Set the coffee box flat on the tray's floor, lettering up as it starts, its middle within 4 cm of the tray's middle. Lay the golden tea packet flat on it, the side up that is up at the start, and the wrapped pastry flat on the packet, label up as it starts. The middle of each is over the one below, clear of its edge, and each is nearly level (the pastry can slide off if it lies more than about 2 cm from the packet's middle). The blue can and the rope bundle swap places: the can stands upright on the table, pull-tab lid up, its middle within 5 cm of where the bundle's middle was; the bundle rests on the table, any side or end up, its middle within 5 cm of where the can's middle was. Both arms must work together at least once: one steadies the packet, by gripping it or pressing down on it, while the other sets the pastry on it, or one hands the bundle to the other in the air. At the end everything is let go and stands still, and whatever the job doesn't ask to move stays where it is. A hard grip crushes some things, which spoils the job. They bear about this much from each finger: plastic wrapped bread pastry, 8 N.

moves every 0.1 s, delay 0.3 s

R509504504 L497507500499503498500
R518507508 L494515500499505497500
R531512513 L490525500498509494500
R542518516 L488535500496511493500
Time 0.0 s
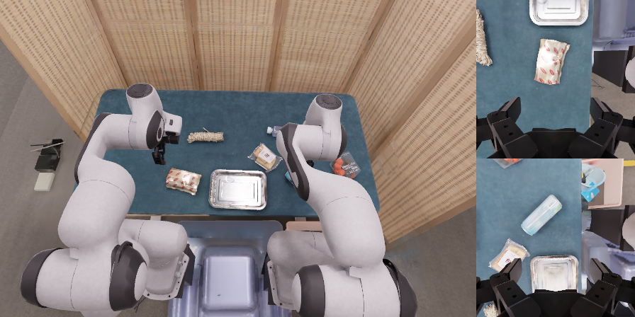C562 R567737374501600497495497400085e561649259 L441737381501600498497498400085e436650265

R547521518 L488540499495512492500
R549523520497499499500 L489543500495513492500
R549523522497498499500 L490544501495514491500
R549522523497498499500 L491544501495514491500
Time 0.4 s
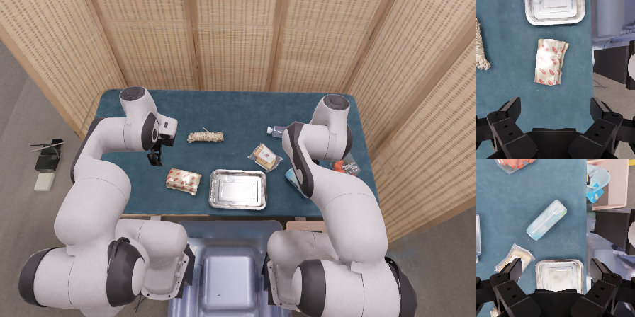C562 R575740377500600499493499400085e561648262 L437743381506600497488497401085e435649267

R538517518497498499500 L496534501496511492500
R539517517497498499500 L496534501496511492500
R541518518497498498500 L496536501496512491500
R545519519498498498500 L494539501495514490500
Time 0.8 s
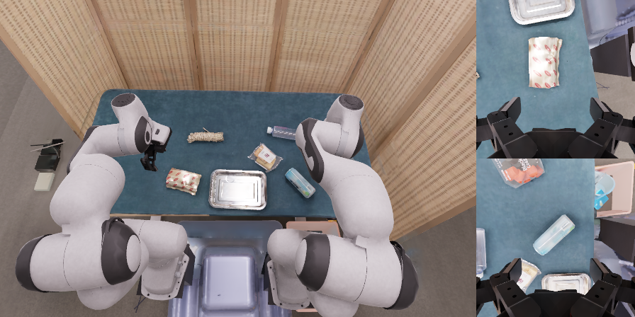C562 R588745383499600499493499400085e563645273 L432755381513599491475495403085e432646276

R546520519497498498500 L491546501495515489500
R546520518497498498500 L489550502494516489500
R539518516497498498500 L490545503494514490500
R533515513497498499500 L488545505494514490500
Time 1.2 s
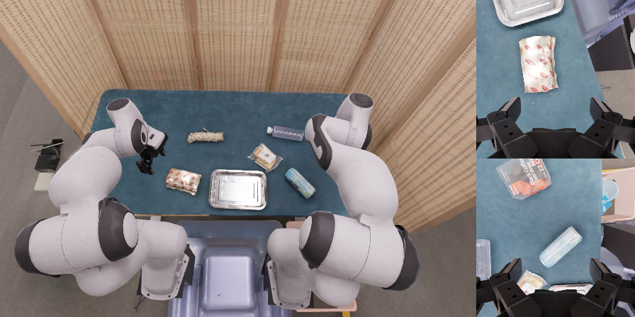C562 R599749388499600499493499400085e565643282 L429765380520597486461495408085e430644287

R528513511497498499500 L487546507494515490500
R523511509498498499500 L488542507495514491500
R517508506 L486543507495514492500
R511507504 L487542506495513492500
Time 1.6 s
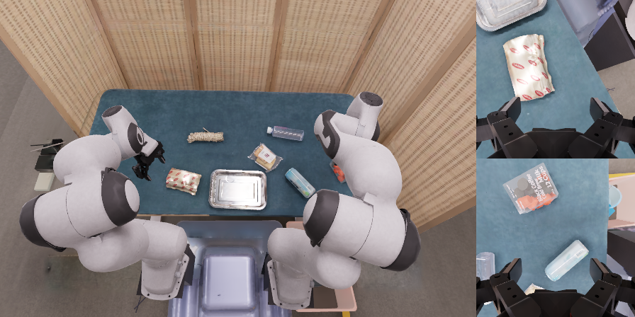C562 R606752391499600498493498400085e567642289 L425775379527594480449496414085e430643300

R508505502 L488539506495512493500
R507505501 L491529506496509495500
R507505501 L493525505496508496500
R507505501 L495521505497507495500
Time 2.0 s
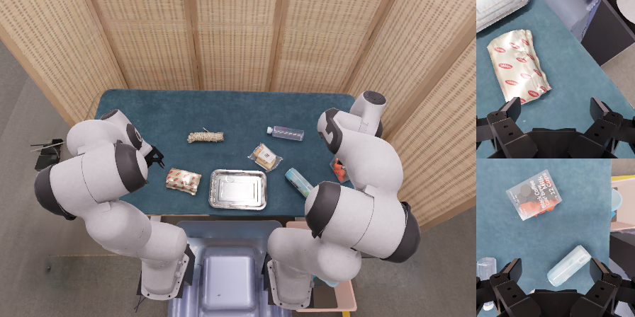C562 R608753393500600498493498400085e568642293 L421786380531591473438498421085e431644316

R507504501 L496518503497506495500
R506504501 L497517502497505495500
R504502500 L497515501497504495500
L498514501497503495500
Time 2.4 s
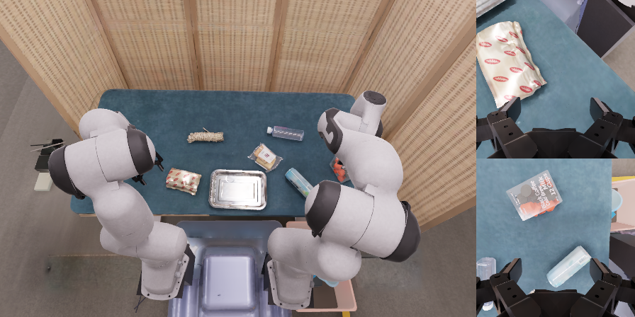C562 R609754393500600497494497400085e568642294 L418793381531590468432498427085e432647328

L498513501498503495500
L498513501498503495500
L498512501498503495500
L500509501498502496500
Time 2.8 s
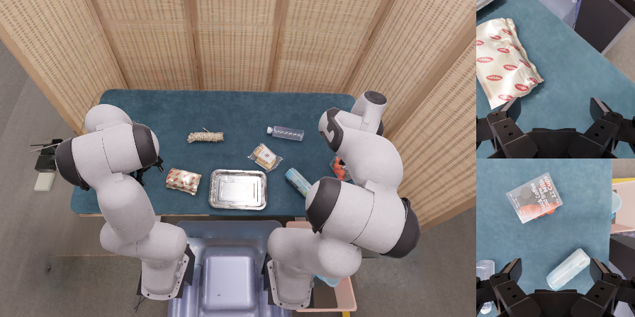C562 R610755393500600497495497400085e568642295 L417795381532589466430498429085e433649332

L502507501498501496500
R499499499 L503505501498501497500
R498499499 L504504501498501497500
R498499499 L504504501499501497500
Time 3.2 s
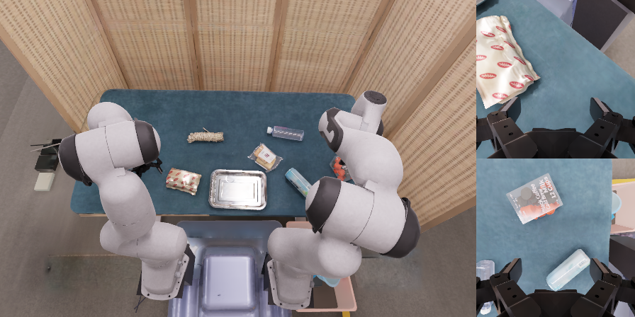C562 R610755393500600496495497400085e568642295 L416797380532588465428499431085e433650335

R498499499 L504504501499500497500
R498499499 L503504501
R498499499 L502504501
R498499499 L500502501
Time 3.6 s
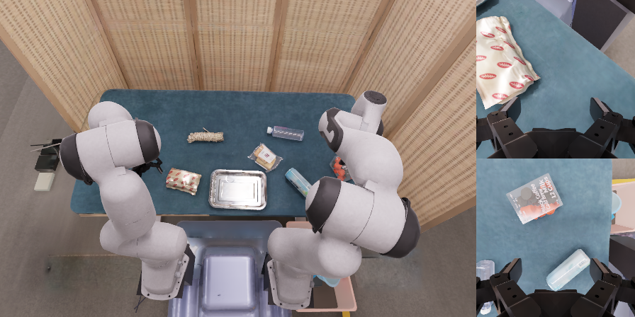C562 R610755393500600496495497400085e568642295 L416797381533587465428499431085e433651336

R498499499 L500501501
R498499499
hold
hold
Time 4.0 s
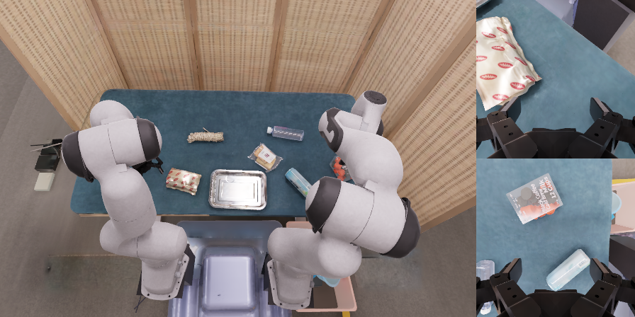C562 R610755393500600496495497400085e568642295 L417799381534587464428500431085e433651338

hold
hold
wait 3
R499501498
hold
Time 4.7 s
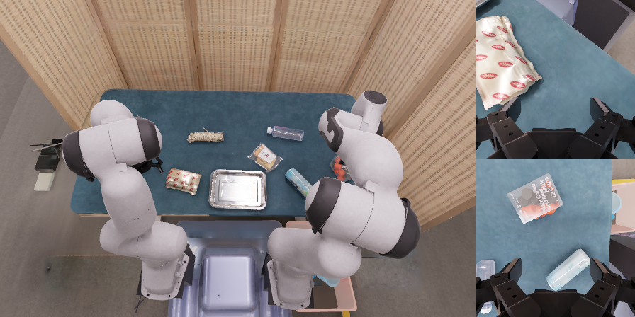C562 R610754393500600497495497400085e568642294 L417799381534587464428500431085e433652338

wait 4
R502502501501503499500
R504505502501506499500
R508510504503511498500
R512514506504514496500
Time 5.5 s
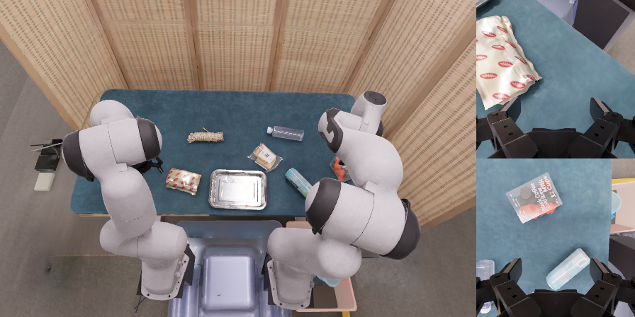C562 R610755393500600497493497400085e568642294 L417799381534587464428500431085e433652338

R517520507505519495500 L501499498
R520524508506521495500 L501500498
R522527509506523495500 L501500498
R523530510505524495500 L500500498
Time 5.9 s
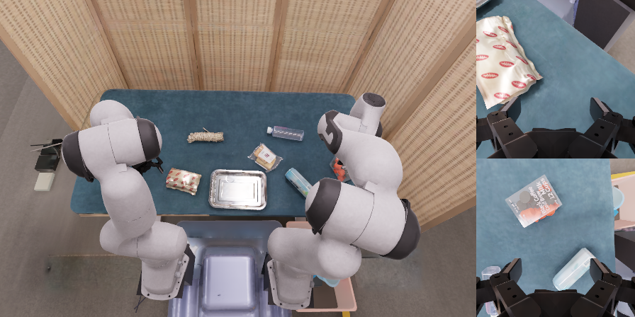C562 R612757394503600501478502403085e568642295 L417798381534587464428500431085e433651338

R524531511505524495500
R524532512505524496500
R524532512505524496500
R525532512505524495500
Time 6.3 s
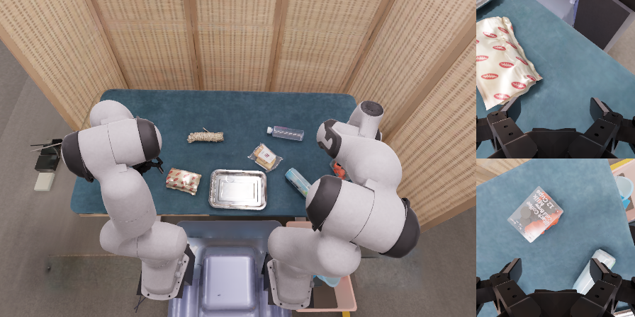C562 R616762395509599507455511411085e569642297 L417798381535587464428500431085e433651338

R525532512505524495500
R524532512505524495500
R524532512505524496500
R523531512505523496500
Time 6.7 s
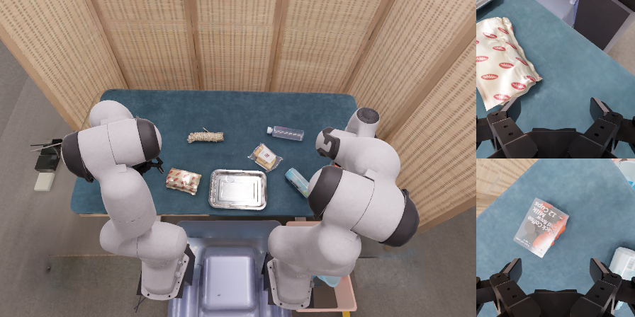C562 R621768397515598510437518424085e570643303 L417798381535587464428500431085e433651337

R520525510503517497500
R519523510503515497500
R519520510503513497500
R520519511503512497500
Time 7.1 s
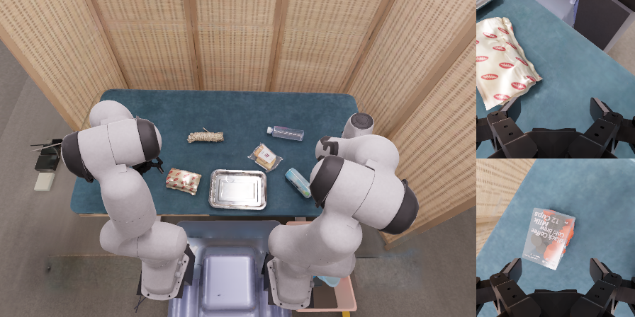C562 R624774399521597512422524442085e572644309 L417798381535587464428500431085e433651337

R520517510502509498500
R520517510501508498500
R520516510501508498500
R519517511501509498500
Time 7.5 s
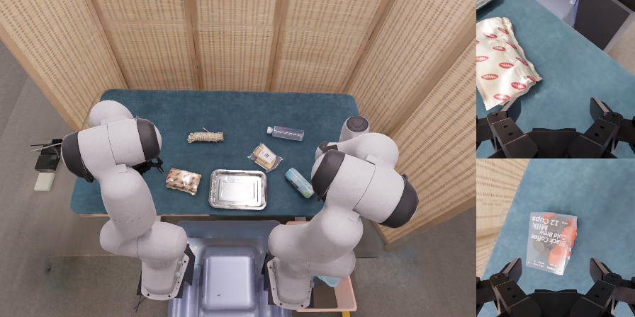C562 R626778400525596513416528454085e574645312 L417798381535587464428500431085e433651337

R517515510501506498500
R516515510500505498500
R516515510500505498500
R514513510500504499500
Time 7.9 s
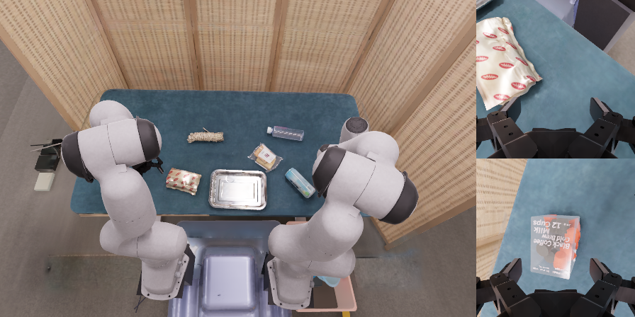C562 R628779400527596512413530460085e575646314 L417798381535587464428500431085e433651337

R513512510
R511511510
R511511510
R511510509
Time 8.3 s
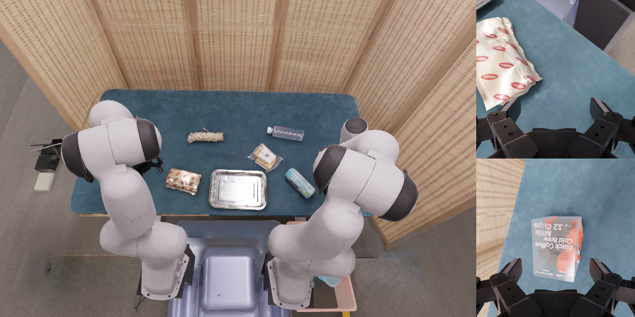C562 R629780400528595512412530464085e575646316 L417798381535587464428500431085e433651337

R511511509
R509511508
R506510506
R502508503
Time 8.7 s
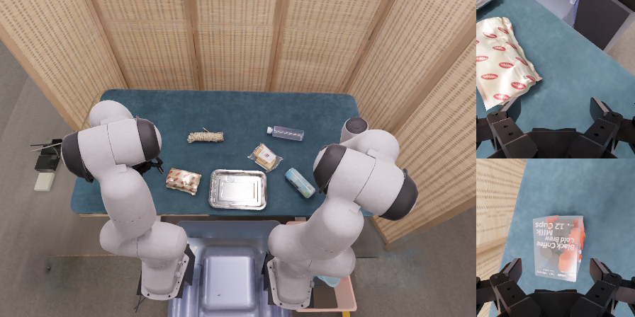C562 R631781402528595512412531464085e576647318 L417798381535587464428500431085e433651337

R500503501
hold
R499496498
R499496497
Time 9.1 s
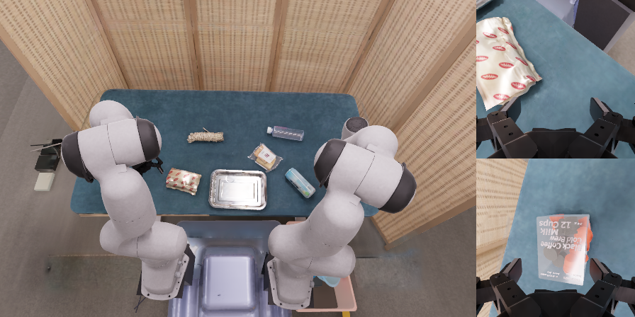C562 R632784403529595511412531464085e577648321 L417798381535587464428500431085e433651337

R498496497
R498496497
R498496498
R498496498
R498496498
R497497497
R497498497
R497500496
R497501496
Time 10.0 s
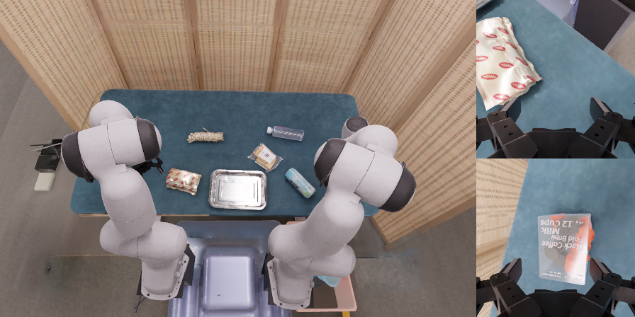C562 R632783404529595512412531464085e577648321 L417798381535587464428500431085e433651337

R498501497
hold
hold
hold
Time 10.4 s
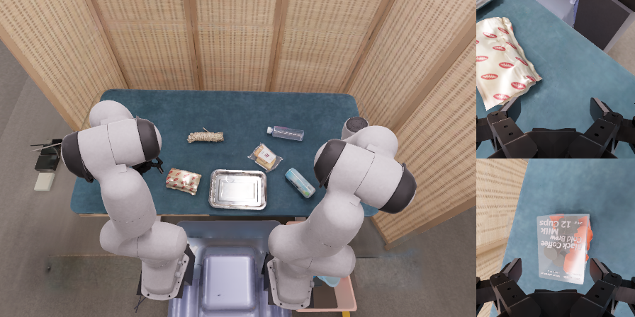C562 R632783403529595511412531464085e577648320 L417798381535587464428500431085e433651337

hold
R501504501
R501508501
R501511501
R501513501
R502518502
R503523504
R504526505
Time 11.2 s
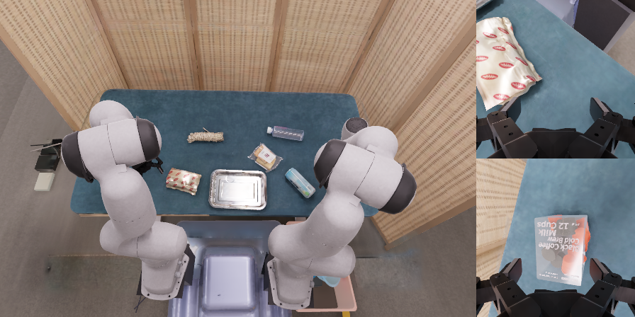C562 R631783402528595511412530464085e577648321 L417798381535587464428500431085e433651337

R505529506
R508527507
R511524509500499500500
R514521511499499502500
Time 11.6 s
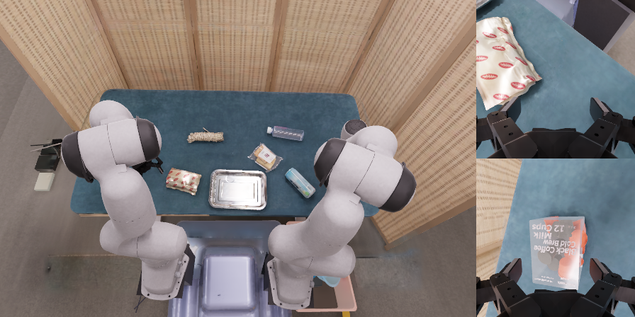C562 R631787401527596511411529465085e577649322 L417798381535587464428500431085e433651337

R517518513498499505500
R517519513496499510500
R515522511494498514500
R511525510493498516500
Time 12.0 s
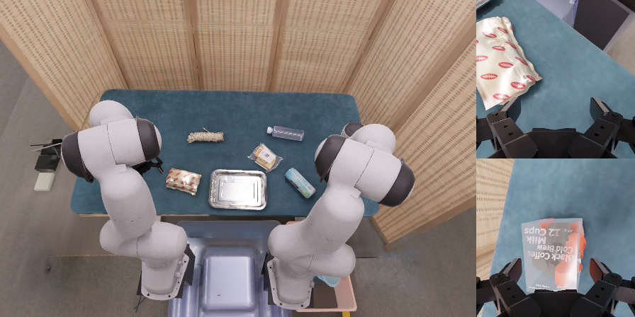C562 R632791401523597510410525465085e580651326 L417798381535587464428500431085e433651337

R508528510493498517500
R506526510494498514500
R505524510496498511500
R504521510497498507500
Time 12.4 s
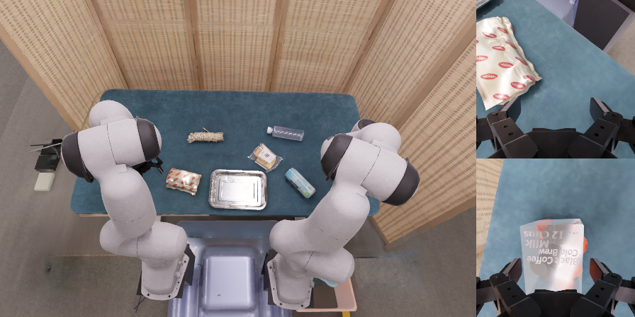C562 R633794401510599504407511464085e584652327 L417798381535587464428500431085e433651337

R502520509498499505500
R502518509499499503500
R502517508499499503500
R502516507499498502460
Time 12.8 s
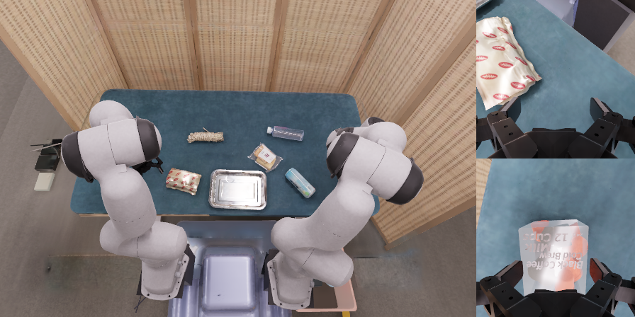C562 R633796402502600500407502464085e587654329 L417798381535587464428500431085e433651337

R503515507499498502460
R503515506500499502460
R503515503499500502460
R504513502500500501460
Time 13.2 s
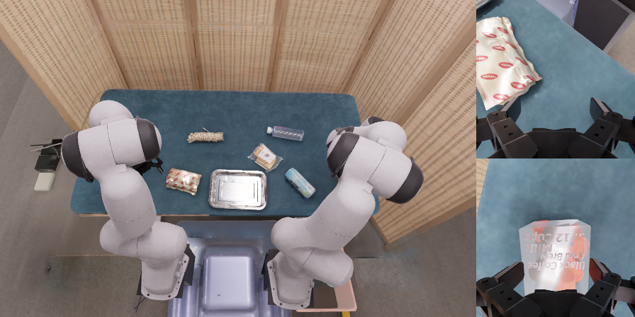C562 R633796403502600500407502463062e588655330 L417798381534587464428500431085e433651337

R504509502500500501460
R503510499499500501469
R502510498499499500483
R502510498
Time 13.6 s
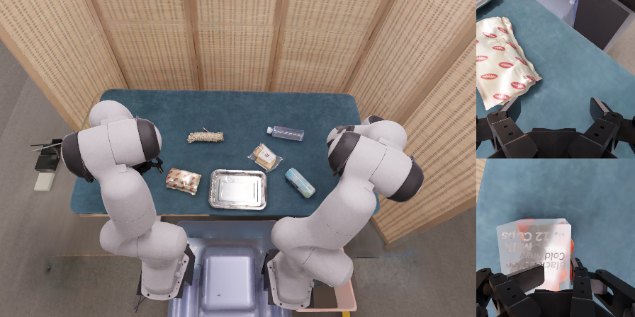C562 R633797404501600500407501463017e589656331 L417798381534587464428500431085e433651337

R503510498
R503510498
R503510498
R503510498
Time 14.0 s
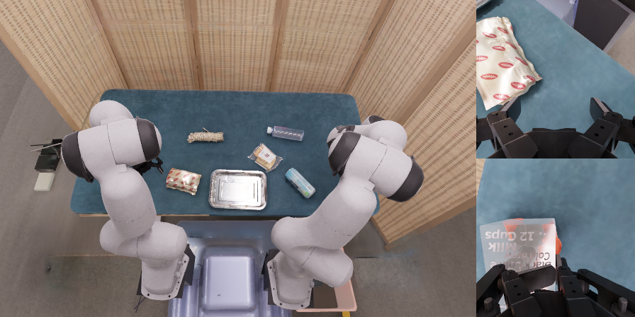C562 R633797404500600500407500463000e589656331 L417798381534587464428500431085e433651337

R503510498
R503510498
R503510498
R503499498
R503489498
R502468498
R501448498
R489432495501497500500
R475421492501494499500
R460435487502491499500
R450455482501489498500
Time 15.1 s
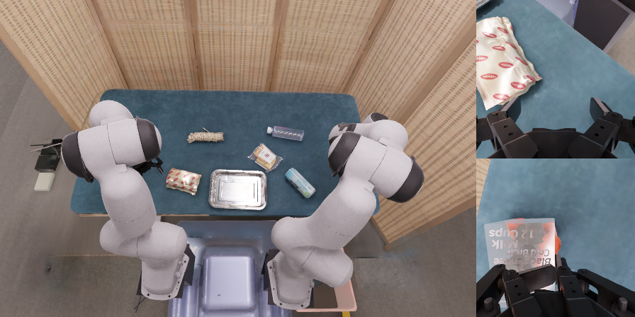C562 R633789405499600498408498461000e585653327 L417798381534587464428500431085e433651337

R444475477501488498500
R456487478501491499500
R458492478501491499500
R459492480502490498500
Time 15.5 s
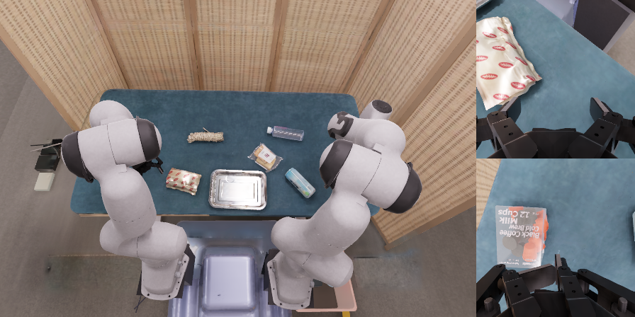C562 R623777405499600499412499453000e579648320 L417798381534587464428500431085e433651337

R455492481502489498500
R463490484503491497500
R461489483503491497500
R460489482503490497500
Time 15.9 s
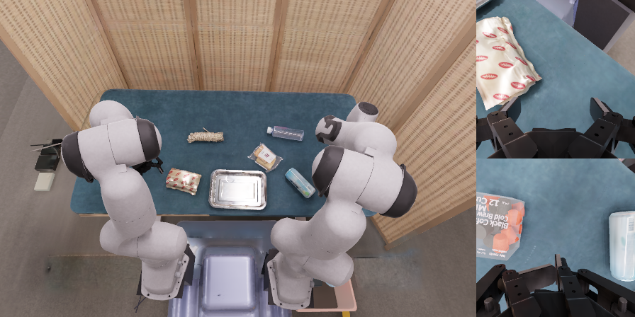C562 R611778401498600497417497444000e574646316 L417798381534587464428500431085e433651337

R455490481503489498500
R464490483504492498500
R463491483504491498500
R462491482504490497500
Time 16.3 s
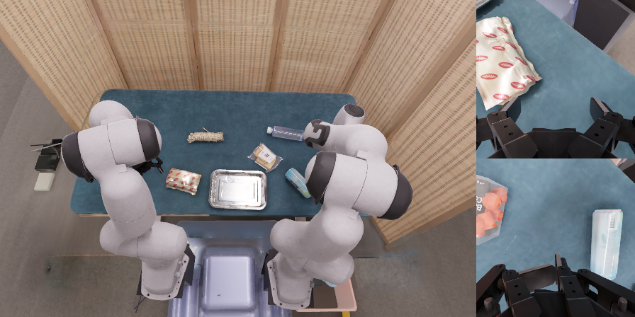C562 R599779399498600497424496436000e570645313 L417798381534587464428500431085e433651337

R457492481503489497500
R466491483503492497500
R464491482504491498500
R463491482504490498500
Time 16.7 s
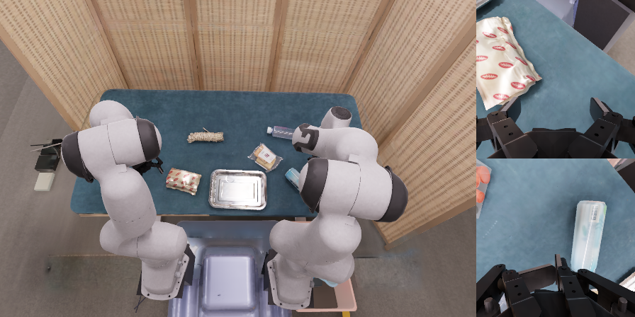C562 R586780396498600497431496427000e566644309 L417798381534587464428500431085e433651337

R459492481504489498500
R468492483504492497500
R467492483504491497500
R465492482504491497500
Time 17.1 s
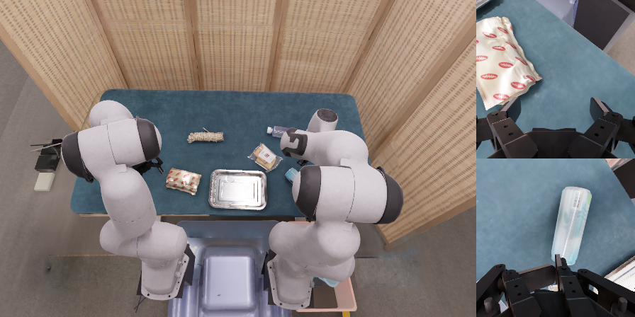C562 R574780393498600497439496421000e562643306 L417798381534587464428500431085e433651337

R460493482504489498500
R470493484504492498500
R469493483504491498500
R468493483504491498500
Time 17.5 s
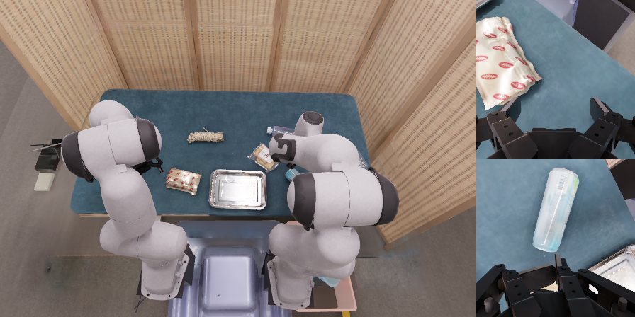C562 R564781391498600496446496416000e560643304 L417798381534587464428500431085e433651337

R462494482504489498500
R471493484504491498500
R470493484504491498500
R470493484504491498500
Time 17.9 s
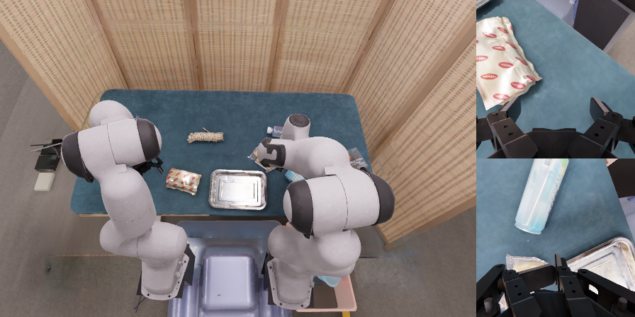C562 R552781388498600496455496411000e558643302 L417798381534587464428500431085e433651337

R465494484504489498500
R474494486505492498500
R472494485505491498500
R470495485505491498500
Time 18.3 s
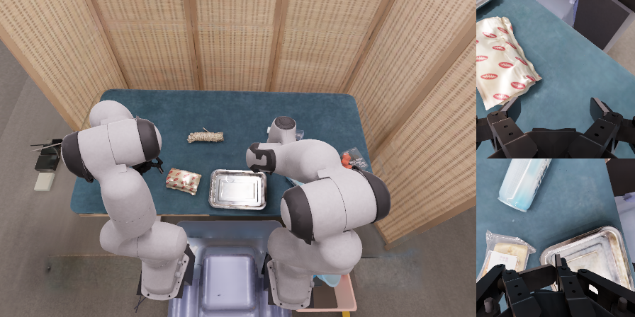C562 R541782386498600496465495407000e556643301 L417798381534587464428500431085e433651337

R465496484504490498500
R474495487504493498500
R472496488504493498500
R469497489504493498500
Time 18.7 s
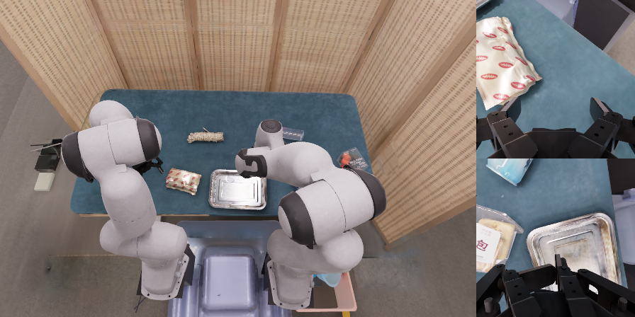C562 R530782383499600497475496403000e554643300 L417798381534587464428500431085e433651337

R464498489504492499500
R462507490503492499500
R464516492503493499500
R476517496502495499500
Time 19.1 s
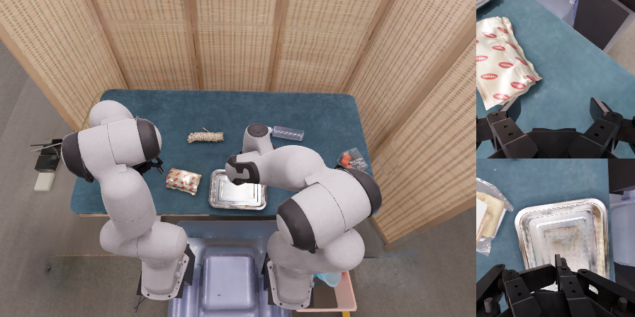C562 R518782378499600498487498401000e552643300 L417798381534587464428500431085e433651337

R487523499
R496525502
R501525503
R503520504
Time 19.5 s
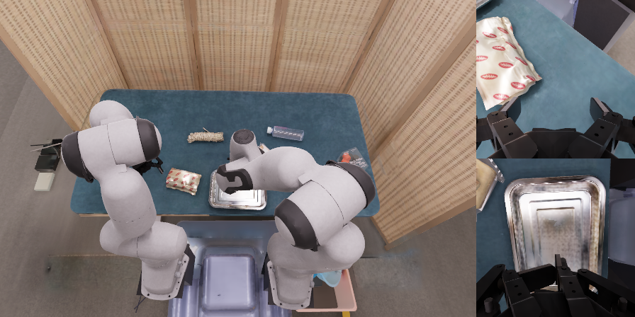C562 R510786376499600498494498400000e552644304 L417798381534587464428500431085e433651337

R504517504
R505514505
R505511505502502499500
R505509505502502499500
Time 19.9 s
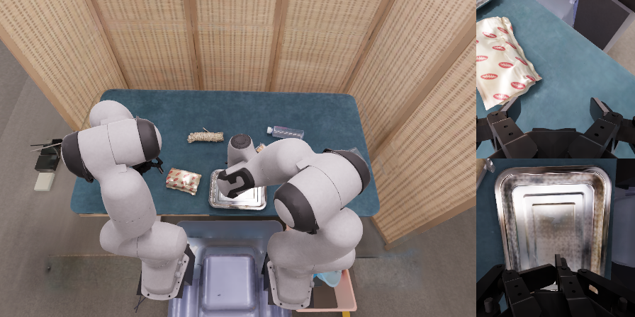C562 R509793375499600498494498400000e552645312 L417798381534587464428500431085e433651337

R505509505503501498500
R505509505503501498500
R504510504503501499500
R503507503
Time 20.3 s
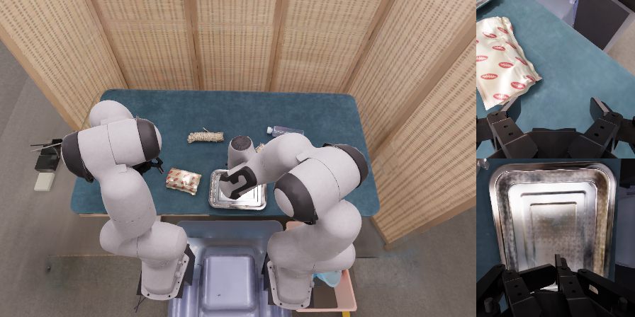C562 R509796376499600497494497400000e552646316 L417798381534587464428500431085e433651337

R503505503
R503502503
R503500503502501498500
R503499503503501498500
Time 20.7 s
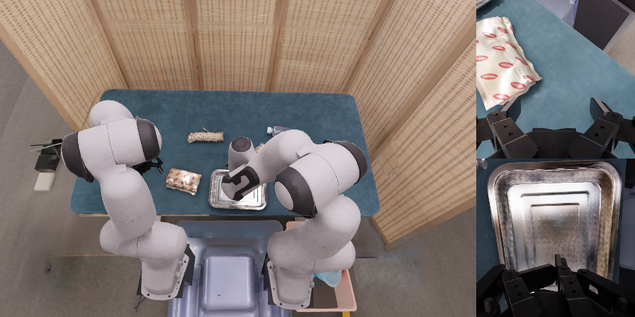C562 R510798376499600498494498400000e553647319 L417798381534587464428500431085e433651337

R503499503503501498500
R503499502
hold
hold
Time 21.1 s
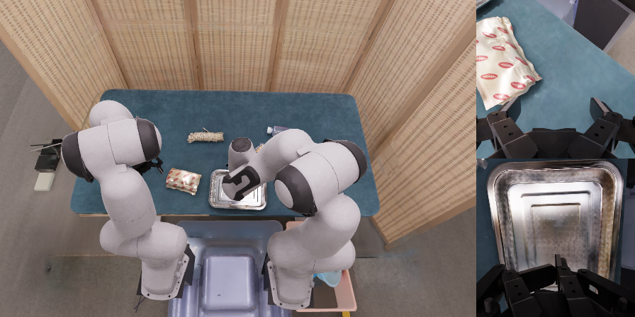C562 R510798377500600499493499400000e553647320 L417798381534587464428500431085e433651337

hold
hold
hold
R502500499
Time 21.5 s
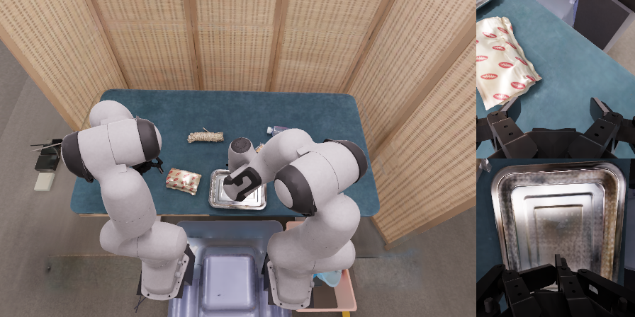C562 R510798377500600500493500400000e553647320 L417798381534587464428500431085e433651337

R502500499
R502500499
R501500498
hold
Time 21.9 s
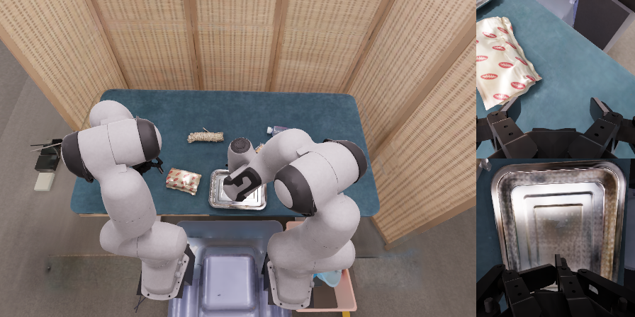C562 R510798377500600500493500400000e553647320 L417798381534587464428500431085e433651337

hold
hold
hold
hold
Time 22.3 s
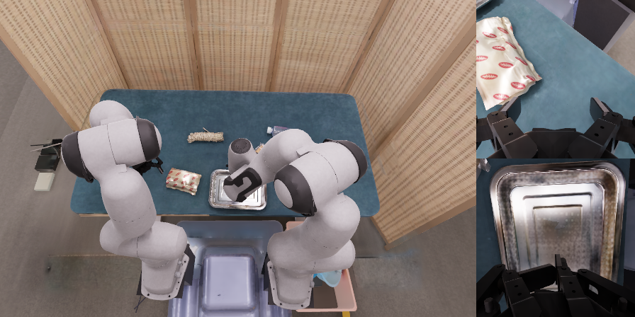C562 R510799377500600500493500400000e553647320 L417798381534587464428500431085e433651337

R506490502500500500540
R512481503500500500540
R525464505500500500540
R538449506500500499540
R552440507501502498540
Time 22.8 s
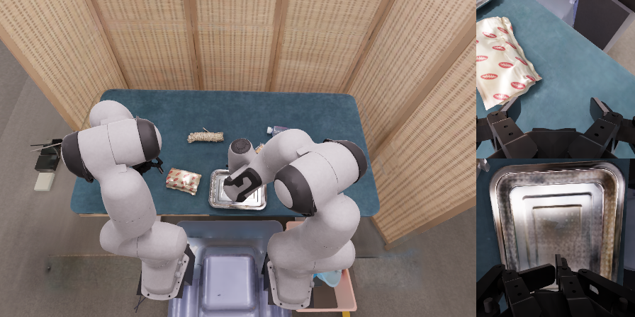C562 R510798377500600500492500400014e553646317 L417798381534587464428500431085e433651337

R560438507502504497540
R561449505503506498534
R557462503502507498522
R551473501501508499510
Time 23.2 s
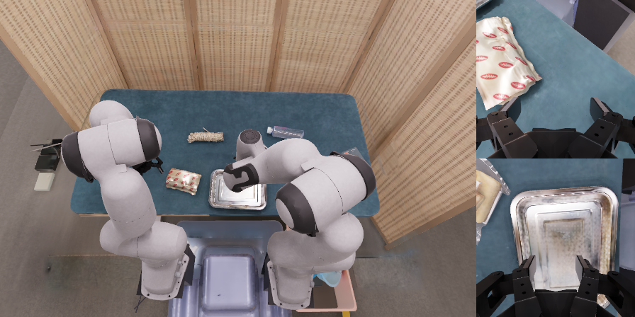C562 R524783382501600501488501401069e553643302 L417798381534587464428500431085e433651337

R536485498500506500500
R535491500500507500500
R538494502500508500500
R545494503501510499500
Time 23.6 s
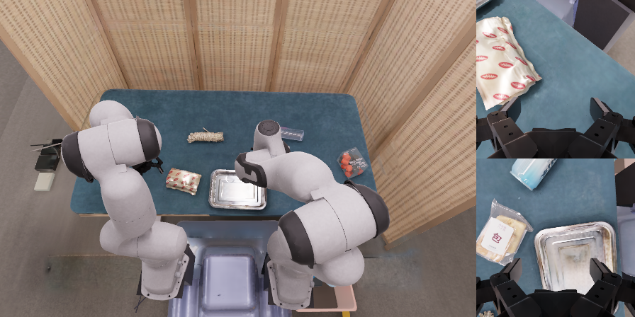C562 R537774384504600504480505402085e554643290 L417798381534587464428500431085e433651337

R539494503501508499500
R541495504502509498500
R543496505503510498500
R548498506503512497500
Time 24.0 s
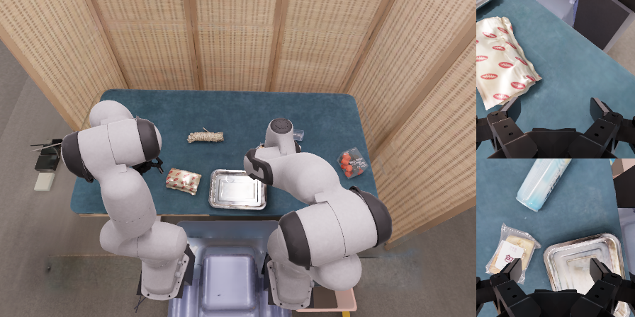C562 R548774386504600505470506405085e554643288 L417798381534587464428500431085e433651337

R540498504503510497500
R541499504502511497500
R542500505503512497500
R546500507503514497500
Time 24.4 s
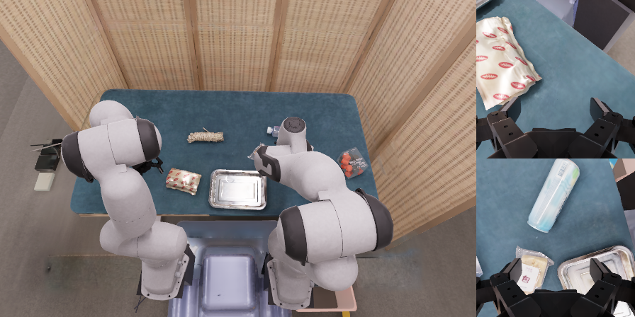C562 R560773388507600507460509409085e554643289 L417798381534587464428500431085e433651337

R538501506502511498500
R539503506502511498500
R541504508502512498500
R545506510502514498500
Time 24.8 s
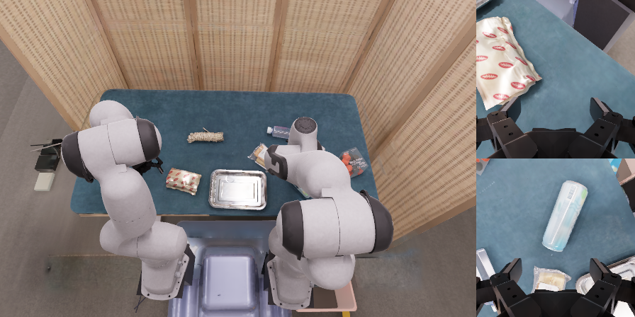C562 R573772390512599510448515416085e554642290 L417798381534587464428500431085e433651337

R537507509501511500500
R538508511501511500500
R540507514501512500500
R546507517502514500500
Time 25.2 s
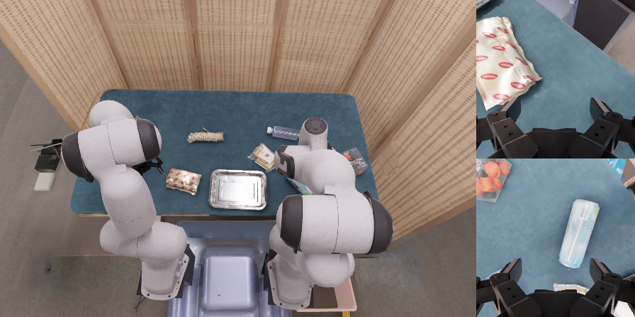C562 R584772391516598512440519423085e554642292 L417798381534587464428500431085e433651337

R538507515501511500500
R540508516501511500500
R542508516501512500500
R547507517502514500500
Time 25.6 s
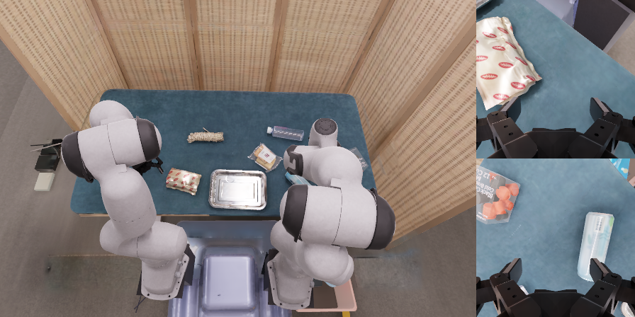C562 R595772393520597513431523431085e557642296 L417798381534587464428500431085e433651337

R539507516501511501500
R541508516501511501500
R543508517502512500500
R545508517502513500500
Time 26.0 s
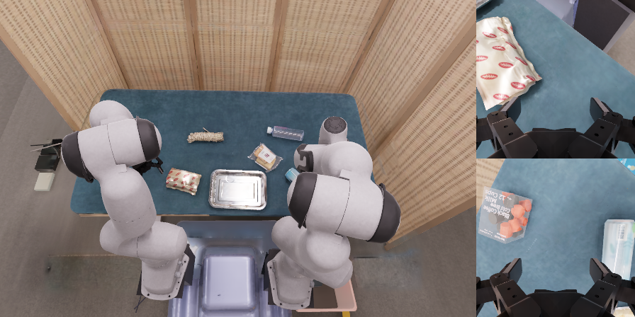C562 R606772395523596513424526441085e561642301 L417798381534587464428500431085e433651337

R537508515502510501500
R534508514501509501500
R530508513501508501500
R528507512501507500500
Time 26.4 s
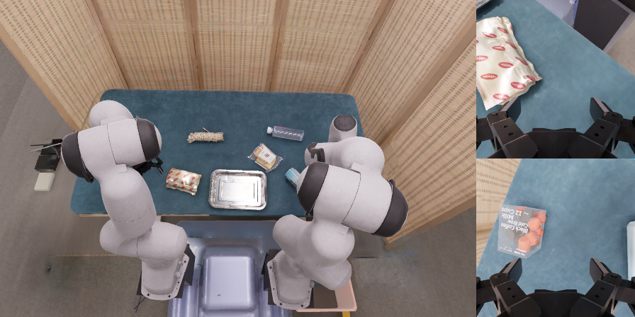C562 R618772398527596512417529452085e567643306 L417798381534587464428500431085e433651337

R526506511501506500500
R523506510501505501500
R517506509500504501500
R515506509500503501500
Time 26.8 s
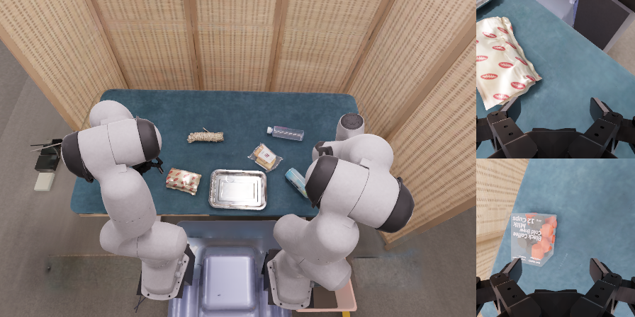C562 R624773400528595512415531458085e570644308 L417798381534587464428500431085e433651337

R515506508
R516506508500503501500
R518506507500503501500
R518506507500504500500
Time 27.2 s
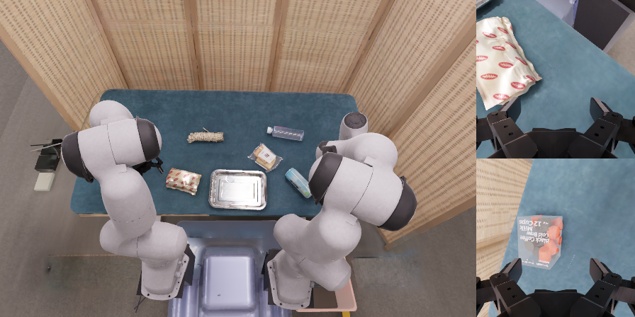C562 R627773401529595512413531461085e572644310 L417798381534587464428500431085e433651337

R515506507
R512507507
R509506506
R509506506
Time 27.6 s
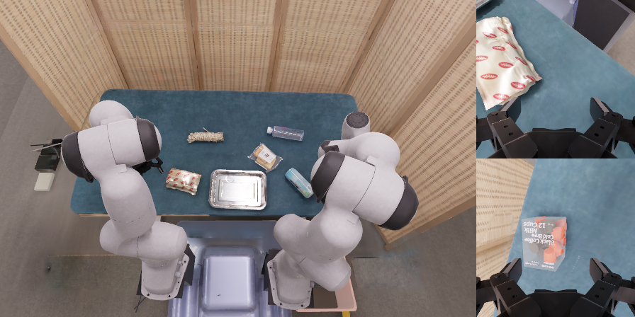C562 R629773401530595512412532464085e573645311 L417798381534587464428500431085e433651337

R509506505
R509505505
R508505505
R505504504
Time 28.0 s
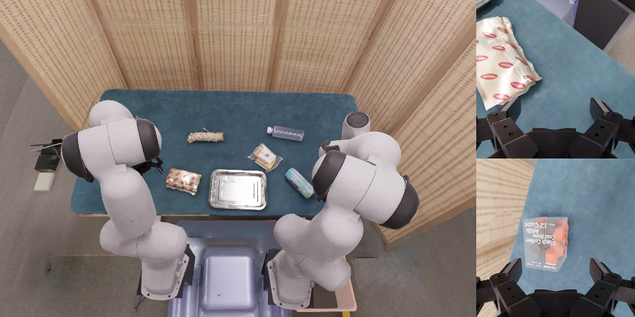C562 R630773402530595512412532465085e575645312 L417798381534587464428500431085e433651337

R502503502
hold
R498499499
R498497498
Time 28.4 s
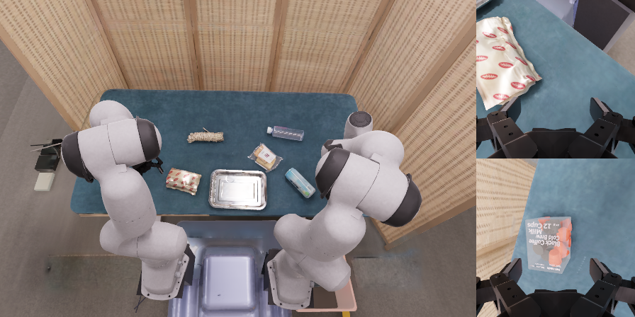C562 R632775403529595512412531465085e576646313 L417798381534587464428500431085e433651337

R498497498
R499497498
R500497497
R500497497
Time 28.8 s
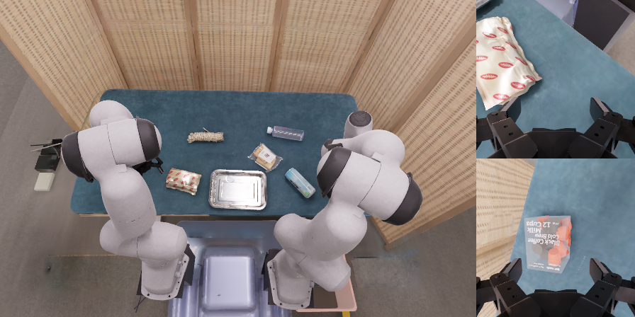C562 R632775403529595511412531465085e577646314 L417798381534587464428500431085e433651337

R500497498
R500497498
R500497498
R507503502
R514510506
R524520512
R529528517
R525531518
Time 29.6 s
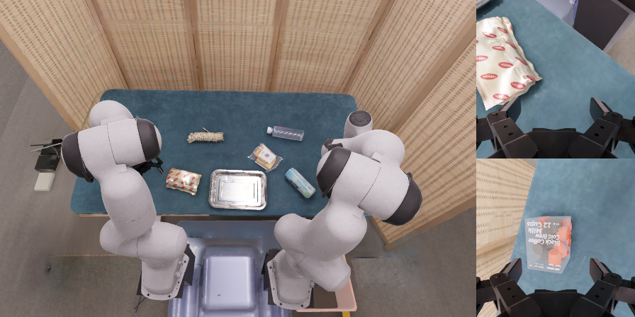C562 R633774403530595511412532464085e578646314 L417798381534587464428500431085e433651337

R518535518501501503500
R512536517502501503500
R507530514502501503500
R503528512502501502500
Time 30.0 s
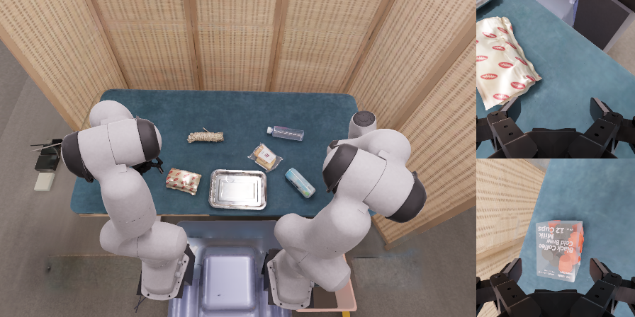C562 R640779405531595510413532463085e583649318 L417798381534587464428500431085e433651337

R501525511502501502500
R500522510503501502500
R500522510502500502500
R500521510
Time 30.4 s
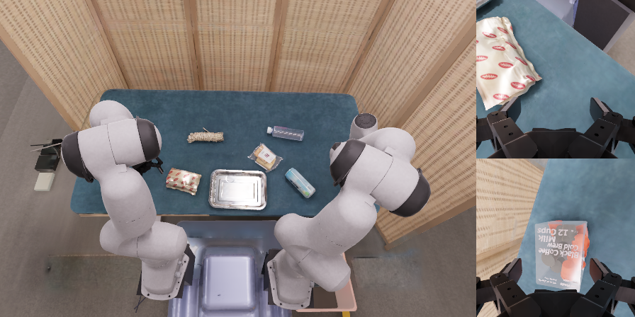C562 R642784406530595509412532464085e587651321 L417798381534587464428500431085e433651337

R501521511
R502521512
R503521512502501503500
R503520511502501503500
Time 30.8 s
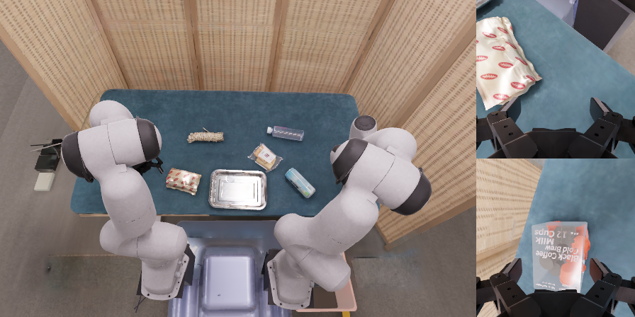C562 R642787406530595510412531463085e589652323 L417798381534587464428500431085e433651337

R501517511502501503500
R500515510502501502500
R500513509502501502500
R499512509502501502500
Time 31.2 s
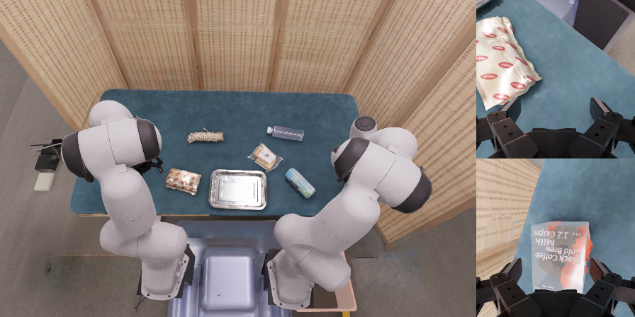C562 R643789407529595509412530463085e591653324 L417798381534587464428500431085e433651337

R499512509
R499512508
R499509506
R499505504
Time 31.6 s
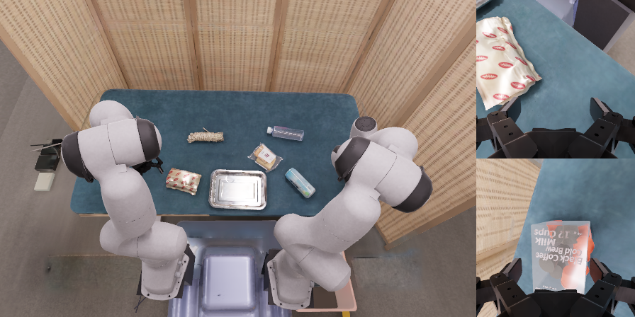C562 R643790407529595510412530464085e592654325 L417798381534587464428500431085e433651337

hold
R500497500
R500496499
R499497498
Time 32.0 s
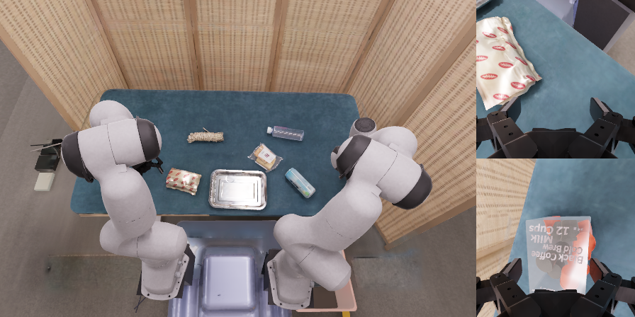C562 R643793409527596511411529464085e593656327 L417798381534587464428500431085e433651337

R499497497
R499497497
R499497497
R499497497
R499497497
R499497497
R500499498499499503500
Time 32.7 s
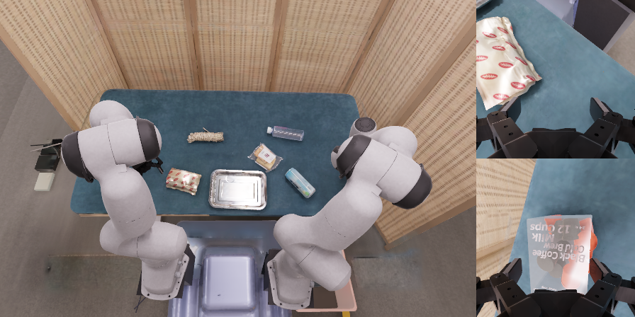C562 R643793410527596511411529465085e593656328 L417798381534587464428500431085e433651337

R501502498498499506500
R502507498495498511500
R503511498493498514500
R503515500492497517500
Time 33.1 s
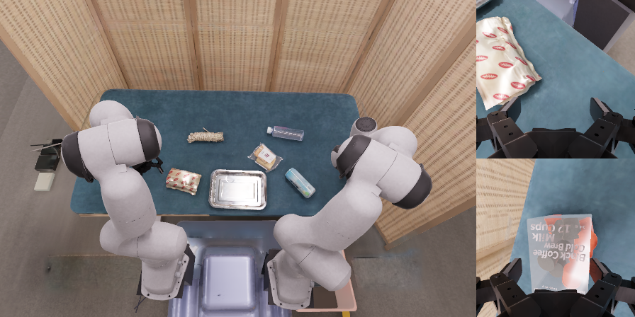C562 R643793409524597510410526466085e594656327 L417798381534587464428500431085e433651337

R503520504493497518500
R502522507494497516500
R501522508496498513500
R501519508498498509500
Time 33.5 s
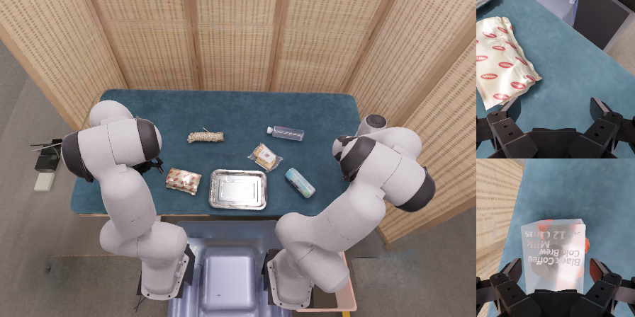C562 R643794407510599503407510464085e597657326 L417798381534587464428500431085e433651337

R499517508499498507500
R498515507499498505500
R497512506499498505500
R497511505499498504460
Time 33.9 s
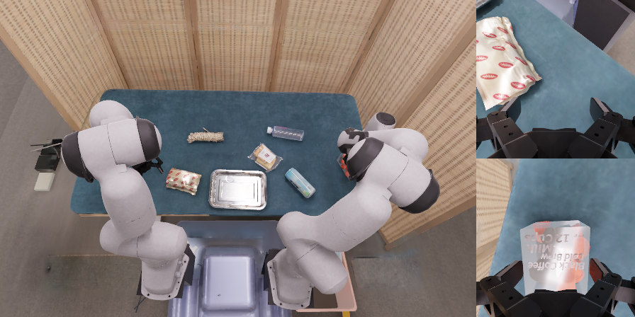C562 R644796407504600501407504464085e600659327 L417798381534587464428500431085e433651337

R498511505499498504460
R499511505500498503460
R500512503500499503460
R502510501500499502460
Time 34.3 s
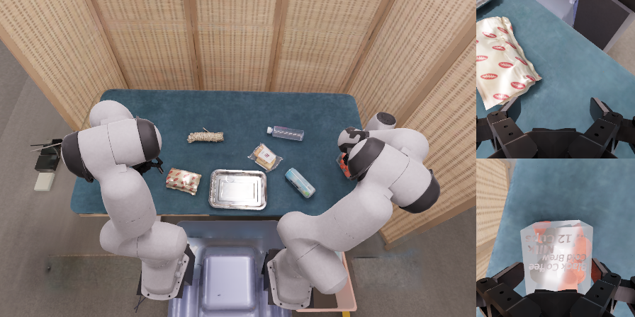C562 R643796408502600500407502464062e601660327 L417798381534587464428500431085e433651337

R503506501500499501460
R502506499500499501470e505504501
R503506499500499501485
R504506499
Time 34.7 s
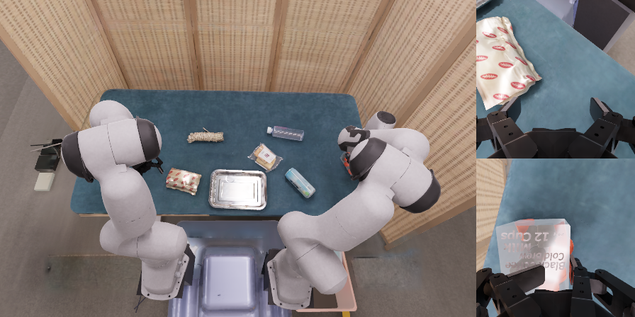C562 R642797409501600500407501463010e602661327 L417798381534587464428500431085e433651337

R504505499
R504506499
R504506499
R504506499
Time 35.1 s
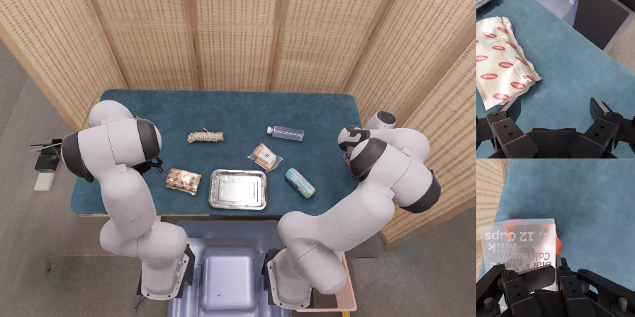C562 R642797409500600500407500462000e603661327 L417798381534587464428500431085e433651337

R504506499
R504506499
R503506498
R503495498
R503485498
R503465498
R503445498
R491430495500497498500
R478421490500494497500
R464438483499491496500
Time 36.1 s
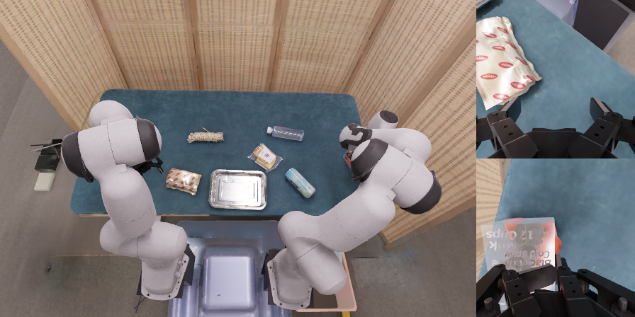C562 R642794410497600500407497462000e601659325 L417798381534587464428500431085e433651337

R455459476499490495500
R450479471498489495500
R464491472498492496500
R466495474499492496500
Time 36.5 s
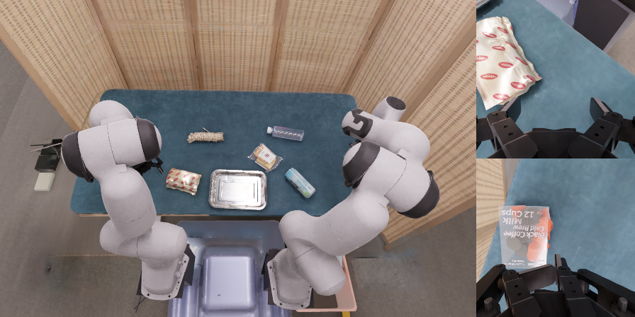C562 R632775411496600501411497454000e591652320 L417798381534587464428500431085e433651337

R467495477501492496500
R461495478501490495500
R470493480501493495500
R468492479501492494500
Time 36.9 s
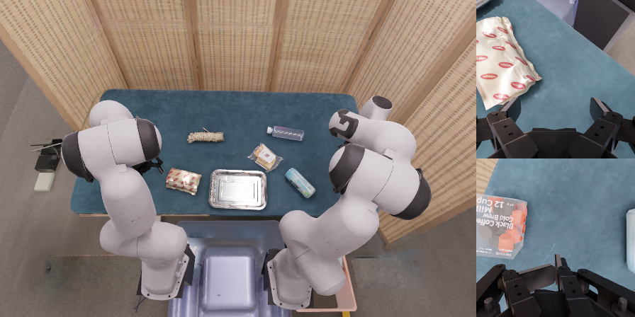C562 R620776407495600499416495446000e583648317 L417798381534587464428500431085e433651337

R466492478501491494500
R461493477502490494500
R470493479501493494500
R469493479501492493500
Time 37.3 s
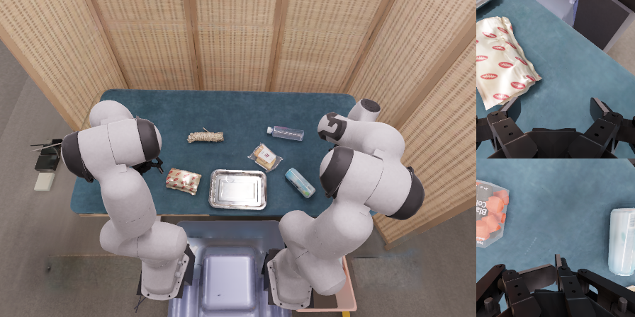C562 R611777404495600499421495439000e578646315 L417798381534587464428500431085e433651337

R468494479502491494500
R463495478502490494500
R473494480502493494500
R473494479502493493500
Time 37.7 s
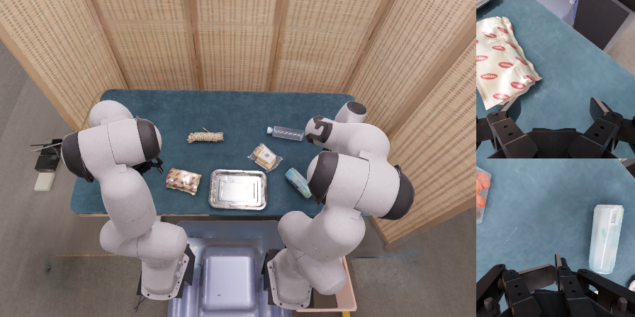C562 R599777401495600498427495432000e570645313 L417798381534587464428500431085e433651337

R471494479502492493500
R466495478502490494500
R475495481502492494500
R474495480502492493500
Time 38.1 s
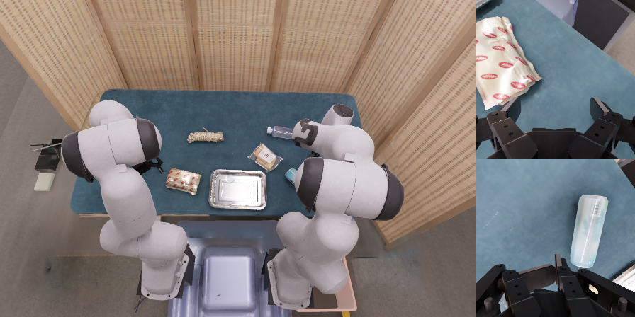C562 R585778398494600498434495425000e563644310 L417798381534587464428500431085e433651337

R473495480503492493500
R468496479503490494500e470499469
R477495482503493494500e474499471
R476495482503492494500
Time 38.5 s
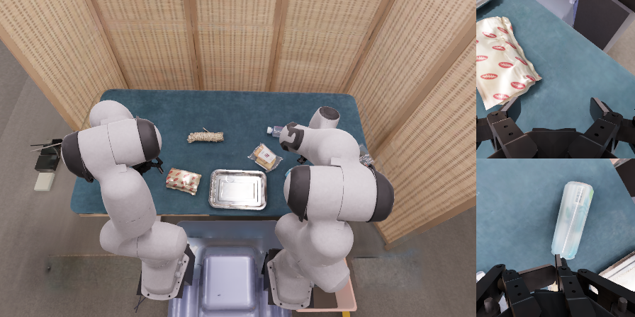C562 R574778395495600497442495419000e557643306 L417798381534587464428500431085e433651337

R475495482504492495500
R470495481504491495500
R480495483504493495500
R478495483504493494500
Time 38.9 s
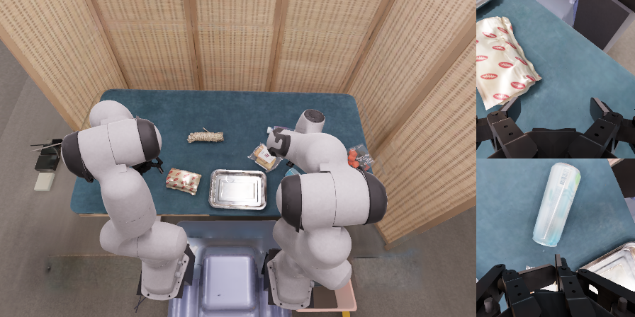C562 R562779392495600497450495414000e553643303 L417798381534587464428500431085e433651337

R476495483504492494500
R470496483504490495500
R479496485504493495500
R479496485504492495500
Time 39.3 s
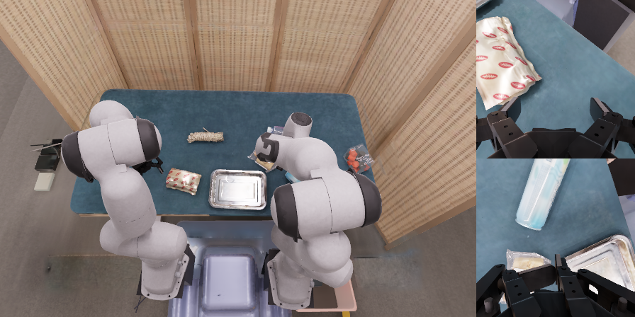C562 R551780388495600496458495410000e550643300 L417798381534587464428500431085e433651337

R478496485505492495500
R472497484505491495500
R481496487505493495500
R480497487505493495500
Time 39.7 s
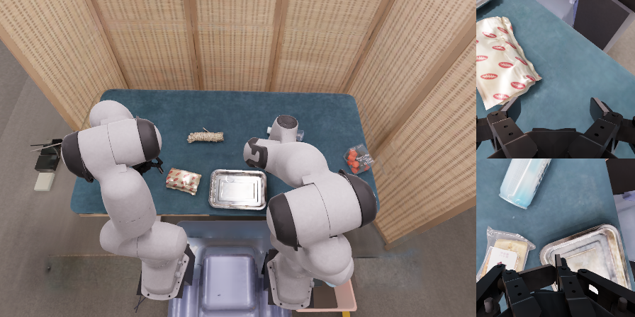C562 R539780385495600496467495406000e548643297 L417798381534587464428500431085e433651337

R478497487505493495500
R472498486505492495500
R480497489505494495500
R478497489505494496500
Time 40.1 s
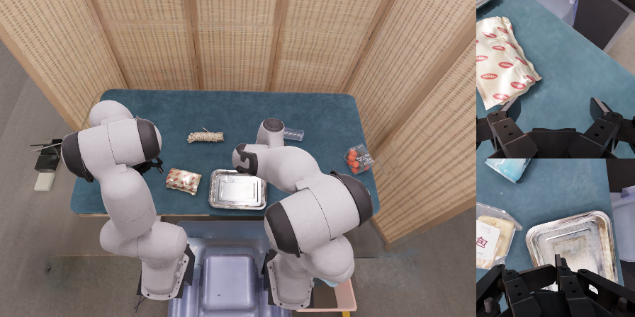C562 R530781383496600496475495403000e547644296 L417798381534587464428500431085e433651337

R475497491504494496500
R470497491504494496500
R468506492504494497500
R470515493504494497500
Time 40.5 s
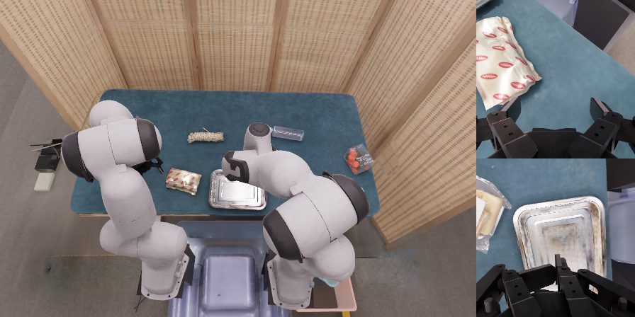C562 R518781378497600496487496401000e545644294 L417798381534587464428500431085e433651337

R482516496503496497500
R492523499
R502526503
R506527505
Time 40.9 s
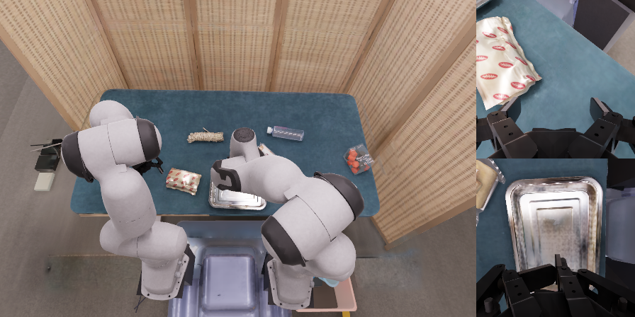C562 R509783375500600499494499400000e545644296 L417798381534587464428500431085e433651337

R505524503
R503521501500502502500
R502518500
R502516500
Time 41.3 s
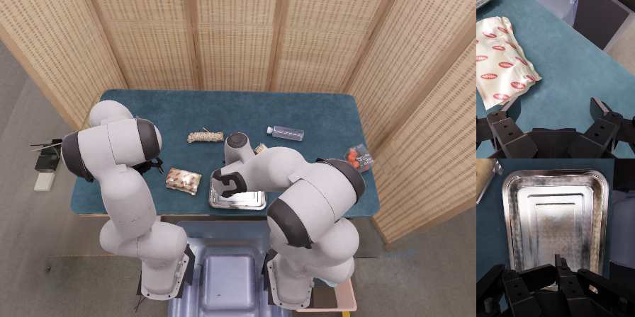C562 R509789376501600500495500400000e549644306 L417798381534587464428500431085e433651337

R503513500
R504512500
R503512500
R502512500
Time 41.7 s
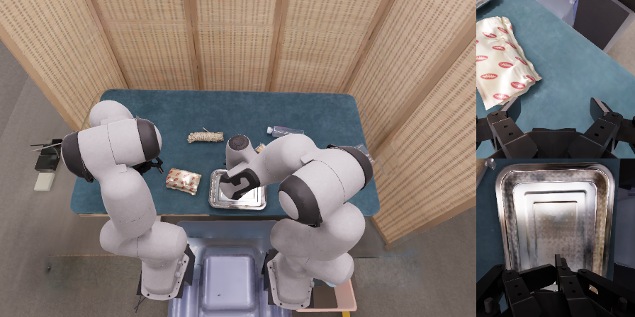C562 R508794376500600499495499400000e556646316 L417798381534587464428500431085e433651337

R501510499
R500507499
R500504500
R501502500
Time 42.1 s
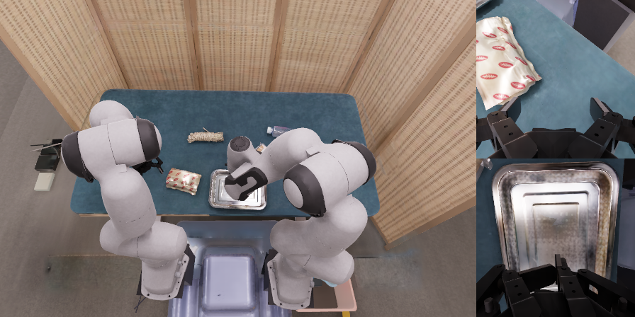C562 R509796376500600499495499400000e558647320 L417798381534587464428500431085e433651337

R502502501
R502502500
R502502499
R501501498
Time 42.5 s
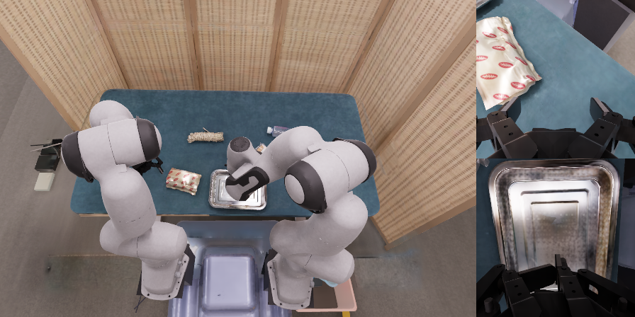C562 R509797376500600499494499400000e559647322 L417798381534587464428500431085e433651337

R501501498
R501501498
R501501498
R501501498
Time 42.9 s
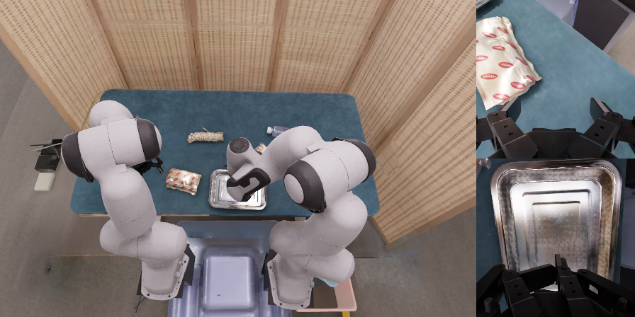C562 R509797376500600500494500400000e558647322 L417798381534587464428500431085e433651337

hold
hold
hold
hold
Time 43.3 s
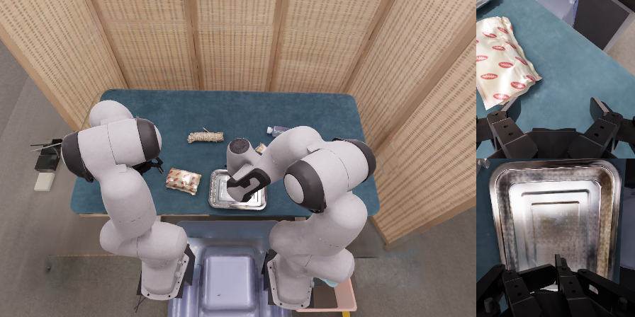C562 R509797376500600500494500400000e558647322 L417798381534587464428500431085e433651337

hold
R507492502500501500540
R514483504500501500540
R527468507500500500540
R544454511502499497540
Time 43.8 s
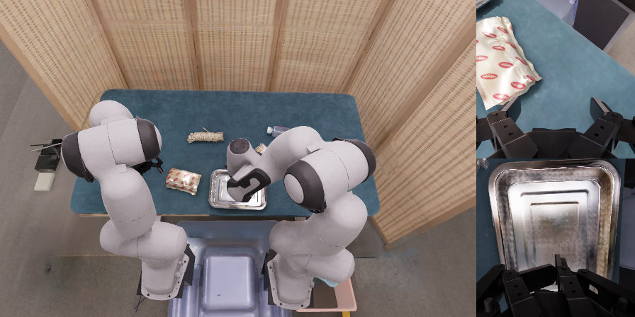C562 R508797375499600499493499400008e557647319 L417798381534587464428500431085e433651337

R562446513504499493540e438492390
R553453510506499492540e447496405
R553448510507500493534
R546457506505502495522
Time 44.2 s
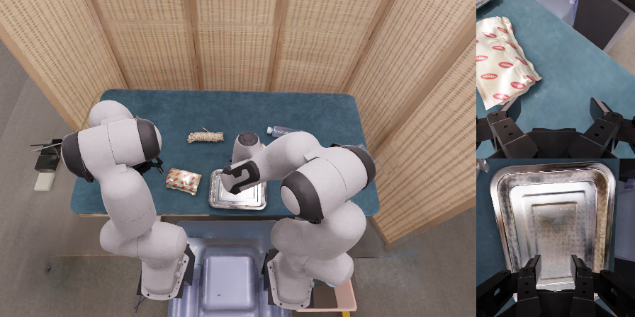C562 R517789379495600495491495401057e552645307 L417798381534587464428500431085e433651337

R546465503503504497510
R546472503502505498500
R532480500501504500500
R532485500501505500500
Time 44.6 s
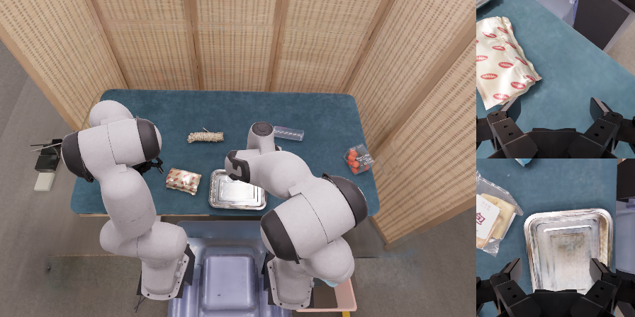C562 R530778383501600500488500401085e545644293 L417798381534587464428500431085e433651337

R536488502501506500500
R543489504501508499500
R536490502501505499500
R538492503501506499500
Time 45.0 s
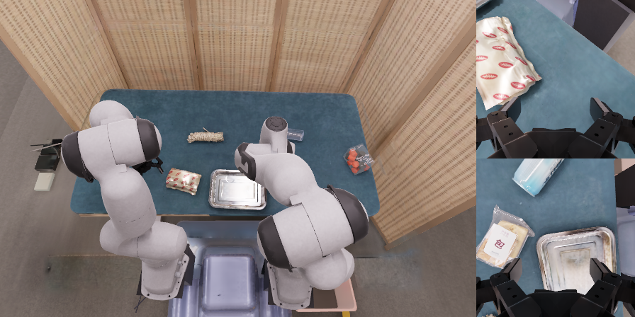C562 R540775385501600501480502402085e544644289 L417798381534587464428500431085e433651337

R540493504501507498500
R546495505501509497500
R538495504501506497500
R538497506501507498500
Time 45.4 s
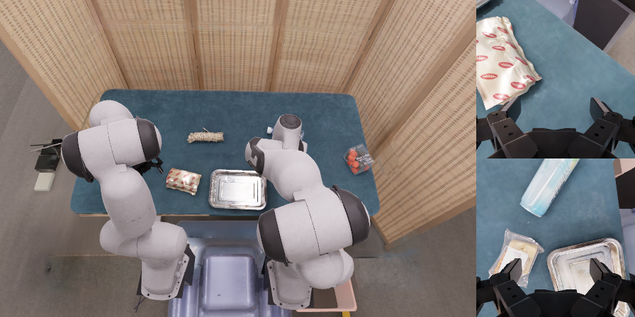C562 R553774388501600502470502405085e544644290 L417798381534587464428500431085e433651337

R538498508502508498500
R543500511502510499500
R533501509501508499500
R533503511500509500500
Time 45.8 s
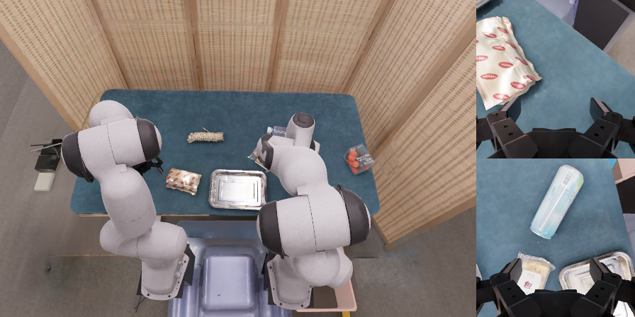C562 R564773390504600503463504407085e544644292 L417798381534587464428500431085e433651337

R534503513500510501500
R539502517501511501500
R530501516501509502500
R532502516501509502500
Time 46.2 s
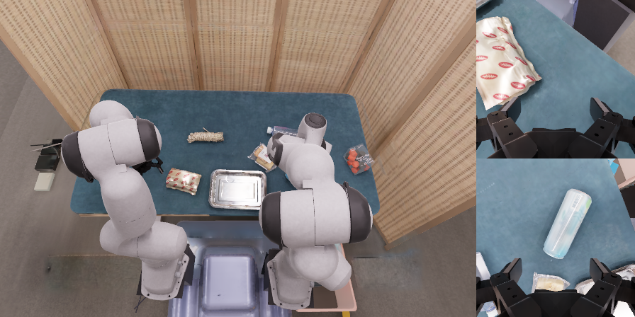C562 R576773391507600504454507412085e546644296 L417798381534587464428500431085e433651337

R534502517501510501500
R540502518501511501500
R531502516501509501500
R533502516501509502500
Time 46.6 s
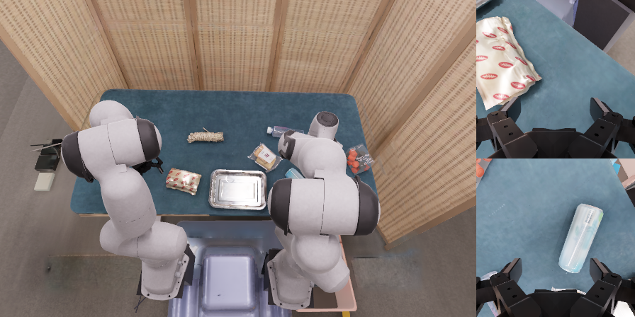C562 R587774394508600505445508417085e552643301 L417798381534587464428500431085e433651337

R535502517502510502500
R540501518502511501500
R532501516502509501500
R534502517501509502500
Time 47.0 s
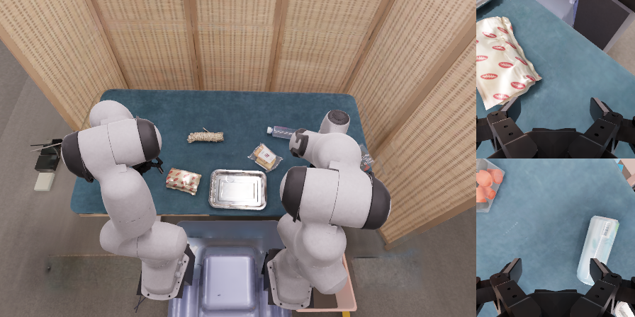C562 R600775397510599505435510425085e559643307 L417798381534587464428500431085e433651337

R536502518501510502500
R542501520502511501500
R533501517502509501500
R535501517502509502500
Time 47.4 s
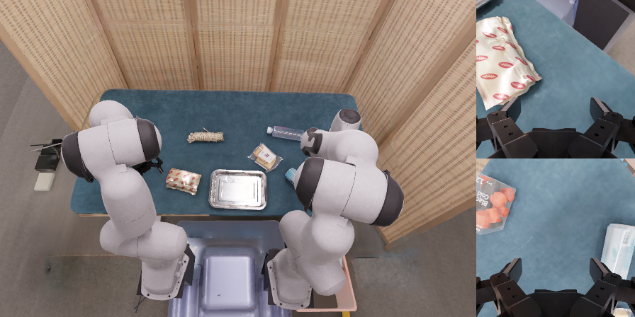C562 R609775399511599505429512431085e567644310 L417798381534587464428500431085e433651337

R537501518502510501500
R543500519502511501500
R534500517501509501500
R536500517501509501500
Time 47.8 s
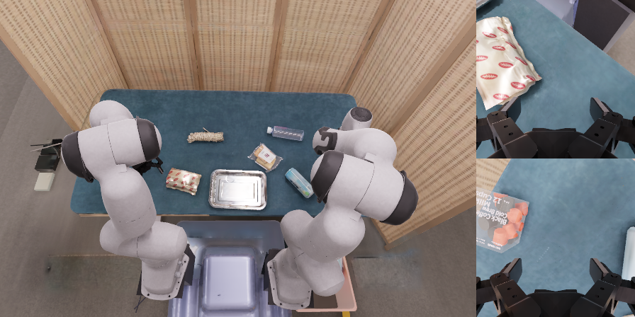C562 R621776402512599506422513439085e576646313 L417798381534587464428500431085e433651337

R538500517501510501500
R540499517500511501500
R532498515500508501500
R529498514500507501500e517509511
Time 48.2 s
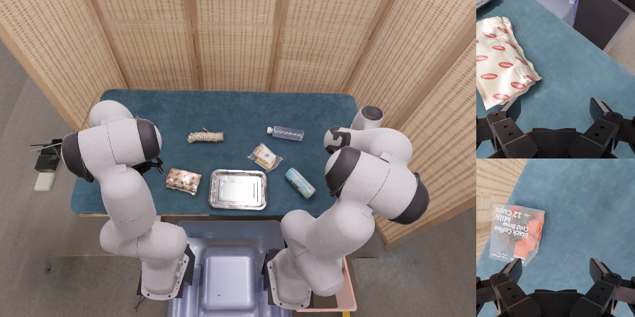C562 R632777405513599507416515448085e584648315 L417798381534587464428500431085e433651337

R524498514500506500500e513508511
R521497513499506500500
R517495513499505500500
R514494513499504500500
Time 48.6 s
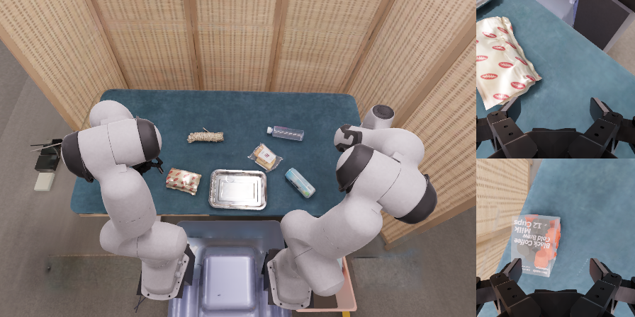C562 R643778408514599507411515456085e590651318 L417798381534587464428500431085e433651337

R513494512500503500500
R512494511
R511495510499502500500
R511494509499503500500
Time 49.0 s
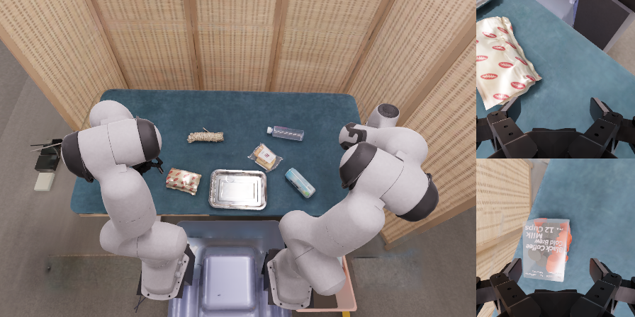C562 R647779409514599507410516460085e593652319 L417798381534587464428500431085e433651337

R510494510
R507494509
R504494509
R502493508
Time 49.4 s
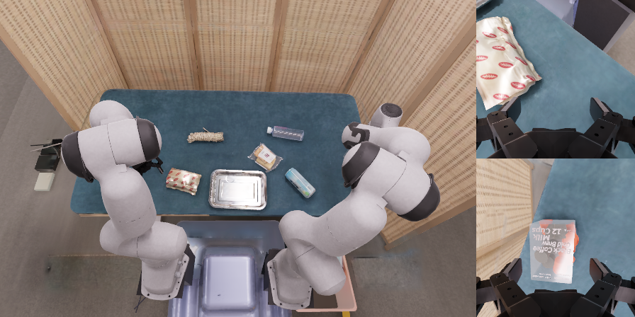C562 R649779410515599506409516462085e594653320 L417798381534587464428500431085e433651337

R501493507
R501492507
R501492507
R501493506
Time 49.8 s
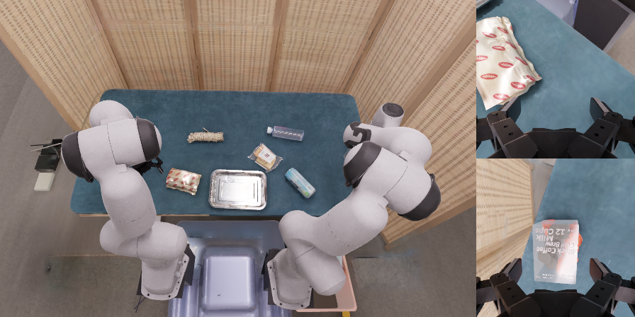C562 R650779410514599506409516463085e595654320 L417798381534587464428500431085e433651337

R500496505
R500499502
hold
hold
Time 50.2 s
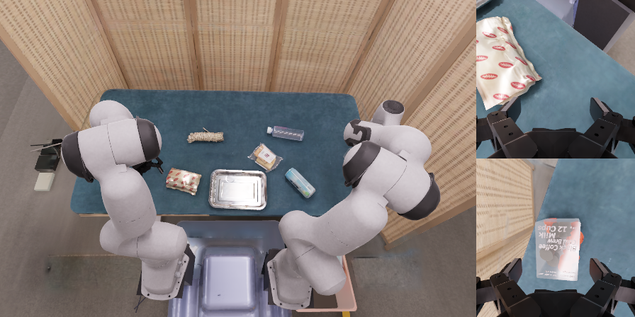C562 R651777412515599505409516463085e595654321 L417798381534587464428500431085e433651337

hold
hold
hold
hold
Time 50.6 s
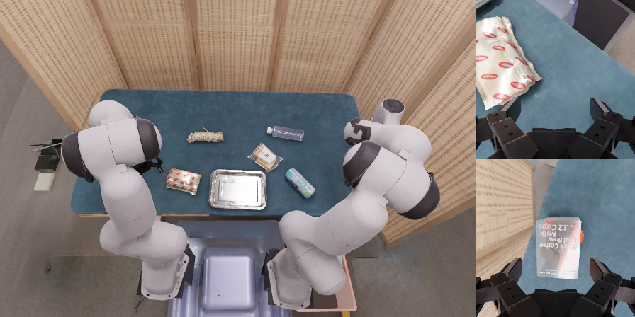C562 R650778412515599505409515462085e595654321 L417798381534587464428500431085e433651337

hold
R500507501
R500515502
R500525504
R500530506501501500500
R500525507
R501522508
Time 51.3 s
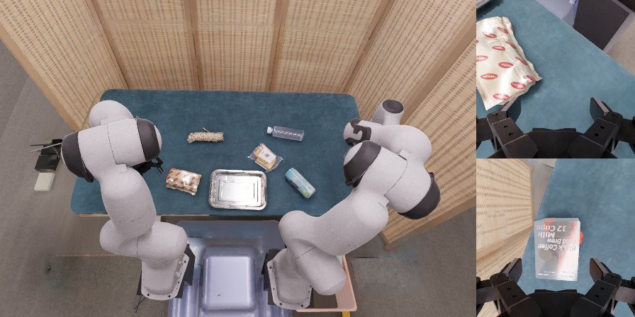C562 R650780412514599504408515463085e596655322 L417798381534587464428500431085e433651337

R502517508
R502511507
R502510506
R501509506
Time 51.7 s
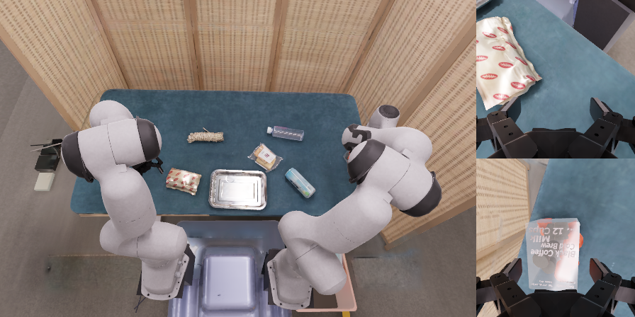C562 R650788412513599504408514464085e600658324 L417798381534587464428500431085e433651337

R501507505
R502508505
R502508505
R503507505
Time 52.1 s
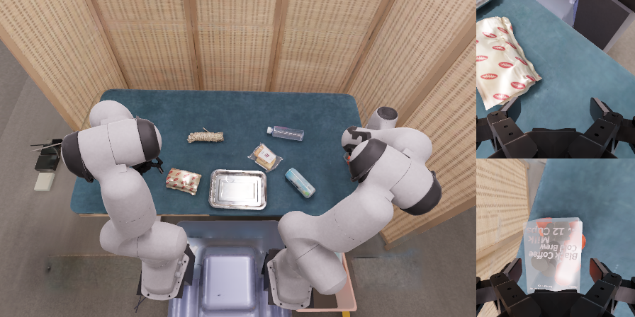C562 R650790413513599504408514464085e601660326 L417798381534587464428500431085e433651337

R504506506
R505505506
R504503506
R503502506
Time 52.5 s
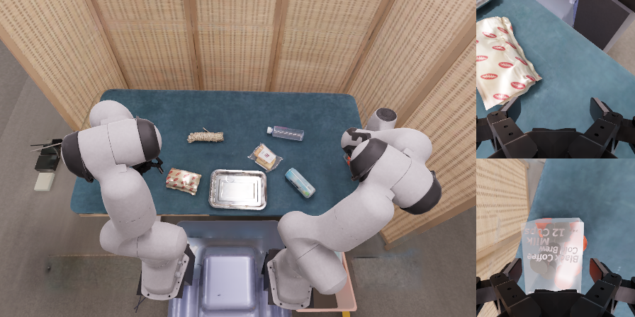C562 R651793413513599504408514464085e603661327 L417798381534587464428500431085e433651337

R502501505
R501500505
R501500504
R501500504
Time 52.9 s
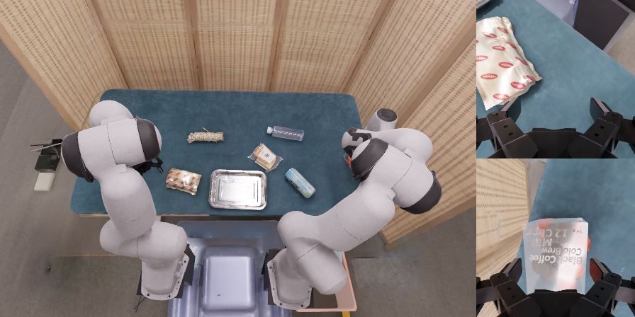C562 R652793413513599504408514464085e603661327 L417798381534587464428500431085e433651337

R500500503
R500501502
hold
hold
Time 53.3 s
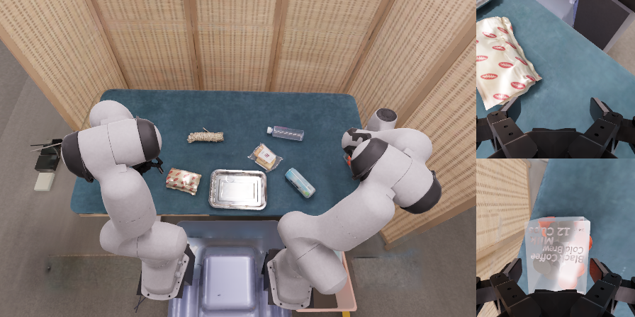C562 R652793414514599505408515464085e603661327 L417798381534587464428500431085e433651337

hold
hold
hold
R501500500
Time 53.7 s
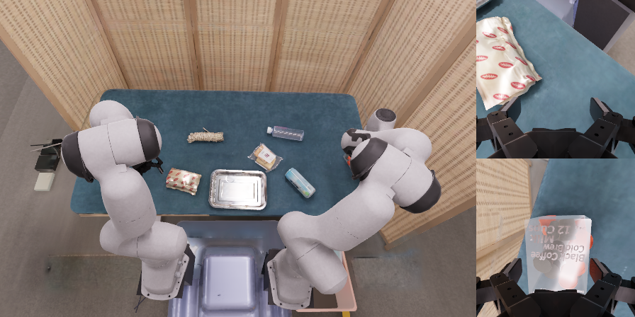C562 R652793414514599506408515464085e603662328 L417798381534587464428500431085e433651337

R502500501
R502501501
R502501501
R502503501
R501504501
R501505501
R501506501
R500506501
R500506501
R500505501
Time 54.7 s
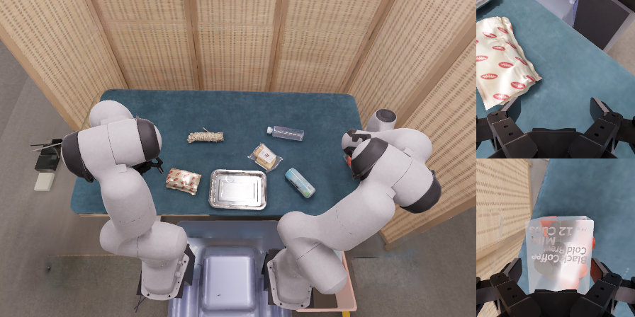C562 R652795414514599506408515464085e604662328 L417798381534587464428500431085e433651337

R500505501
R501504501
R500504501500500502500
R500504501499500503500
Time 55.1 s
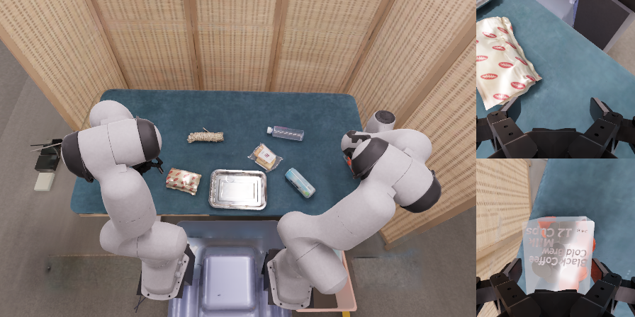C562 R652796414514599506408515464085e605663329 L417798381534587464428500431085e433651337

R500504501498500505500
R499505501498500507500
R498504500497500508500
R497503500497499510500
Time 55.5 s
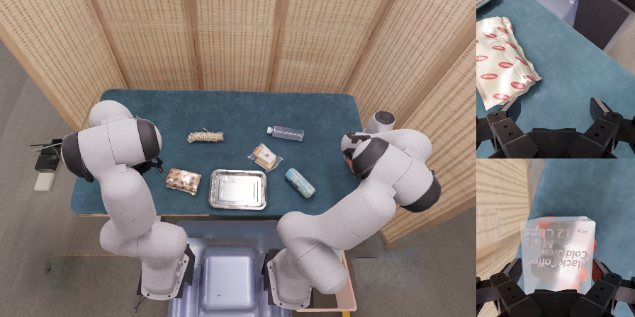C562 R653798414513599505408514464085e606664329 L417798381534587464428500431085e433651337

R496502500497499510500
R495501500498499511500
R494501500498499511500
R494500500499499509500
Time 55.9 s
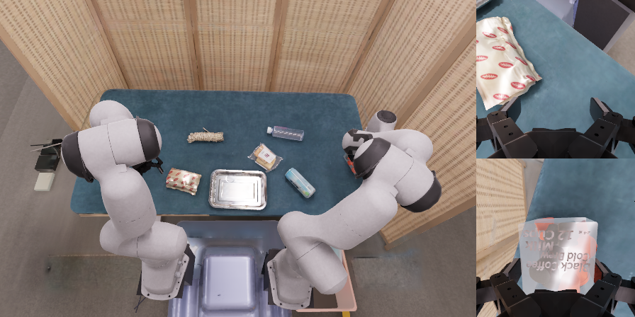C562 R653799414509600502407510464085e607666330 L417798381534587464428500431085e433651337

R495499501499499507500
R494499501500498506500
R494498501500498506500
R494497500500498506500
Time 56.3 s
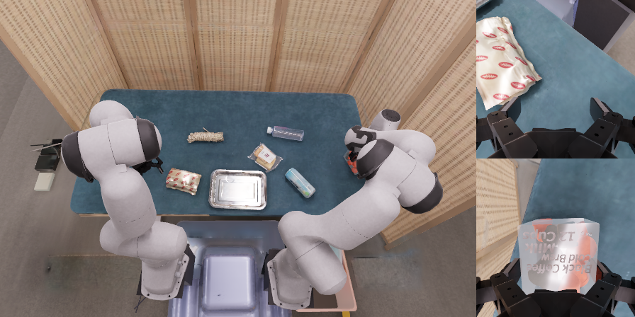C562 R653800414505600500407505465085e609667330 L417798381534587464428500431085e433651337

R496497500500499505500
R498498500
hold
hold
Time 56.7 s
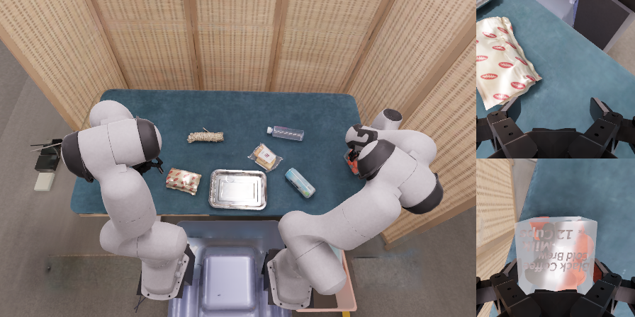C562 R652800414501600500407501464085e610668329 L417798381534587464428500431085e433651337

hold
hold
hold
hold
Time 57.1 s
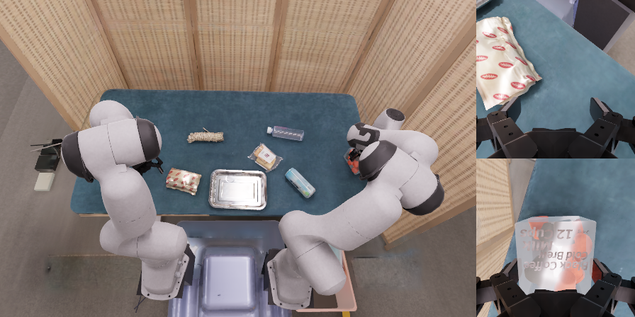C562 R651800414499600500407499463085e610668329 L417798381534587464428500431085e433651337

hold
R500499500500500499460
R500499499500500499460
R500500499500500499460
R500500499500500499460
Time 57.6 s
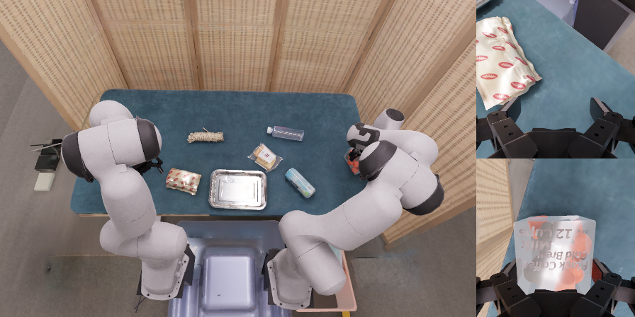C562 R651800414499600500407499463084e610668329 L417798381534587464428500431085e433651337

R500500499500500499460
R500500499500500499460
hold
hold
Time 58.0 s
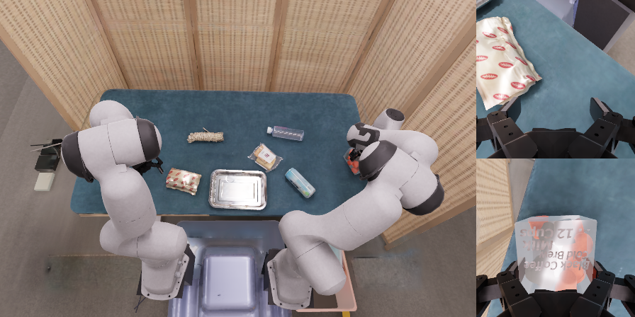C562 R651800414499600500407499463075e610668329 L417798381534587464428500431085e433651337

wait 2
R500490499
R500479499
R500459499
R499440499
R486428494499497500490
R475423489499494500490
R462442483499491501490
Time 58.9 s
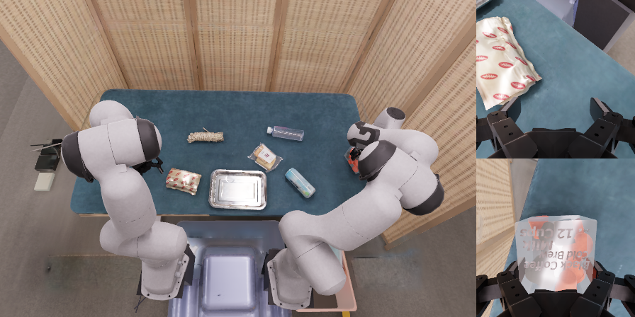C562 R652794416500600501407501464075e608665327 L417798381534587464428500431085e433651337

R453464477499490500490
R448483472499489500490
R462494475498492501490
R464498477499492500490
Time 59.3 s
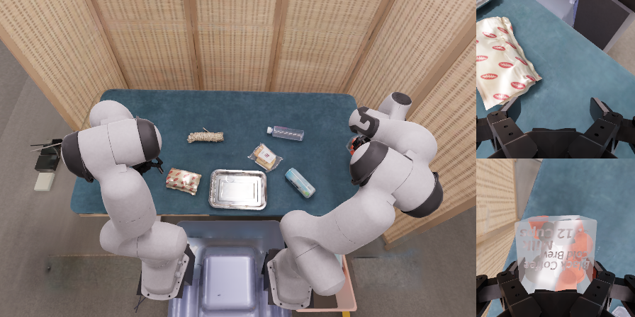C562 R644776416501600501410501457075e599657322 L417798381534587464428500431085e433651337

R464498479500492500490
R459498480501491500490
R468496482501493500490
R466495481501492499490
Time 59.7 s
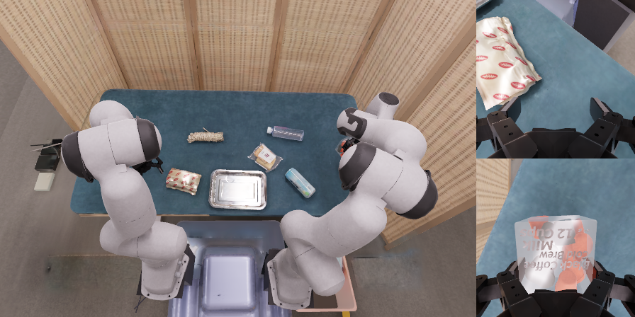C562 R632776411500600499414499449075e591651319 L417798381534587464428500431085e433651337

R465494481501491498490
R459495480501490498490
R469495482500493498490
R467495481500492498490
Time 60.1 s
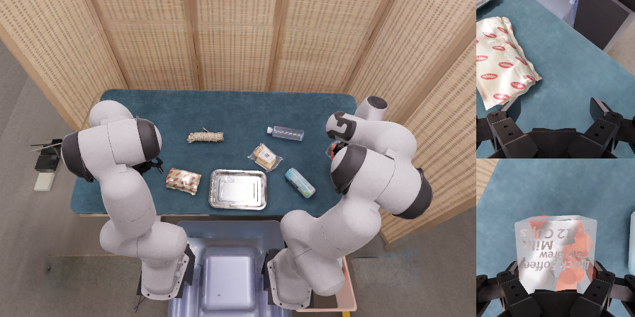C562 R620777409498600500418499442075e585649317 L417798381534587464428500431085e433651337

R466495481500491498490
R460496481501490498490
R469496483500492498490
R467496483500492497490
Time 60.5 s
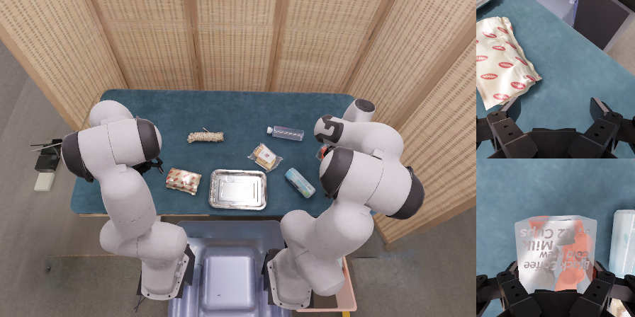C562 R608777405498600500425498434075e577646315 L417798381534587464428500431085e433651337

R465496482500491497490
R459497482501490498490
R470496484501492497490
R469496483501492497490
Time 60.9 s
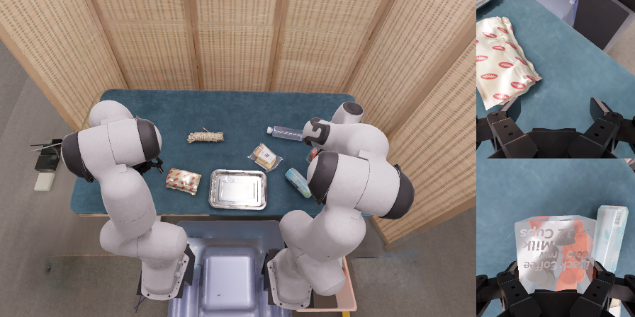C562 R598778402498600499430498429075e570645313 L417798381534587464428500431085e433651337

R467496483501491497490
R461497482501490497490
R471497485501492497490e473498481
R470497484501492496490e474498480
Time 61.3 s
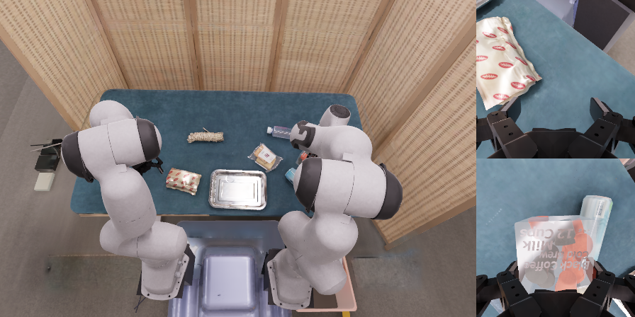C562 R585778399497600500437498422075e562644310 L417798381534587464428500431085e433651337

R468498484501492497490
R462498483501491498490
R472497486501493498490
R472497485501492498490
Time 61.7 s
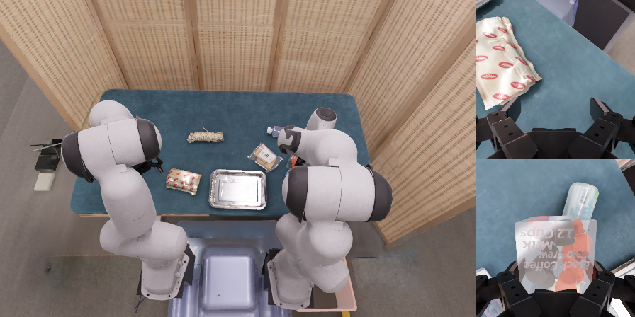C562 R575779396498600499443498418075e557643307 L417798381534587464428500431085e433651337

R470497485502491498490
R463498483501490498490
R472498486501492497490
R470498485502492497490
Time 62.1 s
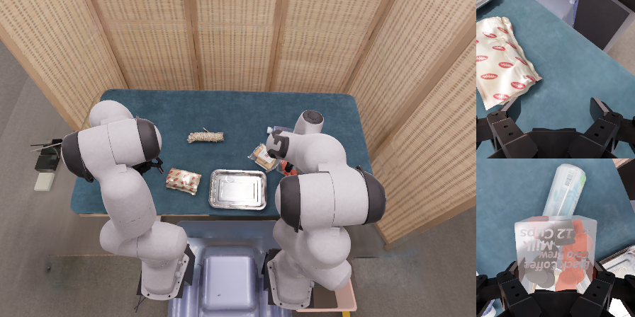C562 R563779392497600499451498413075e553643303 L417798381534587464428500431085e433651337

R468498485502492497490
R463499484502490498490
R473498487501492498490
R472498486502492498490
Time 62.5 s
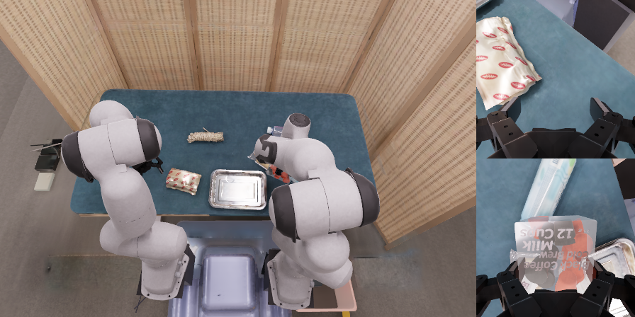C562 R553780390498600499458498409075e550643300 L417798381534587464428500431085e433651337

R470498486502492498490
R464499485502490498490
R473499488502492498490
R472499487502492498490
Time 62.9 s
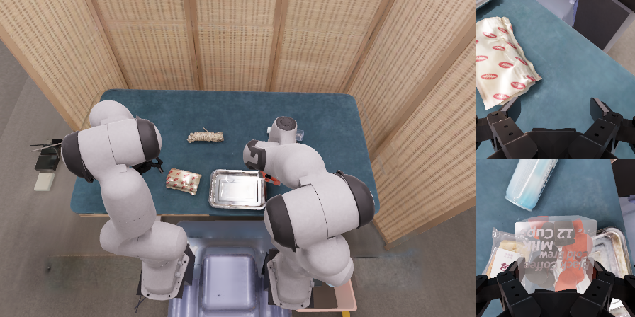C562 R542780387498600499466498406075e547644297 L417798381534587464428500431085e433651337

R470499487501492498490
R464500486501491498490
R472499489502494498490
R469499490502494498490
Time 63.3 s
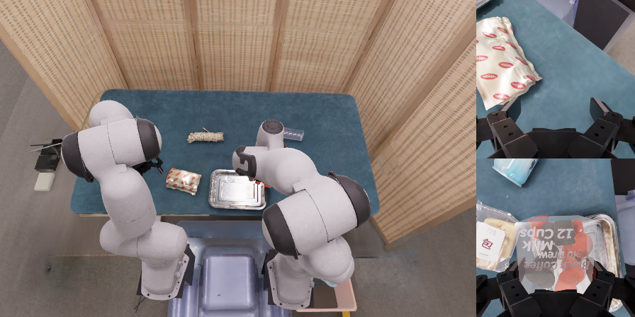C562 R531781383498600499476498403075e546644295 L417798381534587464428500431085e433651337

R466499490502494499490
R462499490501493499490
R460508490501493499490
R463516492501494500490
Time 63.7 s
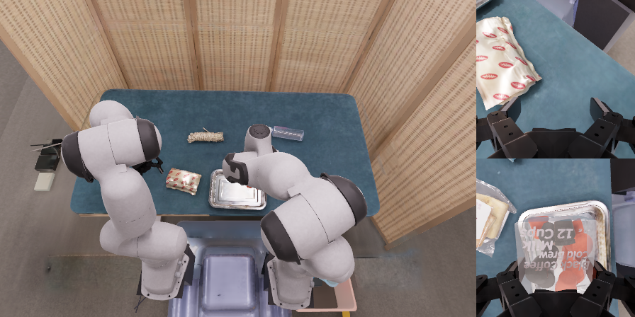C562 R520782379499600500486499401075e544644294 L417798381534587464428500431085e433651337

R473517495500496500490
R484524498
R493527501497500502490
R497528503497501503490
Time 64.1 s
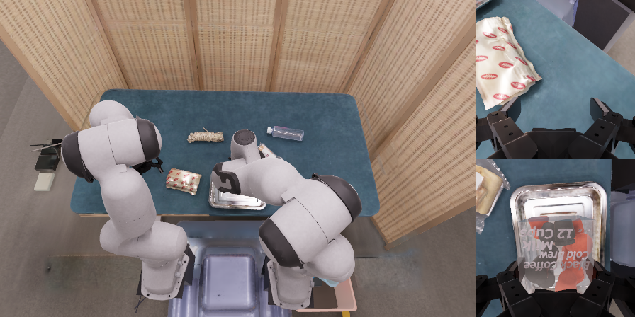C562 R511784376502600503493503400075e544644295 L417798381534587464428500431085e433651337

R495524501496502505490
R492521499496502506490
R491517499497501505490
R492514500498501504490
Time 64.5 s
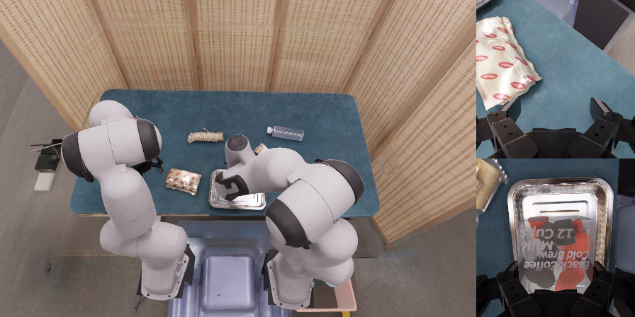C562 R511791377504600503494503400075e550645307 L417798381534587464428500431085e433651337

R493510501498501503490
R492509501
R493509502
R493510502
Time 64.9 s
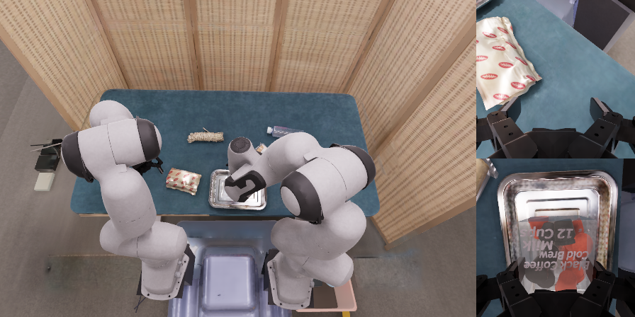C562 R511795376501600501494501400075e556646316 L417798381534587464428500431085e433651337

R493508502
R493506502
R493503503
R494502504
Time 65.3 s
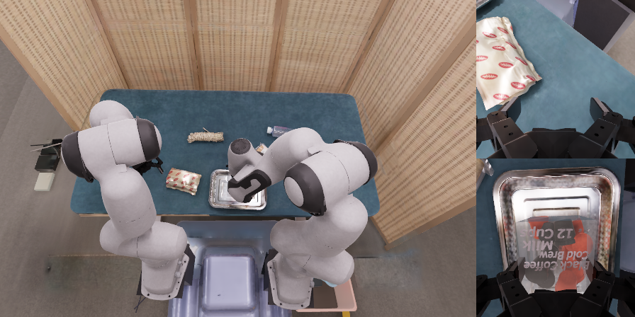C562 R511797376501600501494501400075e559647320 L417798381534587464428500431085e433651337

R495501504
R495501503
R495501502
R497501501
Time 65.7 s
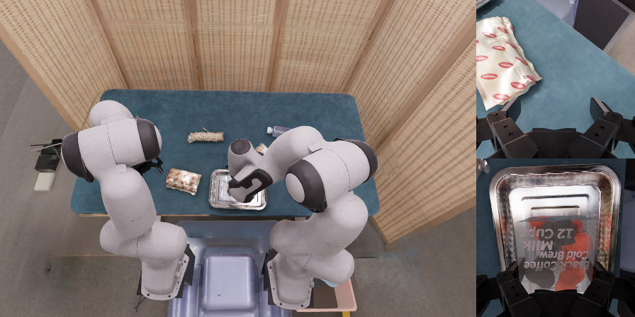C562 R510798376501600500494500400075e559647322 L417798381534587464428500431085e433651337

R498501501
hold
hold
hold
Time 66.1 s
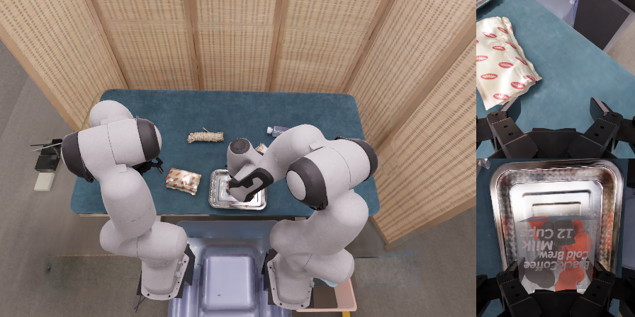C562 R509798376500600500493500400075e560648324 L417798381534587464428500431085e433651337

hold
hold
hold
hold
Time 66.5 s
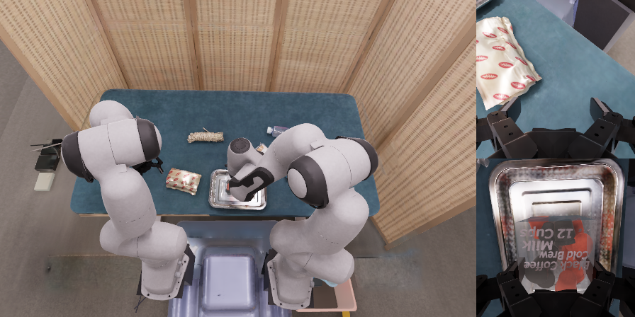C562 R509798376499600500493500400075e561648324 L417798381534587464428500431085e433651337

hold
hold
R502499500500500499514
R501499500501500499510
R501499500501500499510
R501499500501500500507
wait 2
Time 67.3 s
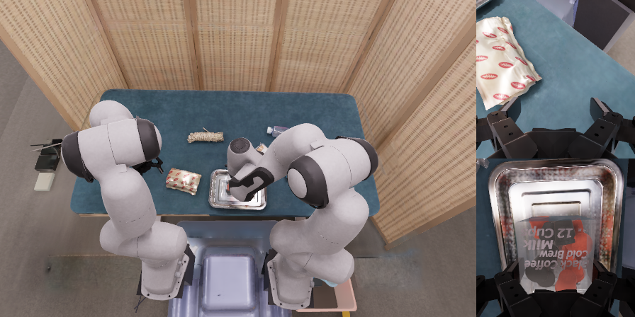C562 R509798376500600500493500400085e561648324 L417798381534587464428500431085e433651337

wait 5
R501489500
R501479500
R503464500
R509454499501499497500
R500456501500499496460e436493411
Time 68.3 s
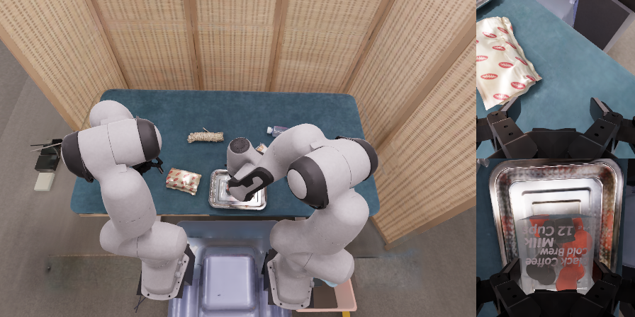C562 R507796377497600499492499400085e558647320 L417798381534587464428500431085e433651337

R485458503500500496460e451497431
R478465504501500498460
R465479504498501501460
R459494502494503504460
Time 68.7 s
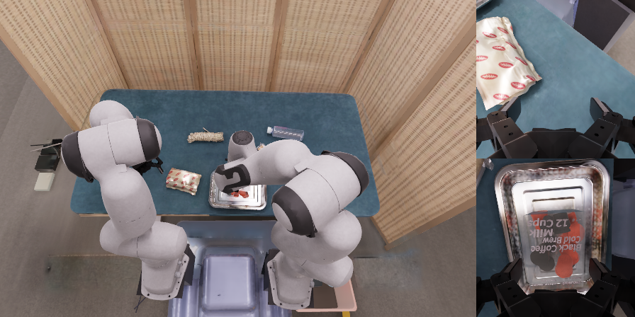C562 R506785377498600498490498400061e547645304 L417798381534587464428500431085e433651337

R452503503491505507460
R459504503490504508472
R450504503487505513487
R446505505486505515500
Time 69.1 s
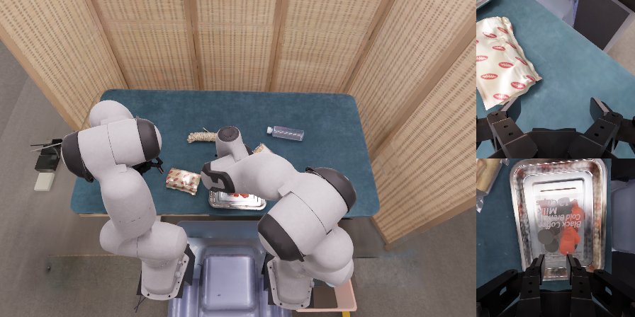C562 R499781379505600502489503401013e545645301 L417798381534587464428500431085e433651337

R442507505486506513500
R454508500487504509500
R457516498488503507500
R462521499490503505499
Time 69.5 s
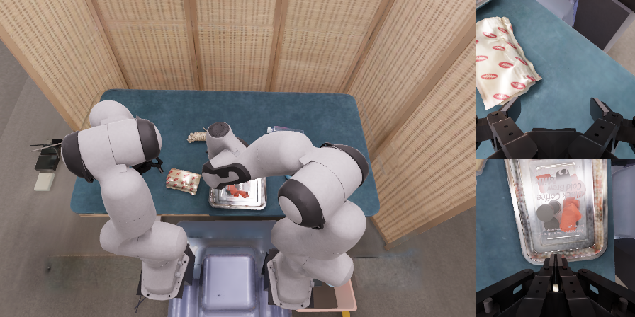C562 R485781381495600496484495401002e555647319 L417798381534587464428500431085e433651337

R464524501491503504499
R470522500492502504499
R477523500493502503499
R483524500494501503499
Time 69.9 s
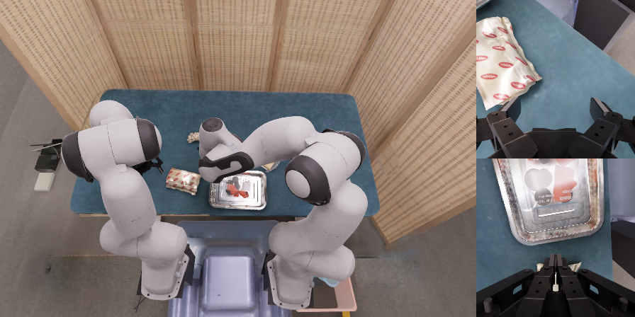C562 R477784381491599492481490402002e558651330 L417798381534587464428500431085e433651337

R487524501495501502499
R488523501495501503499
R488522500496501503499
R489518500496501503499
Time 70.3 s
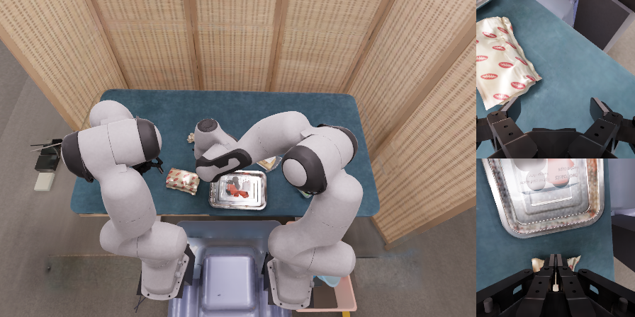C562 R473788381490599489480487403002e557655336 L417798381534587464428500431085e433651337

R490517500496500502499
R490517500497500502499
R490519501497500502499
R491519500497500502499
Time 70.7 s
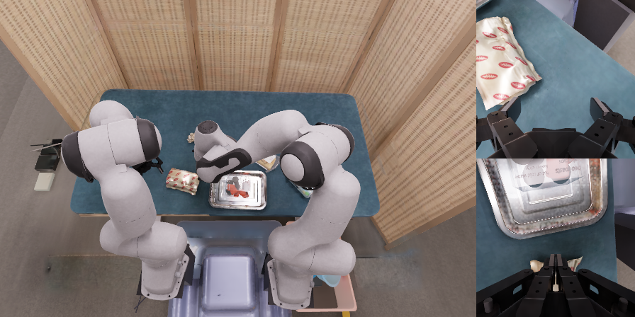C562 R472791380489599488480486403002e556657339 L417798381534587464428500431085e433651337

R491516500496501502499
R492514500496501502499
R492512501497501502499
R492511501497500502499
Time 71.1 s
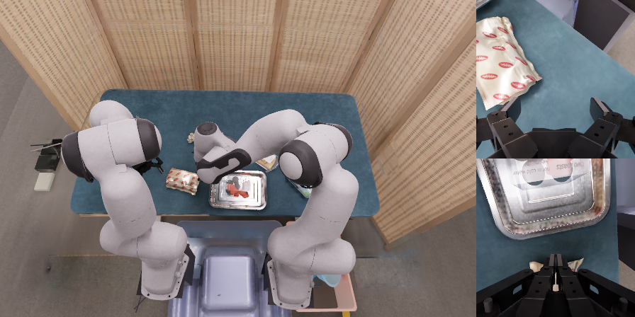C562 R472794380489599488480486403002e556658341 L417798381534587464428500431085e433651337

R492511500497500502499
R492510499497500502499
R494509499497500501499
R496506499
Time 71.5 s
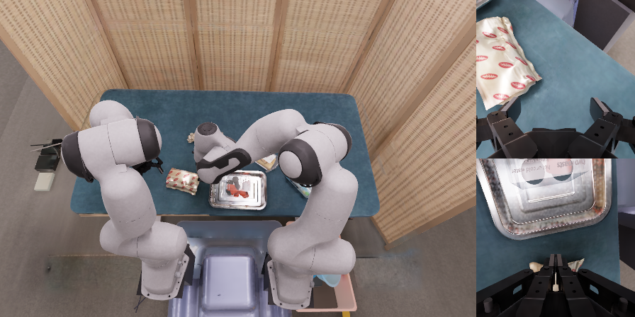C562 R471795381489599487480485403002e556660343 L417798381534587464428500431085e433651337

R499502499
R500499500
R502497500
R503496500
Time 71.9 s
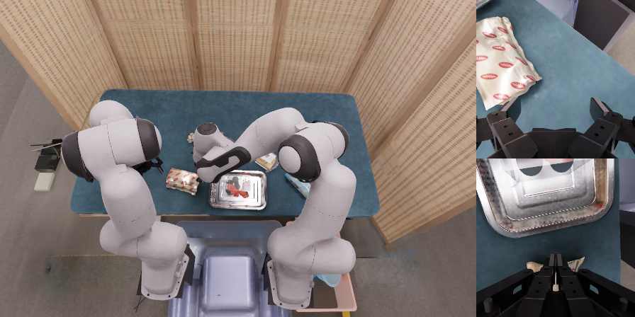C562 R469797380487598484480482404002e556662346 L417798381534587464428500431085e433651337

R503497500
R503497499
R503497499
R503497499
R503497499
R503497500
R503497500
R502498500
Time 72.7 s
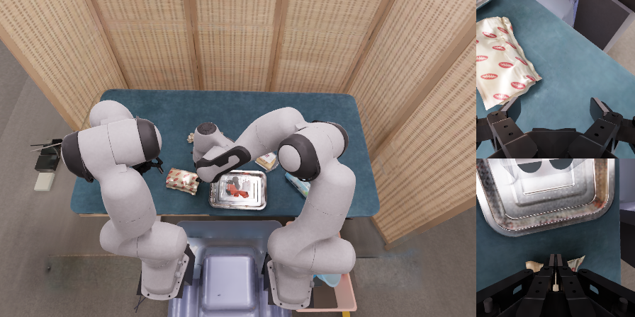C562 R469797380487598484480482404002e556662346 L417798381534587464428500431085e433651337

R502499499
R501500498
R501501498
R501501498
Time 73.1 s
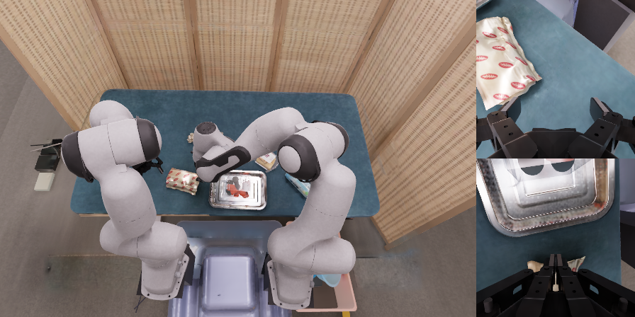C562 R470796381488598485480483403002e556662345 L417798381534587464428500431085e433651337

R501501498
R501501498
hold
hold
hold
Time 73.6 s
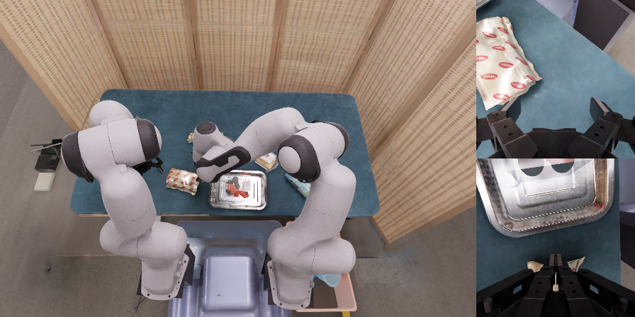C562 R470796381489598485480483403002e556661345 L417798381534587464428500431085e433651337

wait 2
R500505501 L501507500
R501511501 L501514500500501500500
R501516502 L501520501
R500520502 L500524502
R498523501 L499525503
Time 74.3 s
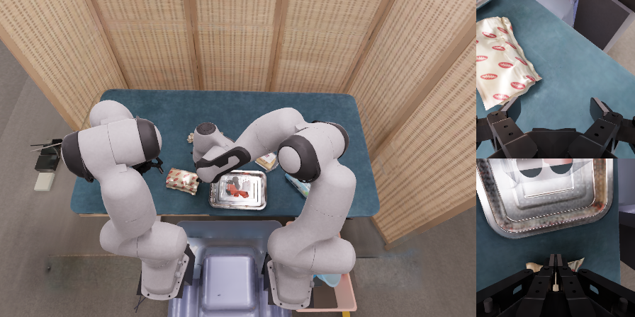C562 R470797380489598485480483404002e555661345 L417799380535586464428500431085e433652339

R496524500 L499524504
R494526500 L498522504
R493527500 L498520505
R492523500 L498514505
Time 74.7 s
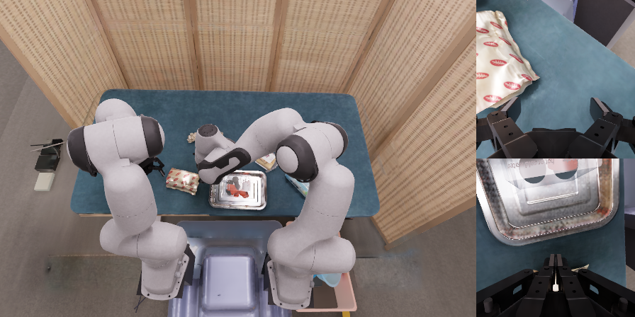C562 R472800381490598486479484403002e554662346 L417805380535586463427500431085e434655343

R491518500 L499509505
R491514501 L499504505
R491512502 L499502505
R491511503 L504501504
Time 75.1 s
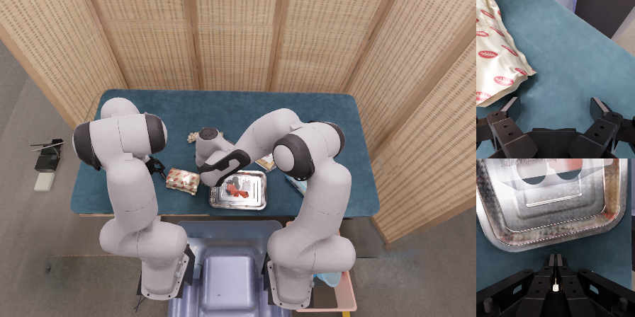C562 R473804380490598486479484403002e553664347 L417810380534586462427499432085e434657347

R491511503 L509501502
R492510502 L513501500
R493509502 L515500498
R495506502 L516500496
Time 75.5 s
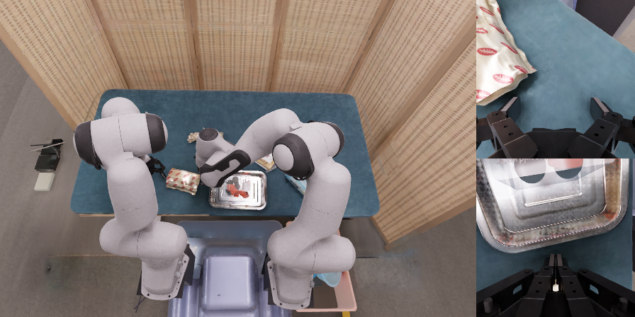C562 R472805380489598486480484403002e553665348 L418810380534586463427500432085e434658348

R498502501 L517499494
R499499501 L521499493
R501497500 L526499492
R502496500 L526499492
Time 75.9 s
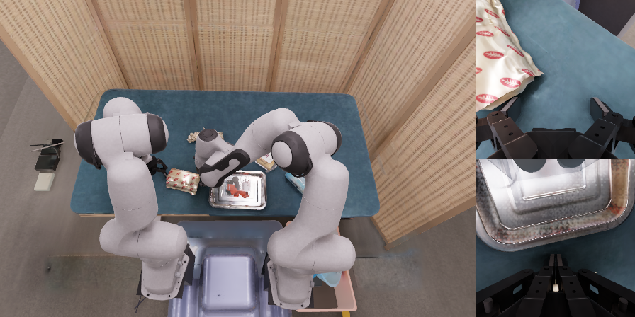C562 R470807381488598484480482404002e553667351 L420811381535586463427500432085e435658348

R502497499 L524499492
R500500500500500500499 L500500500500500500500
hold
hold
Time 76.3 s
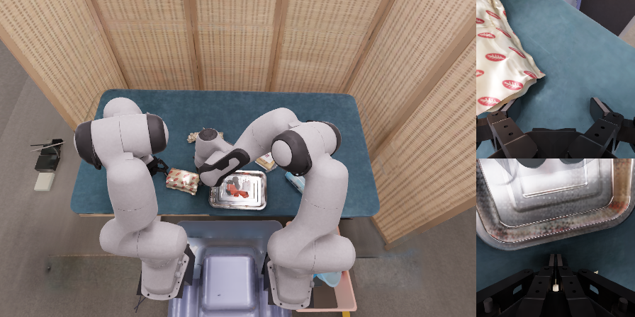C562 R470808381488598484480482404002e553668352 L420811381535586463426501432085e435657348

hold
L499498500
R501499500 L499497500
L499497500
L499497500
L501497498500499501500
L503497496
L505497495
L508497495
L511497494
L514497493
L514497493
L517497493
L520497492
L519497492
L517497492
L515498492500497502500
L514498492500497502500
L513497492500497502500
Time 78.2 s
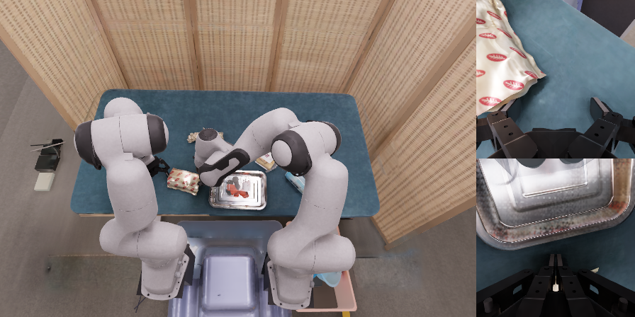C562 R470808381488598484480482404002e553668352 L422810381535586463426501433085e435657347

L513497492
L512497492
L509497494
L508497495
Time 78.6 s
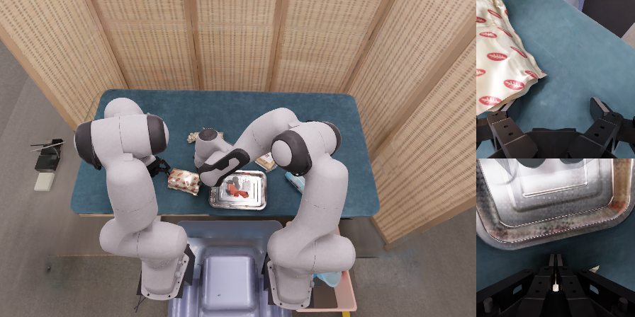C562 R470808381488598484480482404002e553668352 L423811381534587464427500432085e435657347

L507497496
L506497497
R499499498 L504497499
R497499498 L503497500
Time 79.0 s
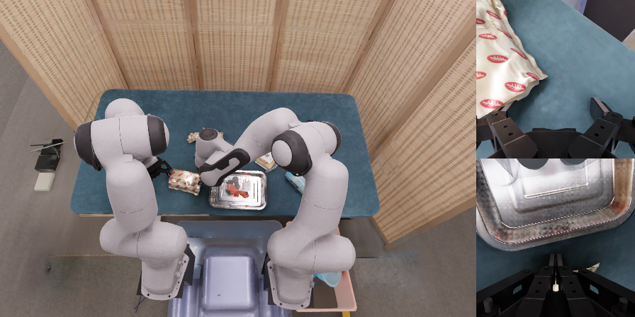C562 R471808381488598484480482404002e553668352 L425810379534587464428499431085e436656346

R496499499 L502498501
R496499499 L502499501
R496499500 L501499501
R496499500
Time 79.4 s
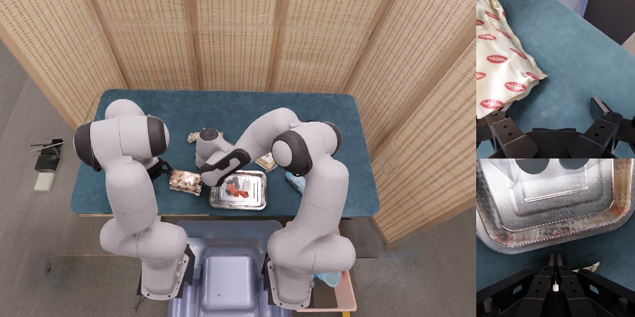C562 R471808381488598484480482404002e553667351 L425810379534587464428500431085e436656345

R496499500
R496499500
R496499500
R497500501
R498500501
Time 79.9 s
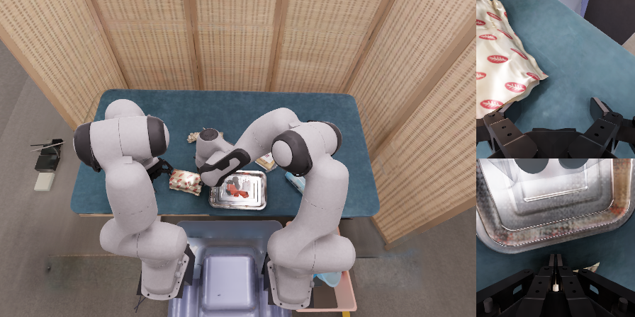C562 R471807381488598484480482404002e553667351 L426810379534587464428500431085e436655345

hold
R500501502
R500501502
R500501502
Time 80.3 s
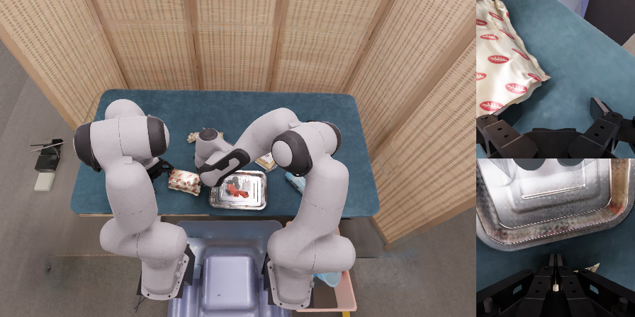C562 R470807380488598484480482404002e553667351 L426810379534587464428500431085e436655344

R500490502 L499490501
R500479502501499500499 L499479500
R500463502 L499465500500499500500
R502451502 L498453498
R509444502501498498499 L500447494499500501500
R515443502502497498499 L504445490499500501500
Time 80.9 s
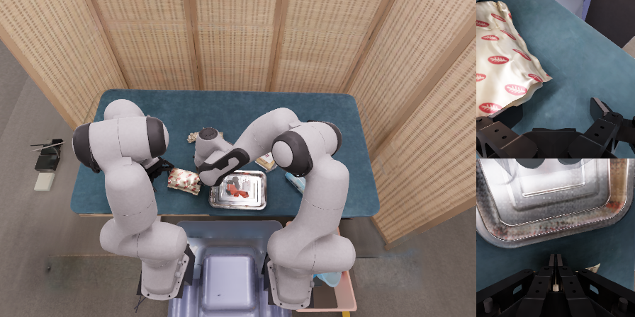C562 R469804381487598484481481404002e554665349 L427806380536587465429501430085e435653341

R527448500502497498499 L515449486500499502500
R536454497502497498499 L525455483
R547467495502497498499 L536467481500499502500
R554479493502497498499 L542478480
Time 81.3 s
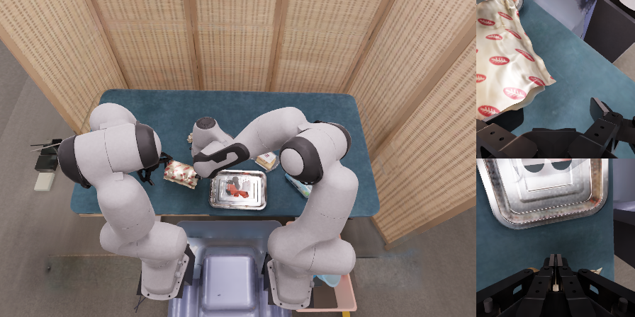C562 R470785382487598483483481403002e558656338 L429789381538586466431501427085e434647327

R549489494502498497499 L537489481499501503500
R550498493502499497499e484479448 L539497482499501503500
R551502493502499497499e469482442 L541502484
R546503494503499496499 L537505487500500502500
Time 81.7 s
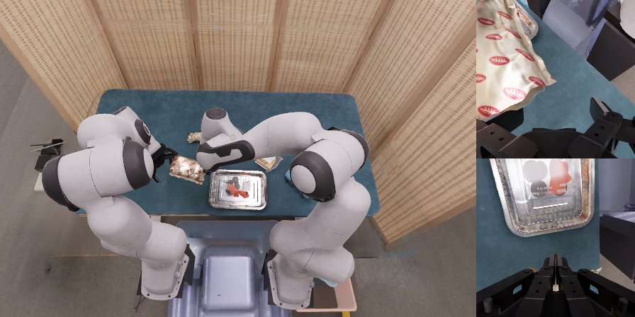C562 R482777381486597482487480403002e560649325 L440780378539586467433501426085e433644315

R550503496504499494499 L541507488
R552504496504499493499 L544508488501498502500
R548503498504499493499 L539507489
R550502497504499493499 L541507490502498502500
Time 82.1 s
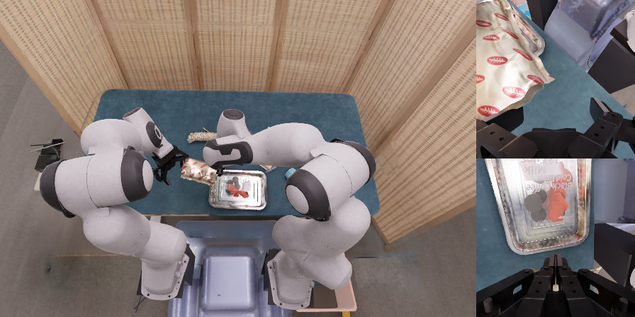C562 R493778379483597480489478403002e553645312 L452780375538586465433500425085e434643311

R550502495503499495499 L543506490502498502500
R544502494501499496499 L537505492503499502500
R546502493 L539505492502499502500
R547502491499500498499 L541505492503498502500
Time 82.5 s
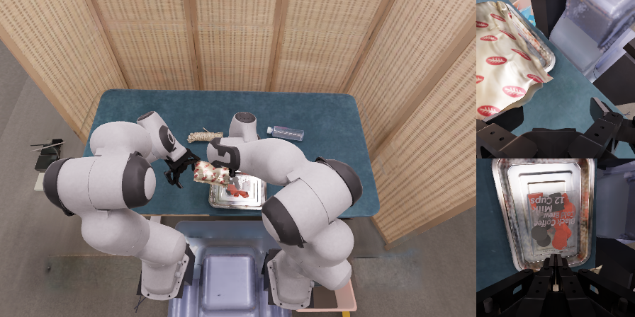C562 R507778379488598484491483402002e544645301 L464781372539585466435499424085e436643310

R541502490 L536505494503498501500
R539504489499500498499 L534506494503499502500
R535504488 L530507496503499502500
R528504488 L524507498503499502500
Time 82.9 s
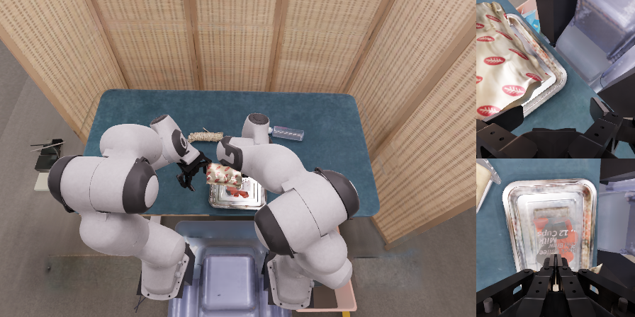C562 R518779379488598484493483402002e542645297 L475782370540585466436499423085e438643310

R523508488 L519510500502499502500
R518510489498500499499 L514513501502499502500
R513510490 L509513503502499502500
R510512492 L506517505502499502500
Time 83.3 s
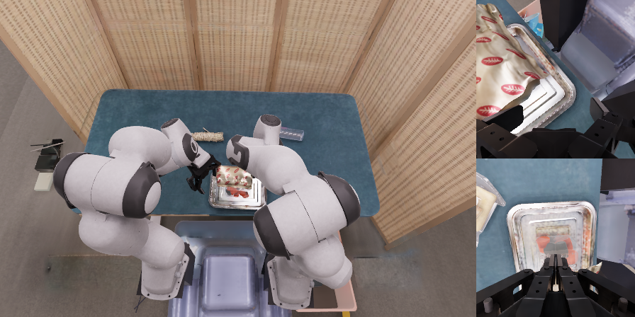C562 R526780378489598485494484402002e541645295 L484783368540585467437500423085e440643309

R509514492 L504518506502500502500
R508515493 L503520507502501502500
R507517492 L502521507502501502500
R506519492497501500499 L501521508503502502500
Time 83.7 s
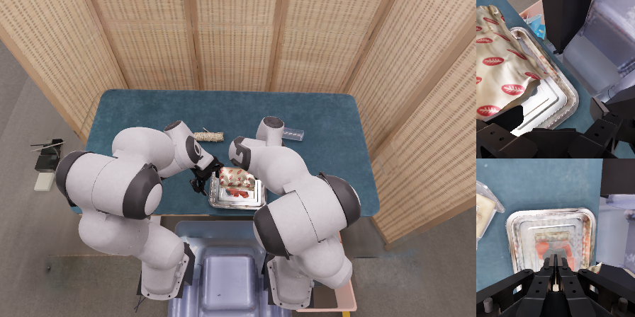C562 R528781378490598486494485401002e542645296 L486784367541585467438499421085e441643310

R504520493497501500499 L500521508503502502500
R504519493496501500499 L500519509503502502500
R503516492496501500499 L500516509503502502500
R503513492496501500499 L501513509503502501500
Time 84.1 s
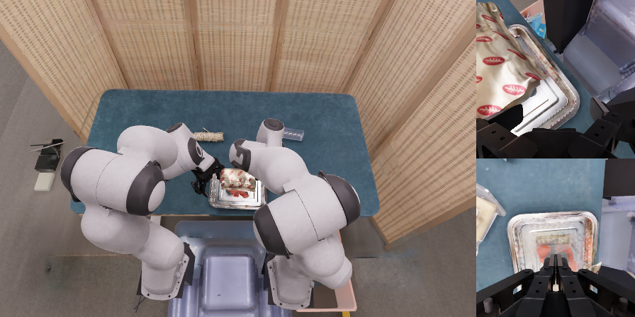C562 R529784378491599487494486401002e542645297 L486787366540585467439499421085e442643313

R503511492496502500499 L501510509503502501500
R503510492496501500499 L502509509503503501500
R503510492496501500499 L502509510503503501500
R503509493496501500499 L502509510503503501500
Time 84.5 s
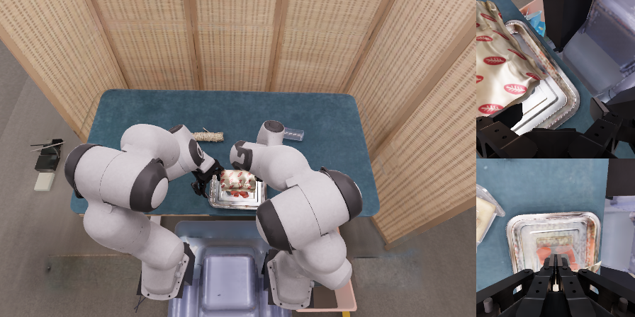C562 R529785378490599487494486401002e543645299 L486789366540586467439498421085e443643314

R502507495497502500499 L501508509
R501504497 L501506508
R500502499 L501503507
L501501504
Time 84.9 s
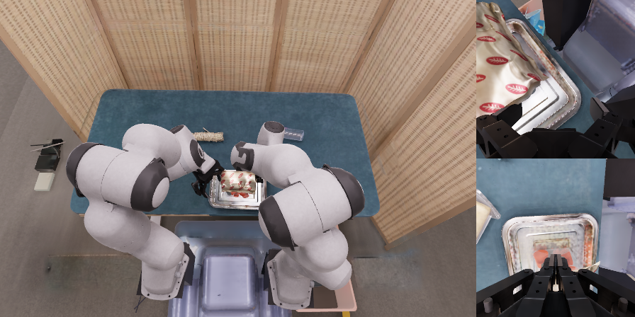C562 R529787376490598484493483402002e545644301 L486790367539587468437499422085e444644316

L500499502
hold
R501498500 L499498499
R501498500 L499498499
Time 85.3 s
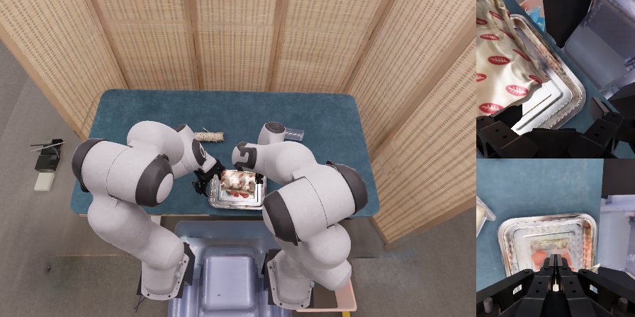C562 R529788376489598483493482402002e546644303 L486791369538587468437500422085e445644318

R501498500 L499498499
R501498500 L499498499
R501498500 L499498499
R501498500 L499498498
R501498500 L499498499
R501498500 L499498498
R501498500 L494498499
R501498500 L489498499
L484498500
L480497500
R504499500 L478497499
R507499499 L476496497
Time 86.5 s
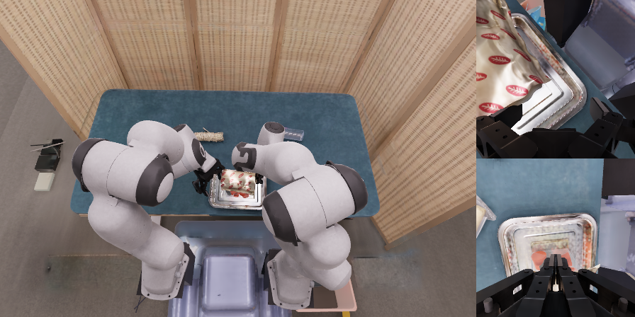C562 R529787376490598484493483402002e546644302 L485791369539587469437500422085e445644318

R515495498 L471492497
R523491497 L465488497
R534484497 L461482507
R541479497 L460477517
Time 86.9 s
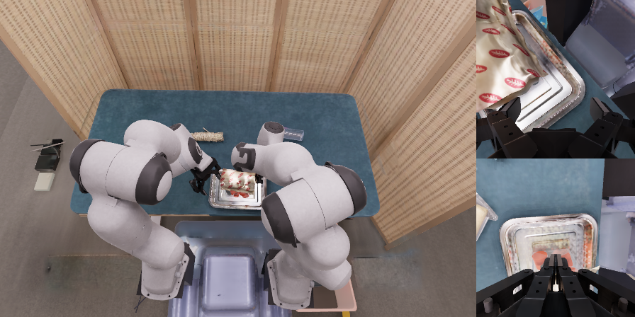C562 R530787376490598484492483402002e545644300 L481791371540586469438501422085e443644317

R536482497 L467480517
R527491506502504499540 L471484526499498501489
R519500515503508498540 L473490533499495502489
R514507522503512498540 L472494540498494502489
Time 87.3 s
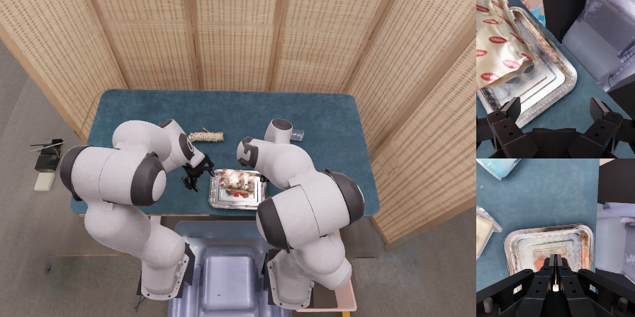C562 R538782377490598483492482402002e543645297 L474786374541586470438502422085e440643315

R513508520502511498540 L475499531497495503500
R510512525501512499540 L476507534496492503500
R506516529501513500540 L477514537495489503500
R503519535501515500533 L478517543494486502500
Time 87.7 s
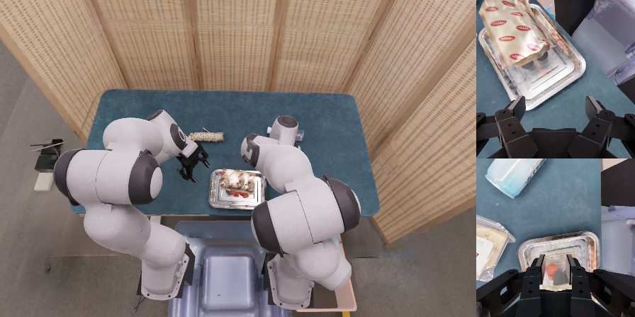C562 R542780381493599488482487402040e541645296 L470781384545586475443506418074e439644316

R499518529500512503521 L481516536495488501500
R496518531501512505509 L482517539495487501500
R497518534502513506500 L482517541495485501500
R496519537502515505500 L481517547495483500500
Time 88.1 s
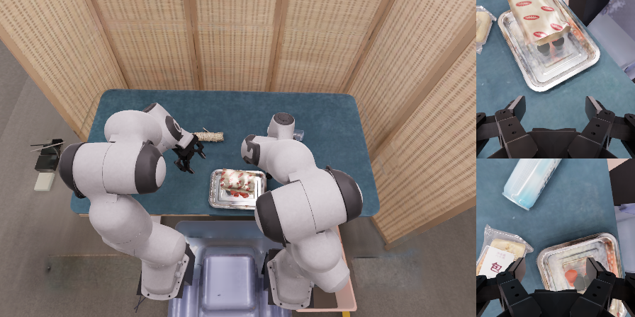C562 R544782389500600492469492405085e546645303 L466782394547586479451505413074e440645322

R493517530501512508500 L482515538495486500500
R492518529501512508500 L481516539495486500500
R494519530501512507500 L481517541495485500500
R495520532502514504500 L480517546495483500500
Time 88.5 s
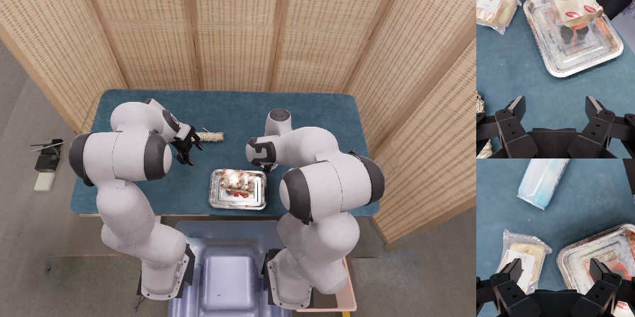C562 R545785398502600495456497410085e561645315 L464785407551584485465504407074e441649332

R494519525501510504500 L481515537496487500500
R495519522501509503500 L480516539496487500500
R497520521501509502500 L480517541495485500500
R499520521501509502500 L480516543495484500500
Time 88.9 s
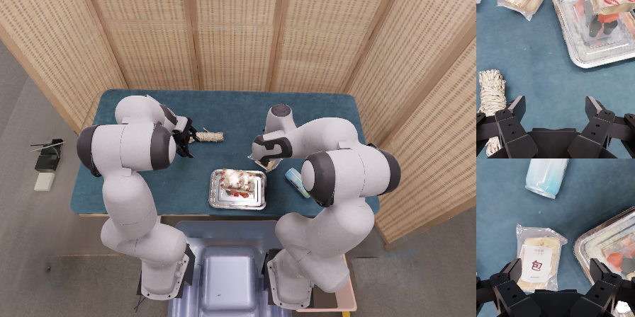C562 R544787406501600498446499416085e570648322 L462787417554584491476504403074e442652338

R499519517500507503500 L482515535496487500500
R499519514500505503500 L482515531496489500500
R500519511499504503500 L483515527496490500500
R501519510499503502500 L484513525496490500500
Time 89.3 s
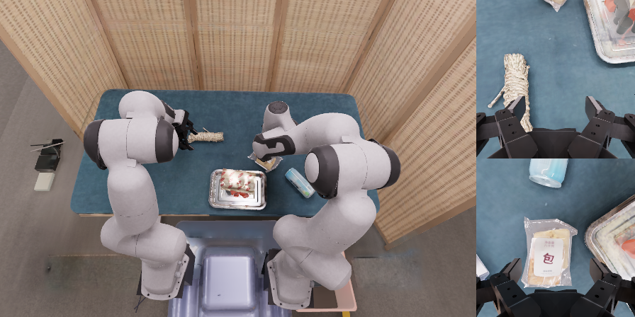C562 R543788411502600500438502421085e573650327 L459788428556583497489504401074e442655345

R501519508499503502500 L485513522496491500500
R501519507499502502500 L485512519496493500500
R501519504499501503500 L486511516496494501500
R501518503498500503500 L487511514497494501500
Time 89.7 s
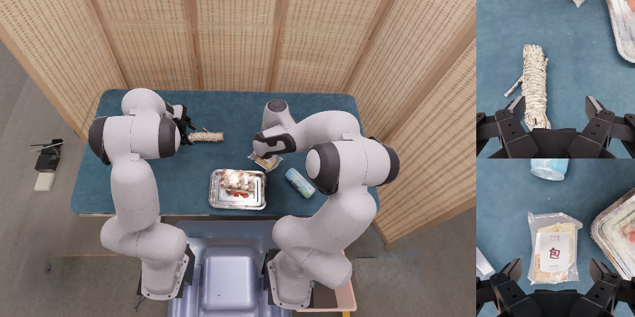C562 R543788414502600501435502424085e574651329 L457790435557582501497503400074e442659349

R502518502498500503500 L487510513497494500500
R502517502 L487510512497494500500
R502517501 L486511512497494501500
R502517501 L486511509497495501500
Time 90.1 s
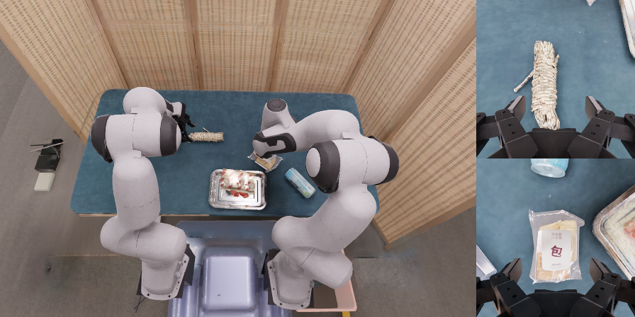C562 R543789415502600501434502425085e574652330 L457791439558582503501503400074e442660351

R501516501 L487510507497496501500
R499513500 L488510505497497501500
R497509500 L488509504497497501500
R497503500 L489509503497497501500
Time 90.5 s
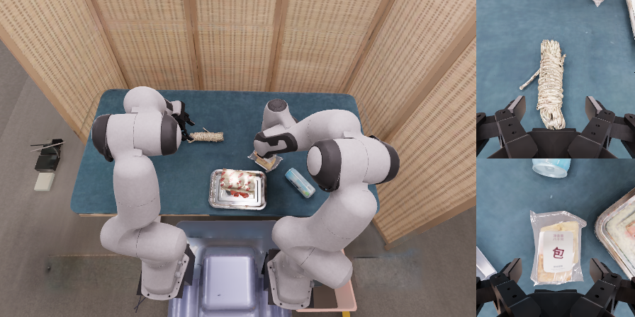C562 R544791415501600500434501425085e576653332 L456791441558581504504502400074e442661352

L489509503497498501500
R500496500 L490508502498498501500
R501496500 L493506501
R502496499 L497503500
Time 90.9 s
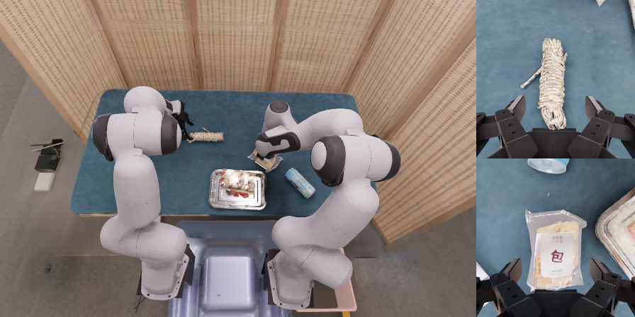C562 R543794415499600499434498425085e578655335 L455792442558582504506501400074e442662353

R502496499
R502497498 L501498499
R502497498 L500498498
R502497498 L499498498
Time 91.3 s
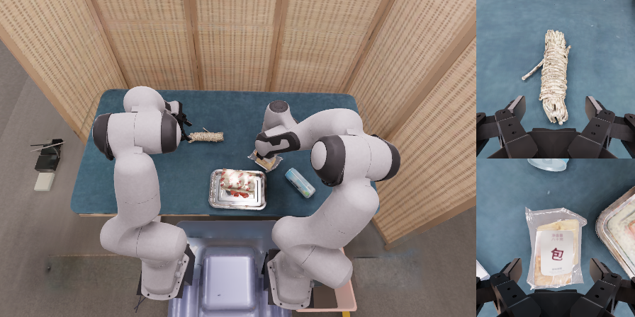C562 R543794416499600499434499425085e578655335 L453794442557582504507500400074e441663355

R502497498 L499499497
R502497498 L499499497
R502498497 L499499497
R501500496 L499498498
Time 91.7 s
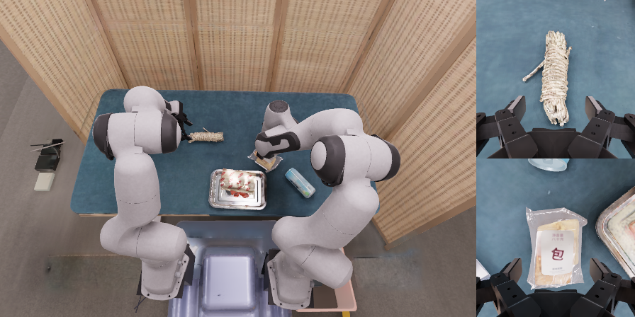C562 R543793416499600500434499425085e578655335 L453794443557582504507500400074e441663355

R501501496 L499498498
R501501496 L500498498
R500501498 L500498499
L500498499
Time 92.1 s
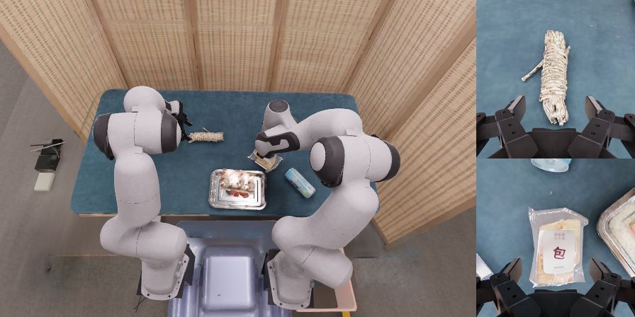C562 R543793416500600500434500424085e577655334 L453794442557582504506500400074e441663355

L500498499
L500498499
L500498498
L500499498
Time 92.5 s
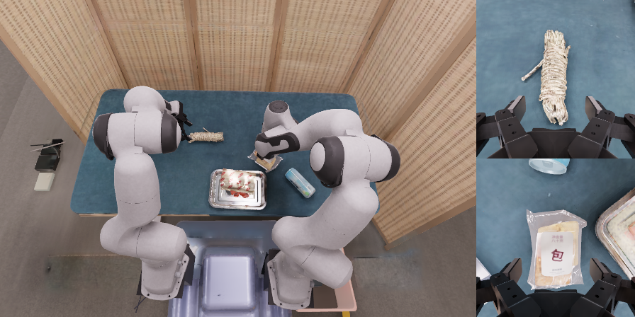C562 R543793415500600500434500424085e577654334 L453794442557582504506500400074e441663355

L499500498
L499501498
L499501498
L499501498
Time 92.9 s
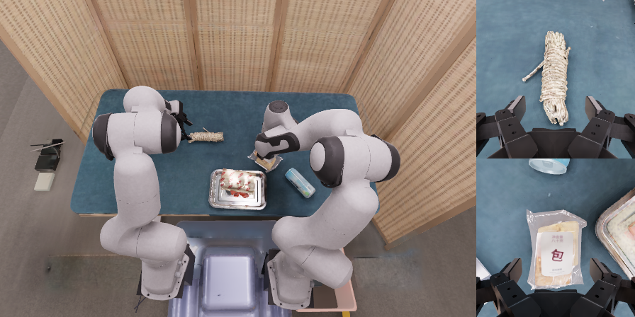C562 R543793415500600500434500424085e577654334 L453793442557582504507500400074e441663354

hold
hold
hold
hold
hold
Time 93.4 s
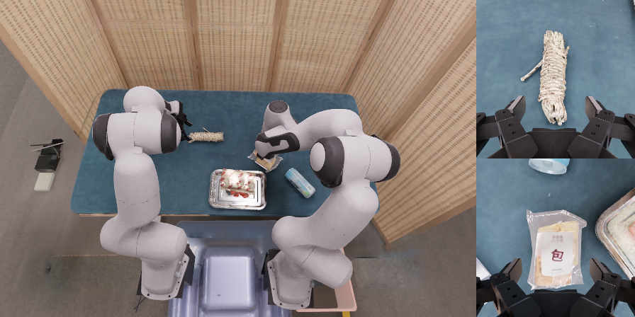C562 R543793415500600500435500424085e577654334 L453793442557582504507500400074e441663354

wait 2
R500506501500499500500
R500512502500498500500
R500517502500497500500
R499522503500497500500
R496525503
R493526503500498502500
R492527504500498503500
R493526505500499503500
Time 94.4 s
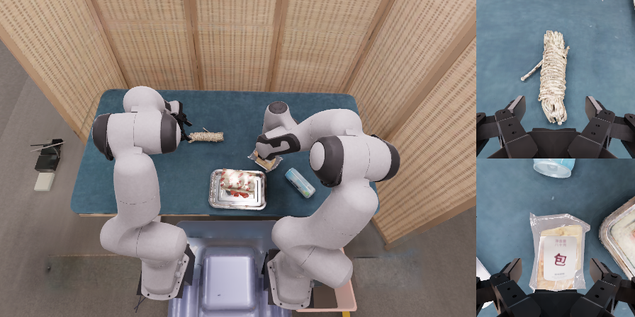C562 R545795415503600500436502423085e577655335 L453793442557582504507500400074e441663354

R494526506
R494526506
R494526507
R493526507
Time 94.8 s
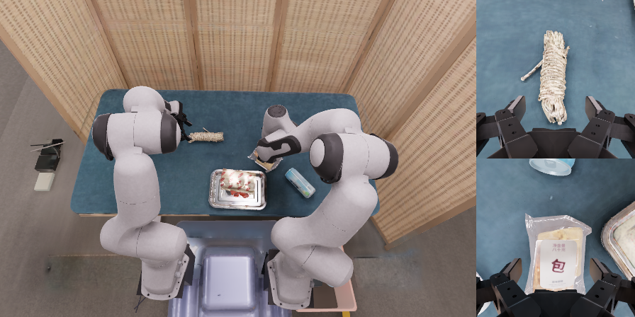C562 R545799414502600500436501423085e578657338 L453793442557582504507500400074e441663354

R493526507
R493526507
R494522507
R494519507
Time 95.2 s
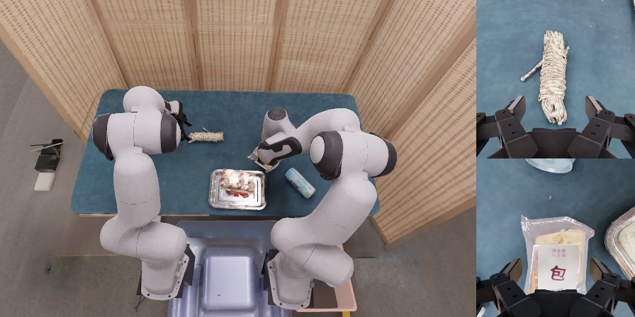C562 R545804414502600500436501423085e579659341 L453793442557582504507500400074e441663354

R494515507
R495513507
R495512507
R495512507
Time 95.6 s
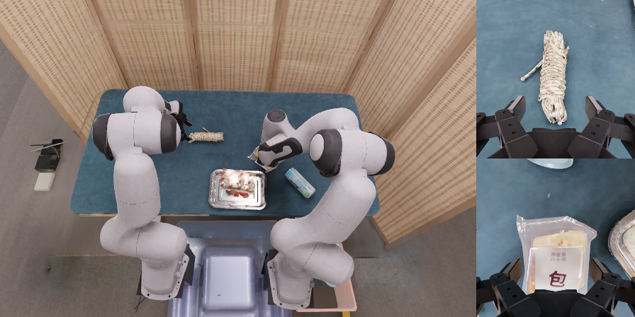C562 R544806414501600500436501423085e579661343 L453793442557582504507500400074e441663354

R495511506500499502491
R496509504500499501491
R497505503500500501491
R499501501
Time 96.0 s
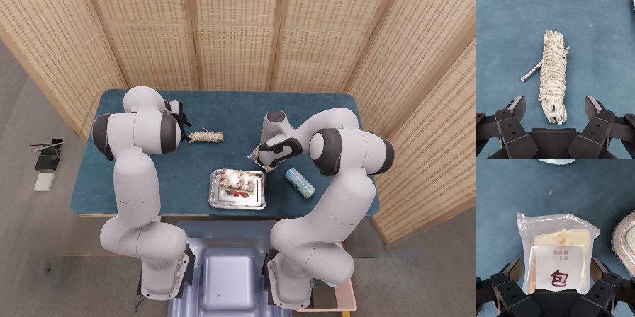C562 R544808415501600500437501423085e580662344 L453793442557582504507500400074e441663354

hold
hold
hold
hold
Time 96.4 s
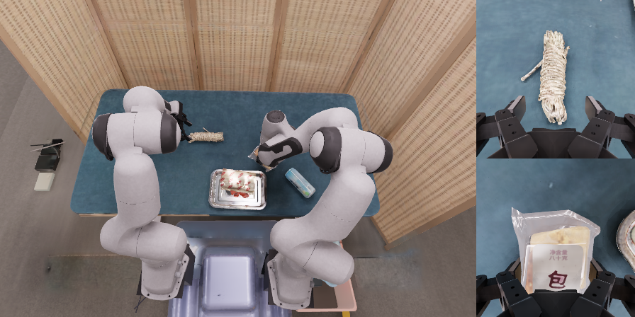C562 R543809416500600500437500423076e580664345 L453794442557582504506500400074e441663354

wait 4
R500490499
R500480499
R500462498
R502445498
R507432496
R511426492499498497500
R510427484499496496500
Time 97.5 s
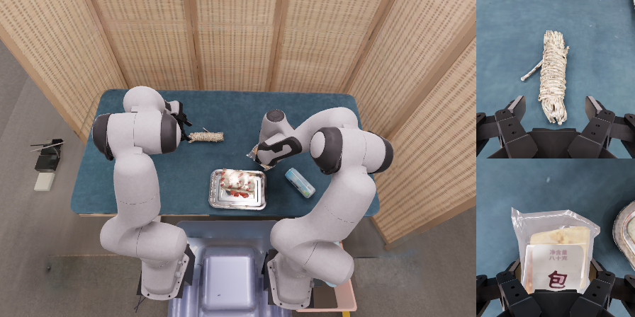C562 R540803418497600501436498424076e580660341 L453794442557582504507500400074e441663354

R507430477499495495500e449457432
R498440465499491495500e436461428
R491447455499487494500
R485463448499484494500
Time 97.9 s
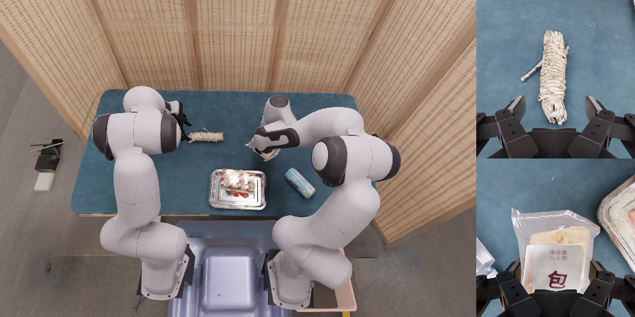C562 R539783419495600501437498422076e573652329 L453794442557582504507500400074e441663354

R484476445500483493500
R488487449500485493500
R487495450500485494500
R484498451499485495500
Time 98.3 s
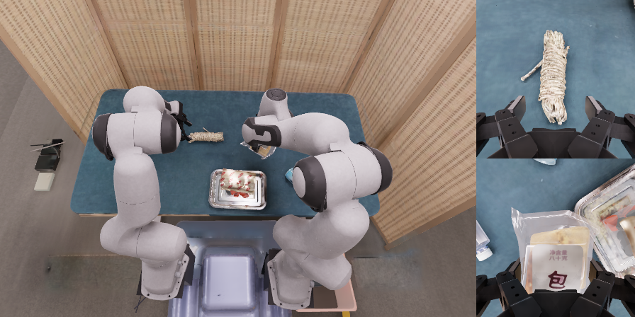C562 R531772411495600501447498415076e561646316 L453794442557582504507500400074e441663354

R485499455499485496500
R483500455499485496500
R482499455500484497500
R485499457500486497500
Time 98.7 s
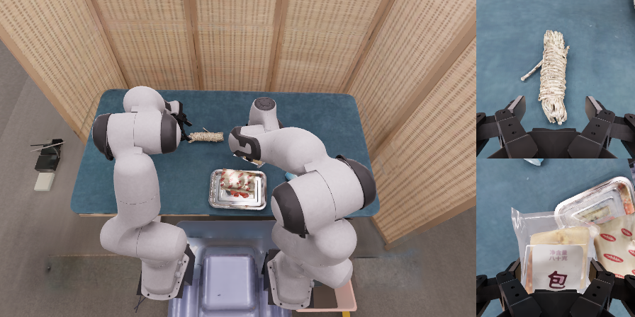C562 R523772398497600500462499408076e549644303 L453794442557582504507500400074e441663354

R485498457500485497500
R486498458500485497500
R492498465500488498500
R495500470500490498500
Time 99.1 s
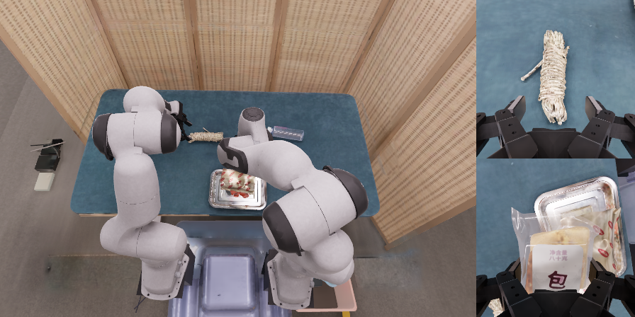C562 R515773389498600500474499403076e545644296 L453794442557582504507500400074e441663354

R498503474500492498500
R502503480500494498500
R504506483500495499500
R505508486501496499500
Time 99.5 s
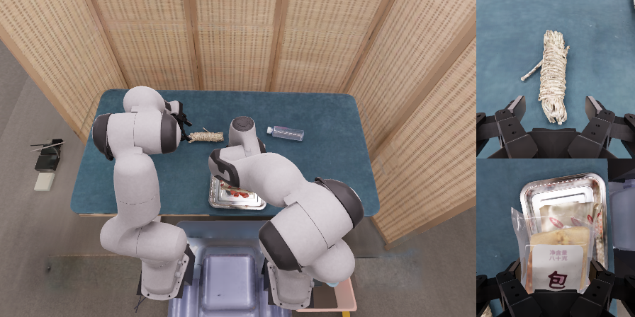C562 R509774381499600500485500401076e543644290 L453794442557582504507500400074e441663354

R506507489501497499500
R506509490
R505510491
R505511492
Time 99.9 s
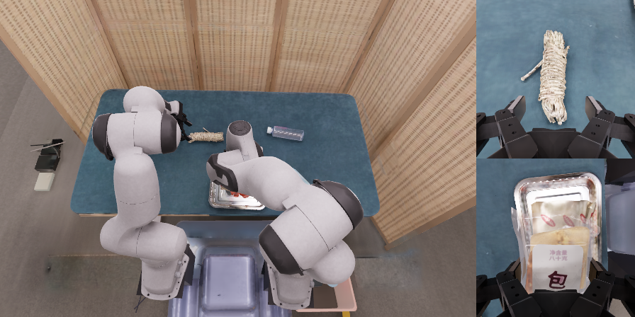C562 R508775378500600500488500401076e543644289 L453794442557582504507500400074e441663354

R506512493
R506514494
R506515495
R506513495
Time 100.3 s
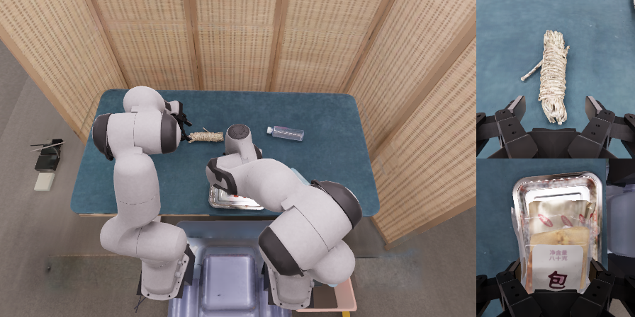C562 R508777377500600501490502401076e543645289 L453794442557582504507500400074e441663354

R506511495
R506508496
R506507496
R506506496
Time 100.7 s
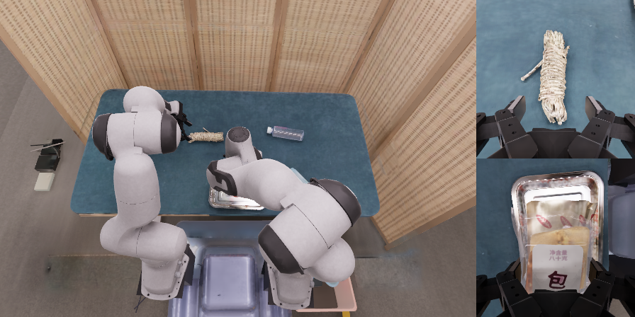C562 R508779377500600502490502401076e543645291 L453794442557582504507500400074e441663354

R506506496
R505506496
R504504497
R502502498
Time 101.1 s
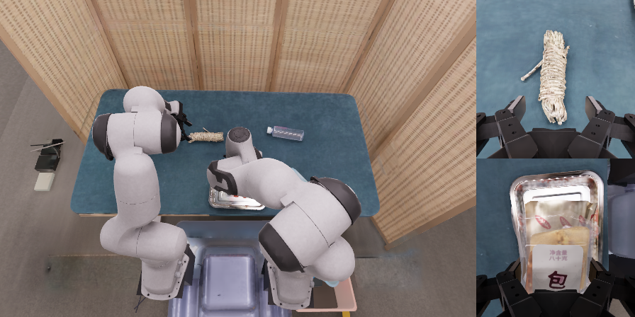C562 R509780377500600501489501401076e543645291 L453794442557582504507500400074e441663354

hold
hold
hold
R499500500500499501510
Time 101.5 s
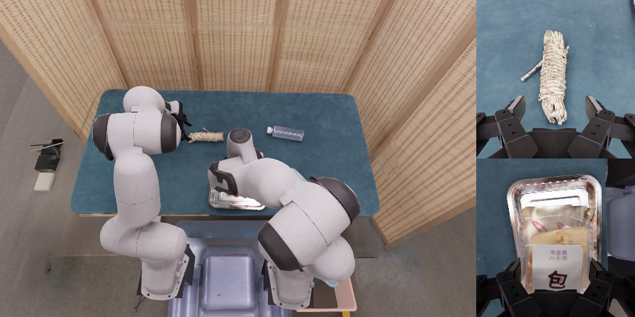C562 R510781376501600500489500401076e542645291 L453794442557582504507500400074e441663354

R499500500500499501510
R499500500500499501509
hold
hold
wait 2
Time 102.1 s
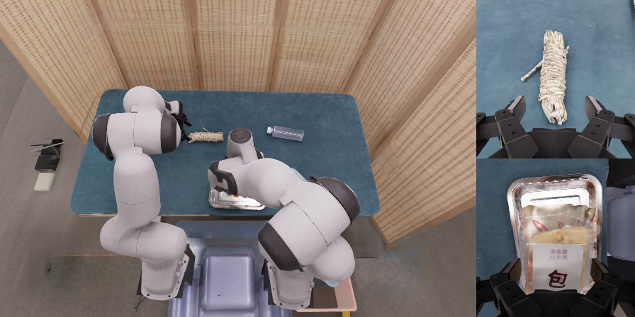C562 R509781376500600500490500400085e542645291 L453794442557582504507500400074e441663354

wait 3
R500490500
R500480500
R500467500
R501455500
R511451503500503494500
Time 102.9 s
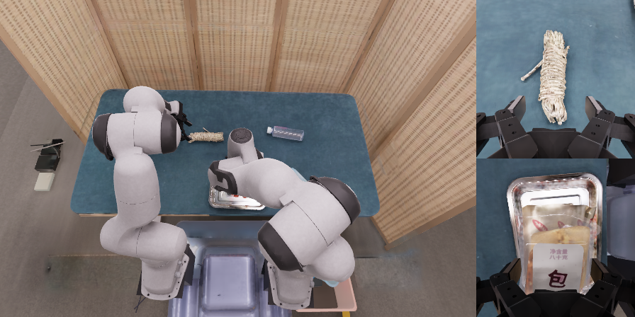C562 R509780376498600499490499401085e543645290 L453794442557582504507500400074e441663354

R522452505500506491500
R535464507498510488500
R546475509497513485500
R548485509496513484500
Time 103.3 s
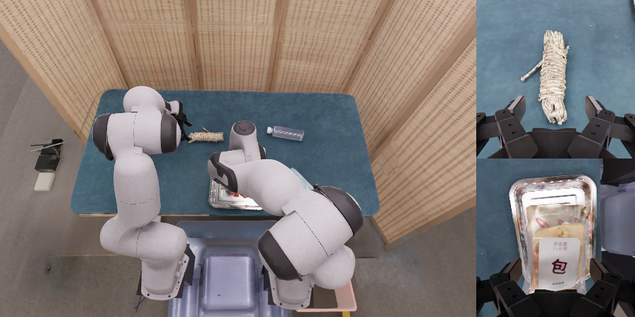C562 R511770377499600497488496401085e542645285 L453794442557582504507500400074e441663354

R550490511495515483500
R550493511494515483500
R543494511494514484500
R542499512493515484500
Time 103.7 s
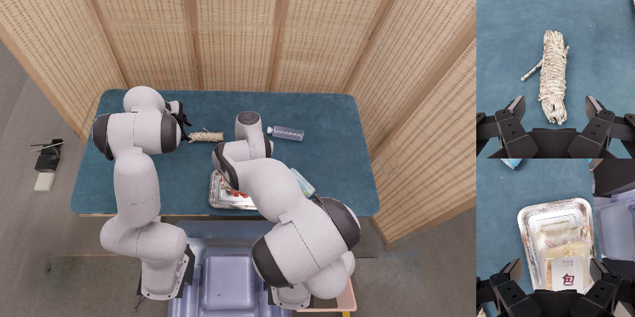C562 R524767380509599492476494403085e539646284 L453794442557582504507500400074e441663354

R542503513493516484500
R537505512493515486500
R536510513493515487500
R537514514492515487500
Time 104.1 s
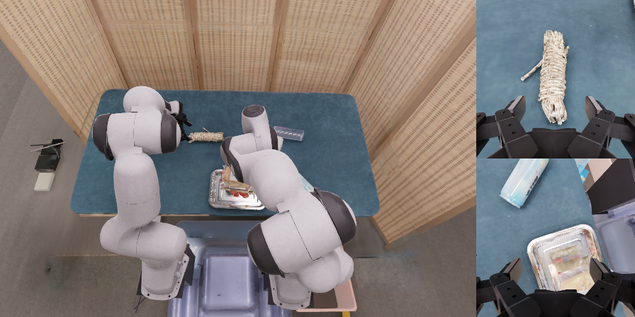C562 R536768382520597486464494407085e539646289 L453794442557582504507500400074e441663354

R533515513493515488500
R531519514493515489500
R531522515493516490500
R529524516494516490500
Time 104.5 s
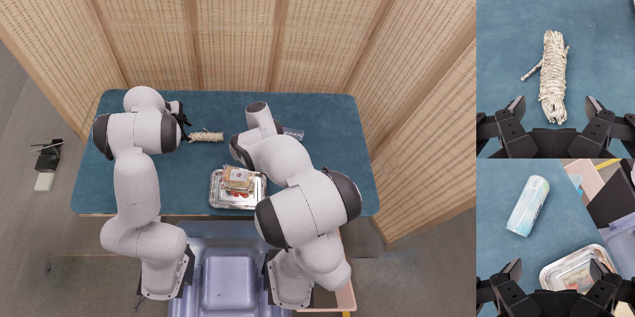C562 R548773384531592477451494413085e548645303 L453794442557582504507500400074e441663354

R529528517494517491500
R531529517494516490500
R530526517495514488500
R522515516497510489500
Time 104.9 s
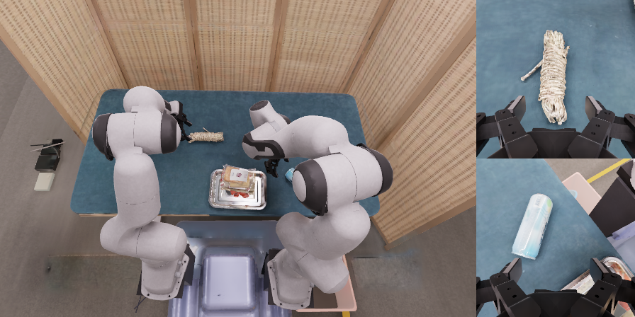C562 R559781387535587465438493422085e570649323 L453794442557582504507500400074e441663354

R520509516498508488500
R520504517500506488500e504515521
R522501517501506487500e501512518
R522501517501505487500
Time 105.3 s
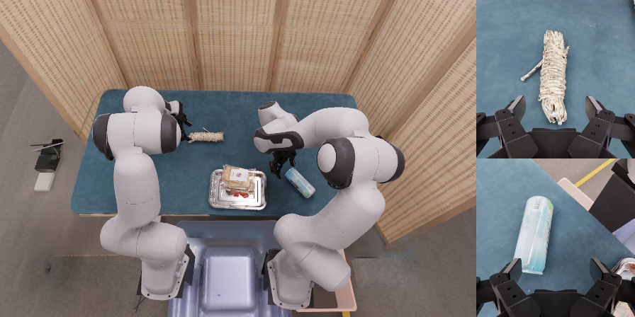C562 R564790387533583455430490429085e582657335 L453794442557582504507500400074e441663354

R521499516501504488500
R519499515501504489500
R518500515501504490500
R518500515502504490500
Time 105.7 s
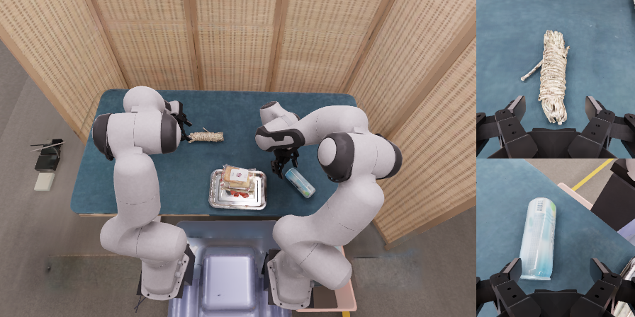C562 R567792388535580452427492433085e584660340 L453794442557582504507500400074e441663354

R518500515502503489500
R517498515502503490500
R514495514502502490500
R512493515503501491500
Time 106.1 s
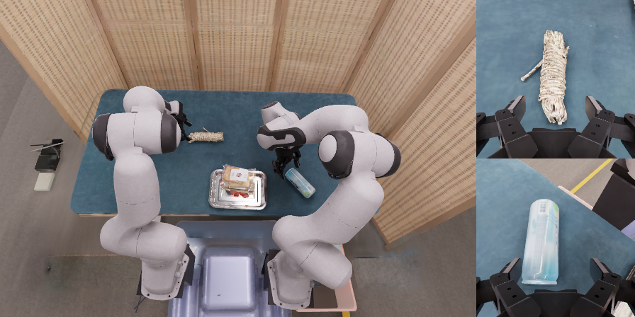C562 R569794389536579450424493435085e585662342 L453794442557582504507500400074e441663354

R512492514503500491500
R512492514503500491500
R512492513503500491500
R509493512503501493500
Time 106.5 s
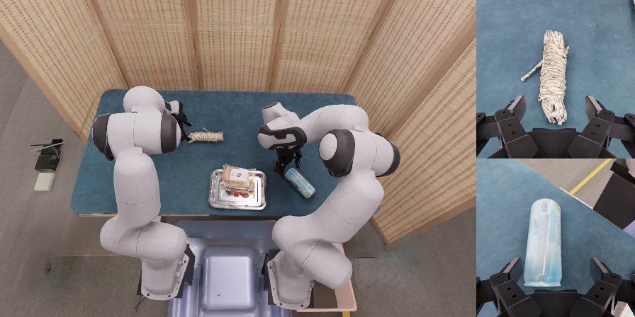C562 R569795389536578449424493436085e585663343 L453794442557582504507500400074e441663354

R505496508502501496500
R503498504
hold
hold
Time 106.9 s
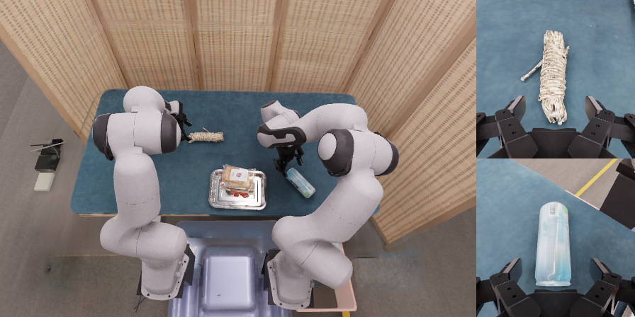C562 R572793393541577451423500436085e585664344 L453794442557582504507500400074e441663354

hold
hold
hold
hold
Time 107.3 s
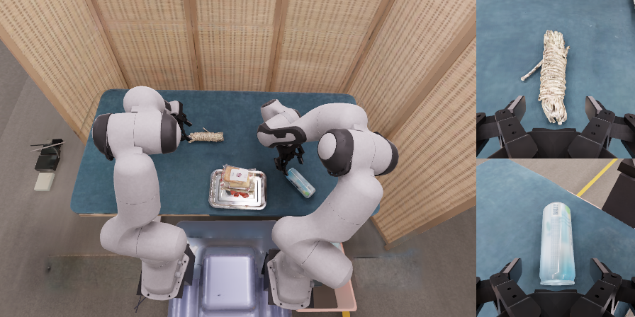C562 R572793393541577451423501436085e585664344 L453794442557582504507500400074e441663355

R503507494 L505507502
R506515489 L510514504499501500500
R509521485 L514520505
R510526482 L517523506
R510526482 L517524506
R510525482 L517524505
R509522484 L515521505
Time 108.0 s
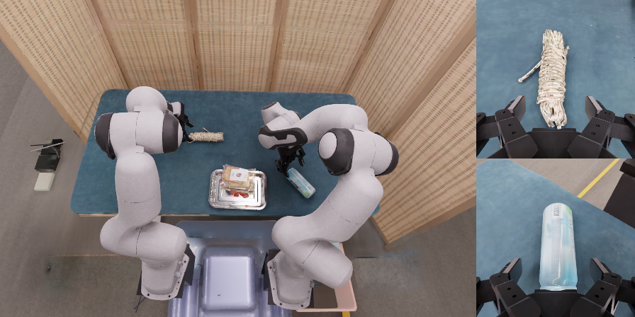C562 R575797390542576450423501436085e586665345 L456797442557582503506499400074e443665356

R508520485 L514519505
R505514489 L510512505
R503509492 L506506504
R501504495 L503501504
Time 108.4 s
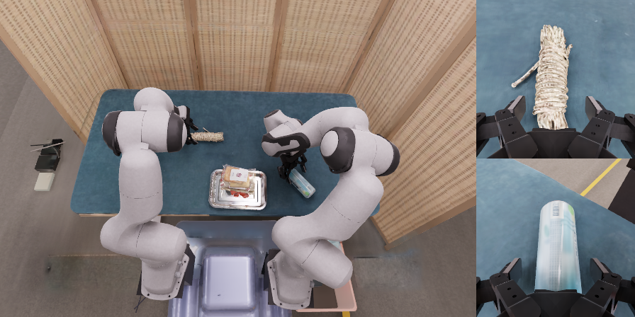C562 R578804386543575450423501436085e588667346 L461805442557582502506498400074e444669360

R500502496 L502498504
R501501496 L502498504
R501499497 L502498503
R500498498500499500460 L502499503501501499460
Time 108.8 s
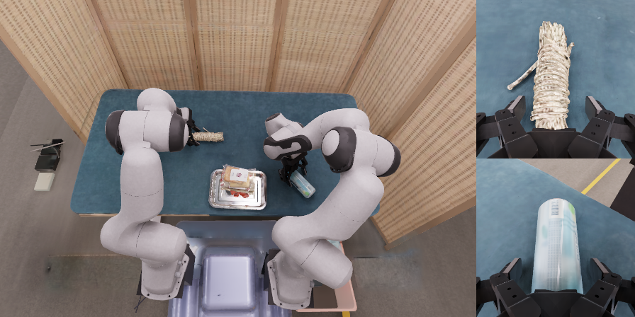C562 R579806385541576450423500436085e589668346 L461806443557582502506498400074e445670361

R500496500500499500460 L502499502501500499460
R500496500500499500460 L500500501501500499460
R501496500500499500460 L499500500500500499460
R502497500500500499460 L499500499500500500460
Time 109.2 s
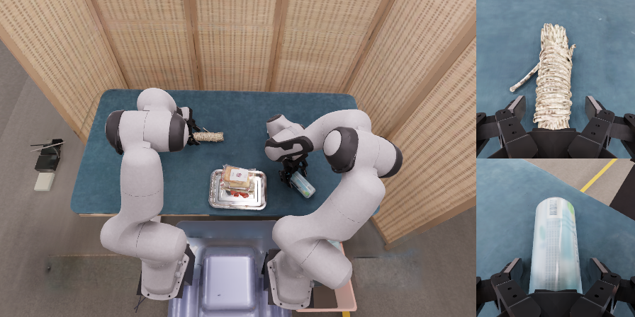C562 R578807384541577451423500436061e590668346 L462806443557582503505499400051e445670361

R502497500500500499460 L499500499500500500460
R502497500500500499460 L500500499500500500460
R502497500 L500500499500500500460
R502497500
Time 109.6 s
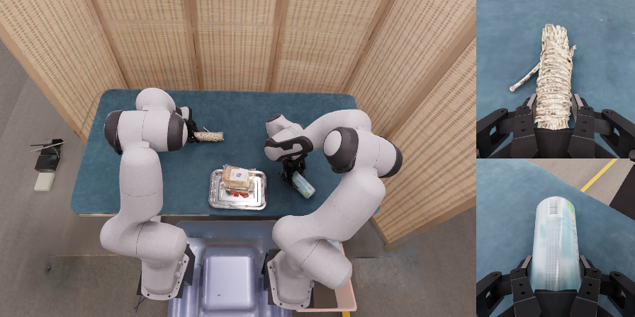C562 R578806384541577451423500436054e590668346 L462806444557582503506500400041e444670361

R502497500
R502497500
R501498500
R500489501501499502490 L500490499
R500479503502498504490 L500479499
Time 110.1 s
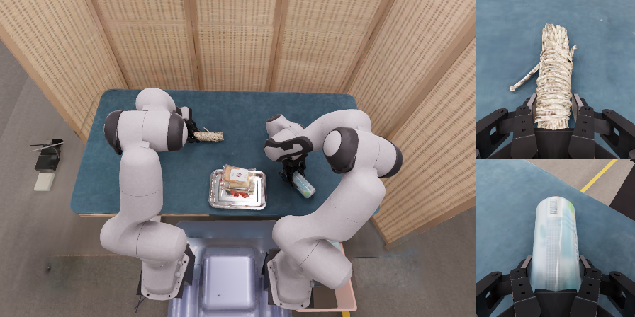C562 R579806385541577451423500436054e589667345 L462806444557582503506500400041e444670361

R497460507504497509490 L497462498
R494444511506495513490 L494446496
R481439517509494517490e463452444 L480435489498502500490
R471442521511492519490e454454444 L468429481497503501490
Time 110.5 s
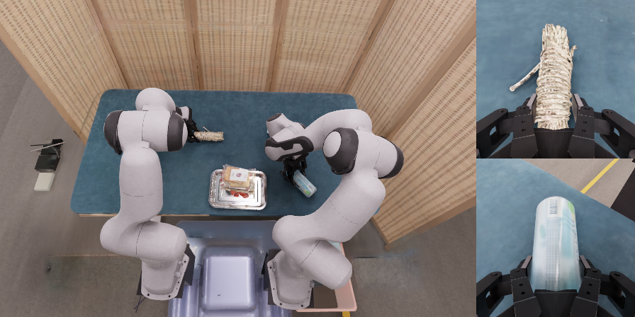C562 R579802386541579453424500435054e588663341 L462804445557582504506501400041e444668360

R464458520511491518490 L460436476496503501490
R461473519510491516490 L458446473496503501490
R460485518509493515490 L461455472496503501490
R468494513506495513490 L472469475496502501490
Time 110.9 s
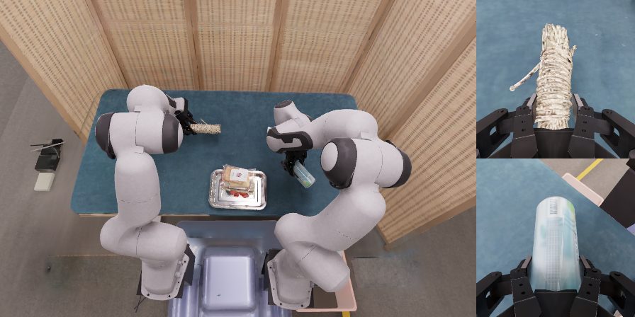C562 R572786392528589463429493430054e581653330 L456787445558581504503503400041e441662353

R468496516506496514490 L474471477496502501490
R466495519506495516490 L473470477496503502490
R461493523507495517490 L469466476496504502490
R468493520506496514490 L473470479496503502490
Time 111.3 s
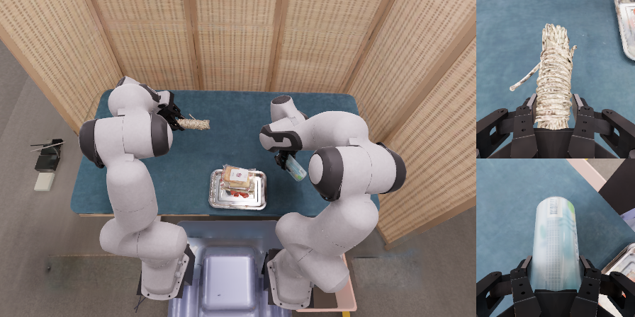C562 R562783396520594472434492425054e574649324 L445776442559581503501503400041e437656346

R465492521507495514490 L471467479496502501490
R462492522507495515490 L469466480496503501490
R457491525508494517490 L466463479496504502490
R453490527509494519490 L466463481497504502490
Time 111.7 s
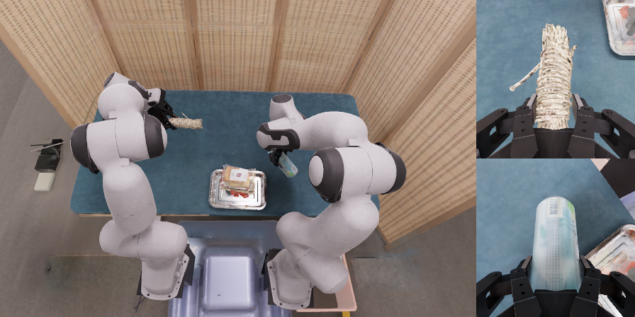C562 R554782400510597479439489422054e574649323 L437769439558581502499503400041e434654342

R450490529510494520490e509504507 L467464482497503502490
R451491529509494520490e513506510 L472469483497503502490
R449492529509494521490 L477475484497503502490
R446492530508494522490 L481479485497503502490
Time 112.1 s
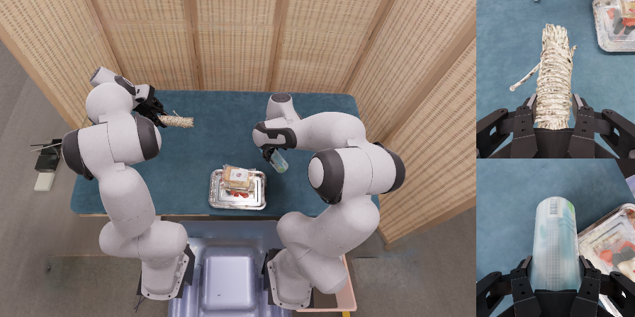C562 R542781406498599488445489417054e574648323 L428760435558581500497502400041e432652338

R444493530508494522490 L484483486497503502490
R441494532507494523490 L488487487497503502490
R439494534507494524490 L491490488497503502490
R438494536507494525490 L494492488497503502490
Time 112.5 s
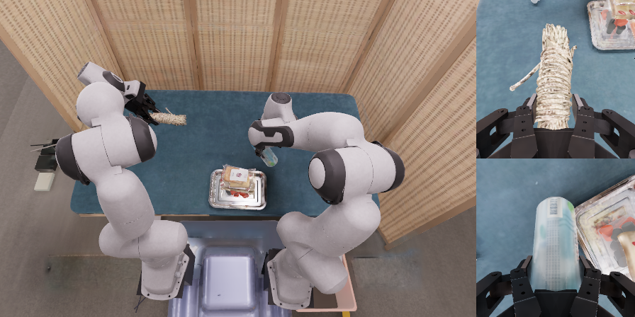C562 R532779411487599497452491413054e575649324 L423755434559581500496503400041e430651336

R451493531505496521490 L495493488496502502490
R452495532505496520490 L495494489496502502490
R452496535505495520490 L494494489497502502490
R447496539507495521490 L495494491497501502490
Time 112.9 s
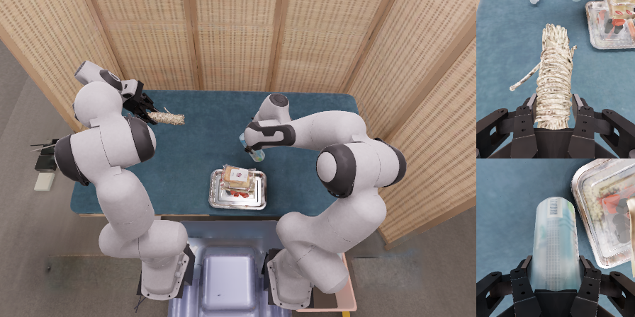C562 R518779416472596503459491409054e580653330 L422754433559581499495503400041e430651335

R454497534505496518490e520532537 L497494494
R453499535505496518490e518536539 L500496497
R453501536505496518490 L502498499
R448501539506496519490 L502501500
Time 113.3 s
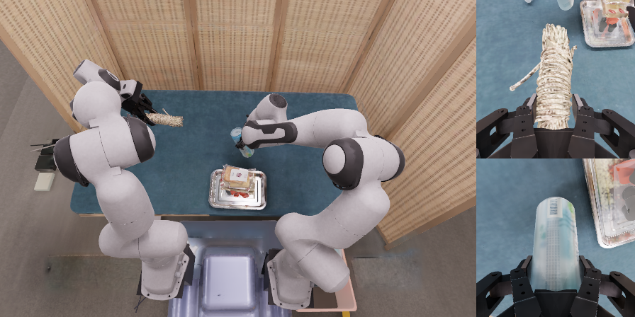C562 R507778422459591508465492407054e585659337 L420753431557582496492500400041e430650335

R456501534504497517490 L502502501
R455503535504497517490 L501502500
R454505537504497517490 L500502500
R450506541506496518490 L499502500
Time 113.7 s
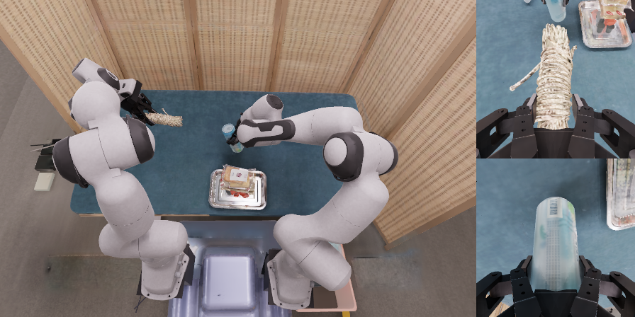C562 R497779427451586510470494405054e586664344 L421752431557582496493500400041e430650334

R458506536504497515490 L499502500
R457507537504497516490 L499502500
R456508538505497516490 L500502500
R458508538506498515490 L500502500
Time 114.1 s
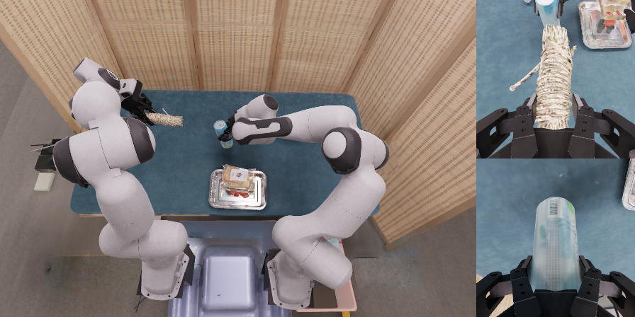C562 R486780433441580512475496403054e587673352 L421752431557582496493499400041e430650334

R458510537505498515490 L500502500
R461513535504498514490 L500502500
R469512531503499512490 L500502501
R476514528503500510490 L500502501
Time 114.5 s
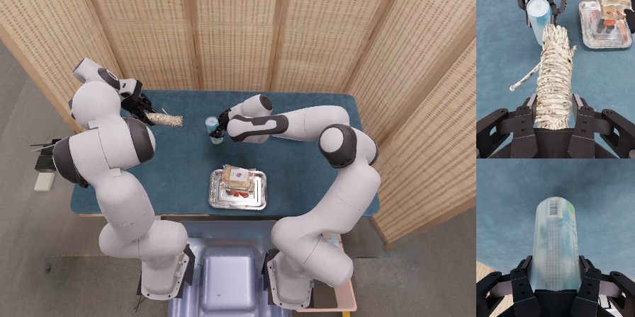C562 R475781439433573513480499402054e587683360 L421752431557582496493499400041e430650334

R482516525503501509490 L500502501
R487514521502501507490
R489515519501501506490
R490515518501501505490
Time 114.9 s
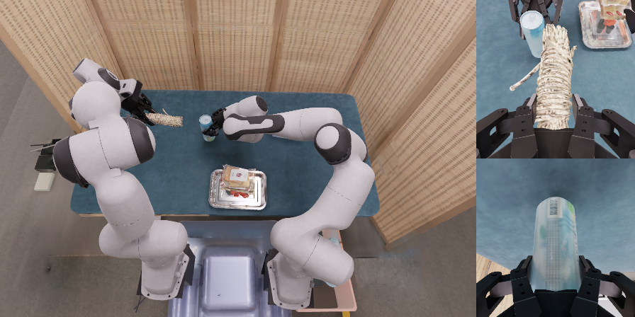C562 R469784442428568513482500402054e586691364 L421752430557582495493499400041e430650334

R491515517501502505490
R491512516501502505490
R491513516501502505490
R492513515500502505490
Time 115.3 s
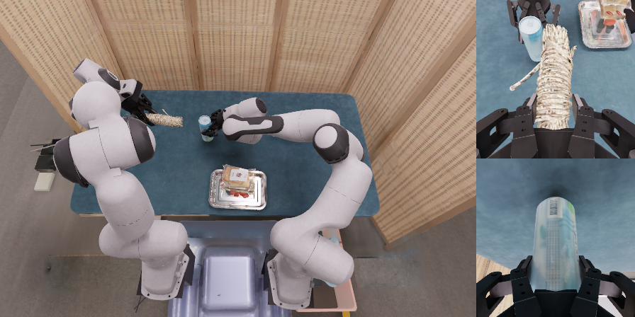C562 R469786443427567513482500402054e586694366 L421753430557582495493499400041e430650334

R493515515500502504490
R493514515501502504490
R493512515501502504490
R492509515501502504490
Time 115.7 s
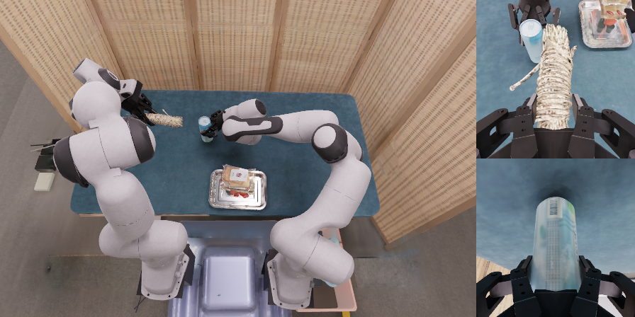C562 R468788443427567513482500402054e586696366 L421753431557582495493499400041e430650334

R492507515500501504490
R493506515501501504490
R493507514500501504490
R494507512500502504490
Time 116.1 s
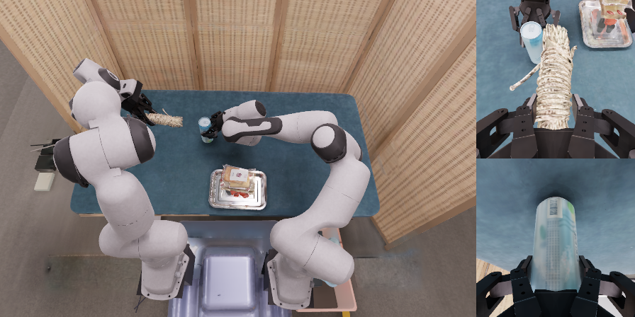C562 R468789443427567513482500402054e585697367 L421753431557582495493499400041e430650334

R495507508499501504490
R496506504499501503490
R497503500
R499501498
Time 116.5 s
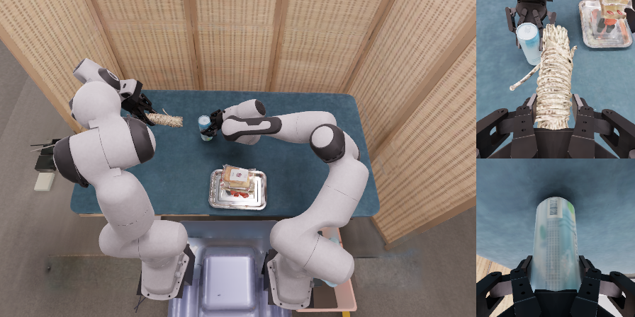C562 R467791447426565515481500402054e585700368 L421753431557582495493499400041e430650334

R500501496
R501501495
R501501495
R501501495
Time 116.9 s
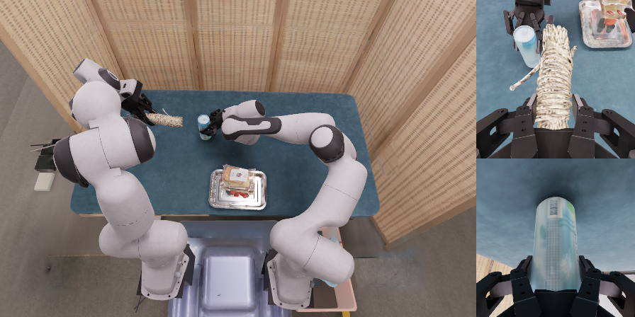C562 R466791448425564515480500402054e585702369 L421753431557582495493499400041e430650334

R501501495
R501501495
R501501495
R501501496
R501501496
R502501497
R502501498
R503501498
R503501499
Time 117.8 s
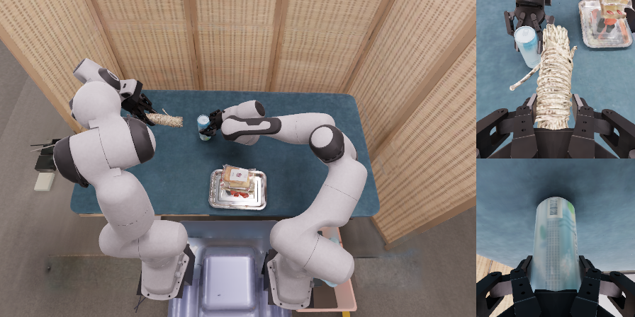C562 R466791447424564515481500402054e585702369 L421753431557582495493499400041e430650334

R503501499
R503501499
R503501499
R503501499
R503501499
R502501499
R502501500
R502501500
R502501500
R502501500
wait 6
R501501501500500499531
R501501501500500499531
R501501501500500499531
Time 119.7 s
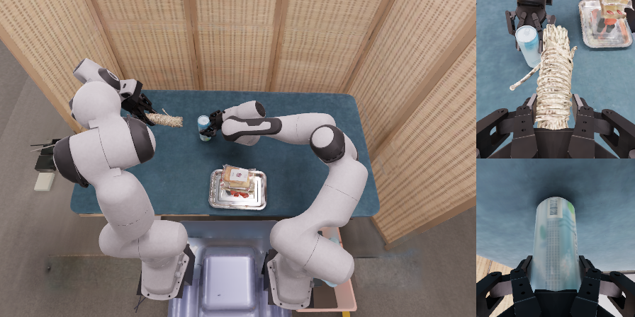C562 R466791446424564515481500402054e586702368 L421753431557582495493499400041e430650334

R499499502500500500524
R495494502501500501512
R493492502
R493492502
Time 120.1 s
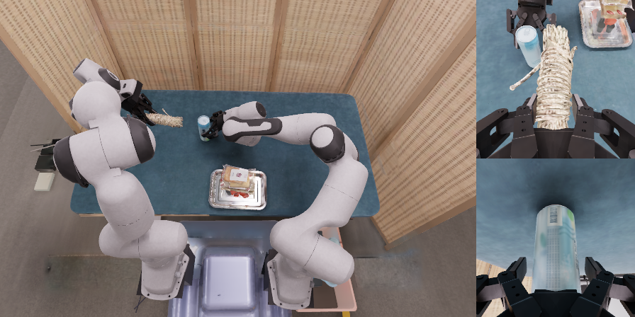C562 R468793446426565514481499402085e586702368 L421753431557582495493499400041e430650334

R494494502
R496497502
R498500502
R499501502
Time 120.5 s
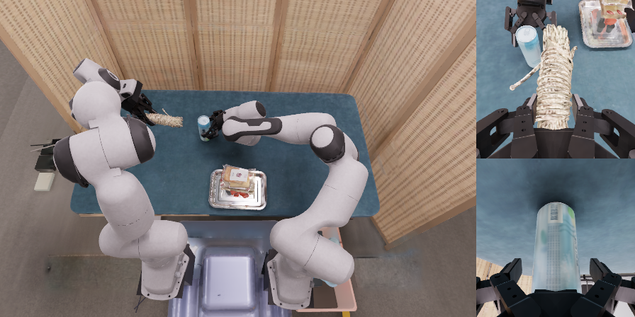C562 R467791446425565514481500402085e586701368 L421753431557582495493499400041e430650334

R500501502
R507495501
R514489499
R526479497
R535471492
R533475489
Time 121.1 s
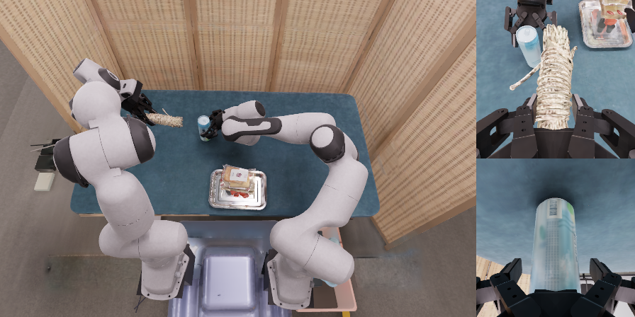C562 R467790447425564515481500402085e587700367 L421753431557582496493499400041e430650334

R536476482498498499500 L508500499
R537478477498498497500 L515500497
R534480476499497497500 L518500496
R537479474499497496500 L528501493
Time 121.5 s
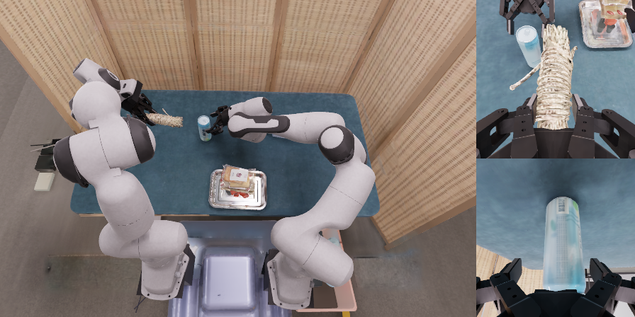C562 R475783447425564516480500402085e593697364 L421753431557582496493499400041e430650334

R540479472499497495500 L536501489
R542478471499497495500 L544500486
R545478470499497495500 L550497483
R545478469499497494500 L552495481
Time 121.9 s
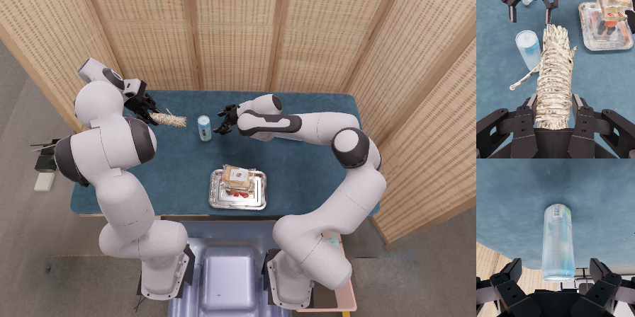C562 R486776442426566514481500402085e601689356 L428754432557582495491500400041e432650334

R545478469500496494500 L552494479500497500490
R544478469500496494500 L552494478500497500490
R544478470500496494500 L551495478500497501490
R544479471500497494500 L550496478500497501490
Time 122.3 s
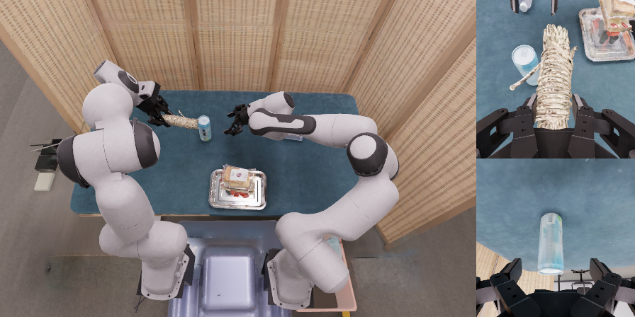C562 R499770436429569511483499401085e608682346 L443755430558582494490500400041e434648330

R544479472500497494500e511470454 L550496479500497501490
R543479472500497494500e508471453 L550496479499497501490
R542479472500497494500 L549496479499497501490
R542478472500497494500 L549497479499497500490
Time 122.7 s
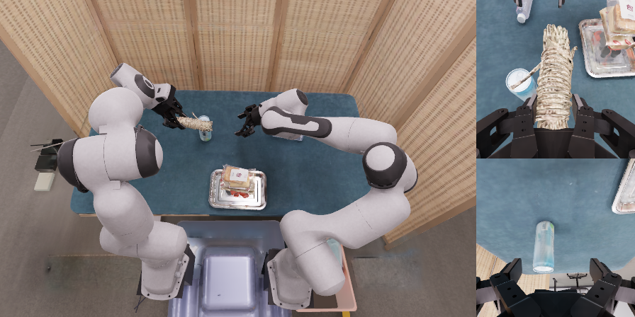C562 R510764431432572509486499401085e613676336 L456755428557582495490500400041e437646326

R542478472500497495500 L549497479500497500490
R541478473500497495500 L548497479500497501490
R540479474500497496500 L548497479500497501490
R538480476500497496500 L548496479
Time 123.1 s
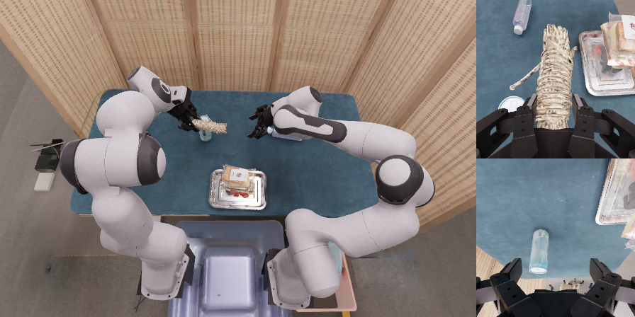C562 R524757423436577507488500401085e617671322 L473755425558581495491500400041e439645323

R537480477500497496500 L547496479
R533482480501497496500 L546496480
R529484482501498496500 L546497480
R526486483501498496500 L546497480
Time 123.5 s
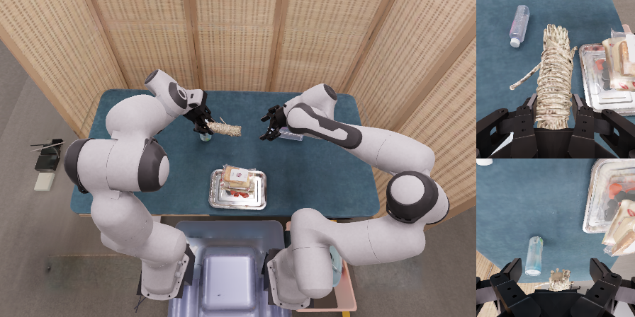C562 R534752418439579505490499401085e619668312 L486755422558581495491500400041e442645322

R518495485501498497500 L546497481
R512502488502497497500 L546497481
R507507490502497497500 L541498483
R500511493502497497500e492492497 L537499484
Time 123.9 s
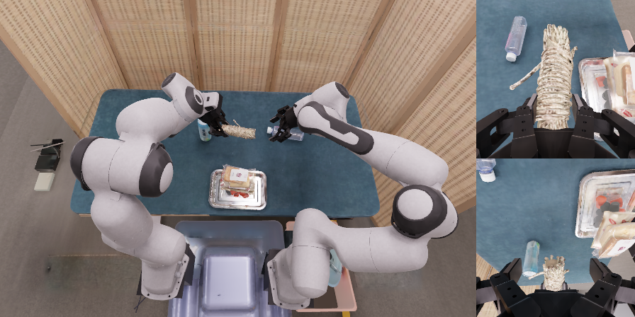C562 R542747413441580504491498400085e620667304 L503755419558581495491500400041e445645321

R498513496502498497500 L532500487
R498513499503499497500 L527502489
R499511502503499498500 L518502492
R496511504503499499500 L515503494
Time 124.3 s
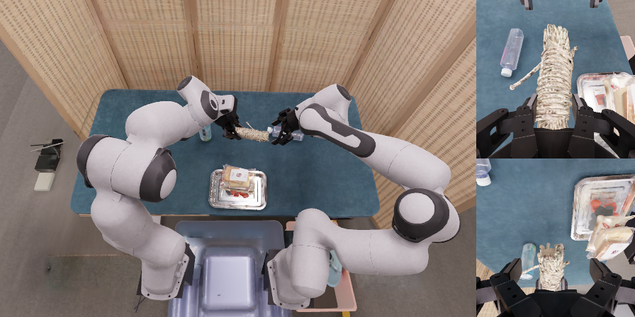C562 R542750411441581502492497400085e620666303 L514754416558581495491501400041e447645320

R495511505503499499500 L513502495
R494511505503499499500 L513501496
R495510505503499499500 L512501496
R495509505503499499500 L509500497
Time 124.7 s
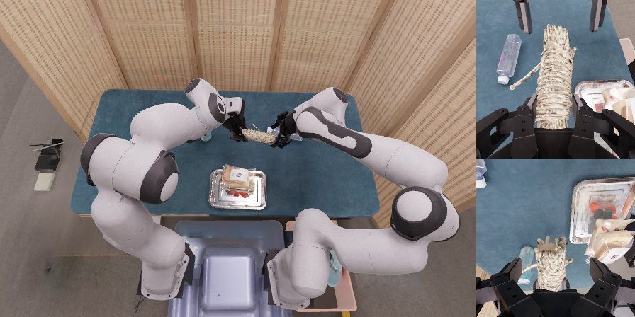C562 R540753410442581502492497400085e619665304 L519755414558582495491501400041e448645320

R496509505503499499500 L507500499
R496509504503499499500 L505500499
R496509504503499499500 L504500500
R497507504503499499500 L504500500
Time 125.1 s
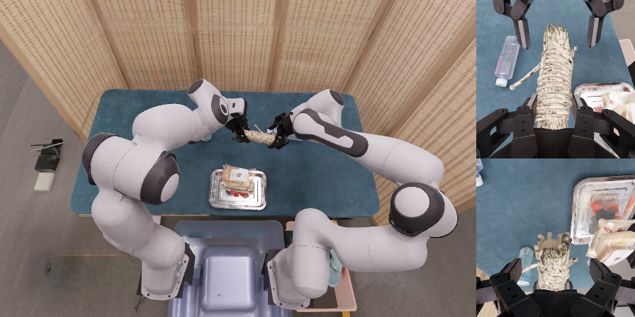C562 R538755411442581502492497400085e619665306 L520755413558582495491501400041e448645320

R499505504503499499500 L504500499
R500503504503499499500 L504500499
R501501504503499499500 L503500499
R502501504503499499500
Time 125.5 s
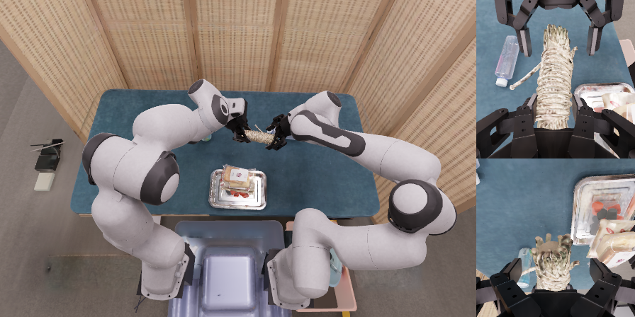C562 R537757411442581502492497400085e618666308 L521755413558582496492500400041e448645320

R502501504503499499500
R501501503 L498500501
R501501502502500499460 L498500501
R500501501501500499460
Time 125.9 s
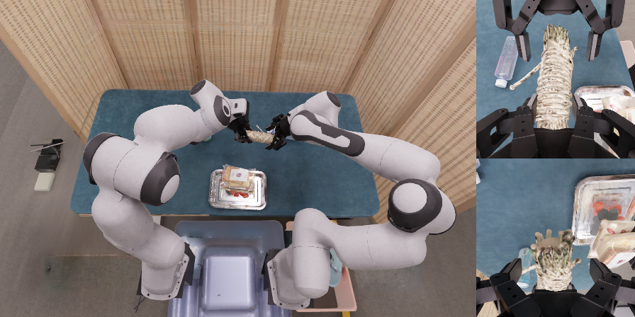C562 R537758411442581503493498400085e618665308 L522755413557582496493500400041e449645320

R499500500500500500460
R499499499500500500460
R499498500500500501460 L501500498
R499498500499501501460 L501499498
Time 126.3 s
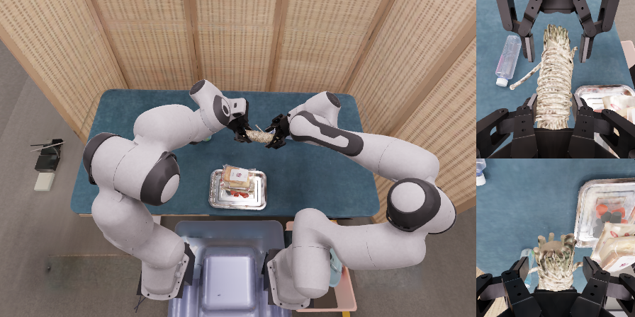C562 R538758412443582504493500400051e617665308 L521755414557582497494500400041e449645320

R499498500499501501460 L501499498
R499498499499501501460 L501499498
R499498499 L501499498
R499498499 L501499498
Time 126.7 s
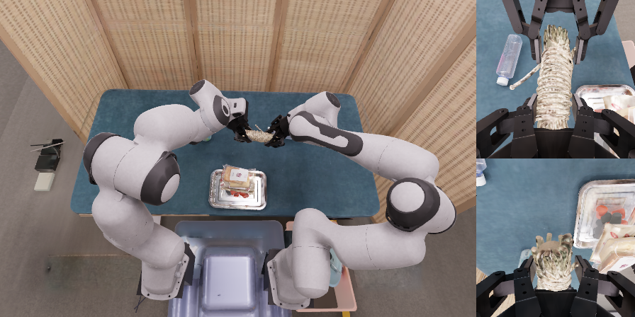C562 R538758412443582504493500400049e617664308 L521755414557582497494500400041e449645321

L501499498
L501499498
L501499498
L501499498
L501499498
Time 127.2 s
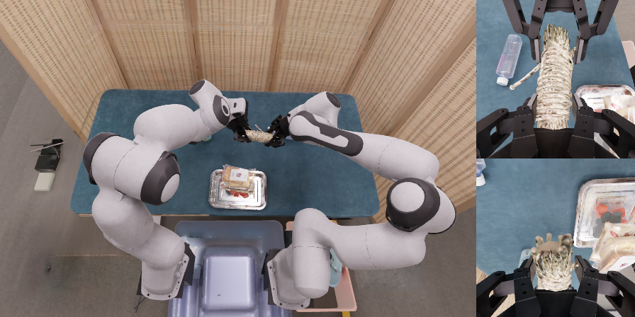C562 R538758412443582504493500400049e617664308 L521755414557582497494500400041e449645321

L501499498
L501500497
L501500497
L501500497
L501500498
L500500498
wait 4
L500500498500501500540
L500500498500501500540
L500500498500500500540
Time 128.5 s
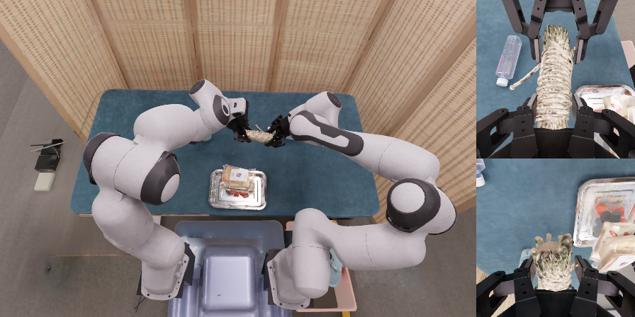C562 R538758412443582504492499400049e617664308 L521755414557582496494500400041e449645320

L499500500500499500538
R502501502 L495500505500497501526
R505502503 L492500508500496501514
R505502503 L491500508500496501500
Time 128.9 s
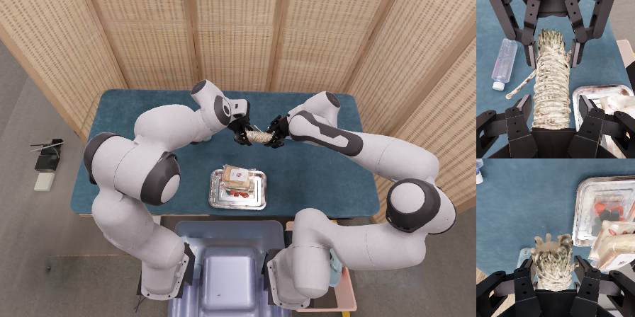C562 R536757411443582503494499400048e617664308 L524755411558582494489500401071e449645320

R505502503 L492500507500496501500
R504501503 L495500505500497501500
R503500503 L498500502
R502499503
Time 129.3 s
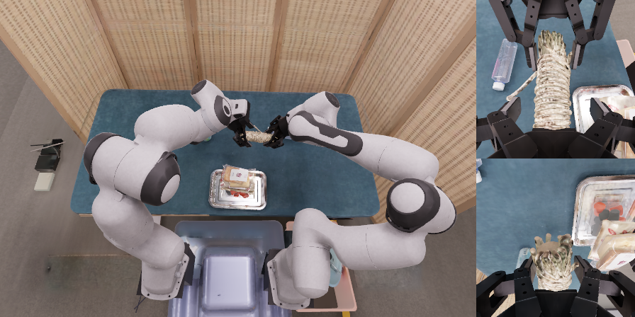C562 R537758411443582503493499400048e617664308 L522755413558582495491500400085e449645320

R501499503
R500499502
hold
L495493499
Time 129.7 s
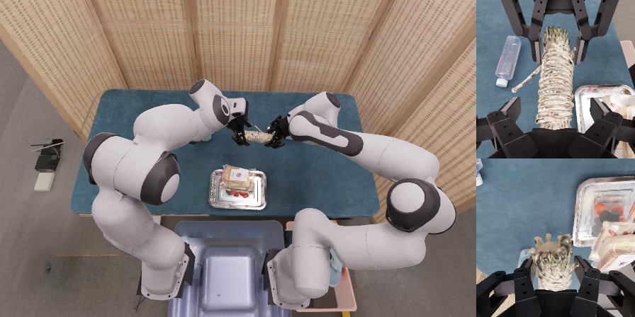C562 R537758411443582504492499400048e617664308 L521755413558582496493500400085e448645320

L490484500
R507501496 L480473500
R514503491 L472465500
R515503490 L473470499
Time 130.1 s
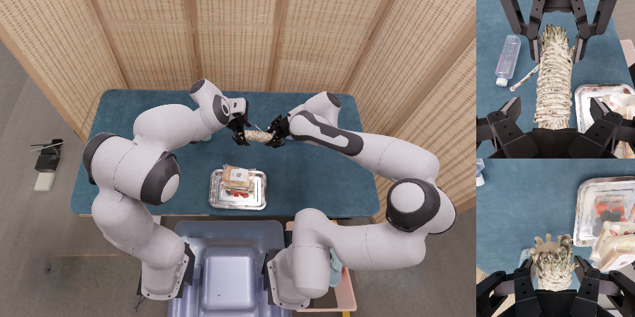C562 R538758412443582504492499400048e617664307 L521754414557582496493500400085e448645319

R525506482 L467474497
R532508474500498499490 L462479495
R533509470501497499490 L461484494
R535510467501497499490 L457486493
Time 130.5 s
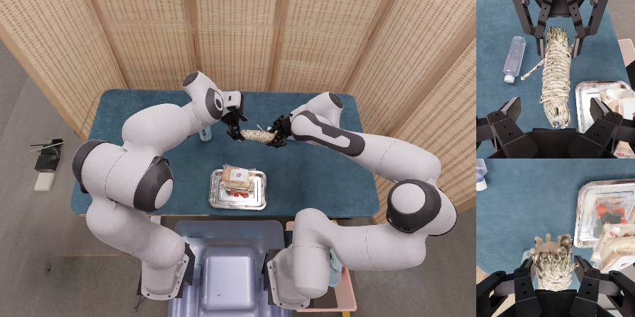C562 R542759411443582505491499400048e618664304 L513744415557582498493502400085e444643314

R534512466501497500490 L455488492
R533513465501497501490 L454489491
R532515466501497502490 L457490491
R530517467501497502490 L462491491500503498500
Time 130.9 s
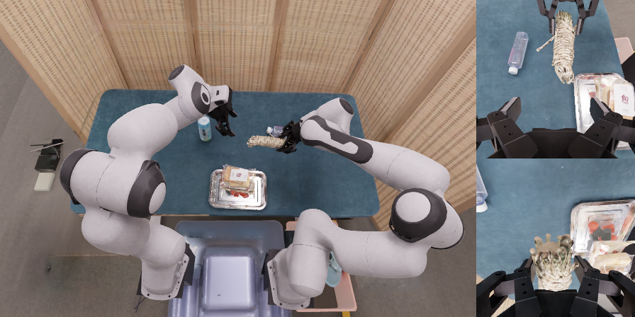C562 R553762405445584504490499400048e619664298 L502740415556583497495500400085e441643309

R529519468502497503490 L466492492500503498500
R526523470502497503490 L473494492500503498500
R525525471502497503490 L478496493500503498500
R523526472502497503490 L482497493500504498500
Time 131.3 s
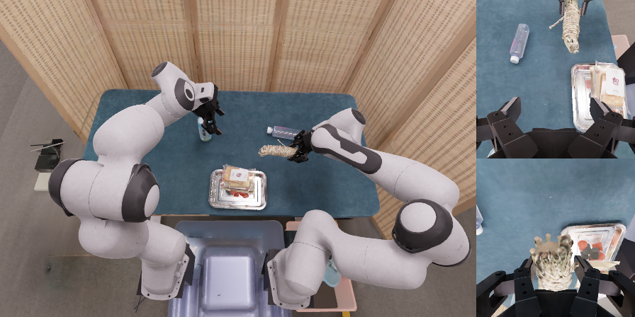C562 R566769397447585504491499400048e620665290 L490736414556583497496500400085e438642305

R521528474502498504490 L488498493500504498500
R520530475502498504490 L492499494500504498500
R519530477503498503490e511515486 L495499494501504498500
R518531478503498503490e511515488 L496500494501504499500
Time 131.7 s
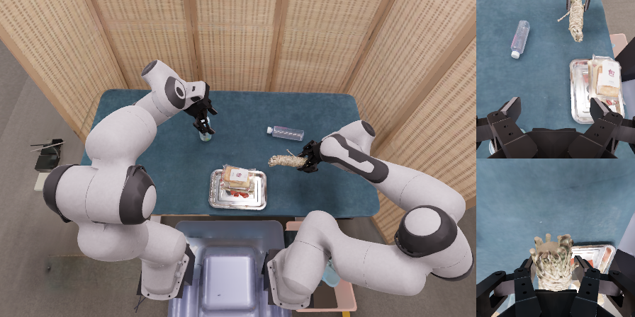C562 R577778390448585503491498400048e621667286 L485735414556583497496499400085e437642304

R518531479503498503490 L496500494501503499500
R513526482503498502490 L497500494500503498500
R509525486503498502490 L497500495500503498500
R506525489503498502490 L497500497
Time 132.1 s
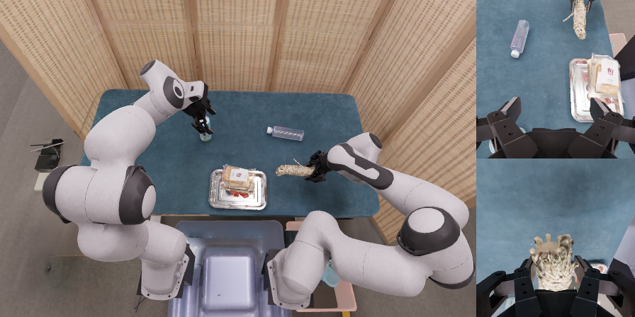C562 R585788384447585502491497400048e623668284 L485735413556583497495500400085e437642303

R501523492503498502490
R498522495503498502490
R495519498503497503490 L502499500
R493518500503497503490 L503499500
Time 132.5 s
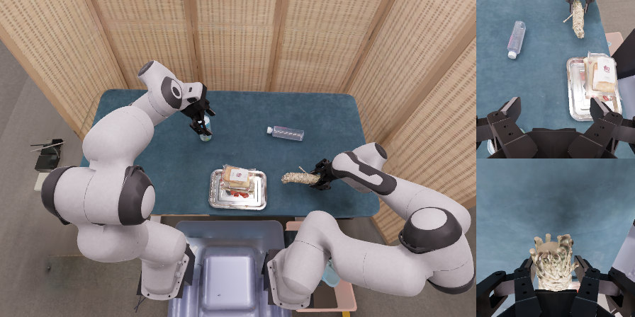C562 R590795380448585503491498400048e624670284 L483735412557582496493500400085e436642303

R492518502503497503490 L503499501
R492519503503498503490 L503499501
R492519504503498503490 L503499501
R491519505503498504490 L503499501
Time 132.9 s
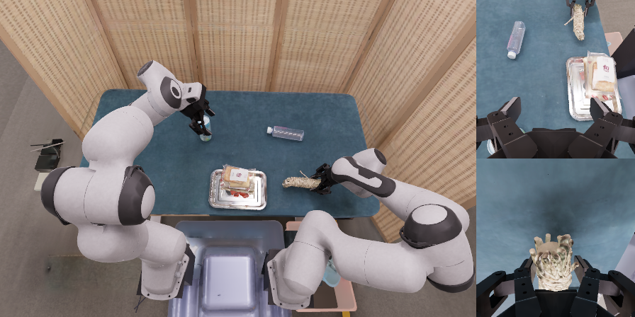C562 R591800378448585503491498400048e625672286 L483735412557582495492500400085e436642303

R491513505502498504490 L502499501
R491508505502498504490e511514503 L503499501
R492504505503498503490 L502499501
R492502505503498503490 L502499501
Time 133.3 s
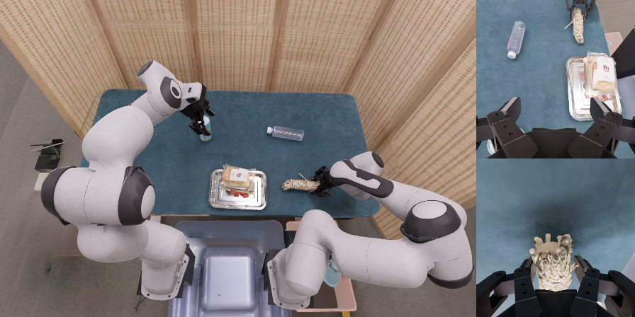C562 R591805378448585503491498400048e627673289 L483735412557582496493500400085e436642303

R492502504503498503490
R492502503502498503490
R492502503502499503537
R494501503502499503537
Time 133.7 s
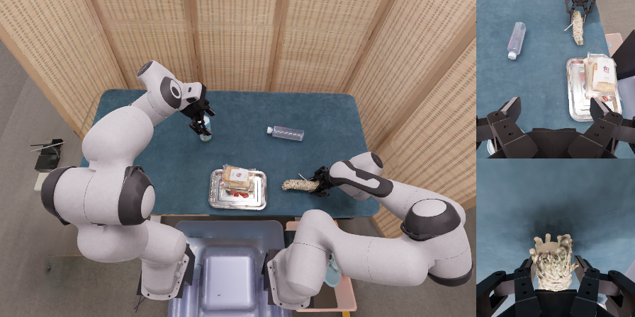C562 R591806379448585503492498400048e628675290 L484735412558582496493500400085e436642303

R497501502501500502537
R500500501501500501530
R501500500500500500518
R502500499500500499506
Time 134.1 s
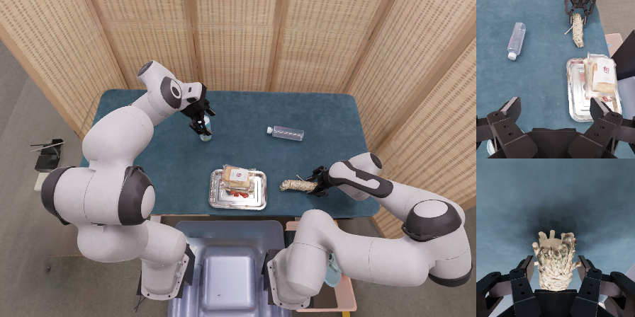C562 R589806380445583504493500400074e629676289 L484735412558582496493500400085e436642303

R502500498
R502500498
R501499498
R501499498
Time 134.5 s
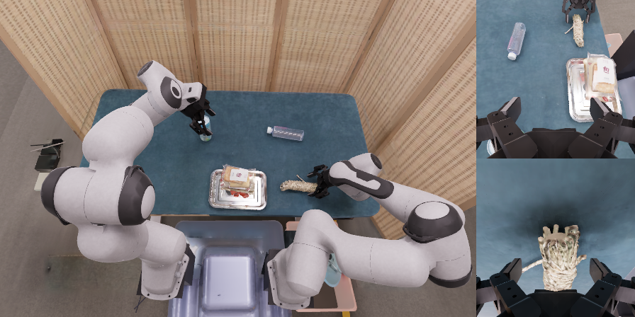C562 R589806380445583504493500400085e630677289 L484735412558582496493500400085e436642303

R501499498
R501499498
R501499498
R506491498
R510482497
R515469497
R519459495
R516465495
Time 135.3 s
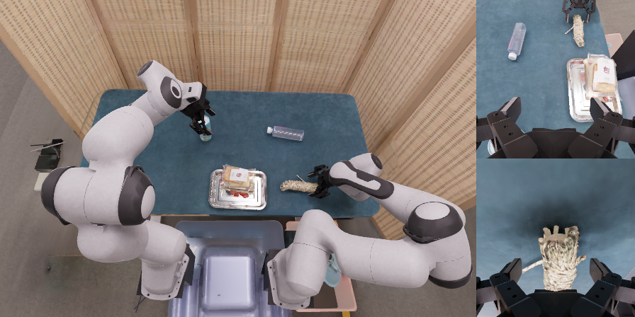C562 R591804380445583505493501400085e629676286 L484735412558582496493500400085e436642303

R512462494
R507462494497499500500
R504462495497498500500
R503465495497498500500
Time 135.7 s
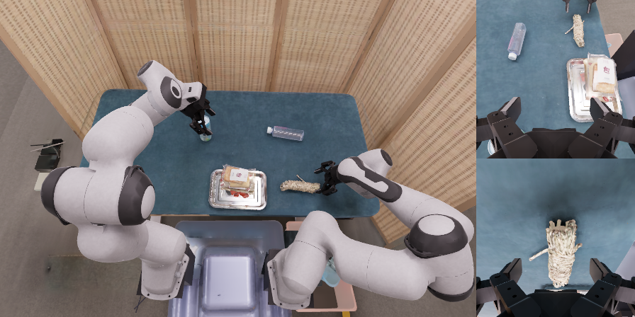C562 R596795380446584507492503400085e627674279 L484735412558582496493500400085e436642303

R501470495497499500500
R500475494497499500500e479478500
R499480494497499501500e481480502
R498484494497499501500
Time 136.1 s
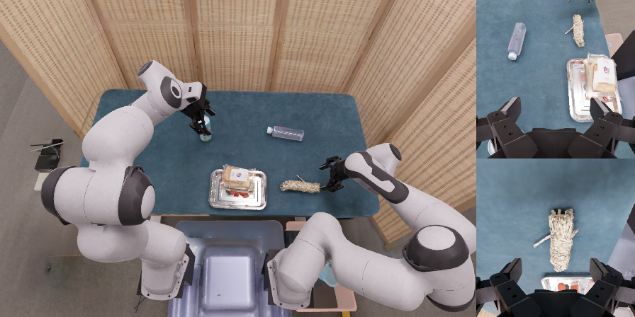C562 R598783380446584507492503400085e623672273 L484735412558582496493500400085e436642303

R498487495497498500500
R498488495497498500500
R498489496497498501500
R498488496497499501500
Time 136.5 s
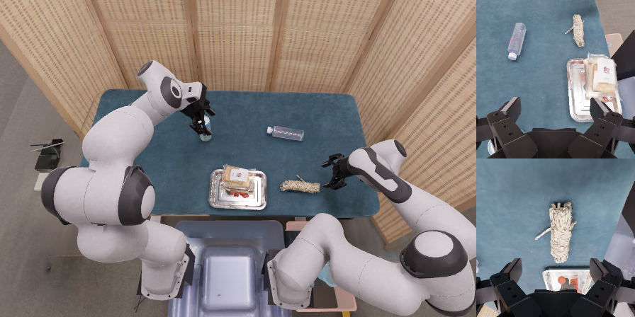C562 R598779380446584507492502400085e621670271 L484735412558582496493500400085e436642303

R498489496497499501500
R498492496
R498495496497499501500
R497497496497499501500
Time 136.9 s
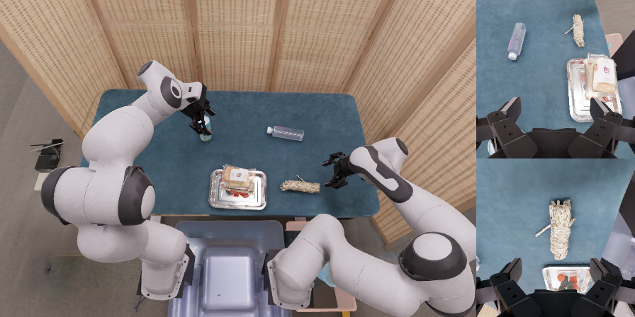C562 R598776380446584506492502400085e619669270 L484735412558582496493500400085e436642303

R497497496497499501500
R497497497497499501500
R498498497
R500499498
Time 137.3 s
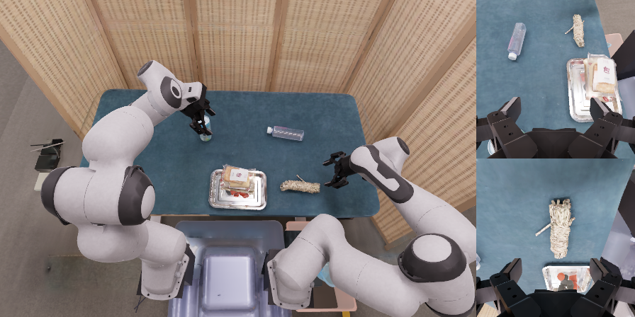C562 R598775380445584506492502400085e618668270 L484735412558582496493500400085e436642303

hold
hold
hold
hold
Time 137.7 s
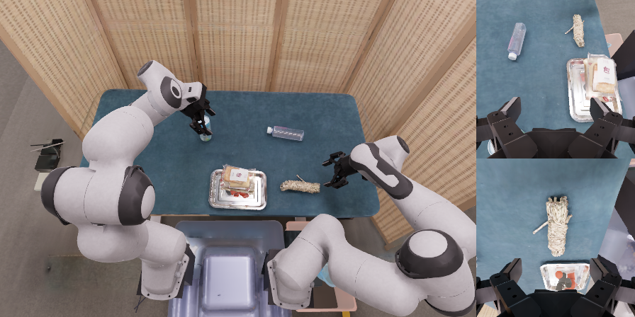C562 R598775379446584504493500400085e617666272 L484735412558582496493500400085e436642303

R498499502
R498499502
R498499502
R498499502
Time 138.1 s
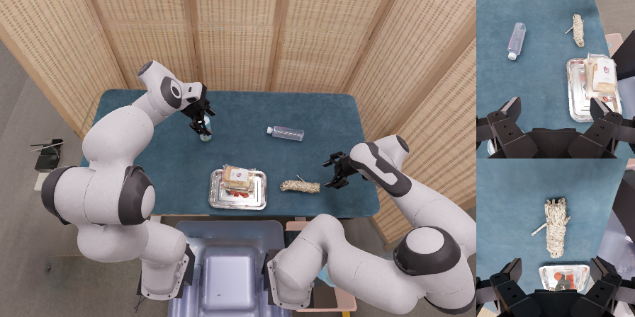C562 R598775379446584503493499400085e616665272 L484735413558582496493500400085e437642303

R498499502
R498499502
R498499502
R498499502
R498499502
R498499502
R498499501
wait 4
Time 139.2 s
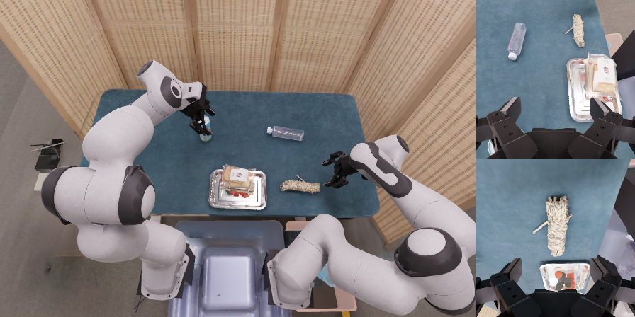C562 R597775379445584504493500400085e617666272 L484735413558582496493500400085e437642303

done
